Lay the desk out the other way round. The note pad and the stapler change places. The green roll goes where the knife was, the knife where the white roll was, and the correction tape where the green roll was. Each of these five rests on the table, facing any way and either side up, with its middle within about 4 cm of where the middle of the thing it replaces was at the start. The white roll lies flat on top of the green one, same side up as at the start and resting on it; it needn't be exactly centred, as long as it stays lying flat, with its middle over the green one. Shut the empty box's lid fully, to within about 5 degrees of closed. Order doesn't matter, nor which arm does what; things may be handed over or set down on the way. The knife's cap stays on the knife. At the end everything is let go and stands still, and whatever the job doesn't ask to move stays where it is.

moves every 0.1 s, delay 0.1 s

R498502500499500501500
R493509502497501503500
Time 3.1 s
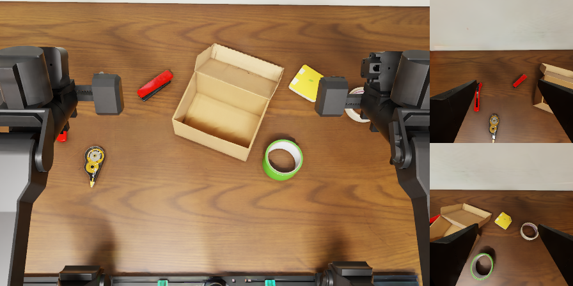C571 R565651336499565576600500501087 L441649336500563577600500500087

R485517503493503505500
R477526503490505507500
R471532502488507507500
R466537500487508507500
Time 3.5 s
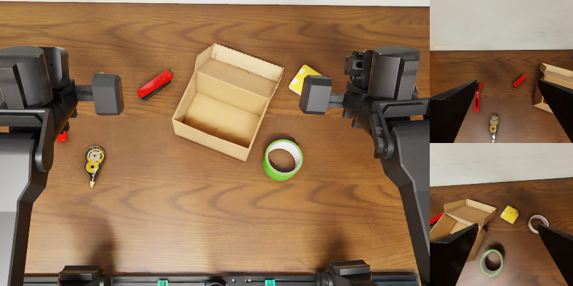C571 R556661338498574568599509494087 L441649336500563577600500500087

R463540496485509506500
R461542492485510504500
R461540489487511502500
R463539486488511499500
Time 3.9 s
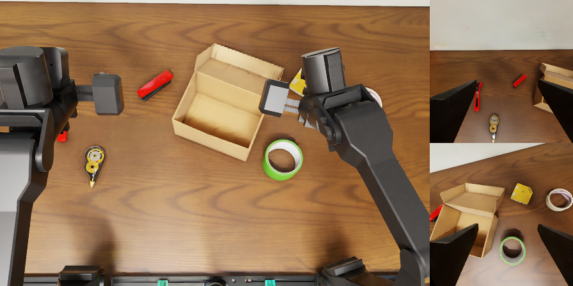C571 R543675336500584554597512481087 L441649336500563577600500500087

R466536483490510498500
R469533482492509497500
R474528483495508496500
R480522485497507496500
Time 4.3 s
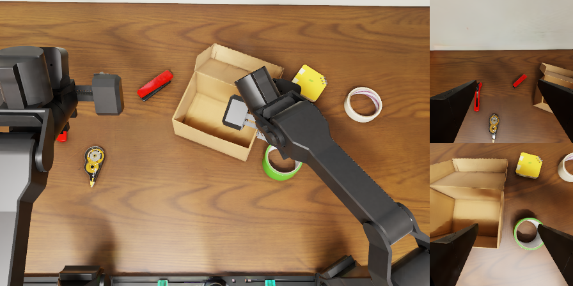C571 R528691328511591541594504465087 L441649336500563577600500500087

R486516487498505496500
R493509493499503498500
R497504497
hold
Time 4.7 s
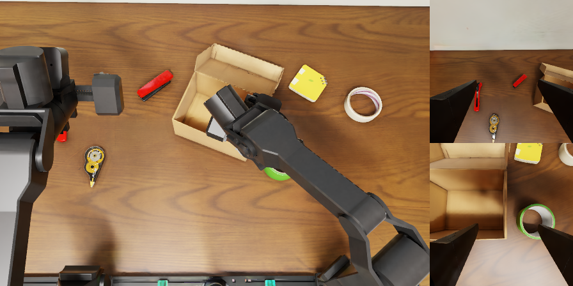C571 R524695325516591538592500461087 L441649336500563577600500500087

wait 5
L501500503
L505501509498502500500
L510502518497503500500
L516504527496505500500
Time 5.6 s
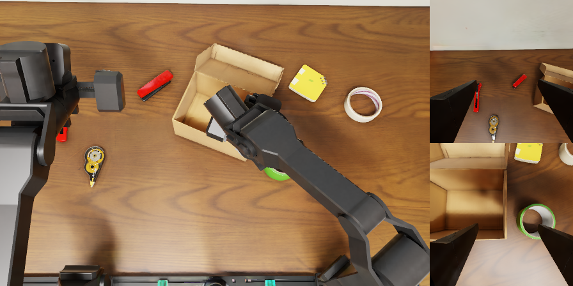C571 R524695325516591538592500461087 L443649339501565576600501498087

L522508535495506500500
L528513542494507500500
L534519545493508501500
L539525547492509501500
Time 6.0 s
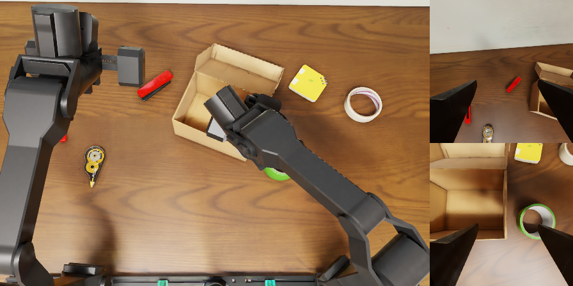C571 R524695325516591538592500461087 L452654352507570571599501490087

L543531547492509501500
L547538545491509502500
L550544541491509502500
L551548535492509502500
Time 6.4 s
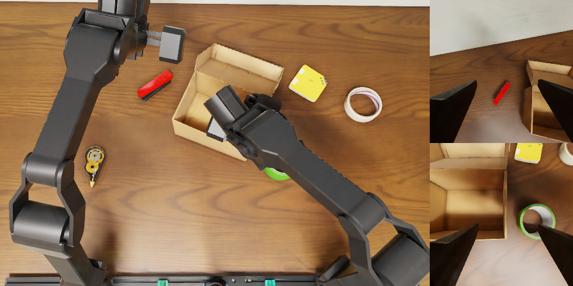C571 R524695325516591538592500461087 L472671372514580558597501475087

L548549529493509502500
L544548522494508502500
L540544516494507502500
L534538511495506501500
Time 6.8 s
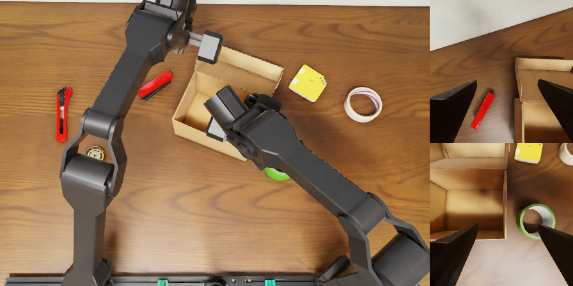C571 R524695325516591538592500461087 L488689380517585550594501466087

L524529507497504501500
L514517504
L505507502
hold
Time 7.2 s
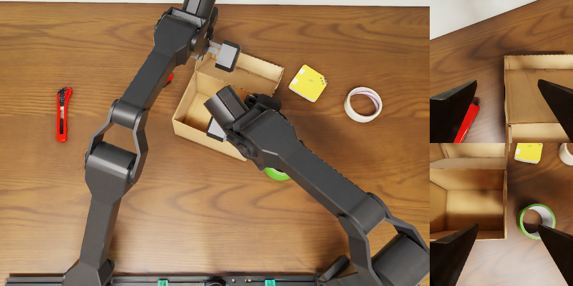C571 R524695325516591538592500461087 L497700382518587545592501461087

hold
hold
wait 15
R500504500500500500460 L500505500499500500460
R500509500500500500460 L499509501499500500460
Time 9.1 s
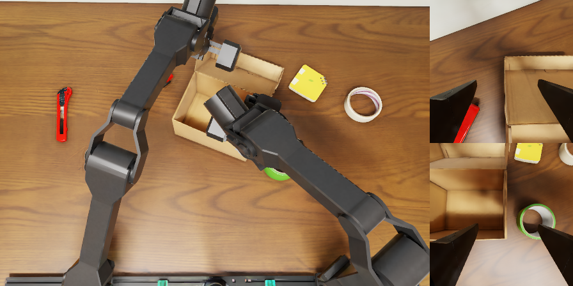C571 R524695325516591538592500461072 L497700382518587545592501461072

R499510500500500500464 L500511501498500500460
R500510501500500500486 L500510501498500501480
R499508501500499500507 L500508501
R500508500 L500507501
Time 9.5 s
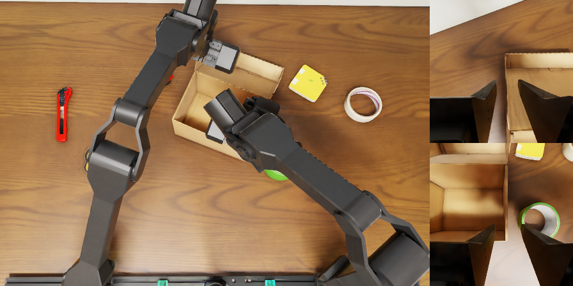C571 R524699325516591539592500461037 L496703383518588544592501461031

R500506500 L499506501
R500505500500500500485 L500505500499499500486
R499505501500500500484 L499506500499499500486
R499505501500500500494 L500505501499500500495
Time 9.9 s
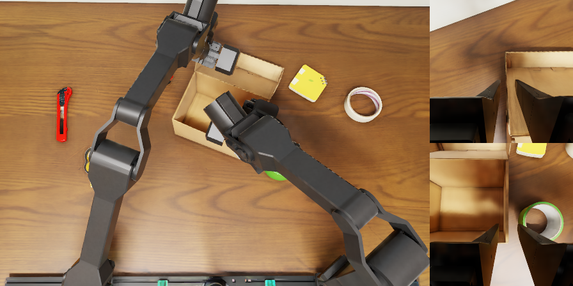C571 R524701325516591538592500461019 L496706383517589543592501461014

R500505500500500500509 L500506501499500500507
R500504500 L499505501
R500504500 L500504500
R500505500 L500504500
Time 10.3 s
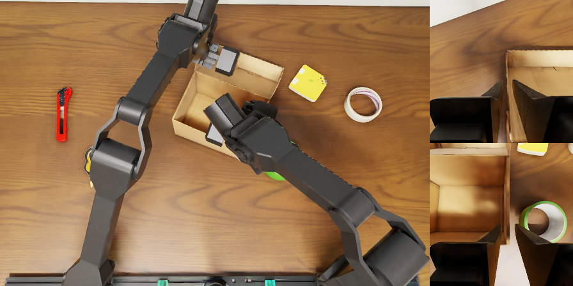C571 R524703325516591539592500461019 L496708383517589542592501462013

R500505500 L500505500499500501500
R500504500 L500505501
R499504501 L500503501
R499504501 L500504501
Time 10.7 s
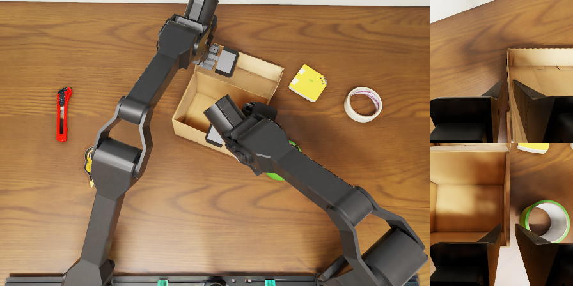C571 R524705325516591539592500461019 L496710383516589542593501462013

R500504500 L499505500
R500504500 L500504500
R500502500500499500481 L500502500
R500501500500499500481
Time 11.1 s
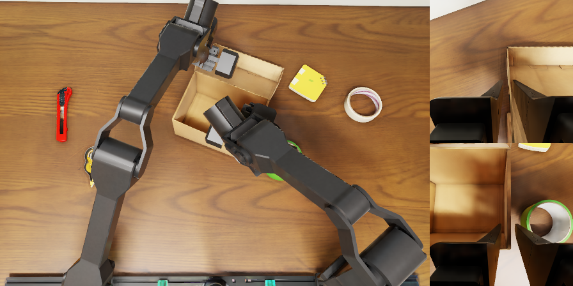C571 R524706325516591539592500461008 L496711383516589542593501462013

R500500500500500500493
hold
hold
hold
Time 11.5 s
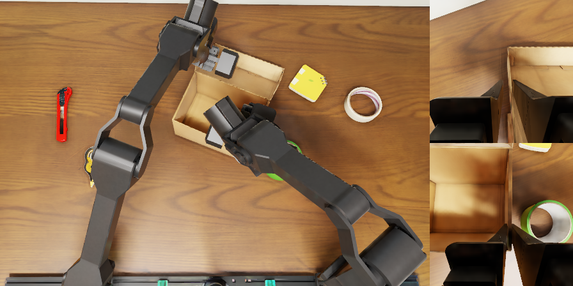C571 R524706325516591539593500462003 L496711383516589542593501462013

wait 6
L500501500499499500495
L500501500499499500495
L500499500500500500495
L499500500500500500496
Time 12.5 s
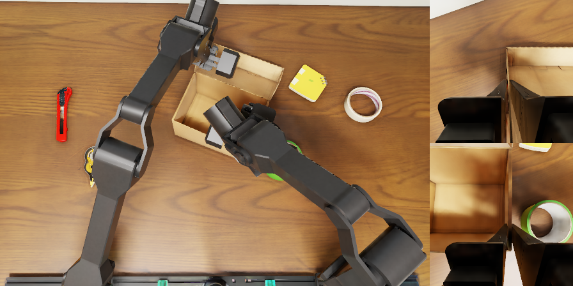C571 R524707325516591539593500462003 L496711383516590541593500463005

L500499500500500500495
hold
hold
hold
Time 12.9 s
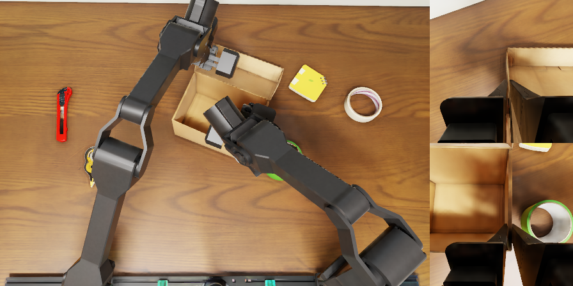C571 R524707325516591539593500462003 L497711383516590541593500462002

L501491502503500499509
L502480505507500497500
L501475503509500497500
L500473501509500497500
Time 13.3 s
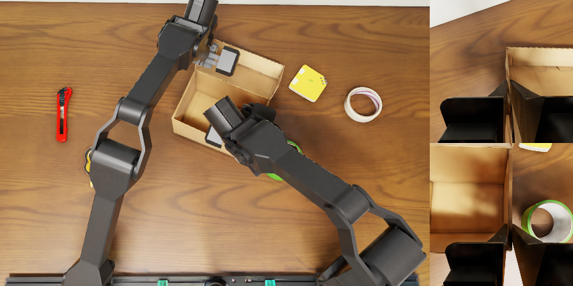C571 R524706326516591539592501461003 L497706384519586547593500463002

L499473497509500496500
L498474494509500496500
L497476491509500496500
L495478488509500497500
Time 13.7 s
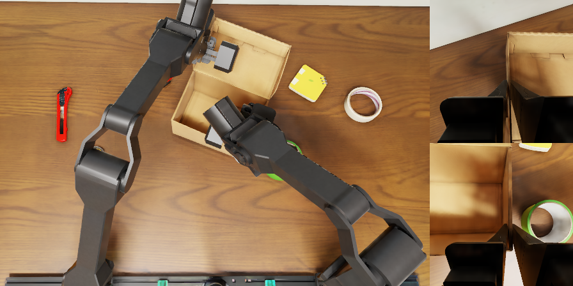C571 R524706325516591539593500462004 L496696383522579557593501463002

L495481485509500497500
L495483483509500497500
L495488484507501497500
L496493486505501498500
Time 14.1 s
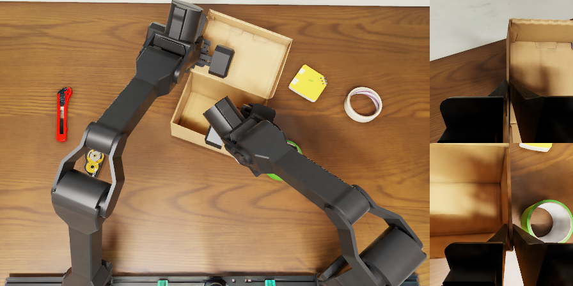C571 R524706325516591539593500462004 L493689377525570567593501464002

L497494487504500498500
L498497489503500498500
L498498490503500498500
L497499491503500499500
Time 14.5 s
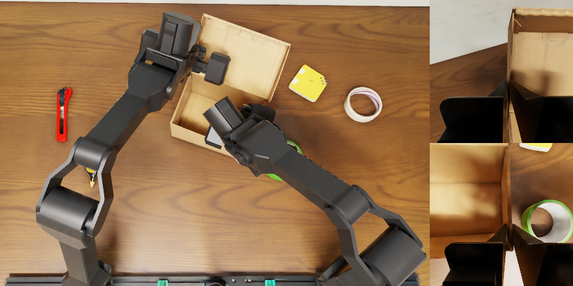C571 R524706325516591539593500463004 L492687374526566571593502464002

L498500490503501499500
L498500491
L498500492502500499500
L499500493
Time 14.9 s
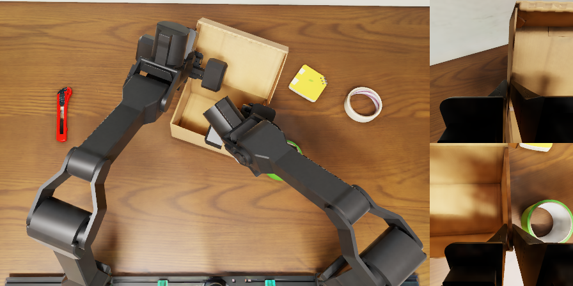C571 R524706325516591539593500462004 L490686371528562573593502463002

L499501494502501499500
L500501495
L500502495501500499500
L498501495
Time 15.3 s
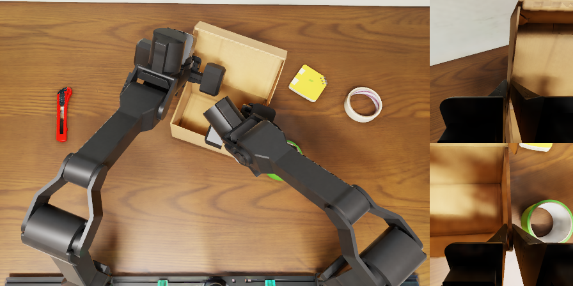C571 R524706325516591539593500462004 L490686369528560575593501463002

L499501494502500499500
L499502494
L499502495
L499502495501501499500
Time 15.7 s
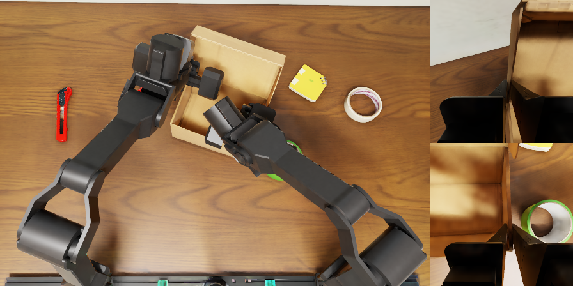C571 R524706325516591539593500462004 L489686367528558576593502464002

L500501495
L500501495502500499500
L500502494
L499501495
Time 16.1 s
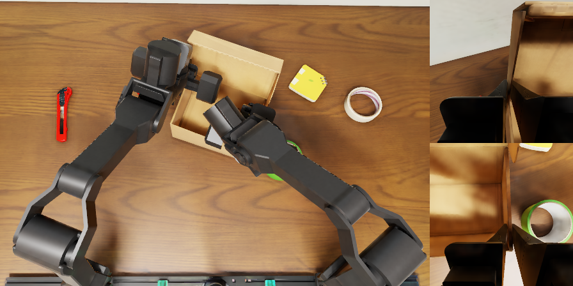C571 R524706325516591539593500462004 L488686366529556578593502464002

L500500496
L501500498
hold
hold
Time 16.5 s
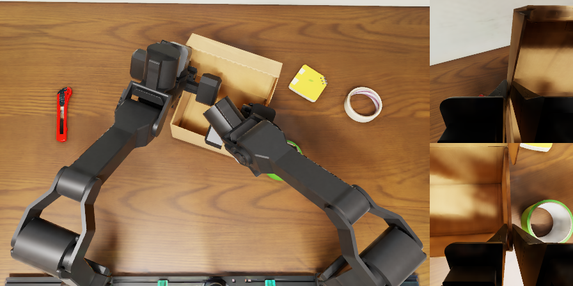C571 R524706325516591539593500462004 L488686365529556577593502464002

hold
hold
L501496500496501501514
L500493499491501503509
L500489500488500505500
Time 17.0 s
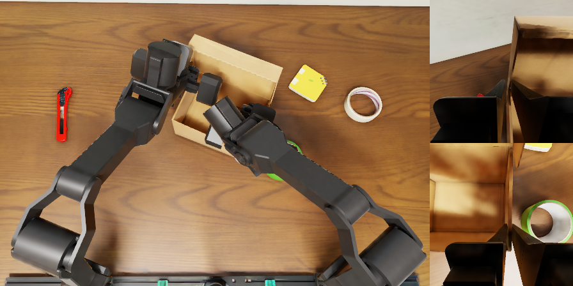C571 R524706325516591539593500462004 L488686364529560575593501463012

L499490500488500505495
R500500499500500500521 L499490501488500505506
R500500500500500500521 L499490501488500505500
R500495497500500500518 L500493500493499503495
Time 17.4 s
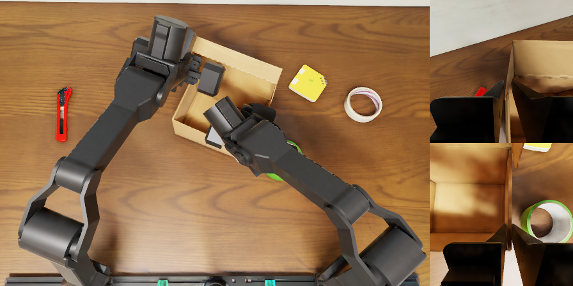C571 R524707325516591539592500462026 L488681364524575562593501463011

R500490493 L500497500498500501495
R500486493 L500501501500500500496
R499486492
R499486492
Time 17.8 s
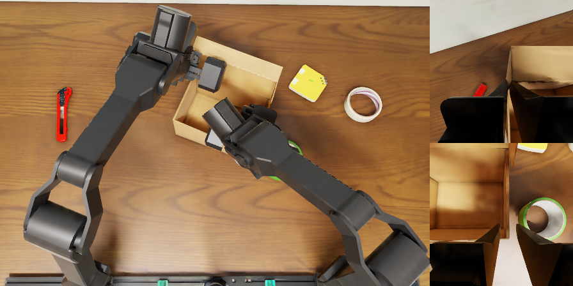C571 R524703323516591538592500462023 L488680364524576560593501463002

R500491496
R504493497 L499500501500500501509
R509493496
R511491494
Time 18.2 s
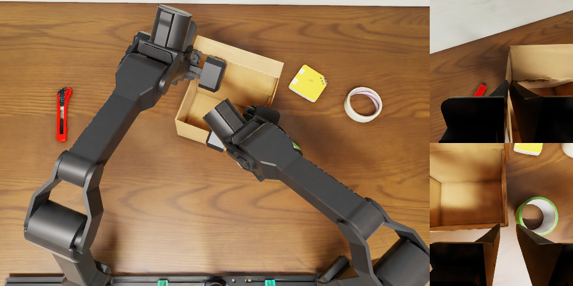C571 R525699321516591539592500461023 L489680364524576560593501463001

R510491494
R510491495
R511491495
R511491495
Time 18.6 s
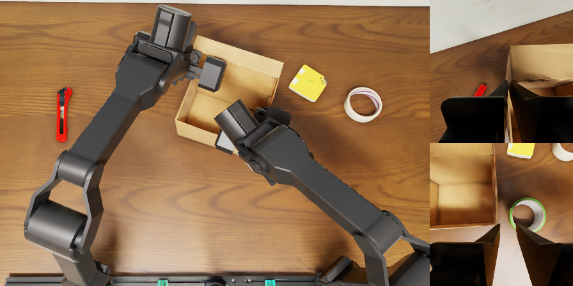C571 R530695318516591539592500461023 L489680364524576560593501463001

R509492495
R508491495500499500507 L500501499501500499500
R508489496500500500507 L499500498503500498500
R508489496500500500505 L498501497503500498500
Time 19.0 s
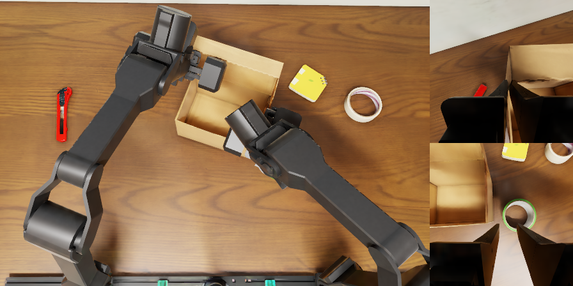C571 R533692317516591539592500462028 L488680364524576561593501463001

R508489497 L499501497503500499500
R507491496 L499501497503500499500
R506492496 L500501497503500499500
R506492497 L499501498503499499500
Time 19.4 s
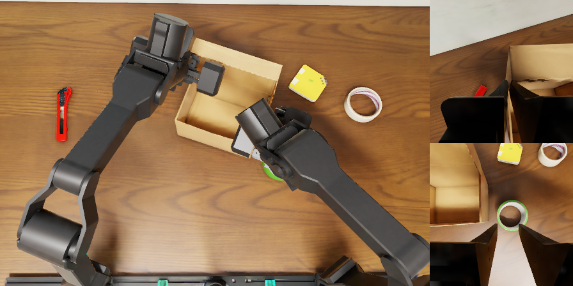C571 R537688315516591539592499462030 L488680363526572564593501463001

R506492498 L499501498
R504493498 L500501498502500499500
R503494498
R504495498 L499501499502500499500
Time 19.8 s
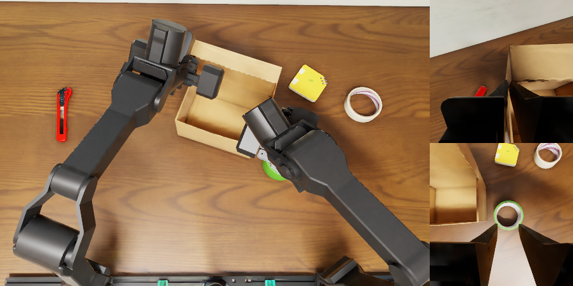C571 R539686314516591538592500462030 L488681363526570566593501463001

R502496499
R500498500 L499500497503500499500
L499501496504500498500
L499502496505500498500
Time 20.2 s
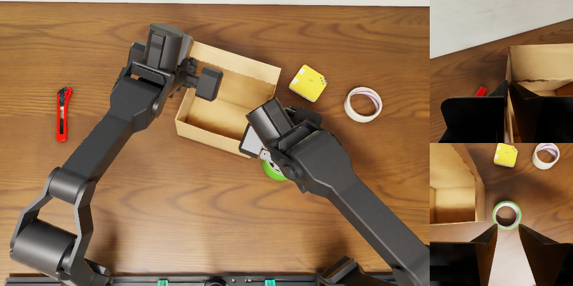C571 R539685314516591539592500462030 L487681362527567569593501463001

L498502496505500498500
L498501496505500498500
L499501496504500498500
L499502496504500498500
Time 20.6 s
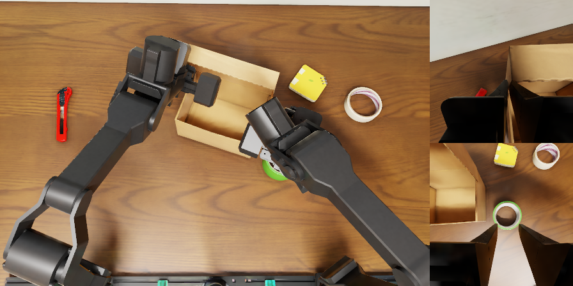C571 R539685314516591539592500462030 L487682360529562573593501463001

L499502496504500498500
L499502496505500498500
L499502496505500498500
L498503497505500498500
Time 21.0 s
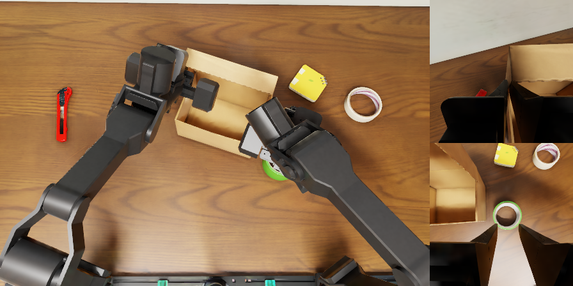C571 R539685314516591539592500462030 L486682359530556577593501463001

L499502496504500498500
L499501497
hold
hold
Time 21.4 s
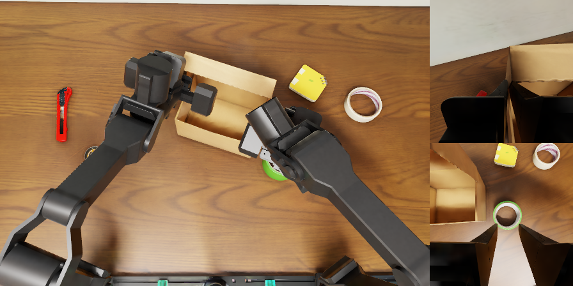C571 R539685314516591539592500462030 L486683358531553579593501463001

hold
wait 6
L500500500501500500514
L501500500500500500509
hold
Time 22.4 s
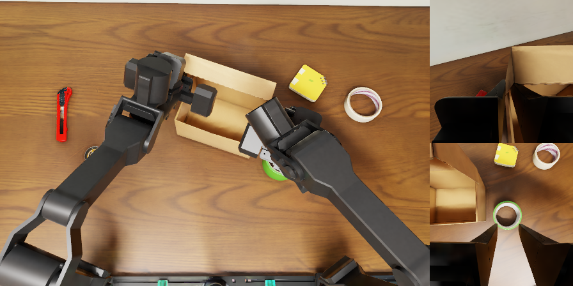C571 R539685314516591539592500462030 L486683358531553579593501463015

L500497501501500500495
L500499500501500500506
hold
hold
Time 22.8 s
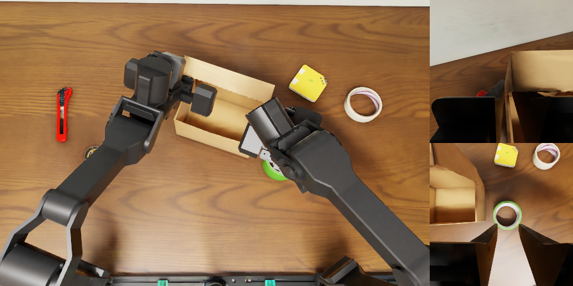C571 R539685314516591539592500462030 L486683358531553579593501463009

hold
hold
L498501495498500501511
L495503490496500501511
L494506486494500502505
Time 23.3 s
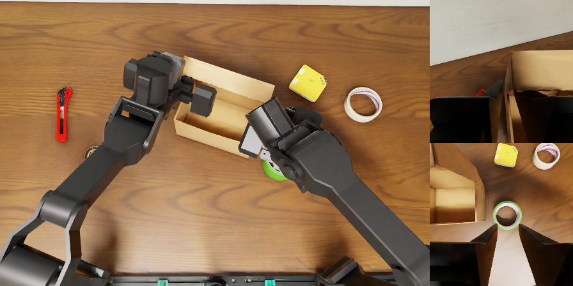C571 R539685314516591539592500462030 L485683356530555578593501463023

L495505486494501502500
L494505486494500502500
L494505486495500502500
L495505486495500502500
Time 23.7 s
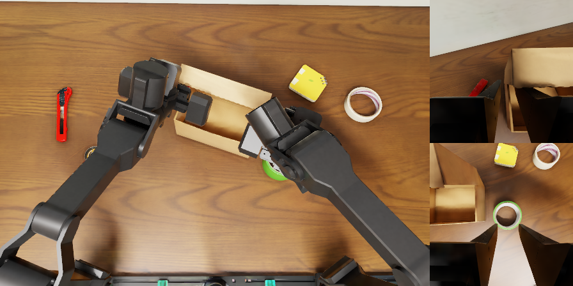C571 R539685314516591539592500462030 L483684351529561574593501463019

L495508487495500502500
L496510488496500501500
L496512489497500501500
L496511489497500501500
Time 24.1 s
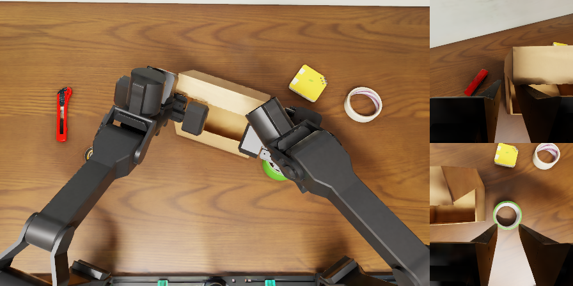C571 R539685314516591539592500462030 L481688346527566570593501463019

L496510489497500501500
L496511489497501502500
L496511489496501502500
L495511489496500501500
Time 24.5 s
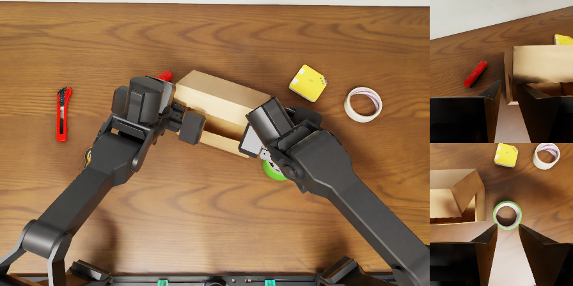C571 R539685314516591539592500462030 L479691341526569567593501463019

L496511490
L497513490497500501500
L497512490497500501500
L497512490
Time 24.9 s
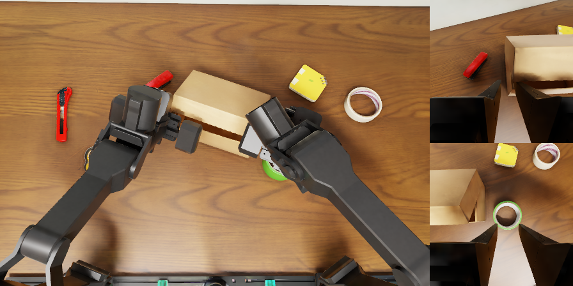C571 R539685314516591539592500462030 L477695338525572565593501463019

L497513490497500501500
L496512491497500501500
L497512490497500501500
L497512491
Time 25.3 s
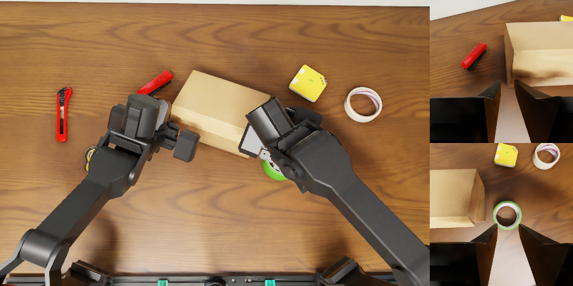C571 R539685314516591539592500462030 L475700334524575562593501463019

L498508494
L497493490499500501500
L493484484497500501500
L495476489498500500527
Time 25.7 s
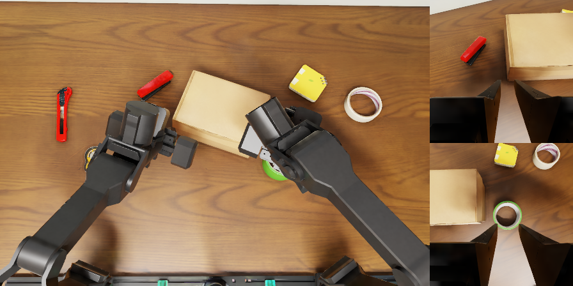C571 R539685314516591539592500462030 L474699330523576561593501463019

L498475496499501500527
L501483500500501500515
L500495499
hold
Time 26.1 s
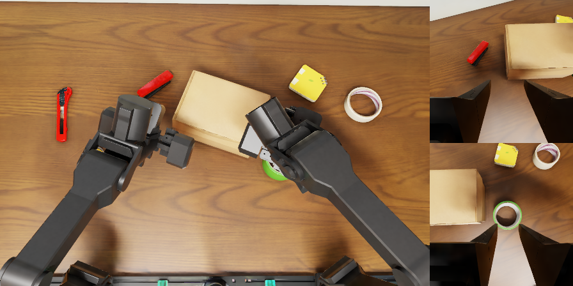C571 R539685314516591539592500462030 L473691329523577560593501463047

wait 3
R501501503
R506505512500501500500
R512510525501503501500
R520516536502505501500
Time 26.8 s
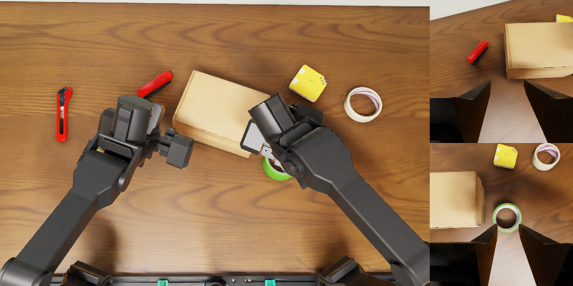C571 R541687318517591539592500460030 L473692329523577560593501463047

R529521544503506500500
R541525549504507499500
R553528549504507499500
R563529546504507498500
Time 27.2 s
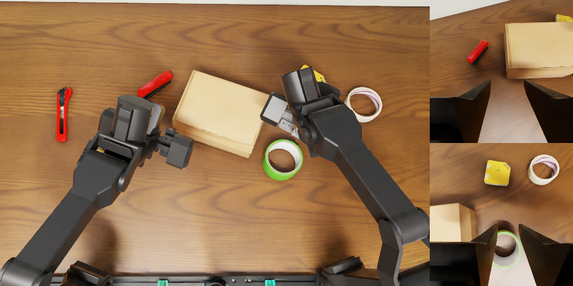C571 R557696337521589541587502451030 L473692329523577560593501463047

R571530540504508497500
R576529532505508496500
R576527522505507496500
R571525513504506496500
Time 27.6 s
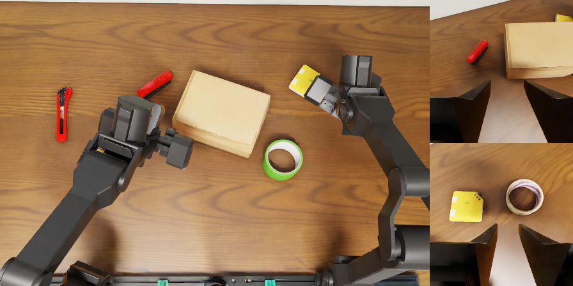C571 R587708350529585544582502442030 L473692328523577560593501463047

R561521506502506496500
R547515502502504496500
R528509500501502498500
R511504500
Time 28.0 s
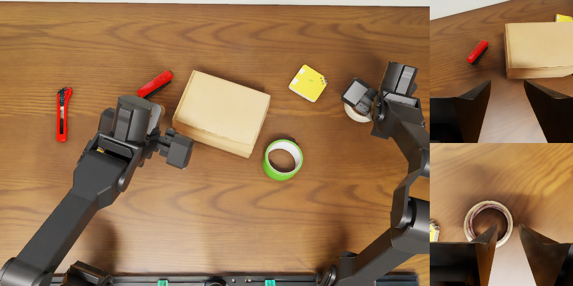C571 R607715351536582544578499438030 L473692328523577560593501463047

hold
hold
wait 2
L496501504499499501500
L485505513496495502500
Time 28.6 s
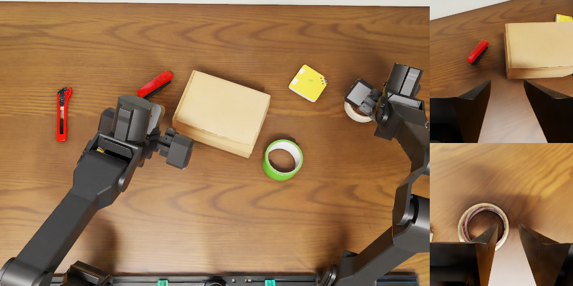C571 R607715351535582544578500438030 L473692329523577560593501463047

L469510525493491504500
L453516532490488505500
L437521536487486506500
L425527534484485505500
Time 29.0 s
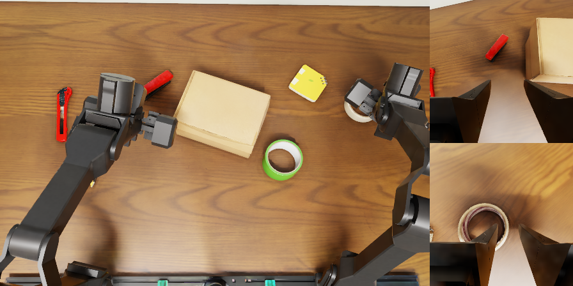C571 R607715351535582544578500438030 L459696339511584553597502475047

L417532528483484503500
L415535520484484501500
L418536510485485499500
L428532502488487498500
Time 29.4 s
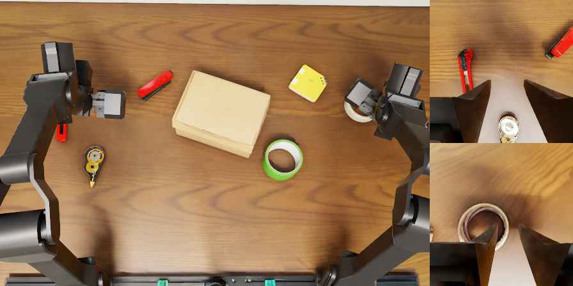C571 R607715351535582544578500438030 L422711349498595532600502500047

L445526498491490498500
L467517497494494498500
L487507498497498499500
L498502499
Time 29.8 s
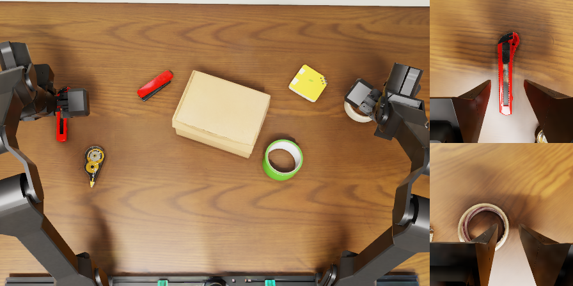C571 R607715351535582544578500438030 L407718348498597523600500509047

hold
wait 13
L500501501
L499503502
L499504503
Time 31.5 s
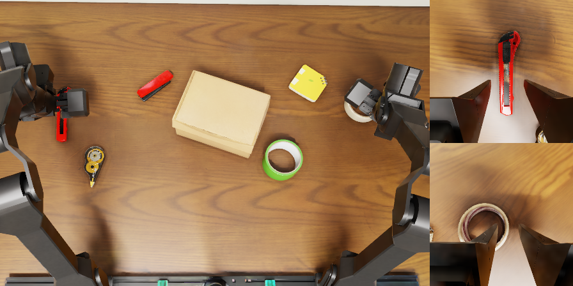C571 R607715351535582544578500438030 L407719348498597522600500509047

L499504504
L499504503
L500504503
L500504504
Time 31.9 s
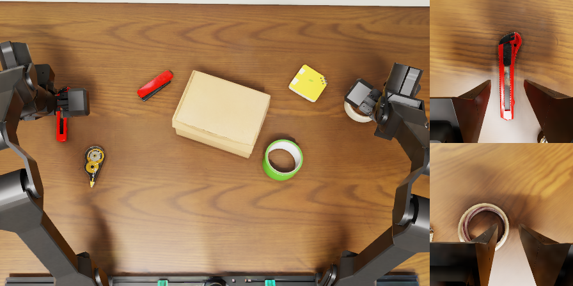C571 R607715351535582544578500438030 L407720349498597522600500509047

L499503504
L499504502
L500505500
L500506500
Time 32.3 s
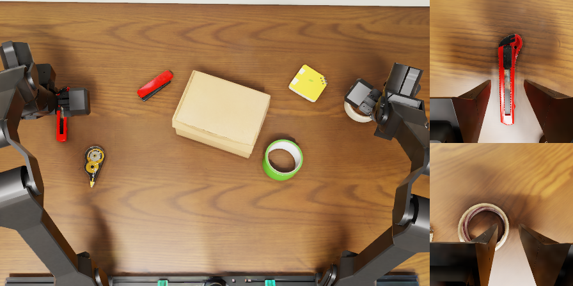C571 R607715351535582544578500438030 L407722350498597523600500509047

L500506500
L500504500
L500504500
L501505500
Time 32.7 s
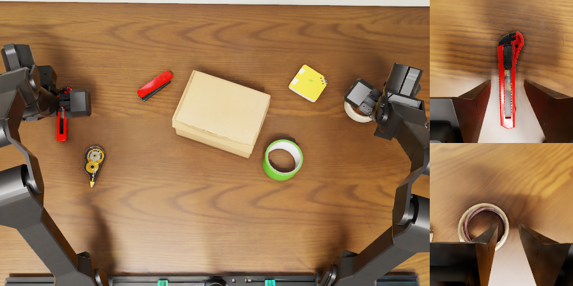C571 R607715351535582544578500438030 L407723350498597522600500509047

L501505500
L500506499
L500504500
L500504500
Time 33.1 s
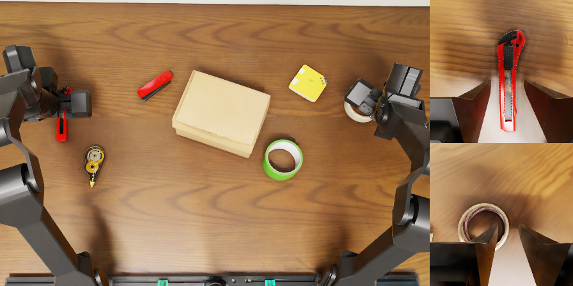C571 R607715351535582544578500438030 L407725350498597523600500509047

L500505499
L500504500
L500504500
L500500500
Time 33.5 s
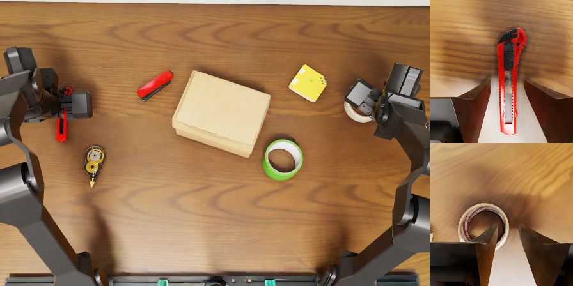C571 R607715351535582544578500438030 L407726350498597523600500509047

L500500500
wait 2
L500500500
L500499500
L500499500500500500463
L500500500500500500463
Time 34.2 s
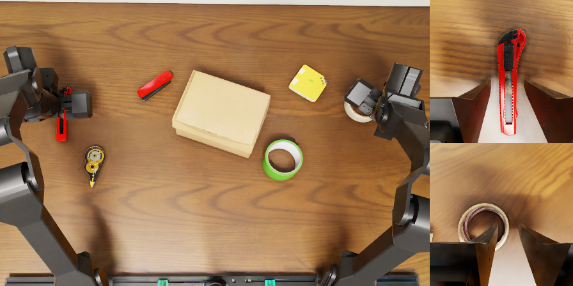C571 R607715351535582544578500438030 L407726350498597522600500509039

L500500500500500500478
L500499500501500500488
L500500500500500500488
L500500499500500500488
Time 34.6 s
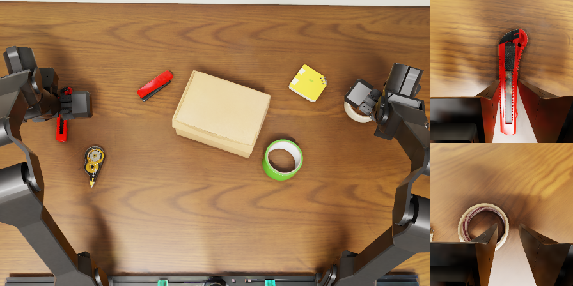C571 R607715351535582544578500438030 L407726350498597523600500509022

L501486500
L501474499500501500490
L508470499500504500490
L516473497500506500490
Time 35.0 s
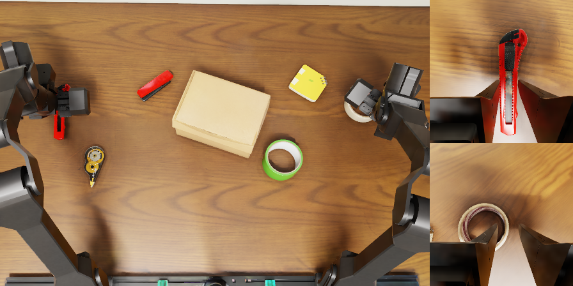C571 R607715351535582544578500438030 L408720350498597522600500508022

L513486498500505500490
L504495499
hold
hold
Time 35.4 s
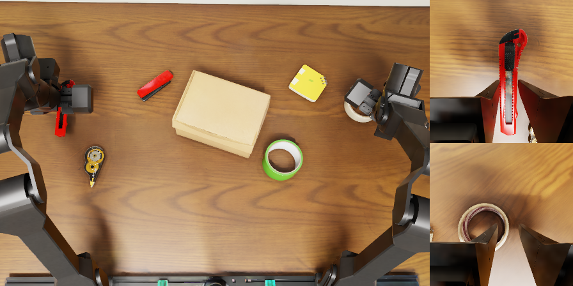C571 R607715351535582544578500438030 L411715349499597522600500503022

hold
hold
L507500499500503501490
L525499494500510500490
L549499485499520500490
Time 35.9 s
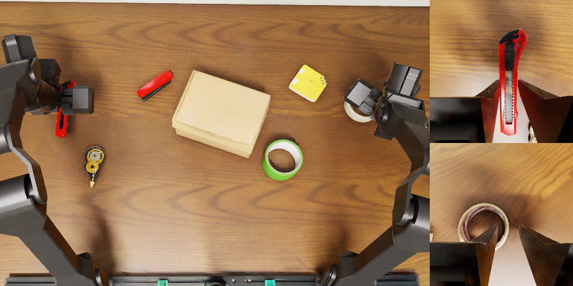C571 R607715351535582544578500438030 L413715349500597522600500500022

L570501473499530501490
L582503460499537501490
L584506446499542501490
L580508434499545500490
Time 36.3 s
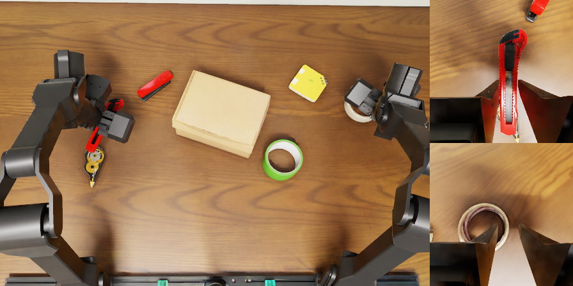C571 R607715351535582544578500438030 L445715333510598518587500451022

L570512426499545500490
L557514423500543500490
L541515426500540500490
L528515435500534499490
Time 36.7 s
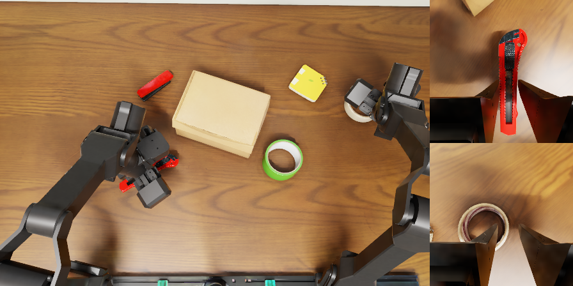C571 R607715351535582544578500438030 L468719303520598508543499410022

L517512451500526499490
L508508470501516500490
L503503488500506500490
hold
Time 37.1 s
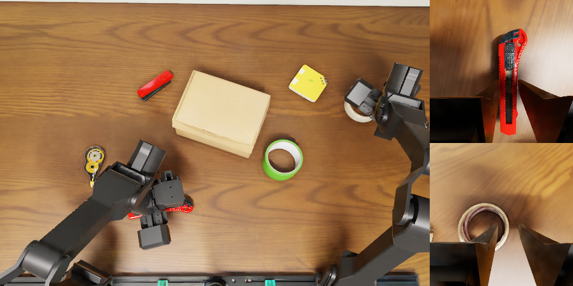C571 R607715351535582544578500438030 L472722289523597503519498402022

hold
hold
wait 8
L499506500
L499511500
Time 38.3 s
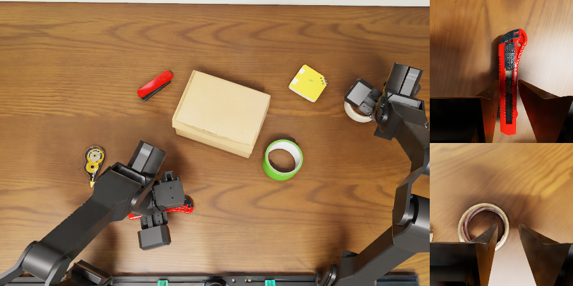C571 R607715351535582544578500438030 L472722290523597503520498402022

L500510499
L501505499
L500502500501500500517
L499501500500500500517
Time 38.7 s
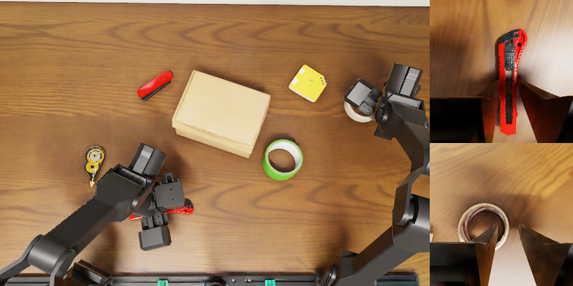C571 R607715351535582544578500438030 L472725290523597503520498402023

L499500500500500500514
L500500500
hold
hold
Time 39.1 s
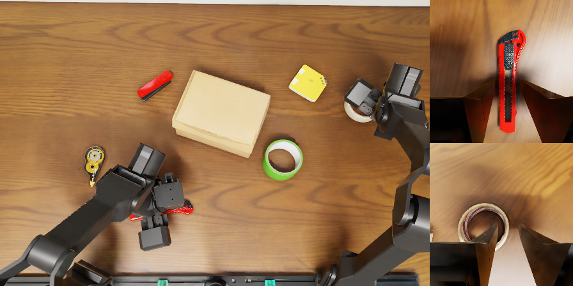C571 R607715351535582544578500438030 L472725290523597503520498402037

hold
L500492500
L500483500
L502467502500502500493
L505455503500504501493
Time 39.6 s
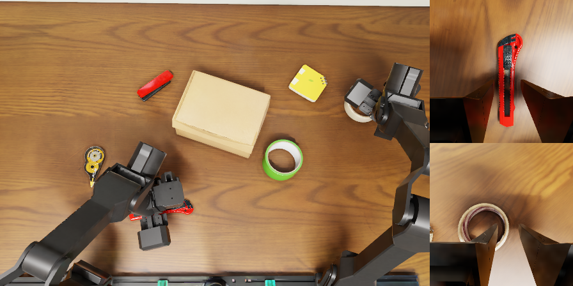C571 R607715351535582544578500438030 L472721290523597503520498402036

L510449507501505500500
L513450509500505500505
L517451512500505500500
L519453512500505500500
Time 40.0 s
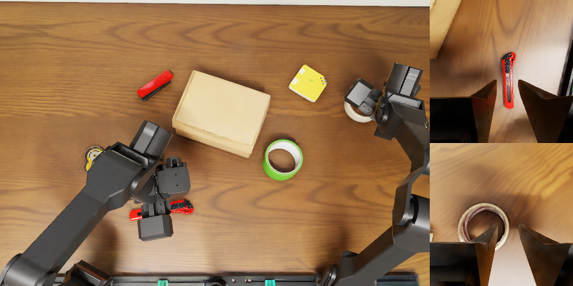C571 R607715351535582544578500438030 L478699294523597501513498401030

L521456514500505500500
L522456515500504500500
L523457517500504500500
L524458517500504500500
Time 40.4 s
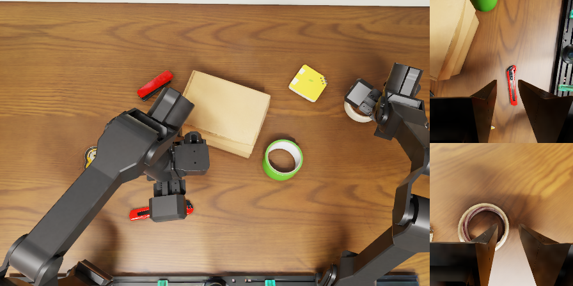C571 R607715351535582544578500438030 L487681300523597500506499400030

L515476511
L505492504
hold
hold
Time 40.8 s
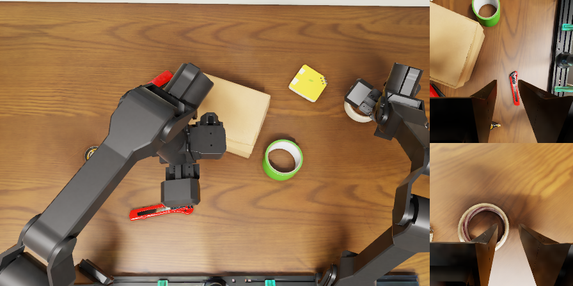C571 R607715351535582544578500438030 L491675303523597499504498400030

hold
L505502502501501500500
L519508509501504500500
L539519517500509500500
L557529520500512499500
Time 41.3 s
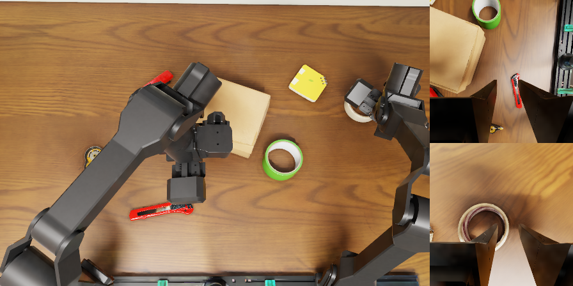C571 R607715351535582544578500438030 L498679306522597499499499400030

L569540518500514499500
L575548512500515500500
L574552503500515500500
L565551496500514500500
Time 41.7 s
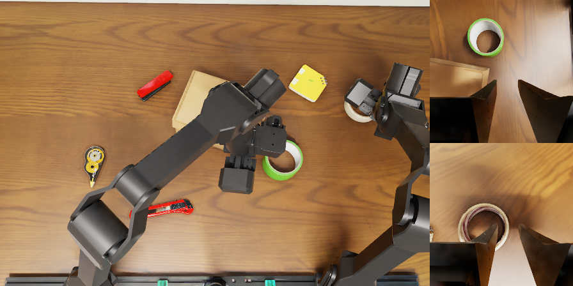C571 R607715351535582544578500438030 L526698311522597494479498402030

L551543493501511500500
L531528494500507500500
L512513498
L502503500
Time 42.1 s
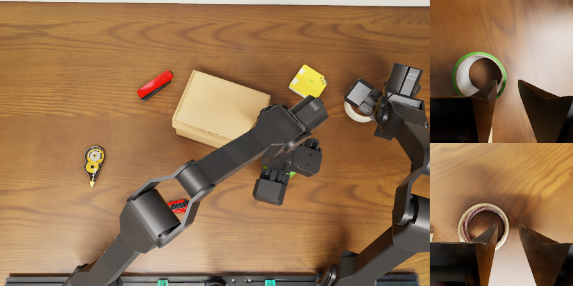C571 R607715351535582544578500438030 L540711308521597491468498405030

hold
hold
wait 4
L502504502
L504509502
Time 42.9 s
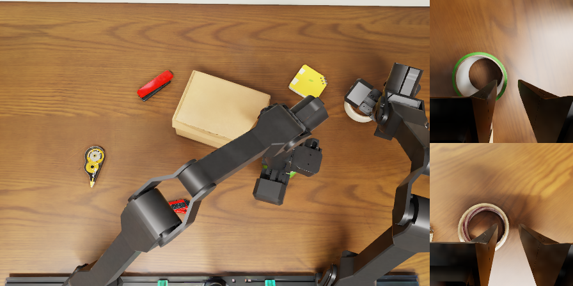C571 R607715351535582544578500438030 L540711308521597491468498405030

L503512501
L501514501
L501514500
L500511500
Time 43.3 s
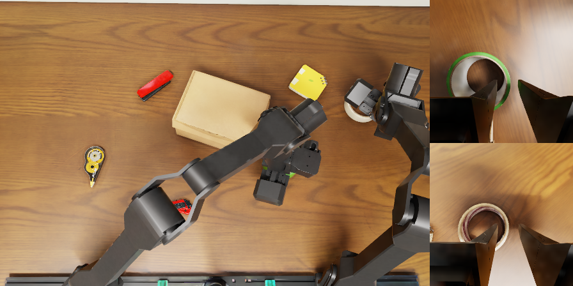C571 R607715351535582544578500438030 L540717309521597491468498405030

L500506500
L500504501
L501502500500500499470
L500502500500500500470
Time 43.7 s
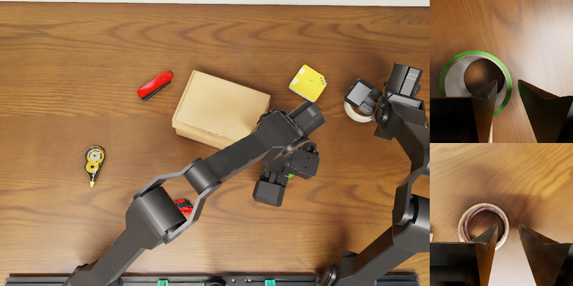C571 R607715351535582544578500438030 L541718309521597491468498405023

L500500500500500500484
L500499501501500500495
L500500501501500500495
L500500500500500500495
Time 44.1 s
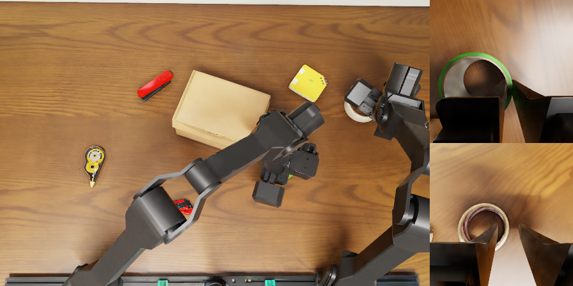C571 R607715351535582544578500438030 L540719309521597492468499405006

L499478499
L499455499
L499445501500497498495
L499450500499493496495
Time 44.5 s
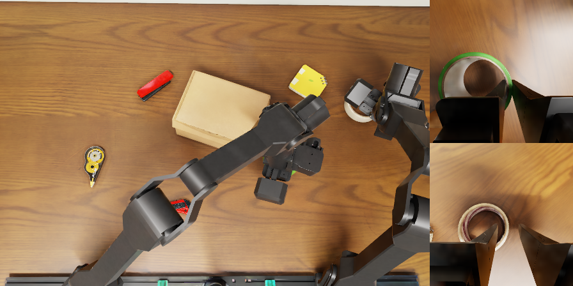C571 R607715351535582544578500438030 L541705309522597492469499405006

L496457504498488494495
L493459508498485492495
L488460513499483492495
L485460516500483492495
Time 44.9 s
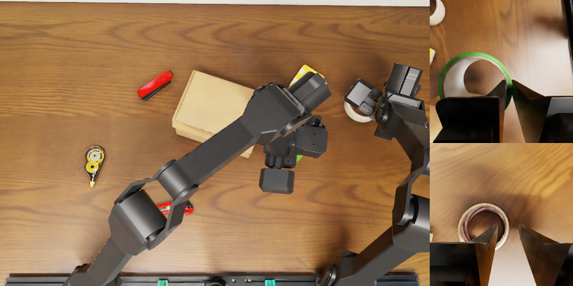C571 R607715351535582544578500438030 L539690311531595494485499401006

L482460519500484492495
L480459521500484491495
L477459524500483491495
L476460527501483492495
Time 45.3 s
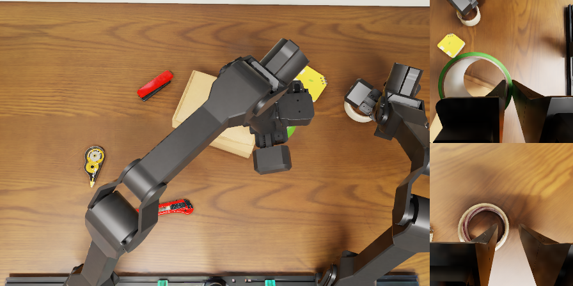C571 R607715351535582544578500438030 L531672321543590504511499401006

L474461528502484492495
L473461529502484492495
L484477517501490495495
L495491505501497498495
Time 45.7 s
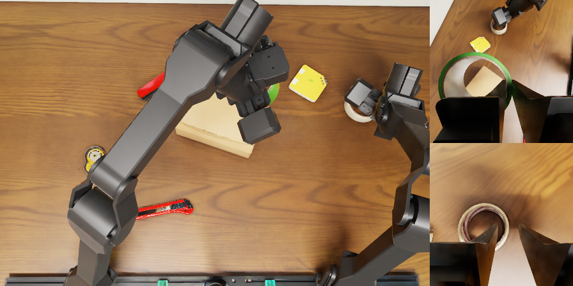C571 R607715351535582544578500438030 L521658332549585516532499405006

L502502499
hold
hold
hold
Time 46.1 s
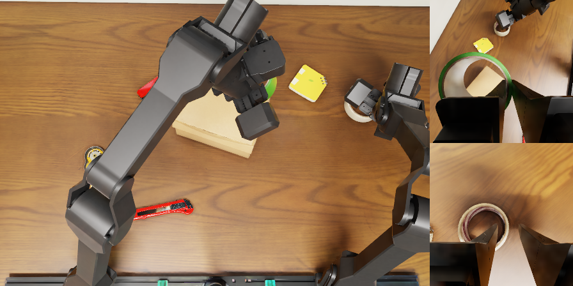C571 R607715351535582544578500438030 L522659331549585516531500405006

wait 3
L495504506499497501495
L479515522497488502495
L457529542495477503495
L433543557492466505495
L411554561490457505495
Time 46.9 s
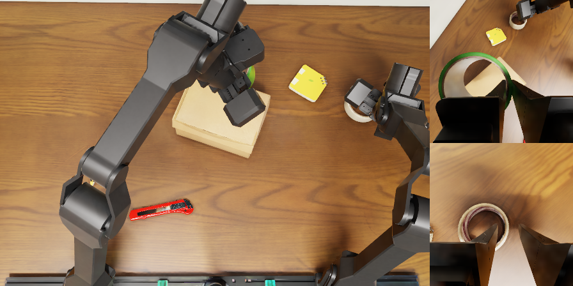C571 R607715351535582544578500438030 L511667342542588521551497414006

L391561555490451505495
L377565542490448505495
L370566524490447504495
L373563505491449503495
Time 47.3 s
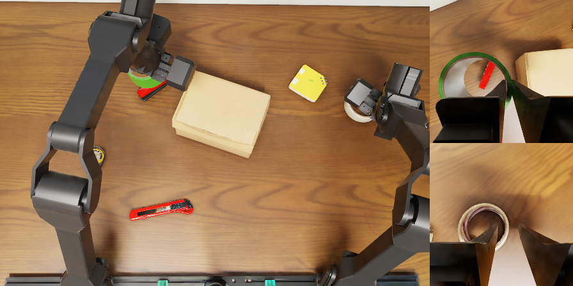C571 R607715351535582544578500438030 L459694362513595529597495475006

L386556489493454503495
L406547478494461503495
L430535477495470502495
L460521483497482501495
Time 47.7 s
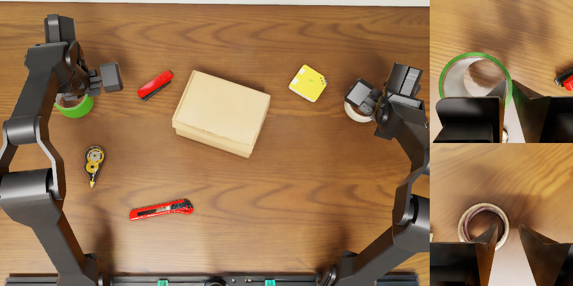C571 R607715351535582544578500438030 L420714356493597522595500531006

L484507494499492501495
L498501499
hold
hold
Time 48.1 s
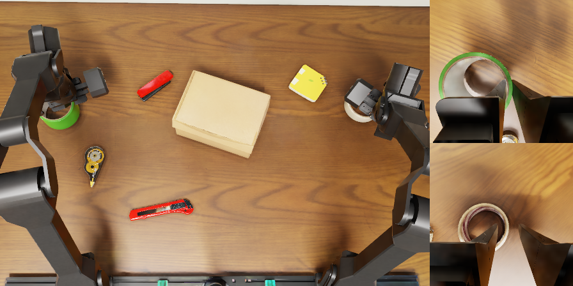C571 R607715351535582544578500438030 L417715354491597521593501536006

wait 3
L500505500
L500509500
L501510499
L500506500
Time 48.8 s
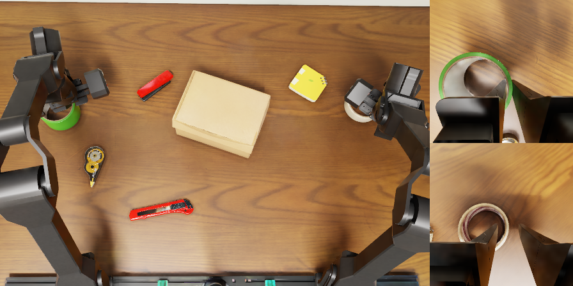C571 R607715351535582544578500438030 L417718354491597521593501537006

L500503500500501500519
L500501500501501500519
L500501500500500499517
hold
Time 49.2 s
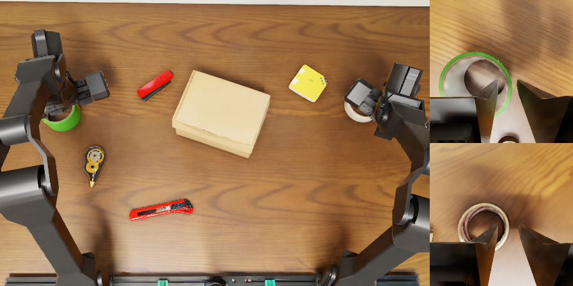C571 R607715351535582544578500438030 L417719354491597521593501536026

hold
hold
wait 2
L500488500
L500476499
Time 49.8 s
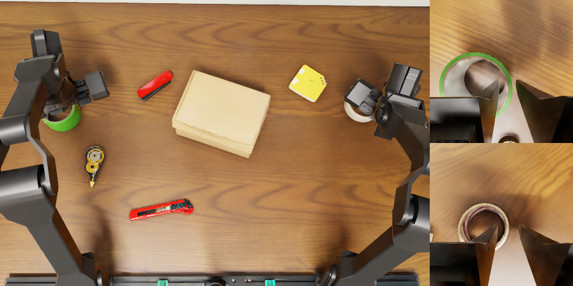C571 R607715351535582544578500438030 L417718354491597520593501537024

L502470494501503501540
L505472489501507501540
L504485491500505500530
L502495497500502500508
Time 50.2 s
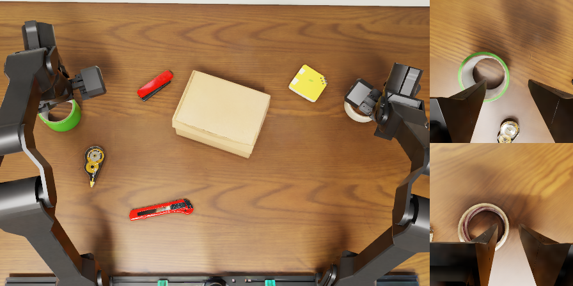C571 R607715351535582544578500438030 L418707351492597522595501530068

hold
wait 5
R500501501
R500503501
R501505501
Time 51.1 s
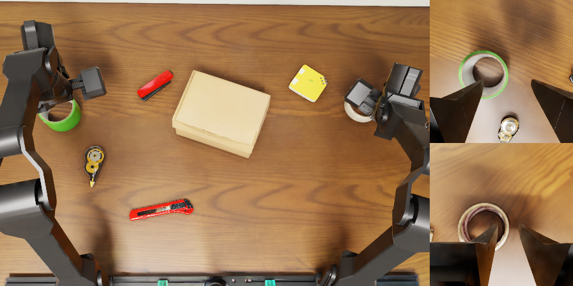C571 R607716351535582544578500438030 L418708351492597522595501531068

R501505501
R501505501
R501504501
R501503501
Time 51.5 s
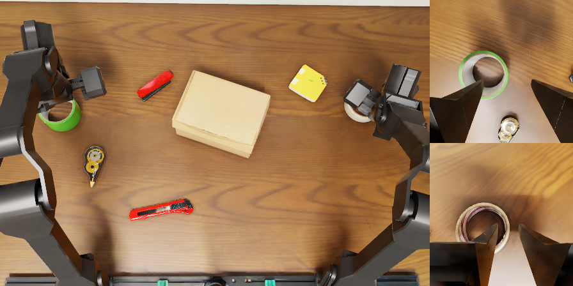C571 R607717351535582544578500438030 L418707351492597522595501531068

R500504500
R500504501
R500505501
R500505500
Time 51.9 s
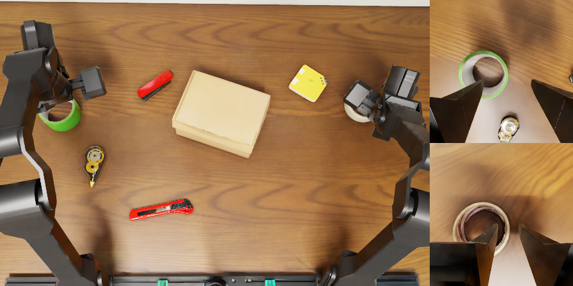C571 R607719352535582544578500438030 L418707351492597522595501531068

R500505500
R499505500
R500505499
R500505500
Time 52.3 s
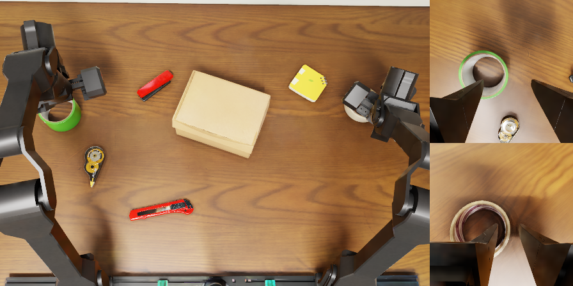C571 R607721352535582544578500438030 L418707351492597522595501531068

R500504500
R500505500
R500505500
R500504500
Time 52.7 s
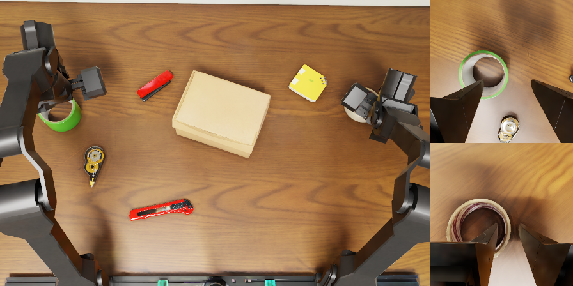C571 R607723352535582544578500438030 L418707351492597522595501531068

R500504500
R500505500
R500505500
R500505500
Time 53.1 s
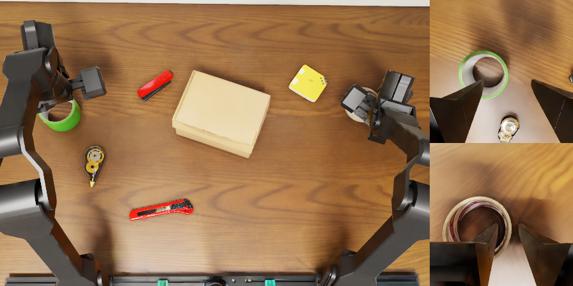C571 R607724352535582544578500438030 L418707351492597522595501531068

R500505500
R500505500
R500504499
R500504499
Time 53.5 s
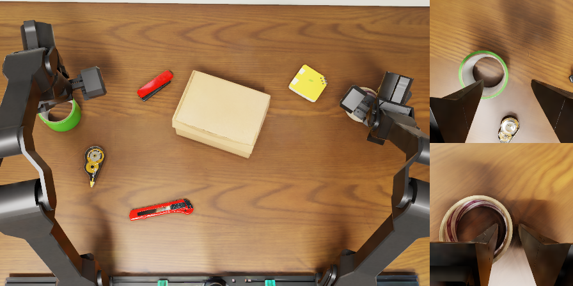C571 R607725352535582545578500438030 L418707351492597522595501531068

R499505499
R499505499
R500500500
R500500500500500500500
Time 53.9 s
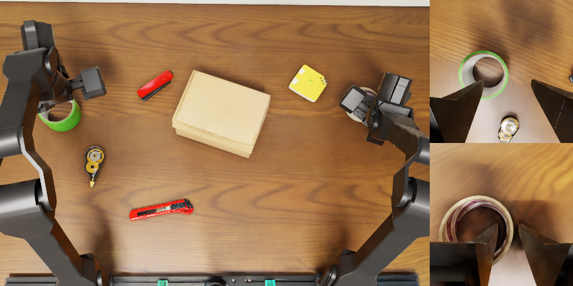C571 R608726352536582545578500438030 L418707351492597522595501531068

hold
hold
hold
R500498499
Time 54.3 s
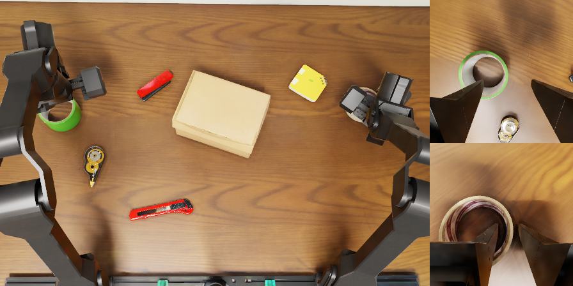C571 R608726352536582545578500438030 L418707351492597522595501531068

R500494499
R500495499500500500470
R500497501500500500470
R500498501500500500484
R500498502501500500493
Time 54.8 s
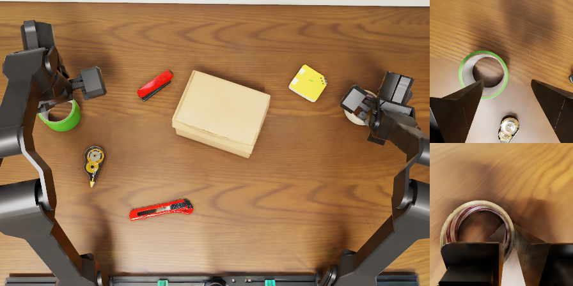C571 R608725351535582544578500438008 L418707351492597522595501531068

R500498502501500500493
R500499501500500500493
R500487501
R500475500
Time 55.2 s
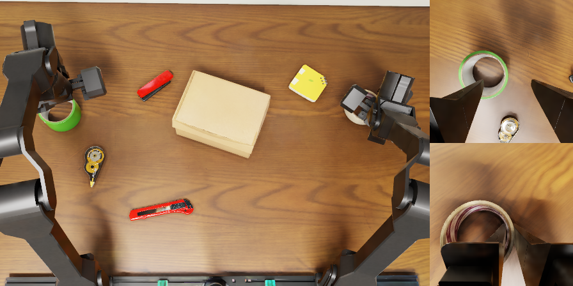C571 R608723352535582544578500438008 L418707351492597522595501531068

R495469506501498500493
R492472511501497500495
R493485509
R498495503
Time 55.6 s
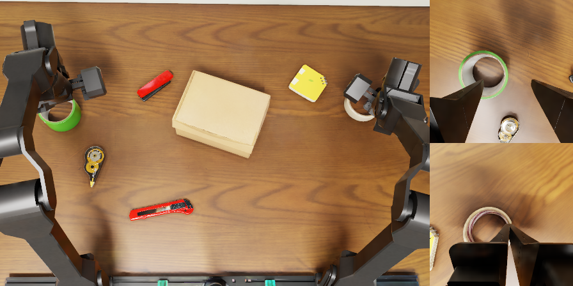C571 R605713355534582546580501440000 L418707351492597522595501531068

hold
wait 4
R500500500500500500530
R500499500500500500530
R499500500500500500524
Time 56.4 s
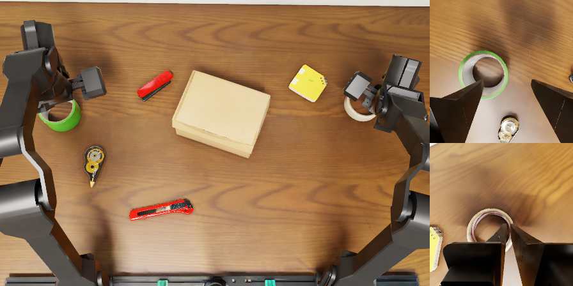C571 R606713355534582546580501439016 L418707351492597522595501531068

hold
hold
hold
hold
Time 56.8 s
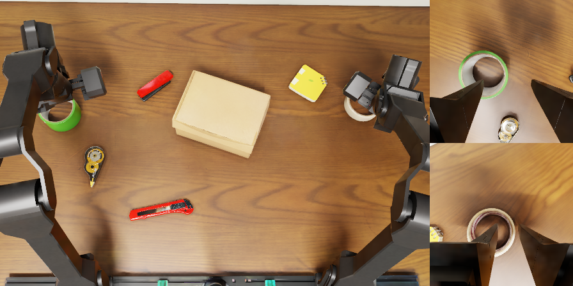C571 R606713355534582546580500440029 L418707351492597522595501531068

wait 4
R503503498
R506510493499502500500
R507512491
R503508495
R500502499
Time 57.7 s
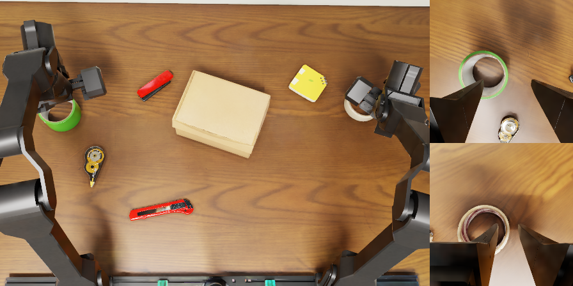C571 R608716352535582544578500438029 L418707351492597522595501531068

hold
hold
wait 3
R500506501
R500512501
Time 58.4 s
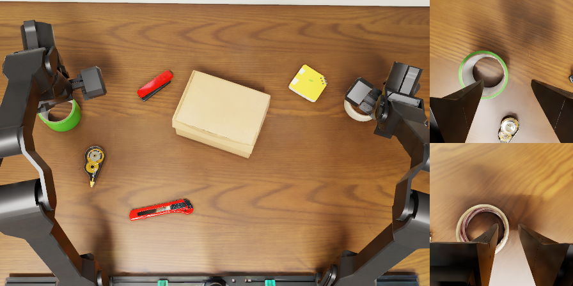C571 R608717352535582545578500438029 L418707351492597522595501531068

R500516500
R500516500
R500515500
R500511499
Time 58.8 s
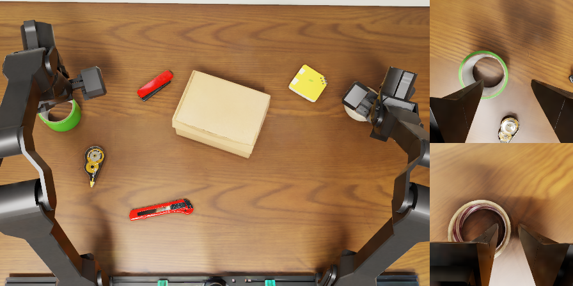C571 R608723352535582545578500438029 L418707351492597522595501531068

R500506500
R500502500500501500471
R500501500500501500471
R500501500500500500485
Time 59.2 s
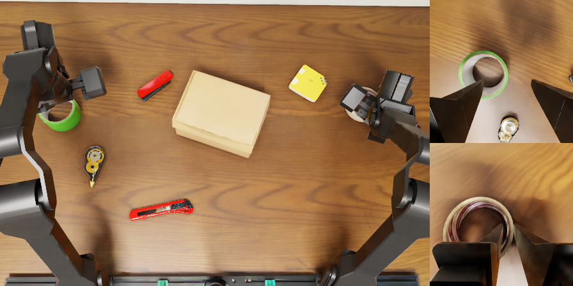C571 R607724352535582545578500438007 L418707351492597522595501531068

R500501500500500500494
R501501499500500500494
R500500500500500500494
R500489500
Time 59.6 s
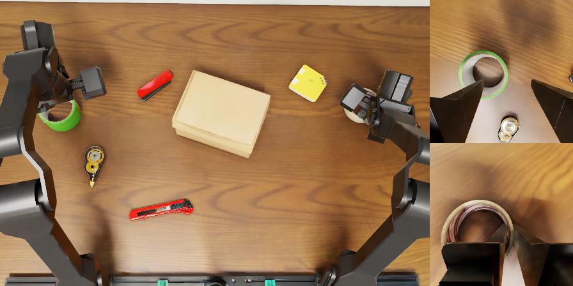C571 R607724352535582545578500438007 L418707351492597522595501531068

R499475500
R496470506500499500494
R492471512501498500494
R494483509
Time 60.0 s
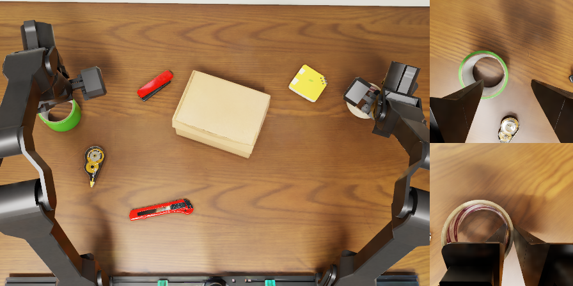C571 R606716354535583544579500439007 L418707351492597522595501531068

R499494503
hold
hold
hold
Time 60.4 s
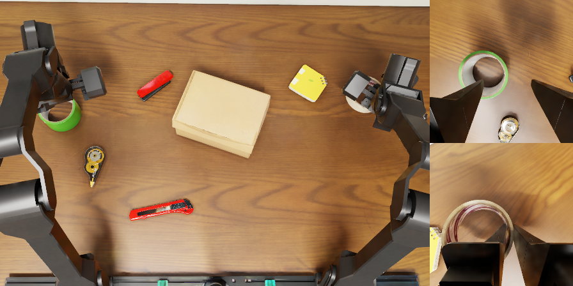C571 R605713355534582545579500439007 L418707351492597522595501531068

hold
R497499504500499500494
R488499513500496500494
R477498526500493500494
R464498539500490500494
R450498547500487500494
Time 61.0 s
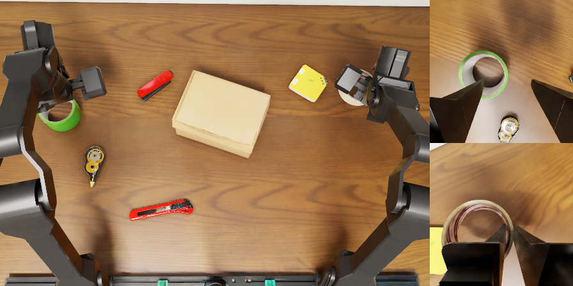C571 R597713364530582548584500446007 L418707351492597522595501531068

R437500550500485500494
R425500550501484500494
R416503546501483500494
R408504540500482500494
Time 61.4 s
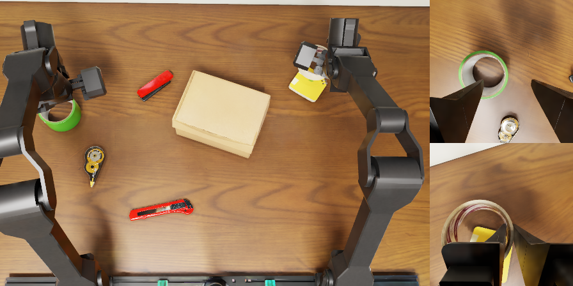C571 R568714384519582554594500466007 L418707351492597522595501531068

R404506531500483500494
R404507521500483500494
R410508512501484500494
R420508505501486500494
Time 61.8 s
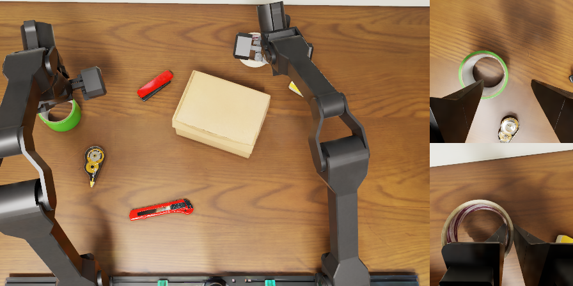C571 R535717393507582556599500487007 L418707351492597522595501531068

R433508500501489500494
R449506497500492500494
R471504497500495500494
R490500500
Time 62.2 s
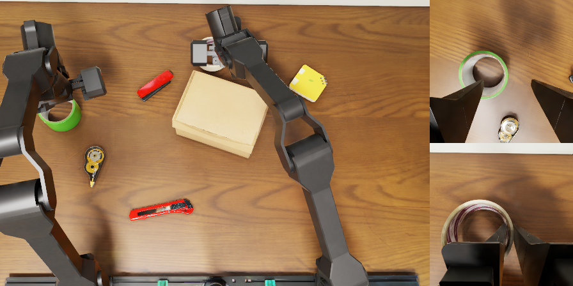C571 R510721393499582557600500502007 L418707351492597522595501531068

hold
hold
hold
hold
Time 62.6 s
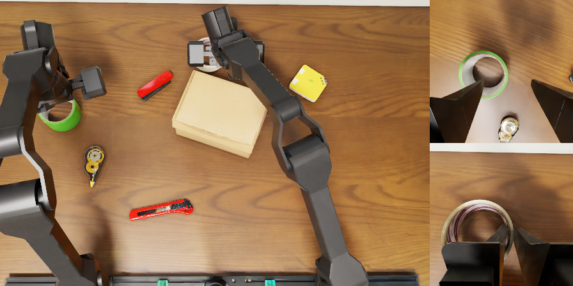C571 R509721393498582557600500502007 L418707351492597522595501531068

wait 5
R499505500
R499510500
R500510500
R500506500
R501503500499500500518
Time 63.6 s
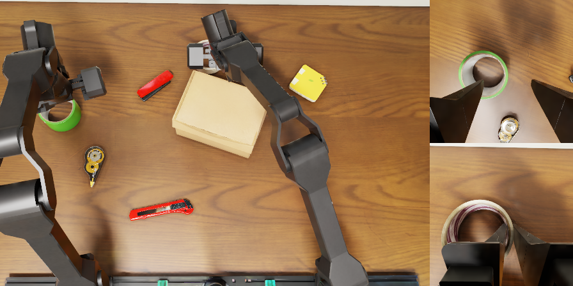C571 R509724393498582557600500503007 L418707351492597522595501531068

R501500501500500500518
R500500500500500500516
hold
hold
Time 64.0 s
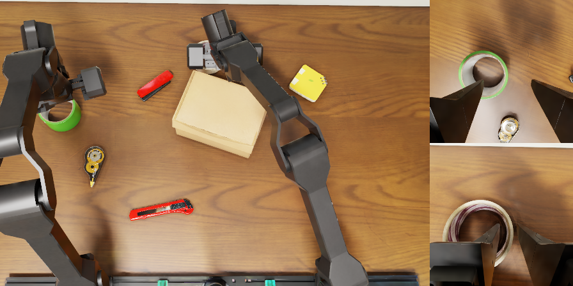C571 R509724393498582557600500503022 L418707351492597522595501531068

hold
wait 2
R501488500
R501475500
R498459497502494500524
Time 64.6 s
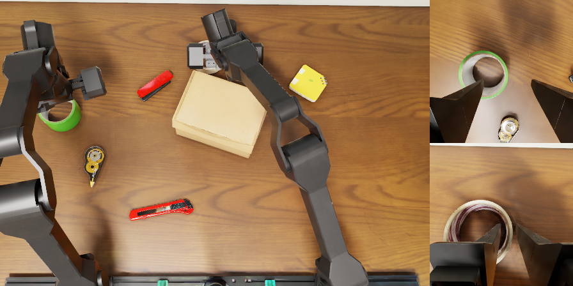C571 R509720393498583556600500503022 L418707351492597522595501531068

R494449494505488500524
R490449487505486500512
R486450482504486500500
R483452479504487501500
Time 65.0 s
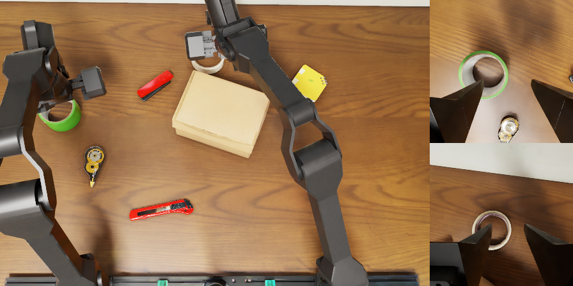C571 R505700390488579561598500519045 L418707351492597522595501531068

R481455476504487501500
R479458474503487501500
R478458473503488501500
R477459471503489501500
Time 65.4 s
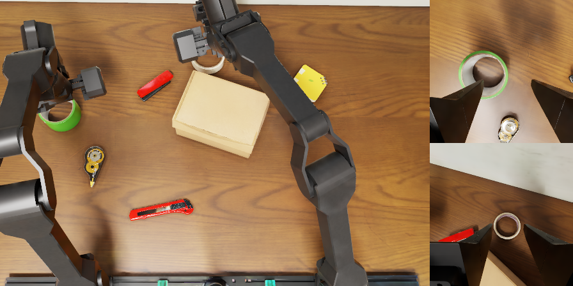C571 R497682380476576561593500536045 L418707351492597522595501531068

R476460470503489501500
R475460469503489501500
R475460470503489502500
R485477482502494501500
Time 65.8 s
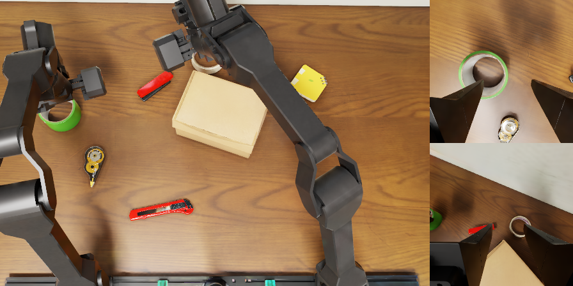C571 R487666368466573560587500550045 L418707351492597522595501531068

R495492493
R501501501
R501501501
hold
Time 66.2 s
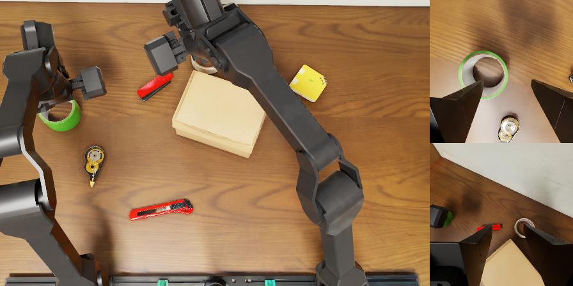C571 R485664367464572559586500552045 L418707351492597522595501531068

hold
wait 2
R496505495499497499500
R485519482498490495500
R471539463496481489500
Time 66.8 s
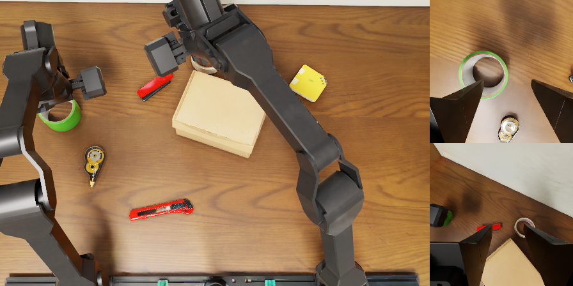C571 R485665365464573558584499554045 L418707351492597522595501531068

R462556443494472484500
R462566426493465482500
R468572413492460482500
R478572405492458482500
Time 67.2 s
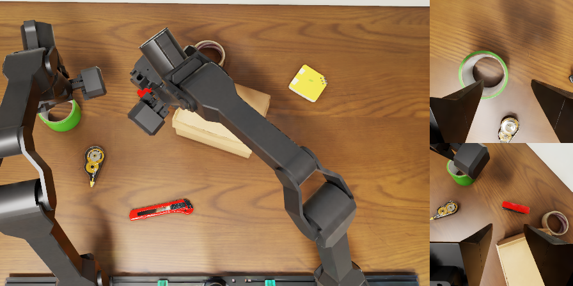C571 R469691336462587531548490587045 L418707351492597522595501531068

R490568402492458483500
R502560409493461485500
R510549421494466488500
R513536440495474492500
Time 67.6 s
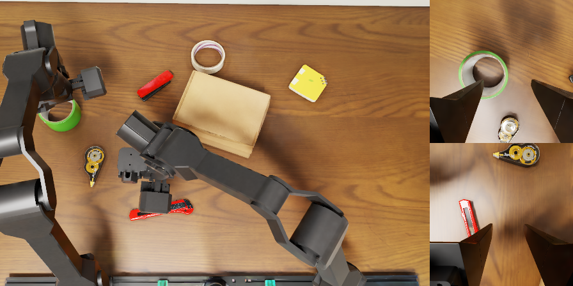C571 R468715300471596502493496600045 L418707351492597522595501531068

R510521463496484495500
R504507485499493498500
R500501498
hold
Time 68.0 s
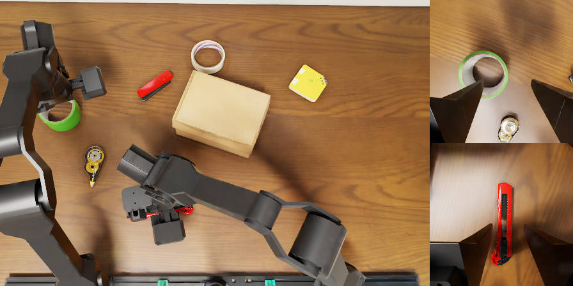C571 R471719290475597496479499598045 L418707351492597522595501531068

hold
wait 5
R504504498
R508509498500501500500
R507508497
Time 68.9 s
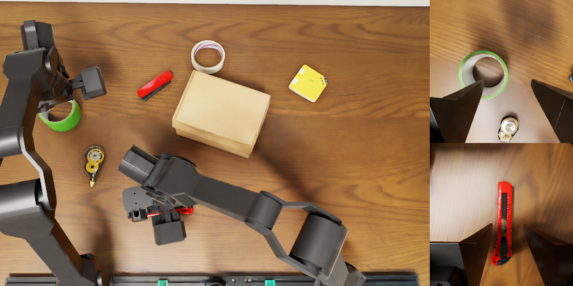C571 R472721290475597496480499598045 L418707351492597522595501531068

R503508499
R500511500
R501510499
R501506499
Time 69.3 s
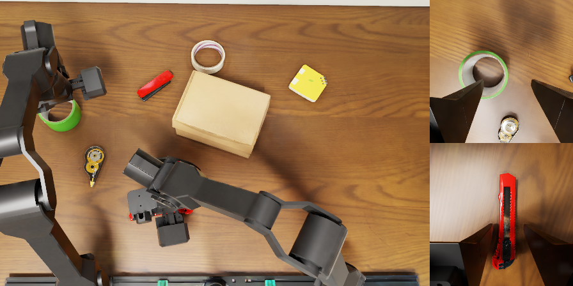C571 R473724290475597496480499598045 L418707351492597522595501531068

R500503500
R500502500499500500464
R501502500499501500464
R500500499500500500477
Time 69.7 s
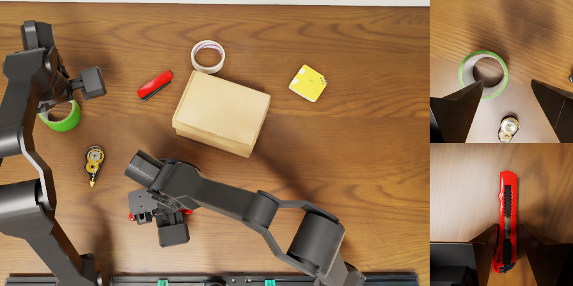C571 R473725290475597496480499598027 L418707351492597522595501531068

R501501499500500500488
R500500500500500500488
R501501499500500500488
R501480501500503500490
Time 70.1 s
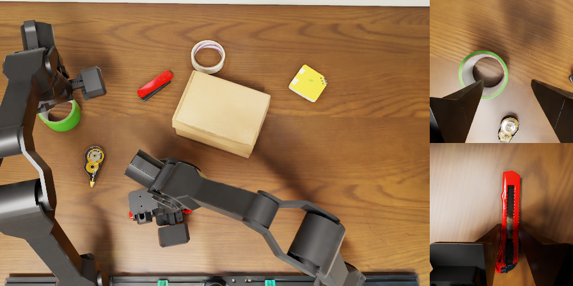C571 R473725290475597496481499598022 L418707351492597522595501531068

R501459501500506501490
R503448506500511501490
R507450511500514501490
R510452517500515502490
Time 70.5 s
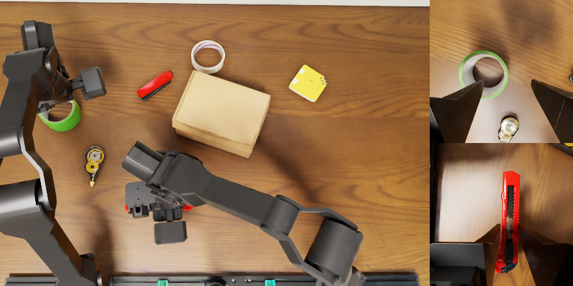C571 R474710291474596498491500600022 L418707351492597522595501531068

R512453520500514502490
R514455523500513502490
R515457525500513501490
R516459527500513501490
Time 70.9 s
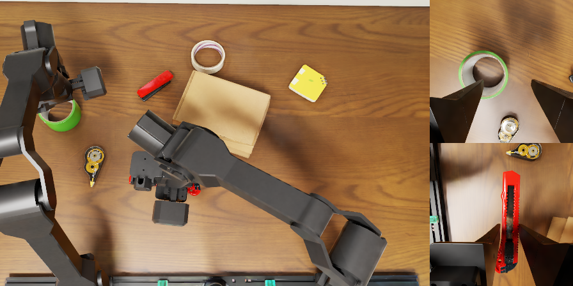C571 R479690301472596504512499599022 L418707351492597522595501531068

R517459528500512501490
R518462529500511501490
R518461530500511502490
R518464530500511501490
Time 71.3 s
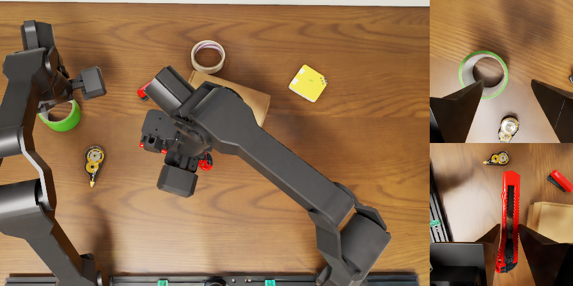C571 R485676311472596508526499596022 L418707351492597522595501531068

R519464531501511501490
R511479519500507501490
R504492507
hold
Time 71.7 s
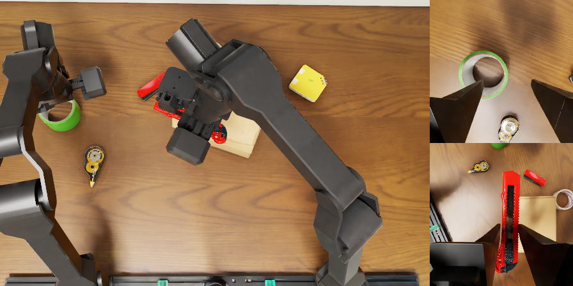C571 R491665321472595512538500592022 L418707351492597522595501531068

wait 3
R503503504500502499490
R512510520500510499490
R527522540499521499490
R544533557498531499490
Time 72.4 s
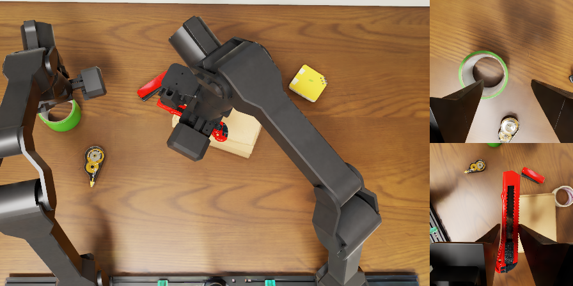C571 R496669328474595515550500587022 L418707351492597522595501531068

R561542565497539499490
R579548567497545499490
R597554563498550499490
R609557552498552499490
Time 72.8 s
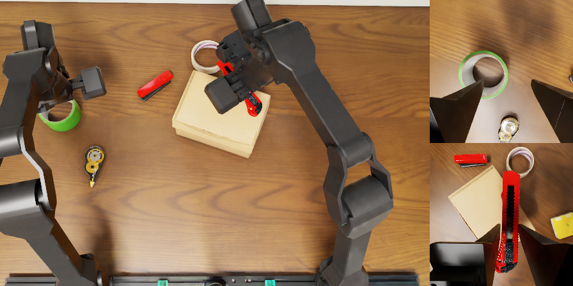C571 R521685350485596522586501551022 L418707351492597522595501531068

R617557537499552500490
R618555520499551500490
R613552504500548500490
R601546493500543500490
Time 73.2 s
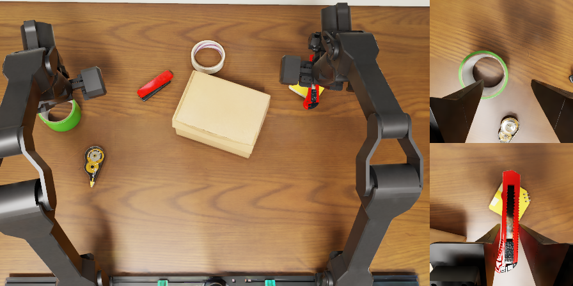C571 R573710362506597524596501473022 L418707351492597522595501531068

R583537485500536500490
R561528483500527499490
R535517489500515499490
R513507495500506500490
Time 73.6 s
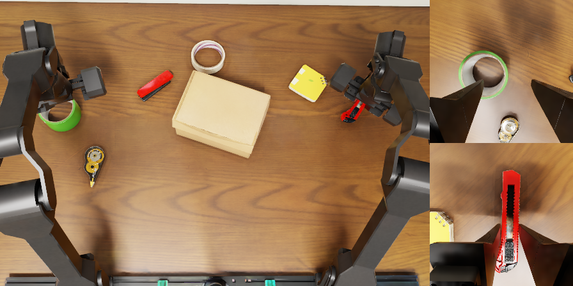C571 R599722357516597520579499438022 L418707351492597522595501531068

R502500500
hold
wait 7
R501505500
R501511500
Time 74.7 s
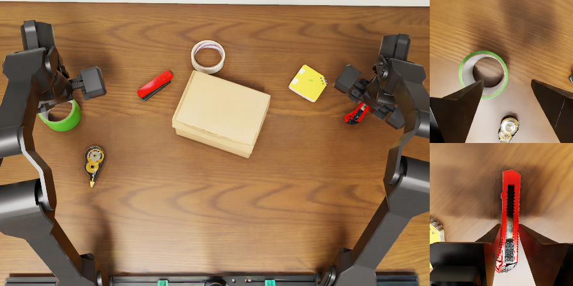C571 R599722357516597520578500438022 L418707351492597522595501531068

R500510499
R500507499
R499503499500500500517
R499501500500500500517
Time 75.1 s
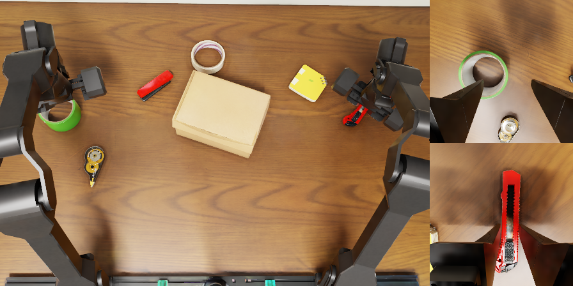C571 R599725356516597520578500438024 L418707351492597522595501531068

R500500499500500500514
hold
hold
hold
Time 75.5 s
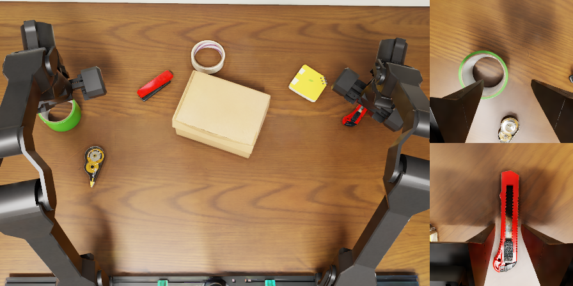C571 R599725356516597520578500438037 L418707351492597522595501531068

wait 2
R499493500
R500485500
R493473505500500500540
R485466509500499500540
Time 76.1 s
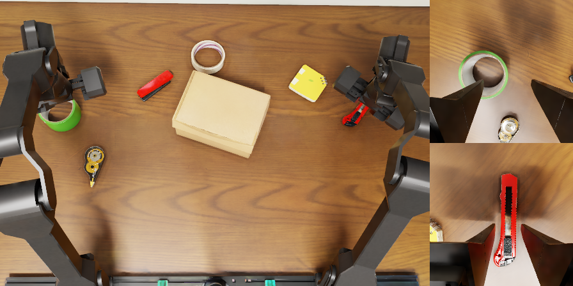C571 R599722357516597520578500438044 L418707351492597522595501531068

R488476507500499500535
R496492502500500500514
R501501499
hold
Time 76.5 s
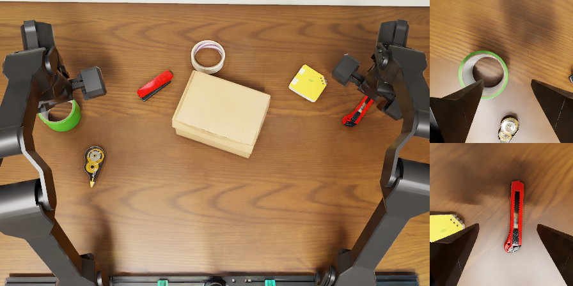C571 R595714359516597520579500438084 L418707351492597522595501531068

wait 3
L501500497500502500500
L505502489499508500500
L510506477498515500500
L515509466498521500500
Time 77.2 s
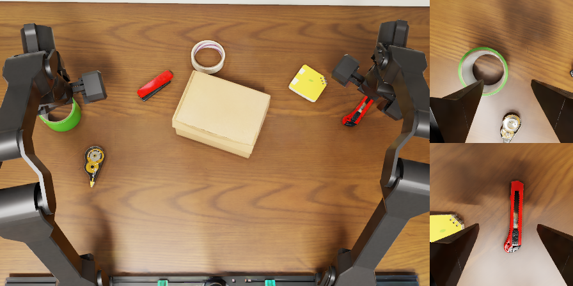C571 R595714359516597520579500438084 L419708348493597522597501524068

L518513458499524500500
L519515455499526500500
L519516455500526500500
L518515458501523500500
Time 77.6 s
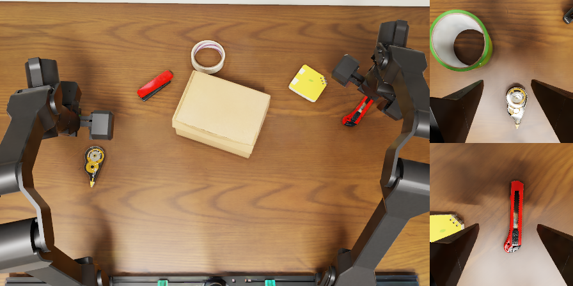C571 R595714359516597520579500438084 L427713329503598521599500486068

L515513466501518500500
L510508479500512500500
L504504492500505500500
hold
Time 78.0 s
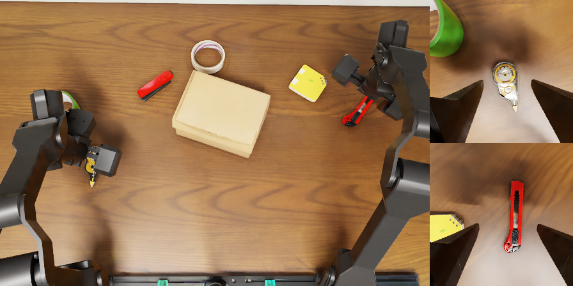C571 R595714359516597520579500438084 L431716320508598521595499469068

hold
hold
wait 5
L499506501
L499512502500498500500
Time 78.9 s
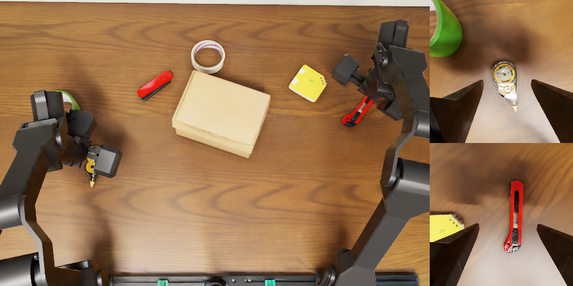C571 R595714359516597520579500438084 L431717320508597521595499469068

L499515502
L498512502
L499512501
L500514501
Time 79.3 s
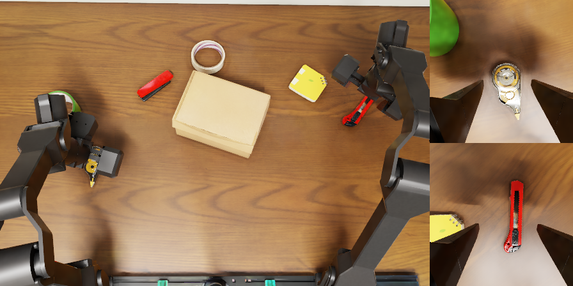C571 R595714359516597520579500438084 L430721321508597521596499471068

L500511500
L500506500
L500504499
L500503499500499500461
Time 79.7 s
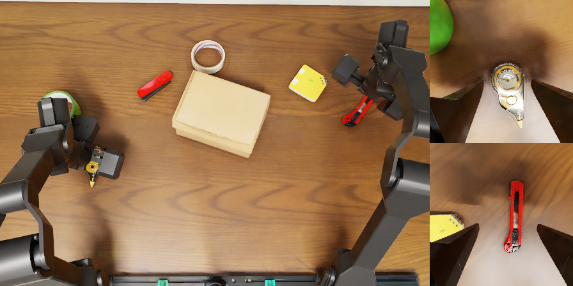C571 R595714359516597520579500438084 L430725321507597521596499471068

L500501500500499500461
L500500500500500501476
L500500500500500500487
L500500500500500500487
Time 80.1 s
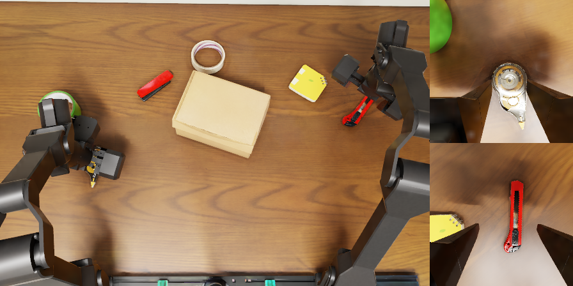C571 R595714359516597520579500438084 L430725320507597521596500471042

L500499500500500500487
L502481502500502500490
L503461503500504500490
L511454510500506500490
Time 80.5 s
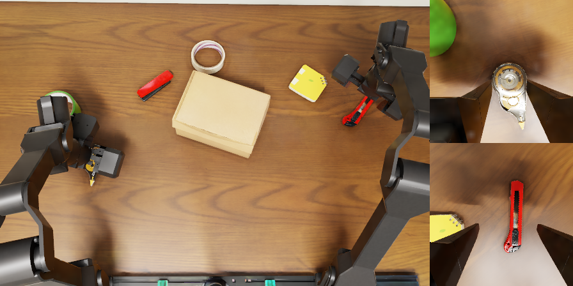C571 R595714359516597520579500438084 L431718321507597521595499470042

L519458516500508500490
L514476512501505500490
L504492504
hold
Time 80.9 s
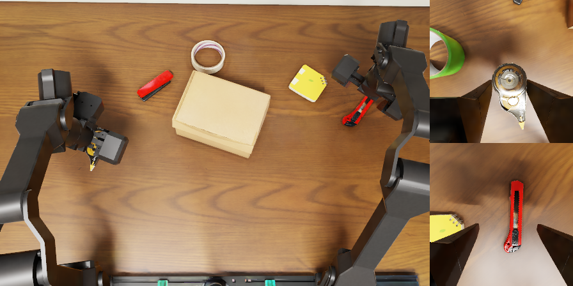C571 R595714359516597520579500438084 L435708326509597521593500463042

hold
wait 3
L503499502500501500490
L512495509500505500490
L525489518502510499490
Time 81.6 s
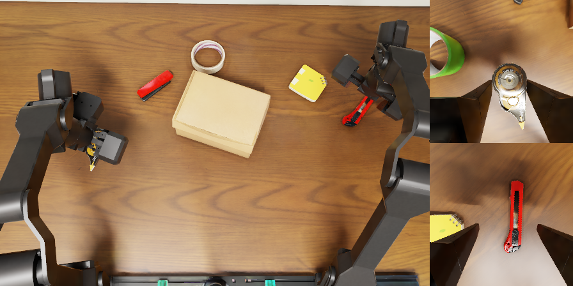C571 R595714359516597520579500438084 L436707326509597521592499462042

L538484526503514498490
L552480530504518498490
L566477530504521497490
L578475526504523497490
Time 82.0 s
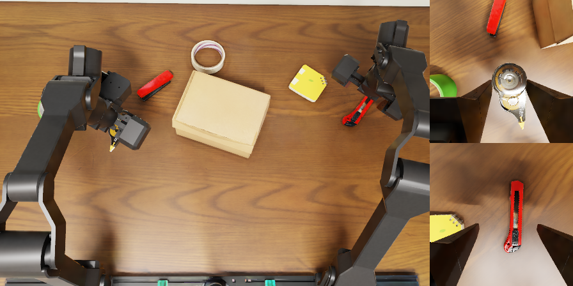C571 R595714359516597520579500438084 L456700338518596522580499441042

L589473520504525496490
L598474510504527496490
L603475498504528495490
L604476485504528495490
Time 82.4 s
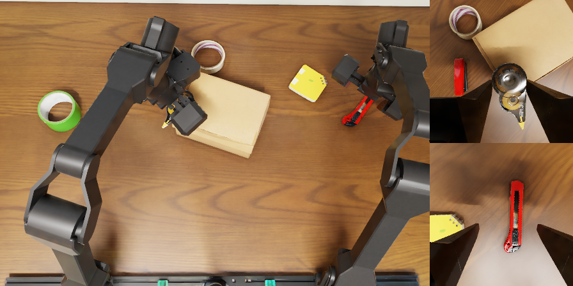C571 R595714359516597520579500438084 L494691343531593518554499416042

L600478475504527495490
L593480466503525494490
L583482460502523495490
L569485459501520496490
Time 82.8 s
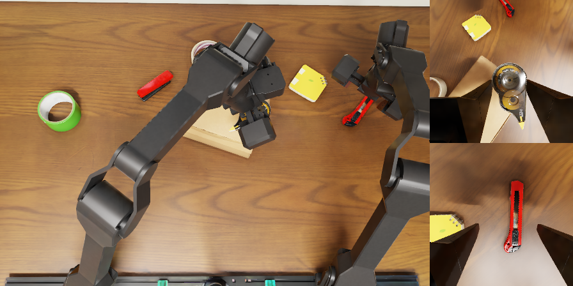C571 R595714359516597520579500438084 L532683331543590508521499402042

L555488462501517496490
L539493469501512497490
L522495482501507498490
L508498493
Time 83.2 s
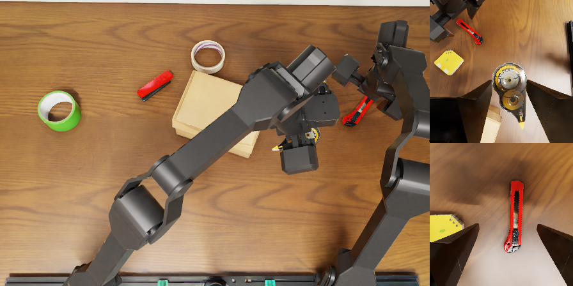C571 R595714359516597520579500438084 L549680318547588501503500400042

hold
hold
hold
hold
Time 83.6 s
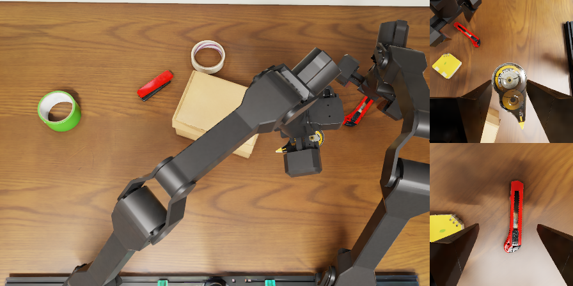C571 R595714359516597520579500438084 L549680318547588501503500400042

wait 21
L503526502500502505490
L507584506501509515490
L503631502501515524490
L495618497501514521490
L495555496501507510490
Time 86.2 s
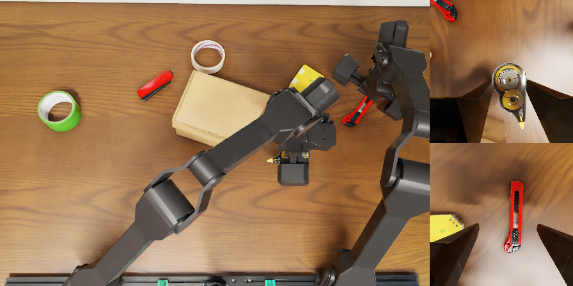C571 R595714359516597520579500438084 L548721317523597495486498401042

L500509500
L502496502
hold
hold
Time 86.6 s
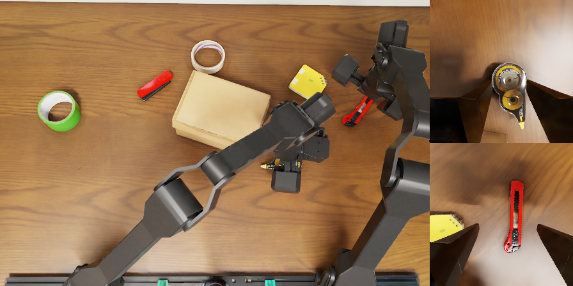C571 R595714359516597520579500438084 L548722318523597496485500401042

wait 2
L500505500
L500510500
L500509500
L500506500
L500502500500500500520
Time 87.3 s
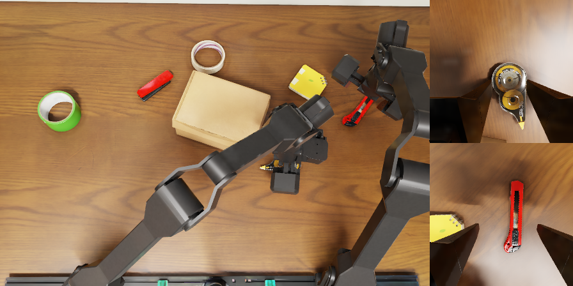C571 R595714359516597520579500438085 L548725318522597496485500401042

L500501499499500500520
L500500500499500500516
hold
hold
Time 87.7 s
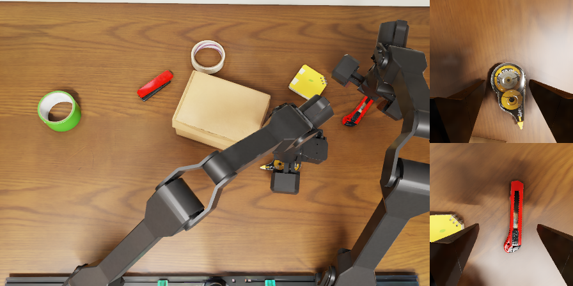C571 R595714359516597520579500438085 L548725318522597496485499401061

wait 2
L500492500
L500484499
L496465504500498496500
L491453510500496492500
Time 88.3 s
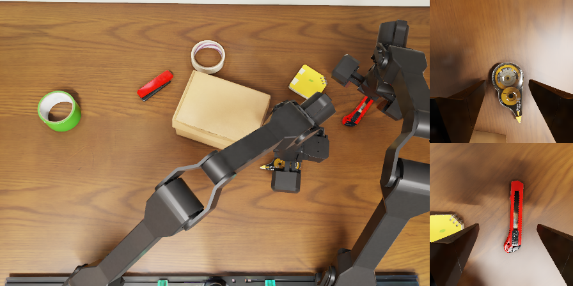C571 R595714359516597520579500438085 L548719318523597495485499401061

L485450518500495491500
L480454522499495492500
L477458525499496493500
L476459528500497493500
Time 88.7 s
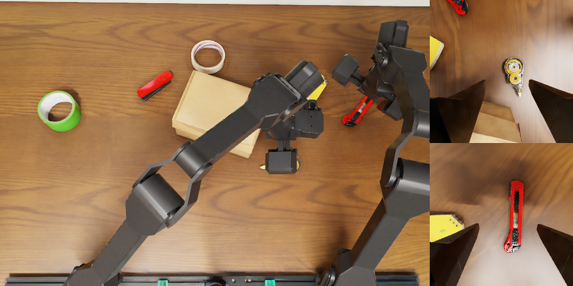C571 R595714359516597520579500438085 L543703325534594496492499400061

L485476517500498495500
L495492506
L501500498
hold
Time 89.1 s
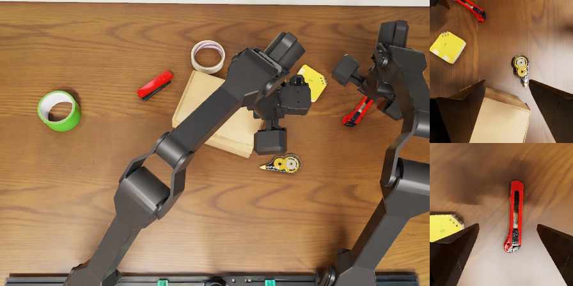C571 R595714359516597520579500438085 L538695331539592497494499400061

hold
hold
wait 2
L491499510500498500500
L466496532500491500500
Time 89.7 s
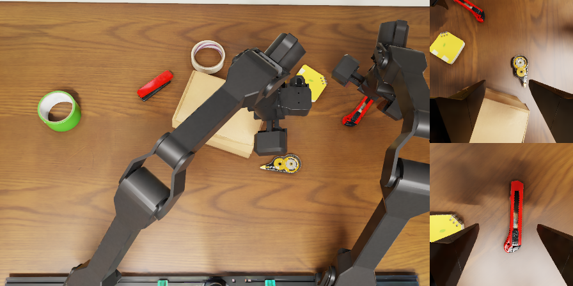C571 R595714359516597520579500438085 L538694331539592497494499400061

L434494557501483499500
L408493569501478498500
L398492563501478498500
L408493547500481499500
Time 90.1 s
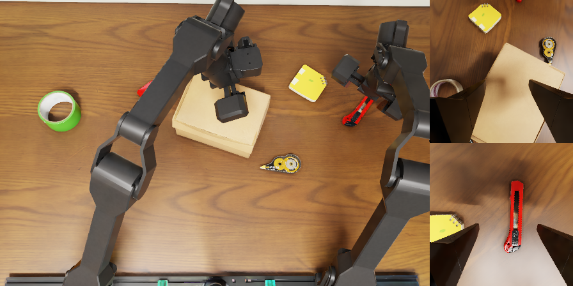C571 R595714359516597520579500438085 L505691356541591509523499403061

L439496527500487499500
L476497510501495500500
L497501500
hold
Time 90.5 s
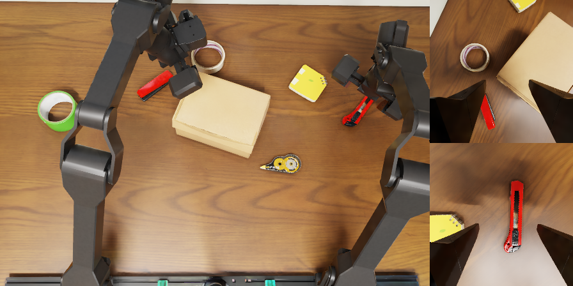C571 R595714359516597520579500438085 L490690363540591514533500406061

hold
hold
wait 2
L476524510498498504500
L428569522496496510500
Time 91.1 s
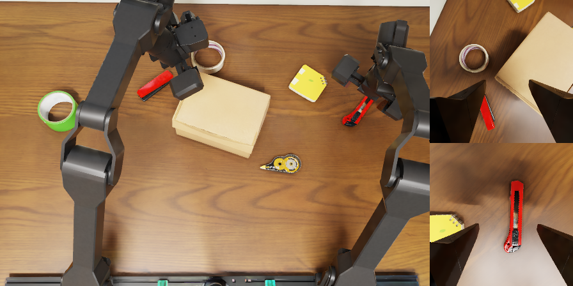C571 R595714359516597520579500438085 L489691363539591514533500406061

L413583520494495512500
L447550507496497508500
L490510501
L505496500
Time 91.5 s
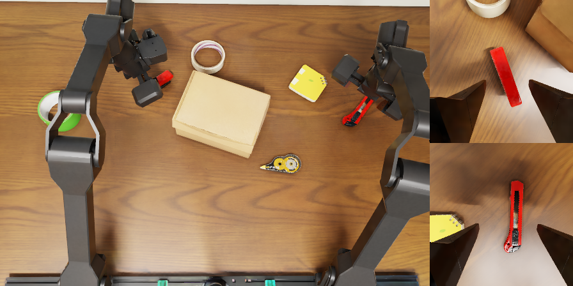C571 R595714359516597520579500438085 L466713368528596510536499407061

hold
hold
hold
hold
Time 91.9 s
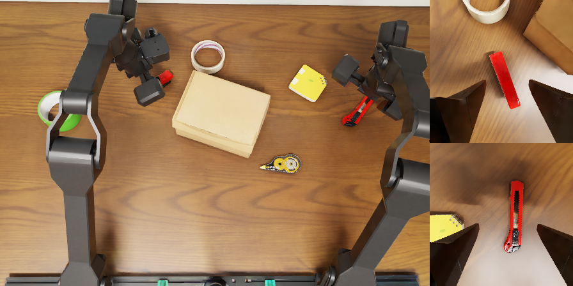C571 R595714359516597520579500438085 L465713368528596510537499407061

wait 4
L500505502500498499500
L501508504500496499500
L500513503500497500500
L501515501
L500515500
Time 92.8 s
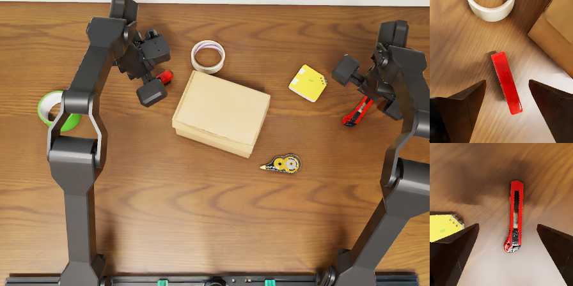C571 R595714359516597520579500438085 L466717369528595511540499408061

L500515500
L499516500
L499514500
L500510500
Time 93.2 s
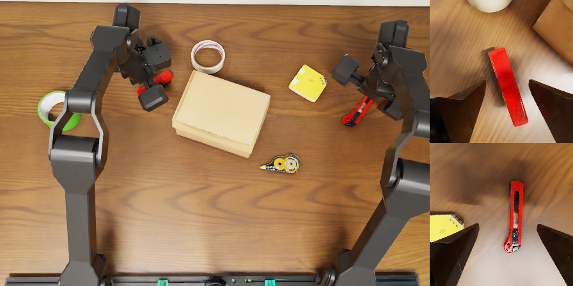C571 R595714359516597520579500438085 L466723369528595511540499408061

L500505501
L500503500500500500460
L500501500500500500460
L500501500500500500461
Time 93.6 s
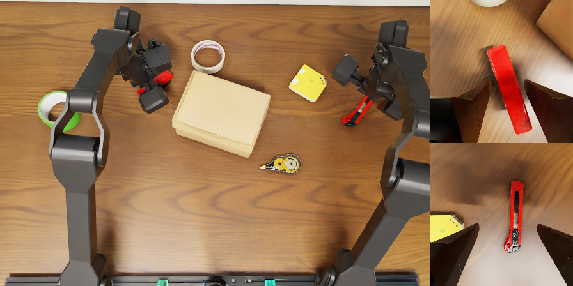C571 R595714359516597520579500438085 L466725369528595511540499408036

L500500500500500500482
L500500499499500500490
L500500500500500500491
L500500500500500500491
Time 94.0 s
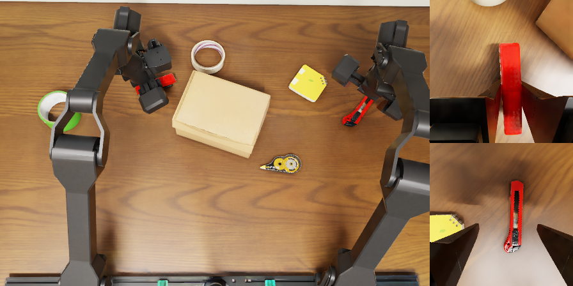C571 R595714359516597520579500438085 L466725369528595511540499408018

L501482499
L502463498500501499490
L509453496501502498490
L517455494502504498490
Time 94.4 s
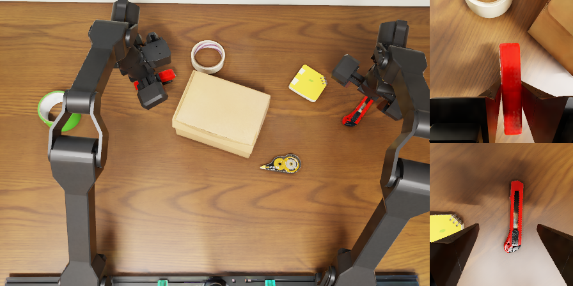C571 R595714359516597520579500438085 L466716368529595511540498408018

L524461490501504498490
L527463490501503498490
L529466489501503498490
L530467488501503498490
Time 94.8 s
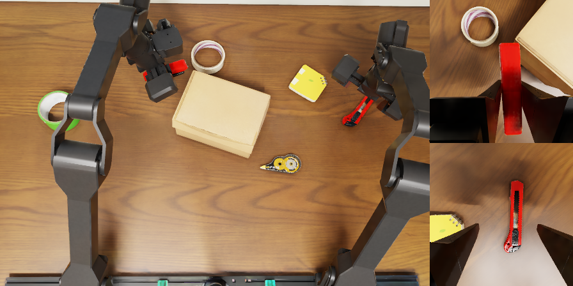C571 R595714359516597520579500438085 L477699365532594511534499406018

L519479492
L507492497
hold
hold
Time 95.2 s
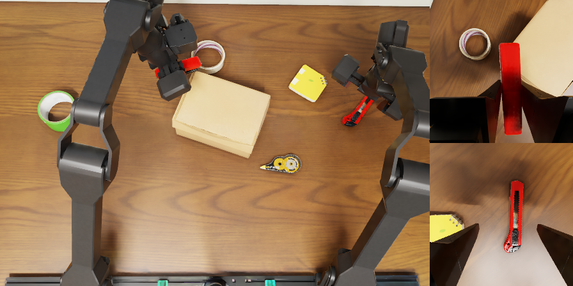C571 R595714359516597520579500438085 L482693363533594511533499406018

hold
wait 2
L508500497
L531498485499503501490
L561496468499507501490
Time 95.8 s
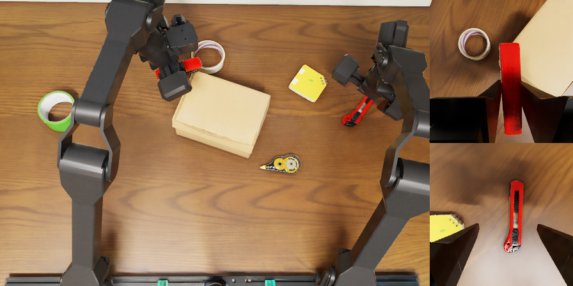C571 R595714359516597520579500438085 L486694361533594510532499405018

L582495450499511501490
L588494436499512502490
L583494428499511502490
L570495427499510501490
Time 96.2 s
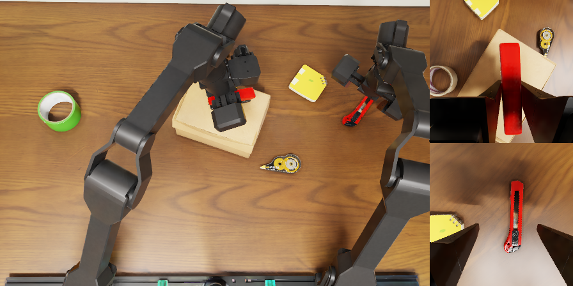C571 R595714359516597520579500438085 L520691337531595504516499401018

L551497438500508501490
L530498460500505500490
L511499484
hold
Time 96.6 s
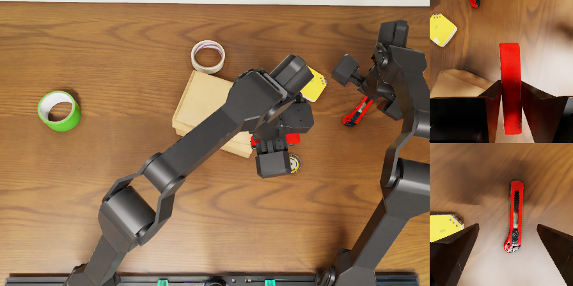C571 R595714359516597520579500438085 L534690319530595501508499400018

hold
hold
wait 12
L503504497
L509516490500502501490
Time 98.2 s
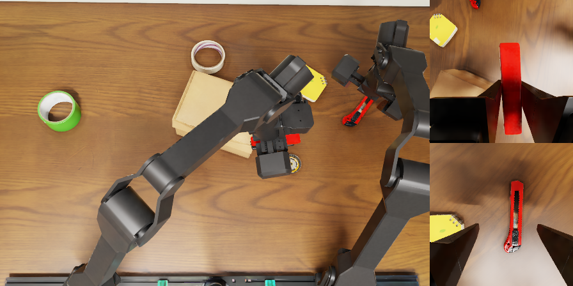C571 R595714359516597520579500438085 L534691319531595502508499400018

L517531480500503501490
L522545468500504501490
L521552460500504500490
L516551456500505500490
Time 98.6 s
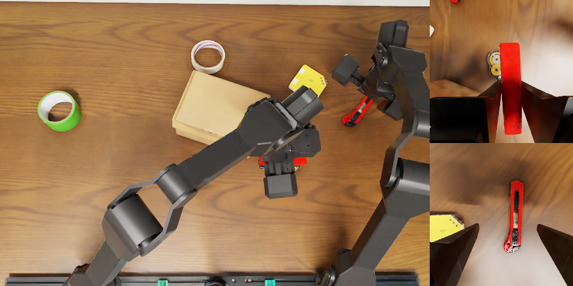C571 R595714359516597520579500438085 L540704310530596500504499400018

L509547458500505500490
L504537465500504500490
L501523478
L500509491
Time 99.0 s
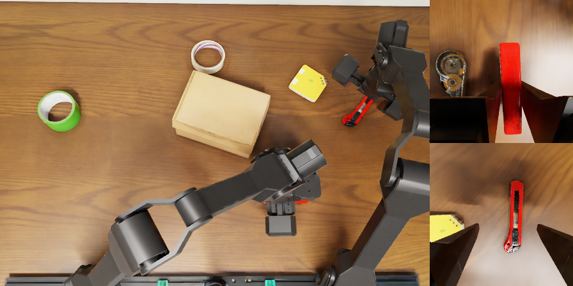C571 R595714359516597520579500438085 L543720294529596499498499400018

hold
hold
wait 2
L499505501
L500510500
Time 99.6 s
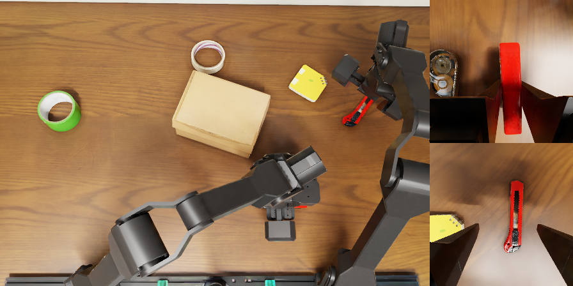C571 R595714359516597520579500438085 L543722293530595499498500400018

L500509500
L500506500
L500502500500500500536
L500501500500500500536
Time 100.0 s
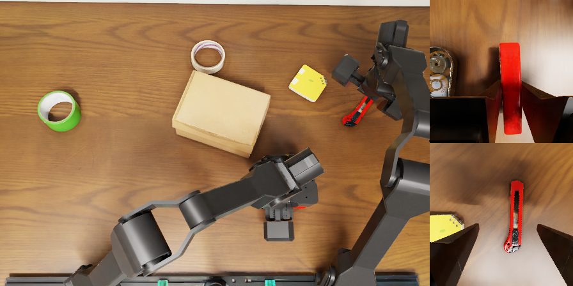C571 R595714359516597520579500438085 L543724293530596499498500400021

L500500500500500500528
L500500500500500500507
hold
hold
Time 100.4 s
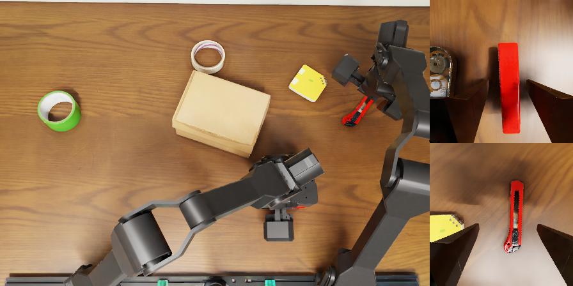C571 R595714359516597520579500438085 L542725293530596499498500400053

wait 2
L500481500
L499462500
L499451504500497498477
L499453507500493497477
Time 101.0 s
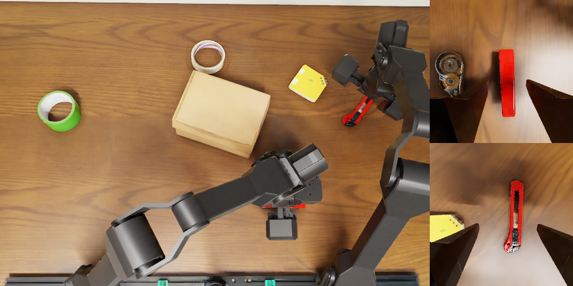C571 R595714359516597520579500438085 L543713293530595499499500400040

L498454514500491497490
L497456518500491497510
L497458523500491497500
L497460525501492496500
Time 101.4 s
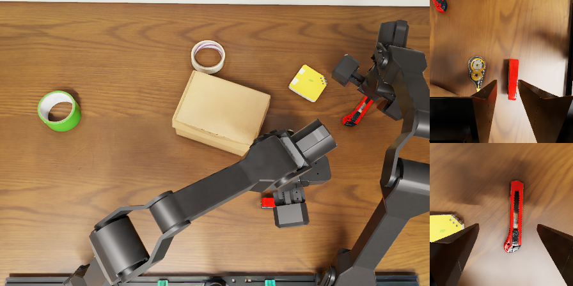C571 R595714359516597520579500438085 L543697299534594503510500400029

L497461527501493497500
L497463529500493497500
L497463531500493497500
L496465532500493497500
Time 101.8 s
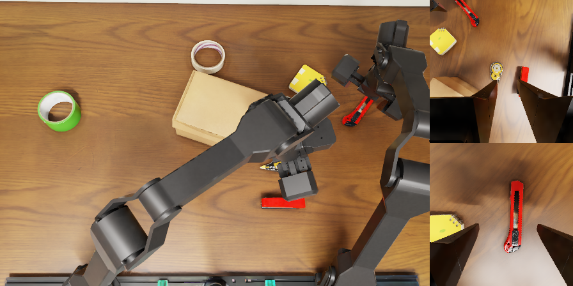C571 R595714359516597520579500438085 L542681311538592508521500402028

L498479519501496498500
L499494506
L501502499
hold
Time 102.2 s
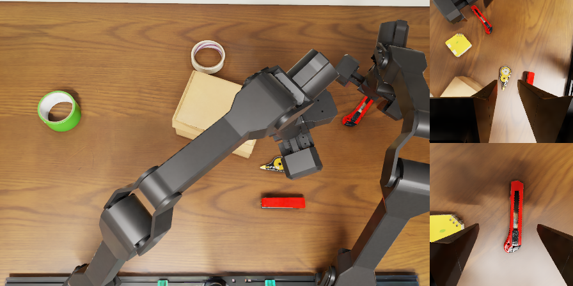C571 R595714359516597520579500438085 L542675317539591511525500403028

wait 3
L498505510500496500500
L493515538501488499500
L481531575502477498500
L464545604503468496500
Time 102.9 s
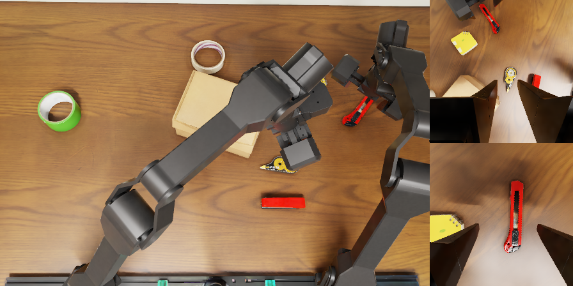C571 R595714359516597520579500438085 L540679327539591515535501406028

L444553618504461495500
L425559618505459494500
L411559607505460494500
L408554587505464495500
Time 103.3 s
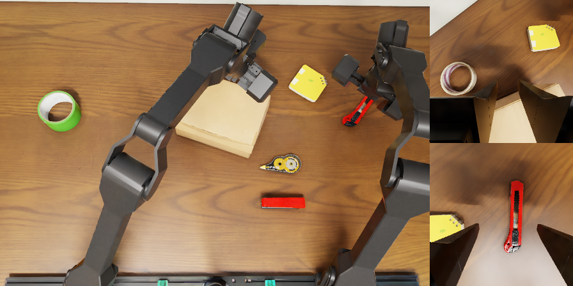C571 R595714359516597520579500438085 L510705377527586542582502443028

L421542562504471496500
L450527535503482497500
L480510514501493499500
L498501502
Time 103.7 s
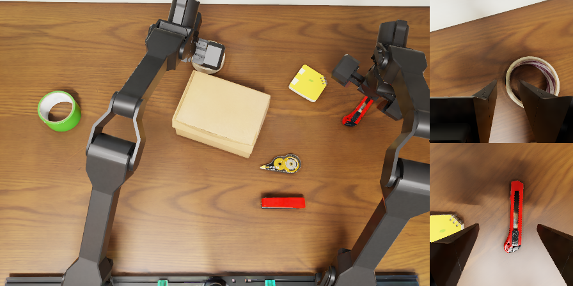C571 R595714359516597520579500438085 L488717394516584552595501469028

hold
hold
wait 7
L502505502
L504509503
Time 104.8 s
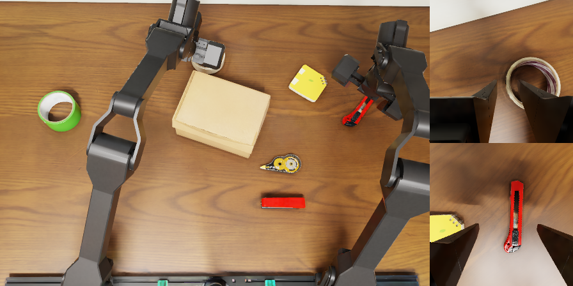C571 R595714359516597520579500438085 L489717394516584552595501469028

L502513503
L501515501
L500515500
L500511500
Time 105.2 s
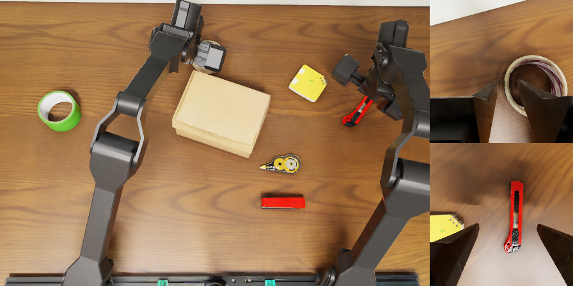C571 R595714359516597520579500438085 L490722394517584552595501468028

L500506500
L499504500
L499503500500500500472
L499502500500500500472
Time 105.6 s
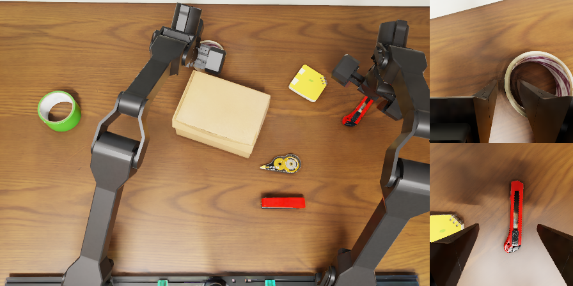C571 R595714359516597520579500438085 L490724394517584552595501468016

L499500500501500500485
L500501499500500500494
L499501500500500500494
L500500500500500500494
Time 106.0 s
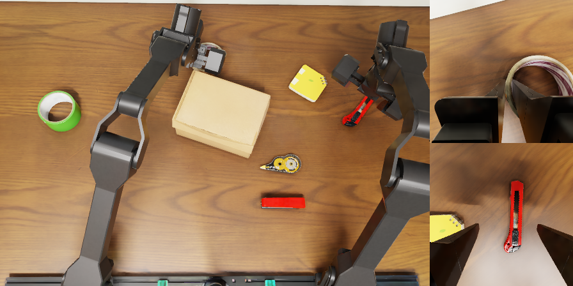C571 R595714359516597520579500438085 L490724394517584552595501468007

L497481499
L494461498500499500494
L480452500501498500494
L468457501501497500494
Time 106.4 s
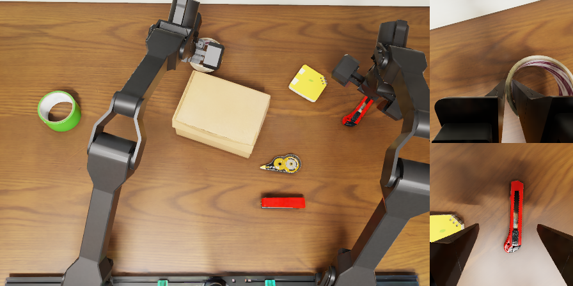C571 R595714359516597520579500438085 L487712394516583553595501469007

L477478500
L492492500
L503499500
hold
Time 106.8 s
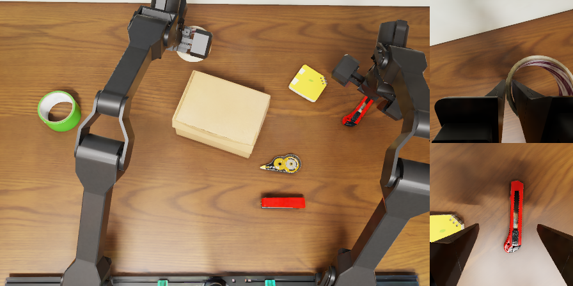C571 R595714359516597520579500438085 L481707395515584553596501471007

hold
hold
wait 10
L495499500
L481500499500499500494
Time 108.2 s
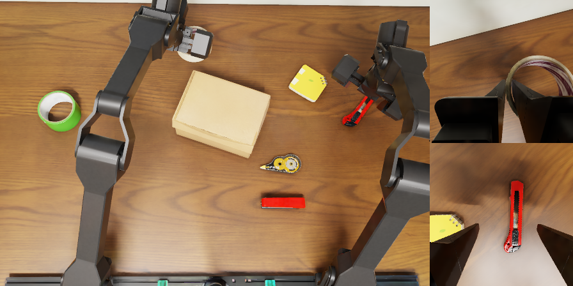C571 R595714359516597520579500438085 L481707395515584553596501471007

L461500497499497500494
L443501494499495500494
L430500489499494501494
L422501481499493501494
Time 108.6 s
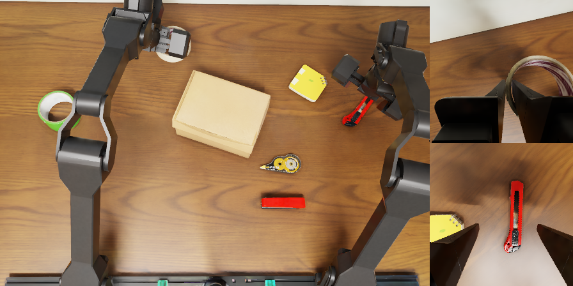C571 R595714359516597520579500438085 L464706393513584553597501476007

L416502472499492501494
L416503463499492500494
L419505456499492500494
L426505451500492500494
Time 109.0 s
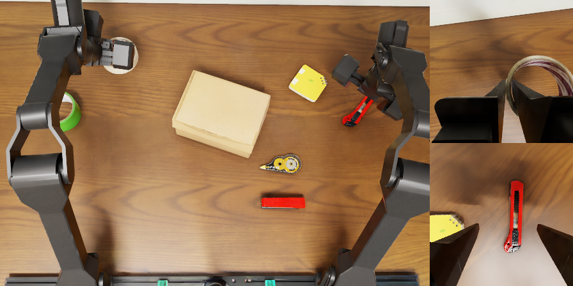C571 R595714359516597520579500438085 L427706379506584553599500488007

L435507447500492500494
L445508446500492500494
L457507450500493500494
L468507457500495500494
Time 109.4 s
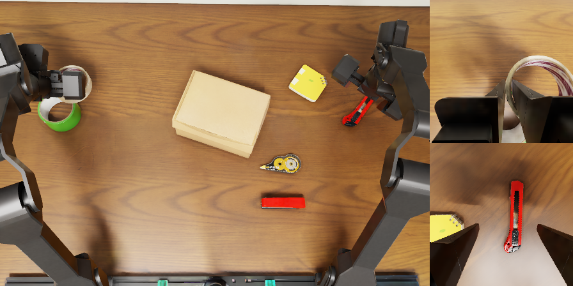C571 R595714359516597520579500438085 L406708361501584554600500498007

L478505468500497500494
L489504481
L496502492
hold
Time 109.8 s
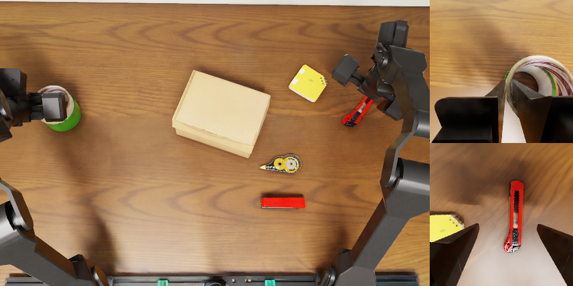C571 R595714359516597520579500438085 L398709350499584554600500502007

hold
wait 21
L500502504
L501506507
L501506505
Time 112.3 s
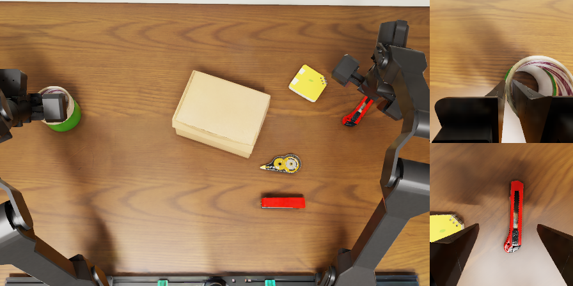C571 R595714359516597520579500438085 L398710351499584554600500502007

L499505501
L499504500
L499505499
L500503500500499500518
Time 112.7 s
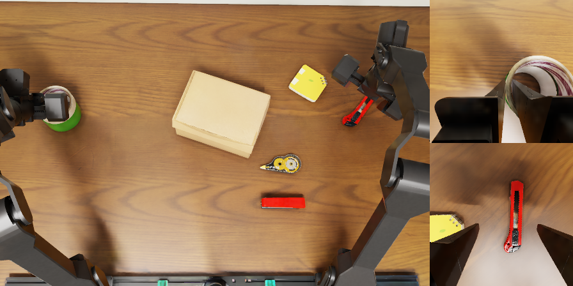C571 R595714359516597520579500438085 L398711352499584555600500502007

L501501500500499500518
L500502499500499499516
hold
hold
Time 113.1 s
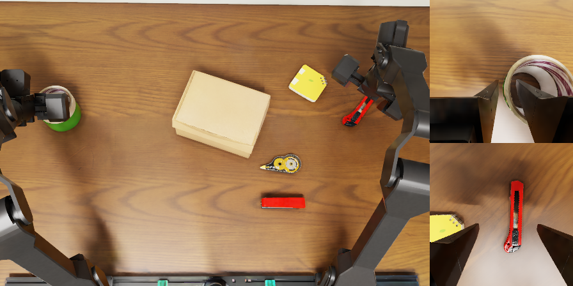C571 R595714359516597520579500438085 L398712352499584555600500503023

hold
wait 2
L500489499
L500477499
L508470501499503501540
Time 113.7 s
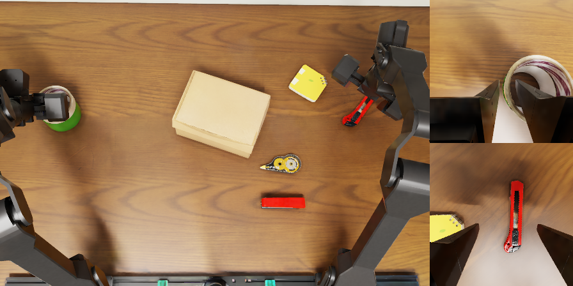C571 R595714359516597520579500438085 L398708351499584555600500503023

L518471502499507501540
L514483502499506500540
L505494501500502500528
L499500500500500500514
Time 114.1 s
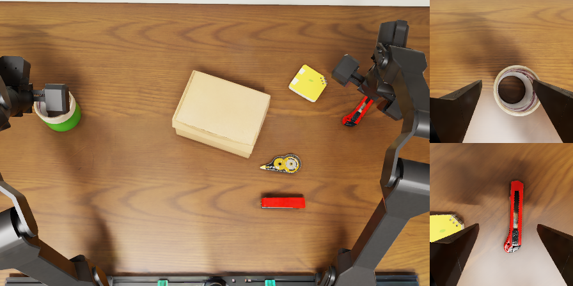C571 R595714359516597520579500438085 L402701352502584554600500496083

hold
hold
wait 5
R483503510
R442508528500497500500
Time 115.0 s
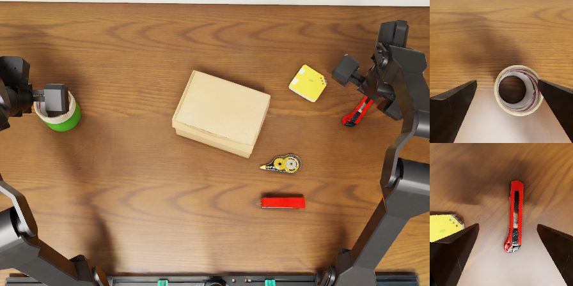C571 R594714360516597520579500438085 L402701352502584554600500497087

R405512538501495500500
R413512528500496501500
R458506511
R495501502
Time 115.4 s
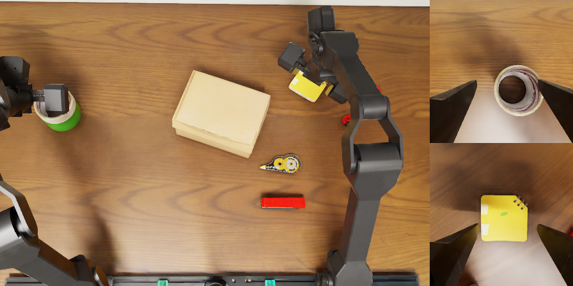C571 R564718371514597521582501442085 L402701352502584554600500497087

R503501500
hold
hold
hold
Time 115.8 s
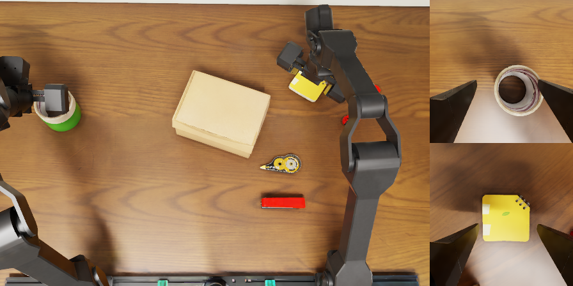C571 R565719371514597520581500442085 L402701352502584554600500497087

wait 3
R500502501
R500503501
R500504502
R500504502
R500504503
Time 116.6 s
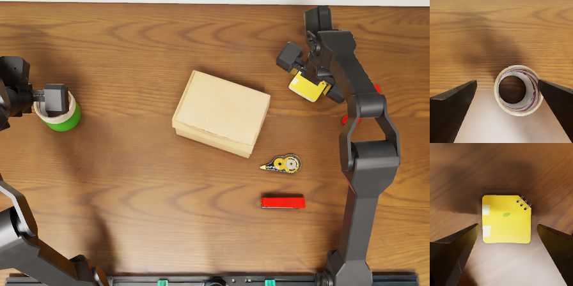C571 R565720371515597520581500442085 L402701352502584554600500497087

R501503502
R501503501
R500504500
R500505500
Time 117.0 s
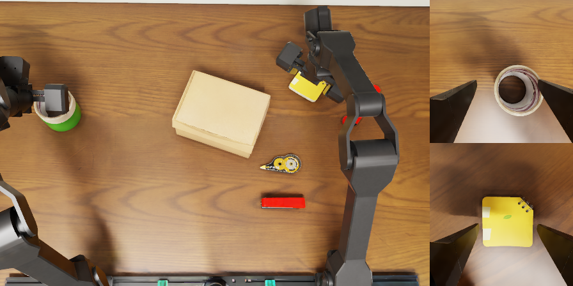C571 R565721372515597521581500442085 L402701352502584554600500497087

R500505500
R500503499
R500503500
R500504500
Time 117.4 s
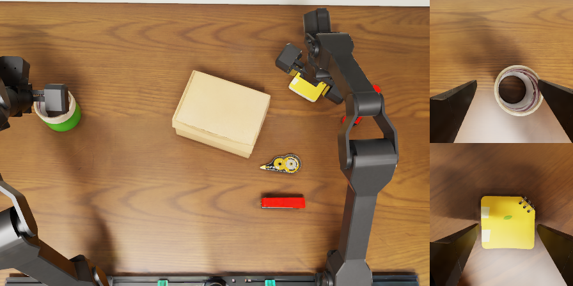C571 R565723372515597520581500442085 L402701352502584554600500497087

R500505500
R500505500
R500503500
R500503500
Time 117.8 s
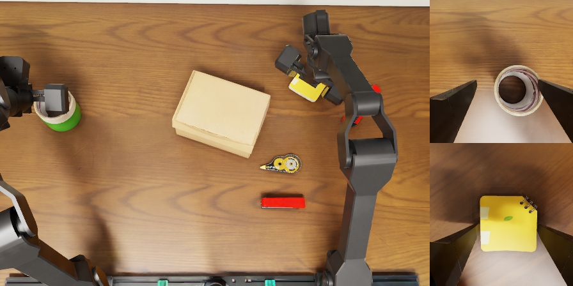C571 R565724372515597521581500442085 L402701352502584554600500497087

R500504499
R500503499
hold
hold
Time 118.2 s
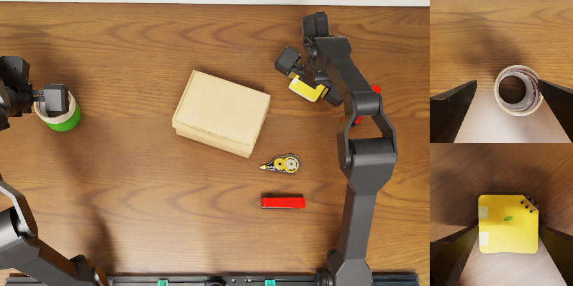C571 R565726372515597520581500442085 L402701352502584554600500497087

hold
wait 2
R500500500500500500479
R500500501500500500479
R500499500500500500486
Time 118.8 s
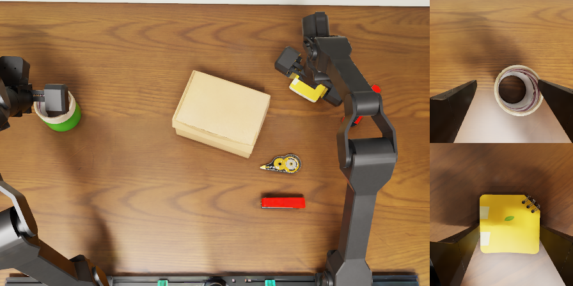C571 R565726372515597520581500442077 L402701352502584554600500497087

R500500500500500500488
R500500500500500500488
R501499500501500500488
R499481500500497500490
R497462498500495500490
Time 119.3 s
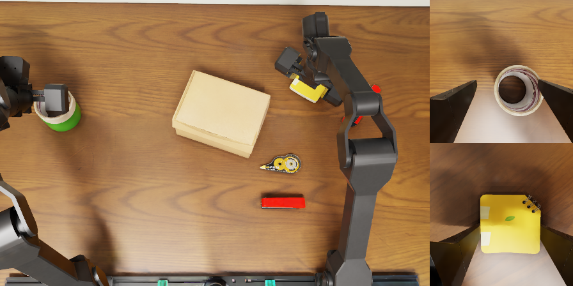C571 R565724372515597521582500443077 L402701352502584554600500497087

R489453496501492500490
R482456492500490500490
R474461490500489500490
R471464488500489500490
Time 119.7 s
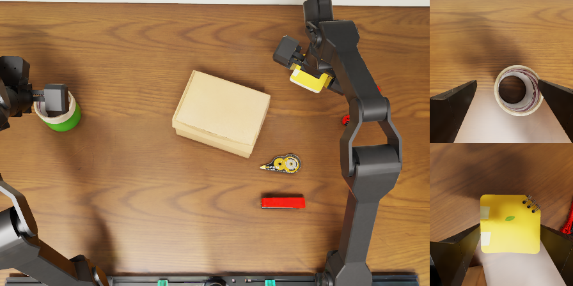C571 R560708370512597522588500452077 L402701352502584554600500497087

R469467487500490500490
R468468486500490500490
R481480492500495500490
R493493498
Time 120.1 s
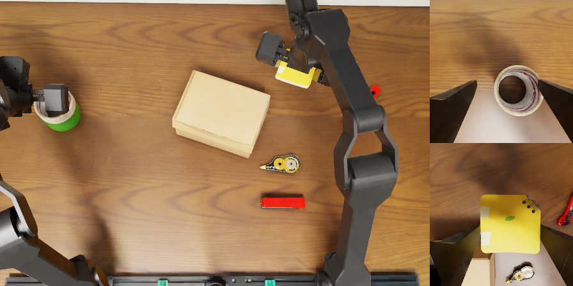C571 R548695365509597524593500464077 L402701352502584554600500497087

hold
hold
hold
hold
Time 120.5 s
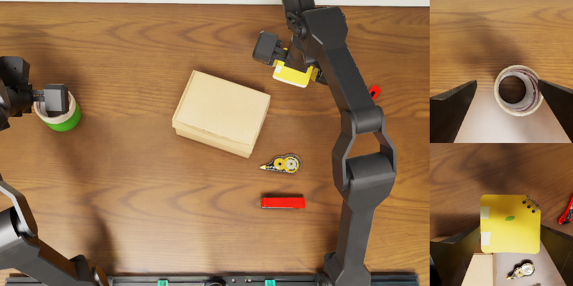C571 R547694365509597523593500464077 L402701352502584554600500497087

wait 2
R491499495500496500490
R468496482500485500490
R439494463499472500490
R421492443499461499490
R418493427499455499490
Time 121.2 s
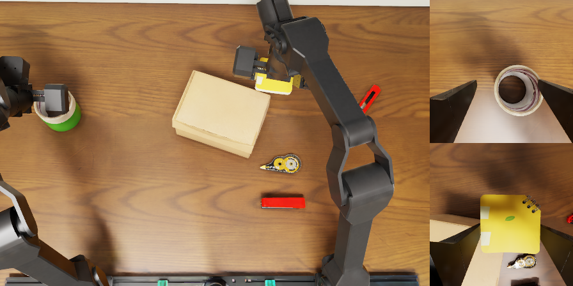C571 R527692352501597524600500497077 L402701352502584554600500497087

R426495419500453500490
R442498419500457500490
R461500432500465500490
R478501456500478500490
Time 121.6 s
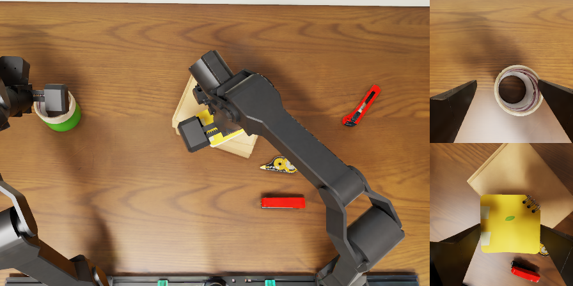C571 R502690321487597521584500554076 L402701352502584554600500497087

R492500482500491500490
R499500497
hold
hold
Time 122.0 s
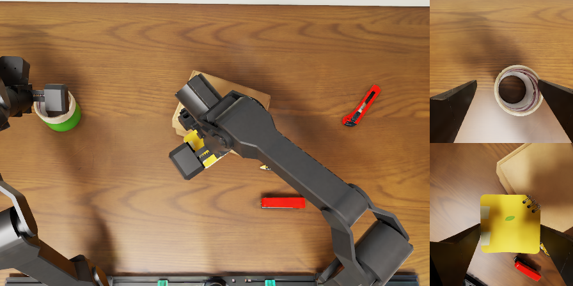C571 R500690317485597520580500560076 L402701352502584554600500497087

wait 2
R499504497500499500490
R494514491500495500490
R489528482500490500490
R487540473500485500490
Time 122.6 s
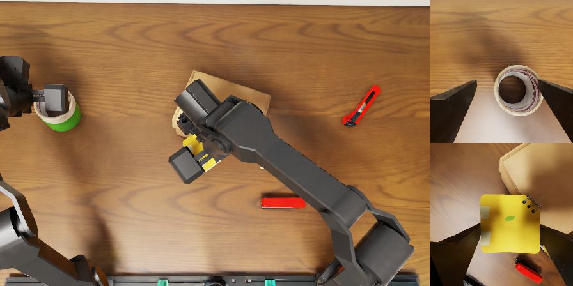C571 R499694315485597519578500563076 L402701352502584554600500497087

R489547465500483500490
R493548460500482500490
R498546459500482500490
R502540462501484500490
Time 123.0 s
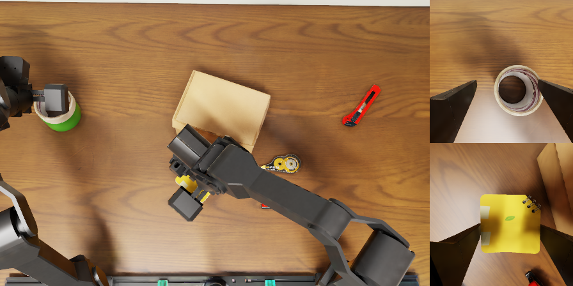C571 R495714299480597514558500581076 L402701352502584554600500497087

R504531469501487500490
R504519480500492501490
R502507492500497500490
hold
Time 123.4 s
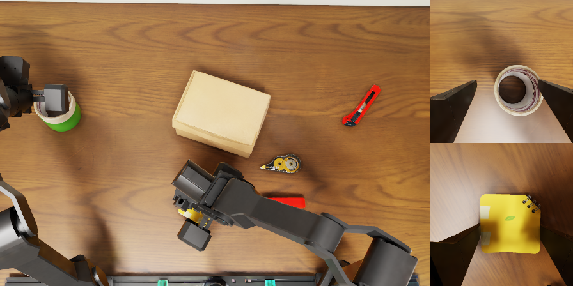C571 R496722290478597512548500588076 L402701352502584554600500497087

hold
hold
hold
R500505500
R500510501
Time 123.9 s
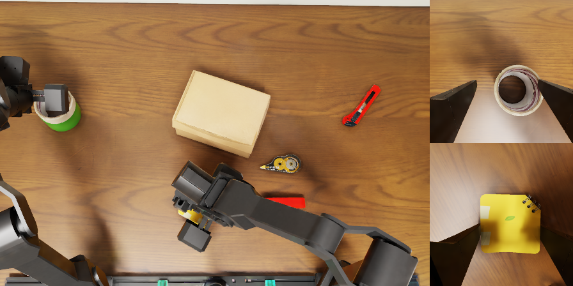C571 R496723290478597513548499588076 L402701352502584554600500497087

R500510499
R501507499
R501503500499500500514
R501501500499500500511
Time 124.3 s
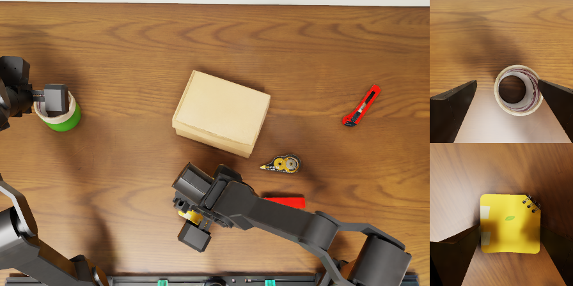C571 R496725290478597513548499588077 L402701352502584554600500497087

R501501500500500500509
hold
hold
hold
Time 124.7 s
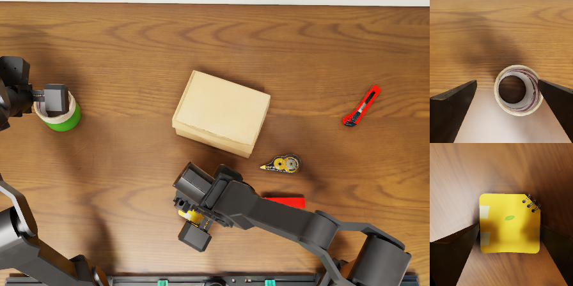C571 R496726290478597513548500588085 L402701352502584553600500497087

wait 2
R500491500
R500481500
R506470503500497500460
R514466505500494500460
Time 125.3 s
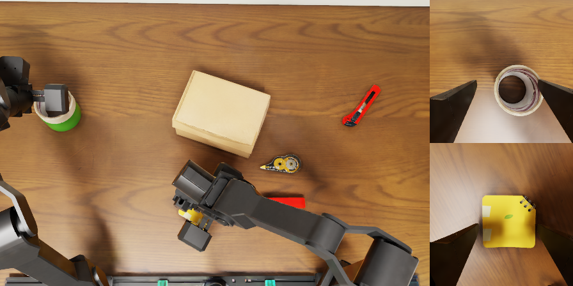C571 R497721290478597512548500588079 L402701352502584553600500497087

R522467509500493500473
R526471510500493500495
R517484507500496500512
R505495502
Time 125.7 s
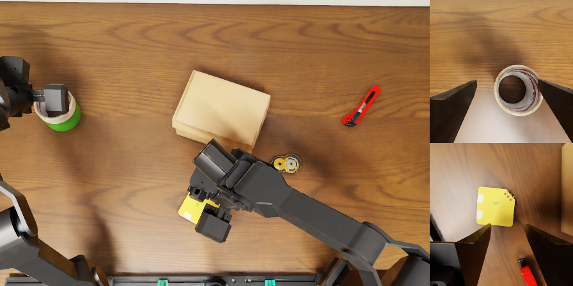C571 R506708294477597510539499592045 L402701352502584553600500497087

hold
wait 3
R501500500
R507501502500498499500
R515502504500495498500
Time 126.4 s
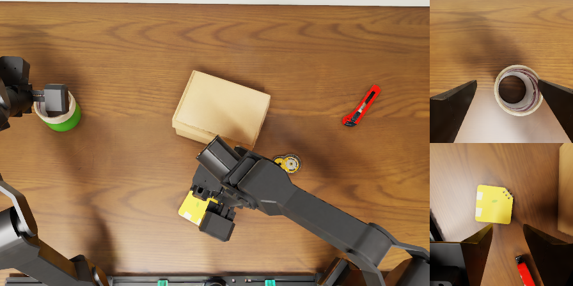C571 R506708294477597510539500592044 L402701352502584553600500497087

R523503505500493498500
R528504504500491498500
R532505503500490498500
R534505503500489498500
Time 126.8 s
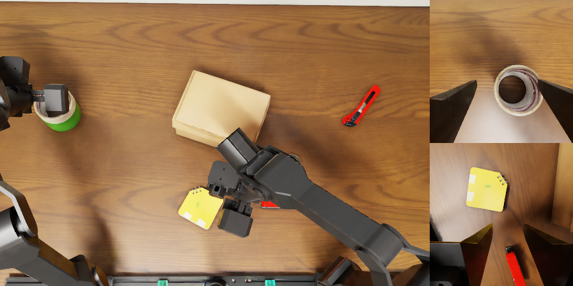C571 R517709296478597507528499596044 L402701352502584553600500497087

R535505500499488499500
R535505498499487500500
R533506496499488500500
R530505494500489500500
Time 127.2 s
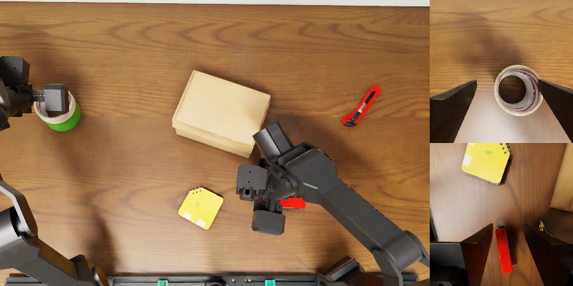C571 R531711296478597503511500599044 L402701352502584553600500497087

R526504493500489501500
R523504493500490502500
R518503493500492502500
R513502494501495501500
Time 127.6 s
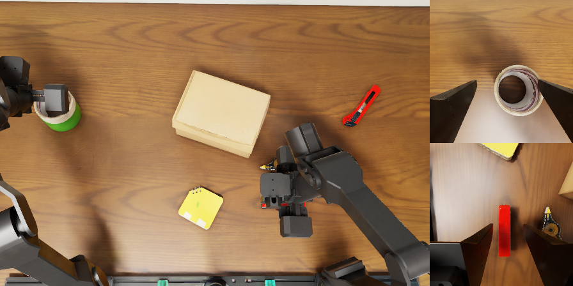C571 R539713293476597500499500600044 L402701352502584553600500497087

R507501497501497501500
R503501498
hold
hold
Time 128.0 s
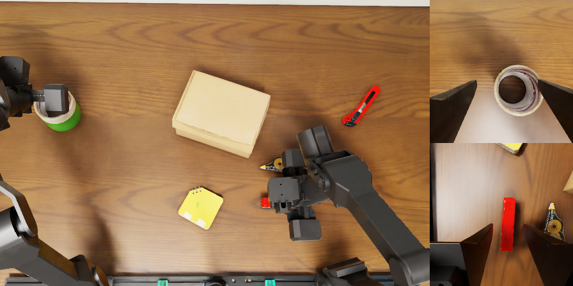C571 R542713292475597500496499600044 L402701352502584554600500497087

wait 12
R501504502500502500500
R503509503500505500500
R503513502500504500500
R501515501
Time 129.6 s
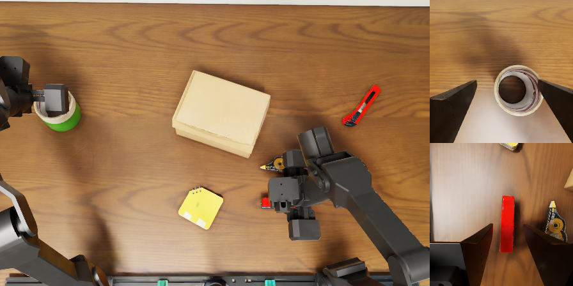C571 R542716293474597501500499600044 L402701352502584554600500497087

R500515500
R500516500
R500516499
R500514499
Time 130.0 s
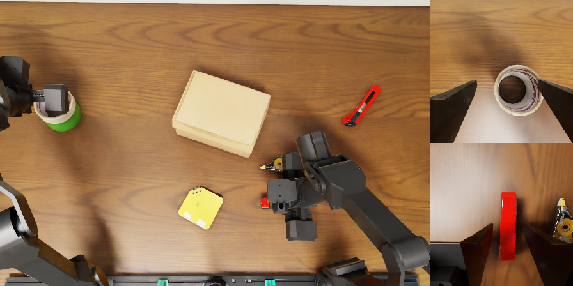C571 R542722293474597501500499600044 L402701352502584554600500497087

R501509500
R501505500
R500503500499500500464
R500501499499500500464
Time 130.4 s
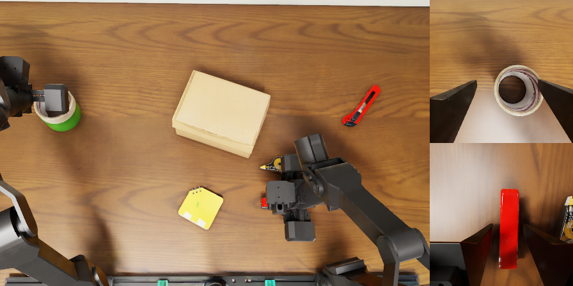C571 R542724293474597501500499600038 L402701352502584554600500497087

R500500499500500500477
R500500500500500500490
R500501499500500500491
R500500501500500500491
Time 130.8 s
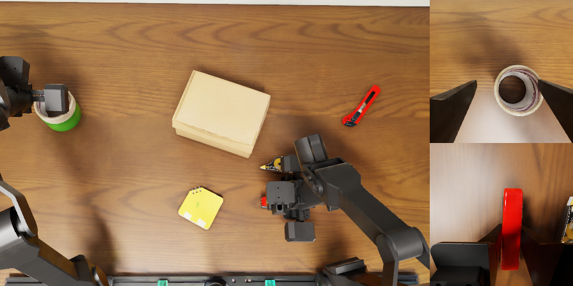C571 R542725292475597500500500600018 L402701352502584554600500497087

R500476502500503500490
R500452505500506500490
R501442514500510500490
R502445522500513500490
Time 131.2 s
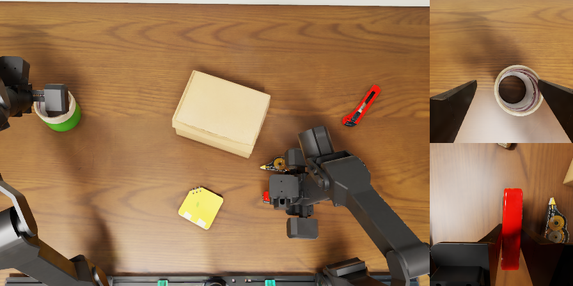C571 R542710295474597501507500600018 L402701352502584554600500497087

R502449532501513500490
R503452535500512500490
R503455540500511500490
R502456542501511500490
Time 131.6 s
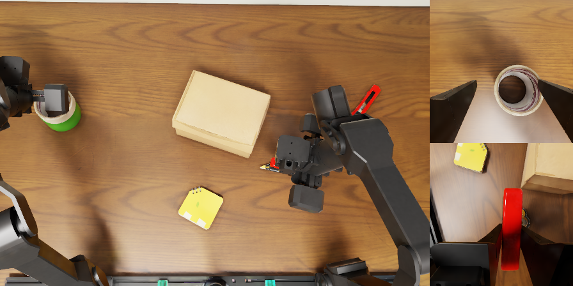C571 R543693307475597506522499597018 L402701352502584554600500497087

R501475525500507500490
R501492507
R501502499
hold
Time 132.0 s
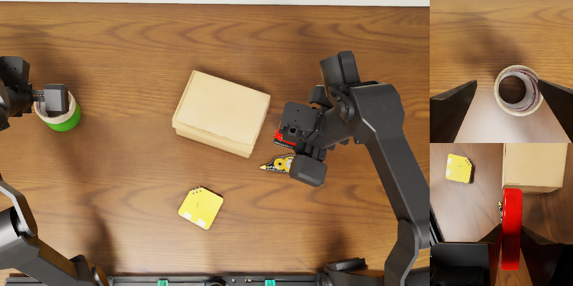C571 R544684315476597508530500595018 L402701352502584553600500497087

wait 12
R500500505500502500490
R502504517500506500490
R505509534500512499490
R509516549500519499490
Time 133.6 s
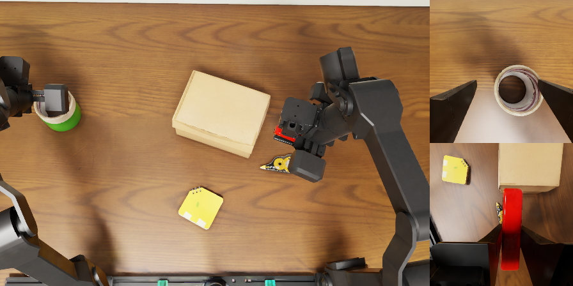C571 R545686322477597509537500593018 L402701352502584553600500497087

R513522561500524499490
R518529567500527500490
R522536569500529500490
R525542567500529500490
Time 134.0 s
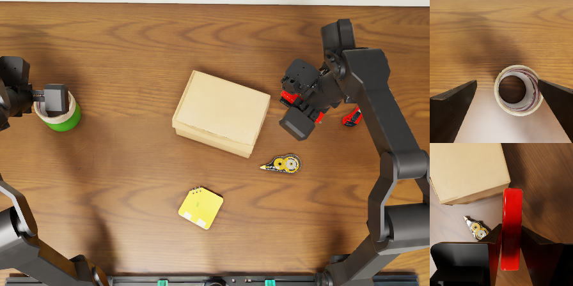C571 R552698347482597516568500573018 L402701352502584553600500497087

R527544562501528500490
R527544553502526501490
R525540543502522501490
R520532531501517501490
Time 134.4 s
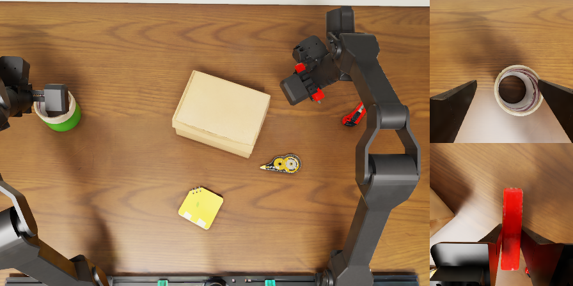C571 R561714366489597522588499548018 L402701352502584553600500497087

R512520518500510501490
R505507507500504500490
R501500502
hold
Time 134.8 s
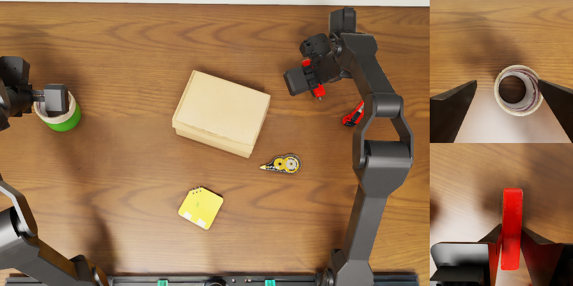C571 R565721373491597524593500536018 L402701352502584553600500497087

hold
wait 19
R500506500
R500510500
R501509500
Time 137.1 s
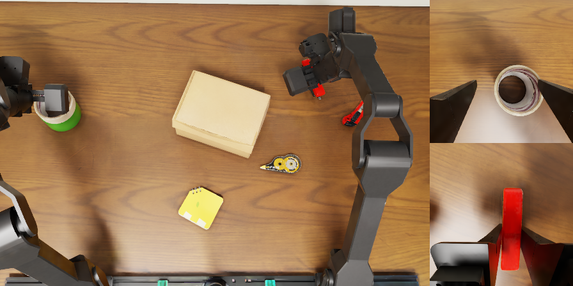C571 R565723373491597524593499536018 L402701352502584554600500497087

R500506500
R500501501501500500521
R500501501500500500521
R501500500500500500517
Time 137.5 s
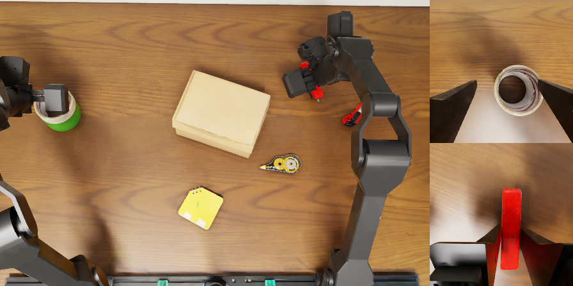C571 R565725373491597524593499536030 L402701352502584553600500497087

hold
hold
hold
hold
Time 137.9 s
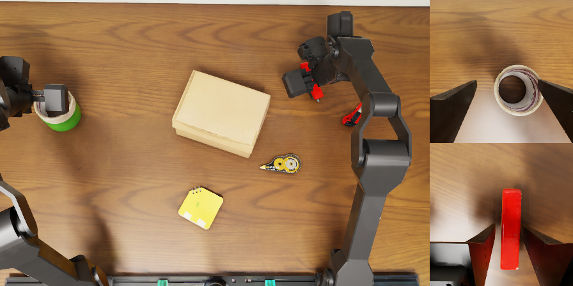C571 R565725373491597524593499536036 L402701352502584553600500497087

hold
R500481499
R500463499
R500453500
R500453499
R500455498
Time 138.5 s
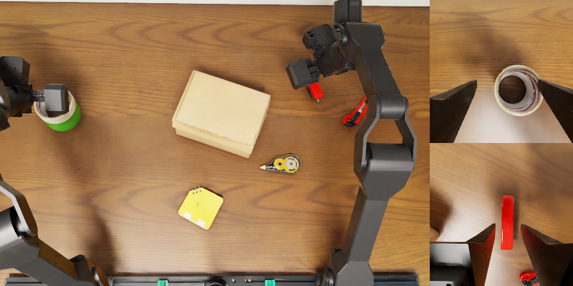C571 R565711373491597524593499536036 L402701352502584553600500497087

R500454498
R500473499
R500490500
R500502500
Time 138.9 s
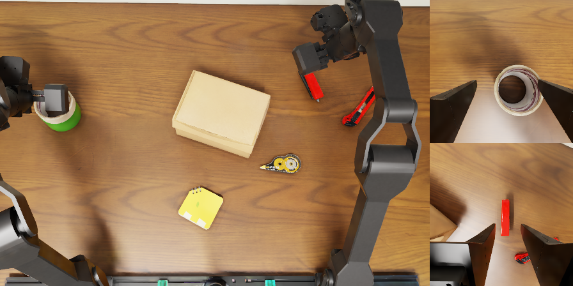C571 R565697373491597524593499536036 L402701352502584553600500497087

hold
hold
hold
hold
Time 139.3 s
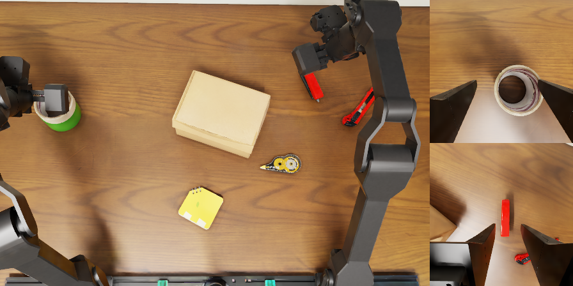C571 R565697373491597524593499536036 L402701352502584553600500497087

L507500500499502500500
L525500501498509502500
L551500502496520504500
L573500497494529505500
L588500489493536506500
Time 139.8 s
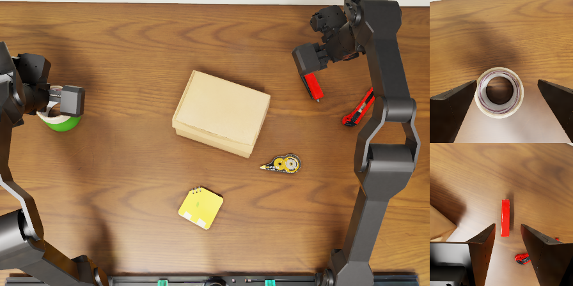C571 R565697373491597524593499536036 L416701352509587549598503478087

L597499478493541507500
L598499467493545508500
L593497458494545508500
L583497451495544507500
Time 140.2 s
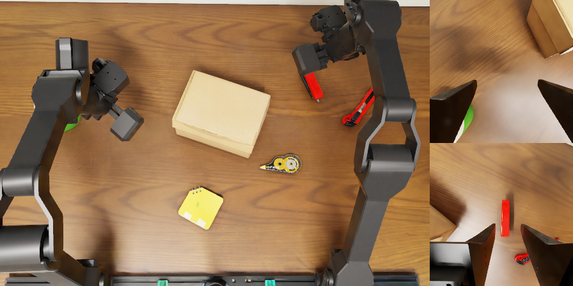C571 R565697373491597524593499536036 L458699340526593528562506422087

L569497449496540506500
L552497453497534505500
L537498462498526504500
L521498476499516503500
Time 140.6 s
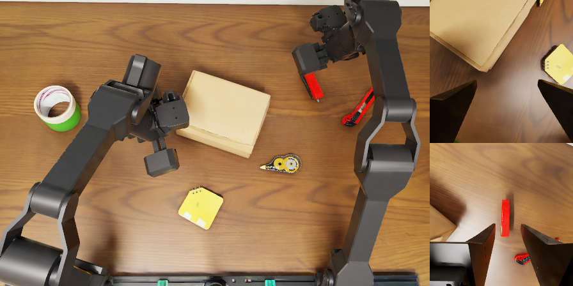C571 R565697373491597524593499536036 L479698323529595511522505403087

L508499490499506501500
L501500498
hold
hold
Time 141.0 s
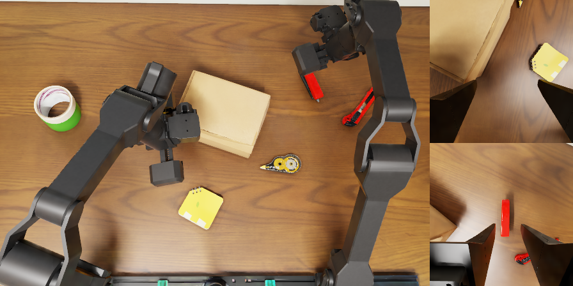C571 R565697373491597524593499536036 L482697319528596507513504401087

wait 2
L507507493500506501500
L522524474499519503500
L534542450497533504500
L536552433496540505500
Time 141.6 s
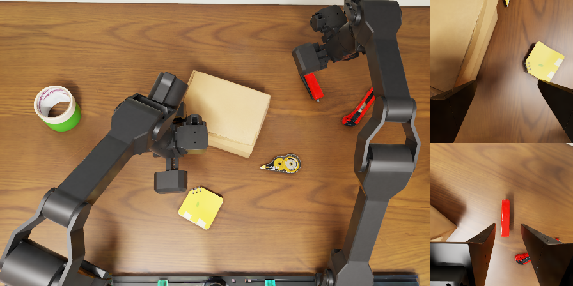C571 R565697373491597524593499536036 L489706309526596499489502401087

L526547434497538505500
L514531453499527503500
L503513480500512502500
L500503496
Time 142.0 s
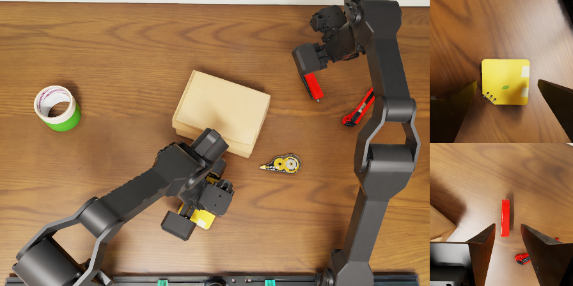C571 R565697373491597524593499536036 L496718290520597487453498412087

hold
hold
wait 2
L500502501
L500503502
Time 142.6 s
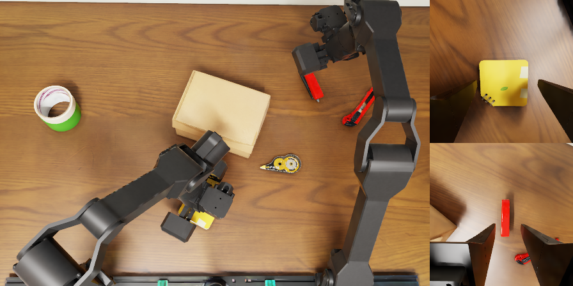C571 R565697373491597524593499536036 L496719290519597487452498412087

L499504503
L499504503
L499505502
L500504502500499500500
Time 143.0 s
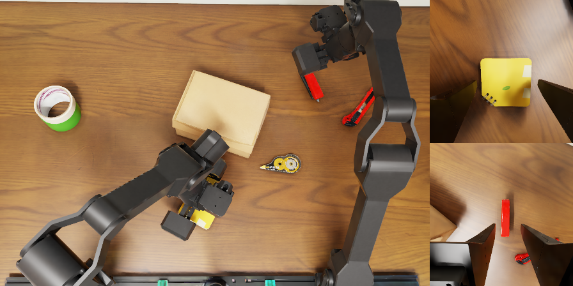C571 R565697373491597524593499536036 L496720291520597487453498412087

L500504501
L499505500
L499505500
L500505500
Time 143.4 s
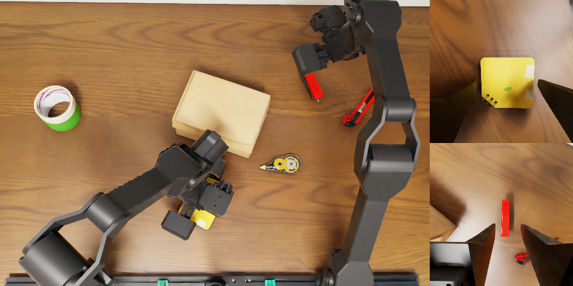C571 R565697373491597524593499536036 L496722291520597488453498412087

L500503500
L500503499
L499504499
L499505499
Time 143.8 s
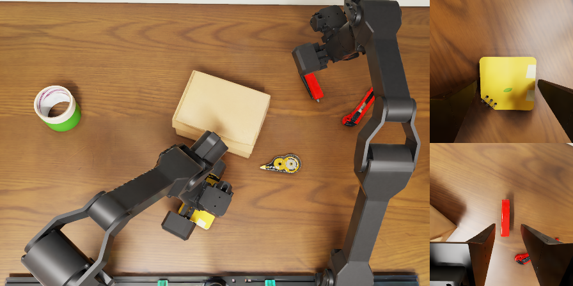C571 R565697373491597524593499536036 L496723291520597488453498412087

L500506500
L500503500
L500503499
L500503500
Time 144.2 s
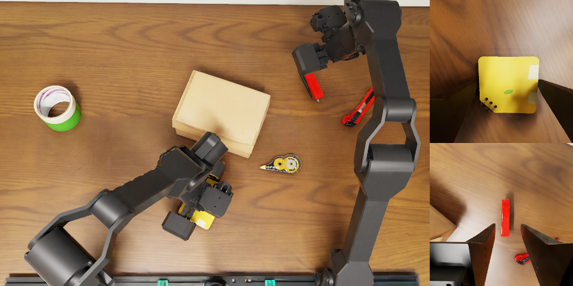C571 R565697373491597524593499536036 L496725291520597488453498412087

L500503500
hold
hold
hold
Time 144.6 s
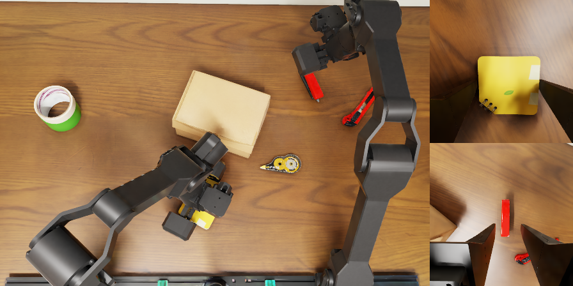C571 R565697373491597524593499536036 L496725291520597487453498412087

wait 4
L499500500500500500477
L500500499500500500477
L500500499500501500487
L500500501500500499488
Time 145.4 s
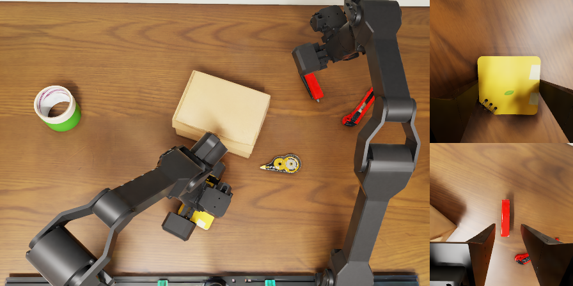C571 R565697373491597524593499536036 L495725291519597487453498412076

L500500500500500500488
L500499500500500500488
L500481501500499500490
L500463502500498500490
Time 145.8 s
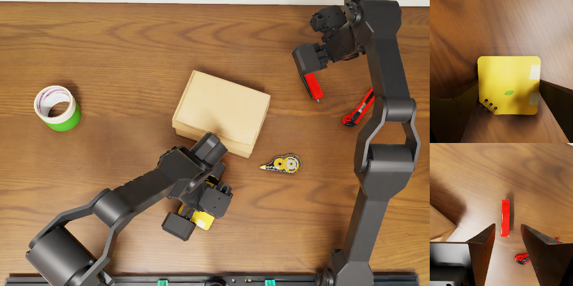C571 R565697373491597524593499536036 L496723291520597488453498412076

L501454510500496499490
L500457516500494500490
L501459524500494500490
L502462526500494500490
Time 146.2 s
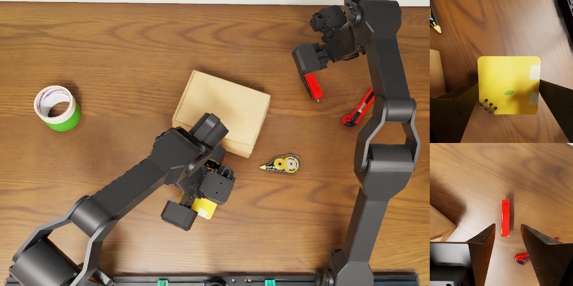C571 R565697373491597524593499536036 L496706297521597489459498409076

L503465530500495500490
L503467532500495500490
L502480520
L500493506
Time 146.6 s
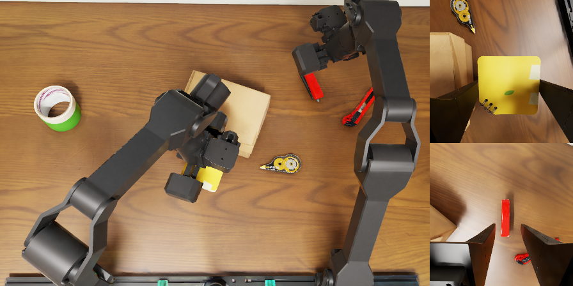C571 R565697373491597524593499536036 L497695308521597490465498406076

hold
hold
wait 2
L500500505500499499490
L499498517500495498490
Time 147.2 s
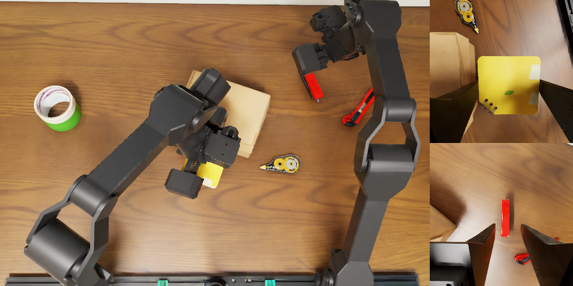C571 R565697373491597524593499536036 L498694308521597490465498406076

L496496535500489498490
L492495550500484497490
L485496562500480496490
L478498569500478495490
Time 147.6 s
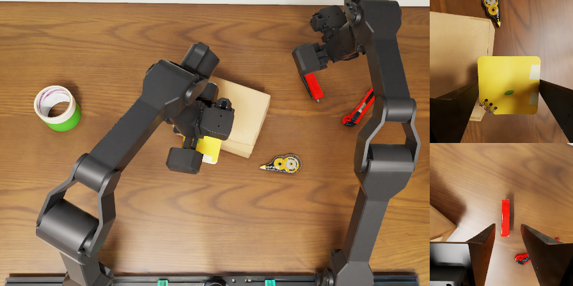C571 R565697373491597524593499536036 L495693324526596494481499402076

L469500573500476494490
L462502571500477494490
L456504565501478495490
L454506556501479495490
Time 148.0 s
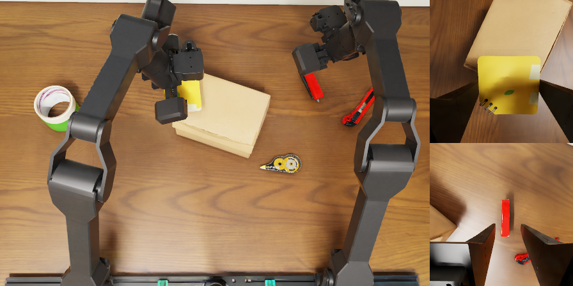C571 R565697373491597524593499536036 L480695355534594505517500401076

L457507545500482496490
L466506533500487497490
L479503519501492498490
L492502507500497499490
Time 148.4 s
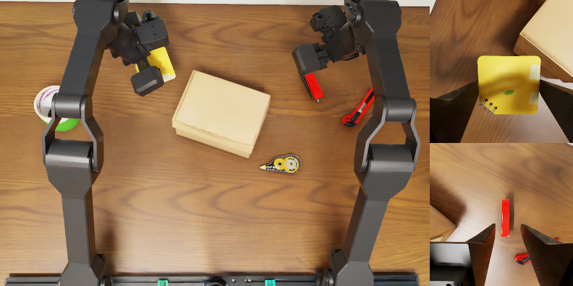C571 R565697373491597524593499536036 L466697369536593513536499407076

hold
hold
hold
hold
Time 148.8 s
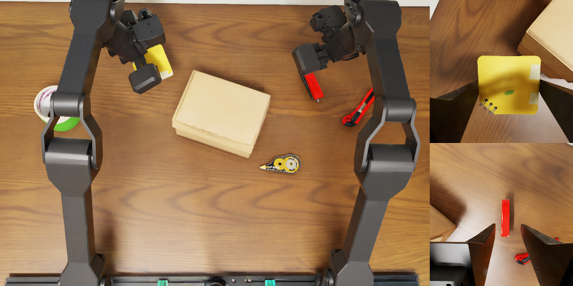C571 R565697373491597524593499536036 L467698369536593512536498407076

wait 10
L500525503499504504490
L499574503496514513490
L499589499495517516490
L499553497497510509490
L500510500
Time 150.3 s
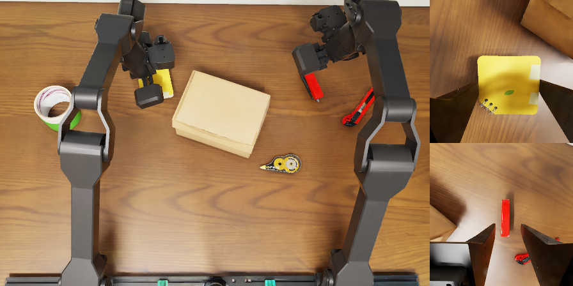C571 R565697373491597524593499536036 L466724368523597502519498402076

L499496502
hold
hold
L500506500
L500511500
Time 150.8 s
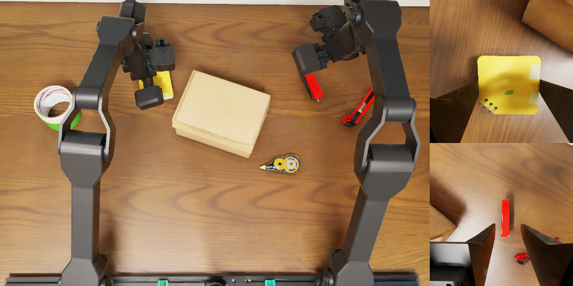C571 R565697373491597524593499536036 L466723369524597504520499402076

L499510500
L500506500
L501502500500501500514
L500501500499500500512
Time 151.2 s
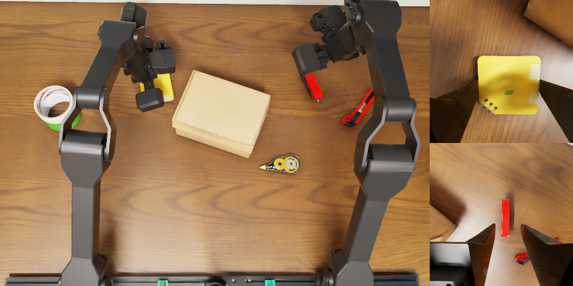C571 R565697373491597524593499536036 L466725369524597504520499402076

L500500500500500500509
hold
hold
hold
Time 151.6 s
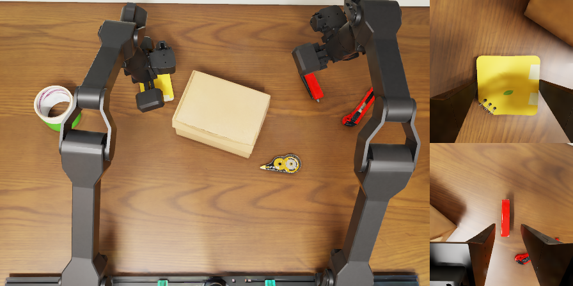C571 R565697373491597524593499536036 L466726369524597504520499402085

hold
L500482499500499499500
L499463500500498498500
L500452500502494495500
L501452499503491492500
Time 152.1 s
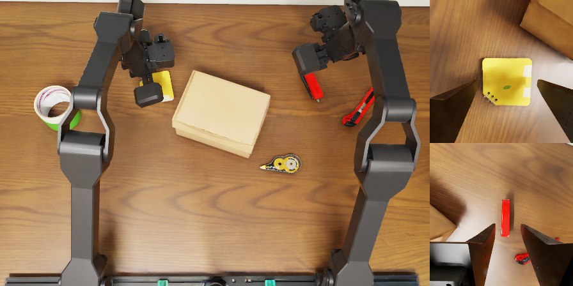C571 R565697373491597524593499536036 L466714369526596505523499403085

L501455499503489490500
L501455499503489490500
L500472500502493494500
L500490500
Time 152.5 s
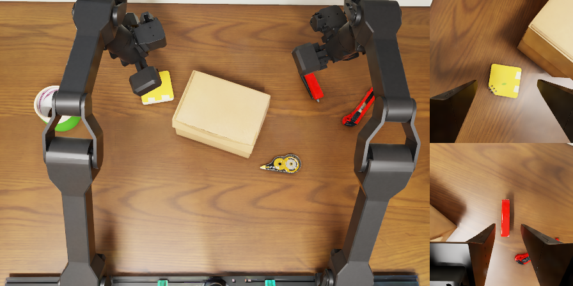C571 R565697373491597524593499536036 L466699369535593513536499407085

hold
hold
hold
hold
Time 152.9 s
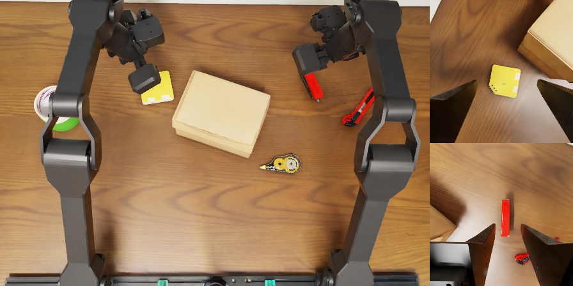C571 R565697373491597524593499536036 L466698369536592513537499407085

hold
hold
hold
hold
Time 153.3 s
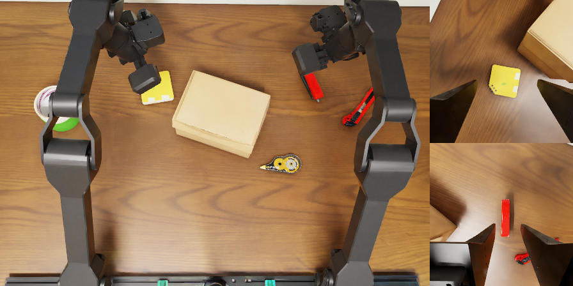C571 R565697373491597524593499536036 L466698369536592513537499407085

hold
hold
hold
hold
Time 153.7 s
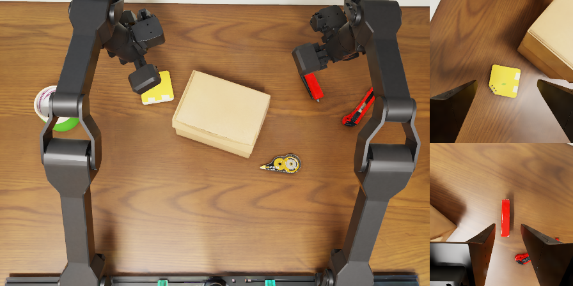C571 R565697373491597524593499536036 L466698369536592513537499407085

hold
hold
hold
hold
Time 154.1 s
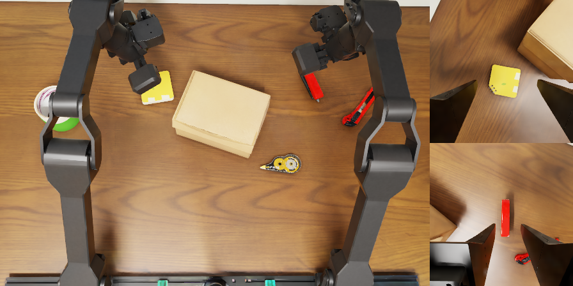C571 R565697373491597524593499536036 L466698369536592513537499407085

done
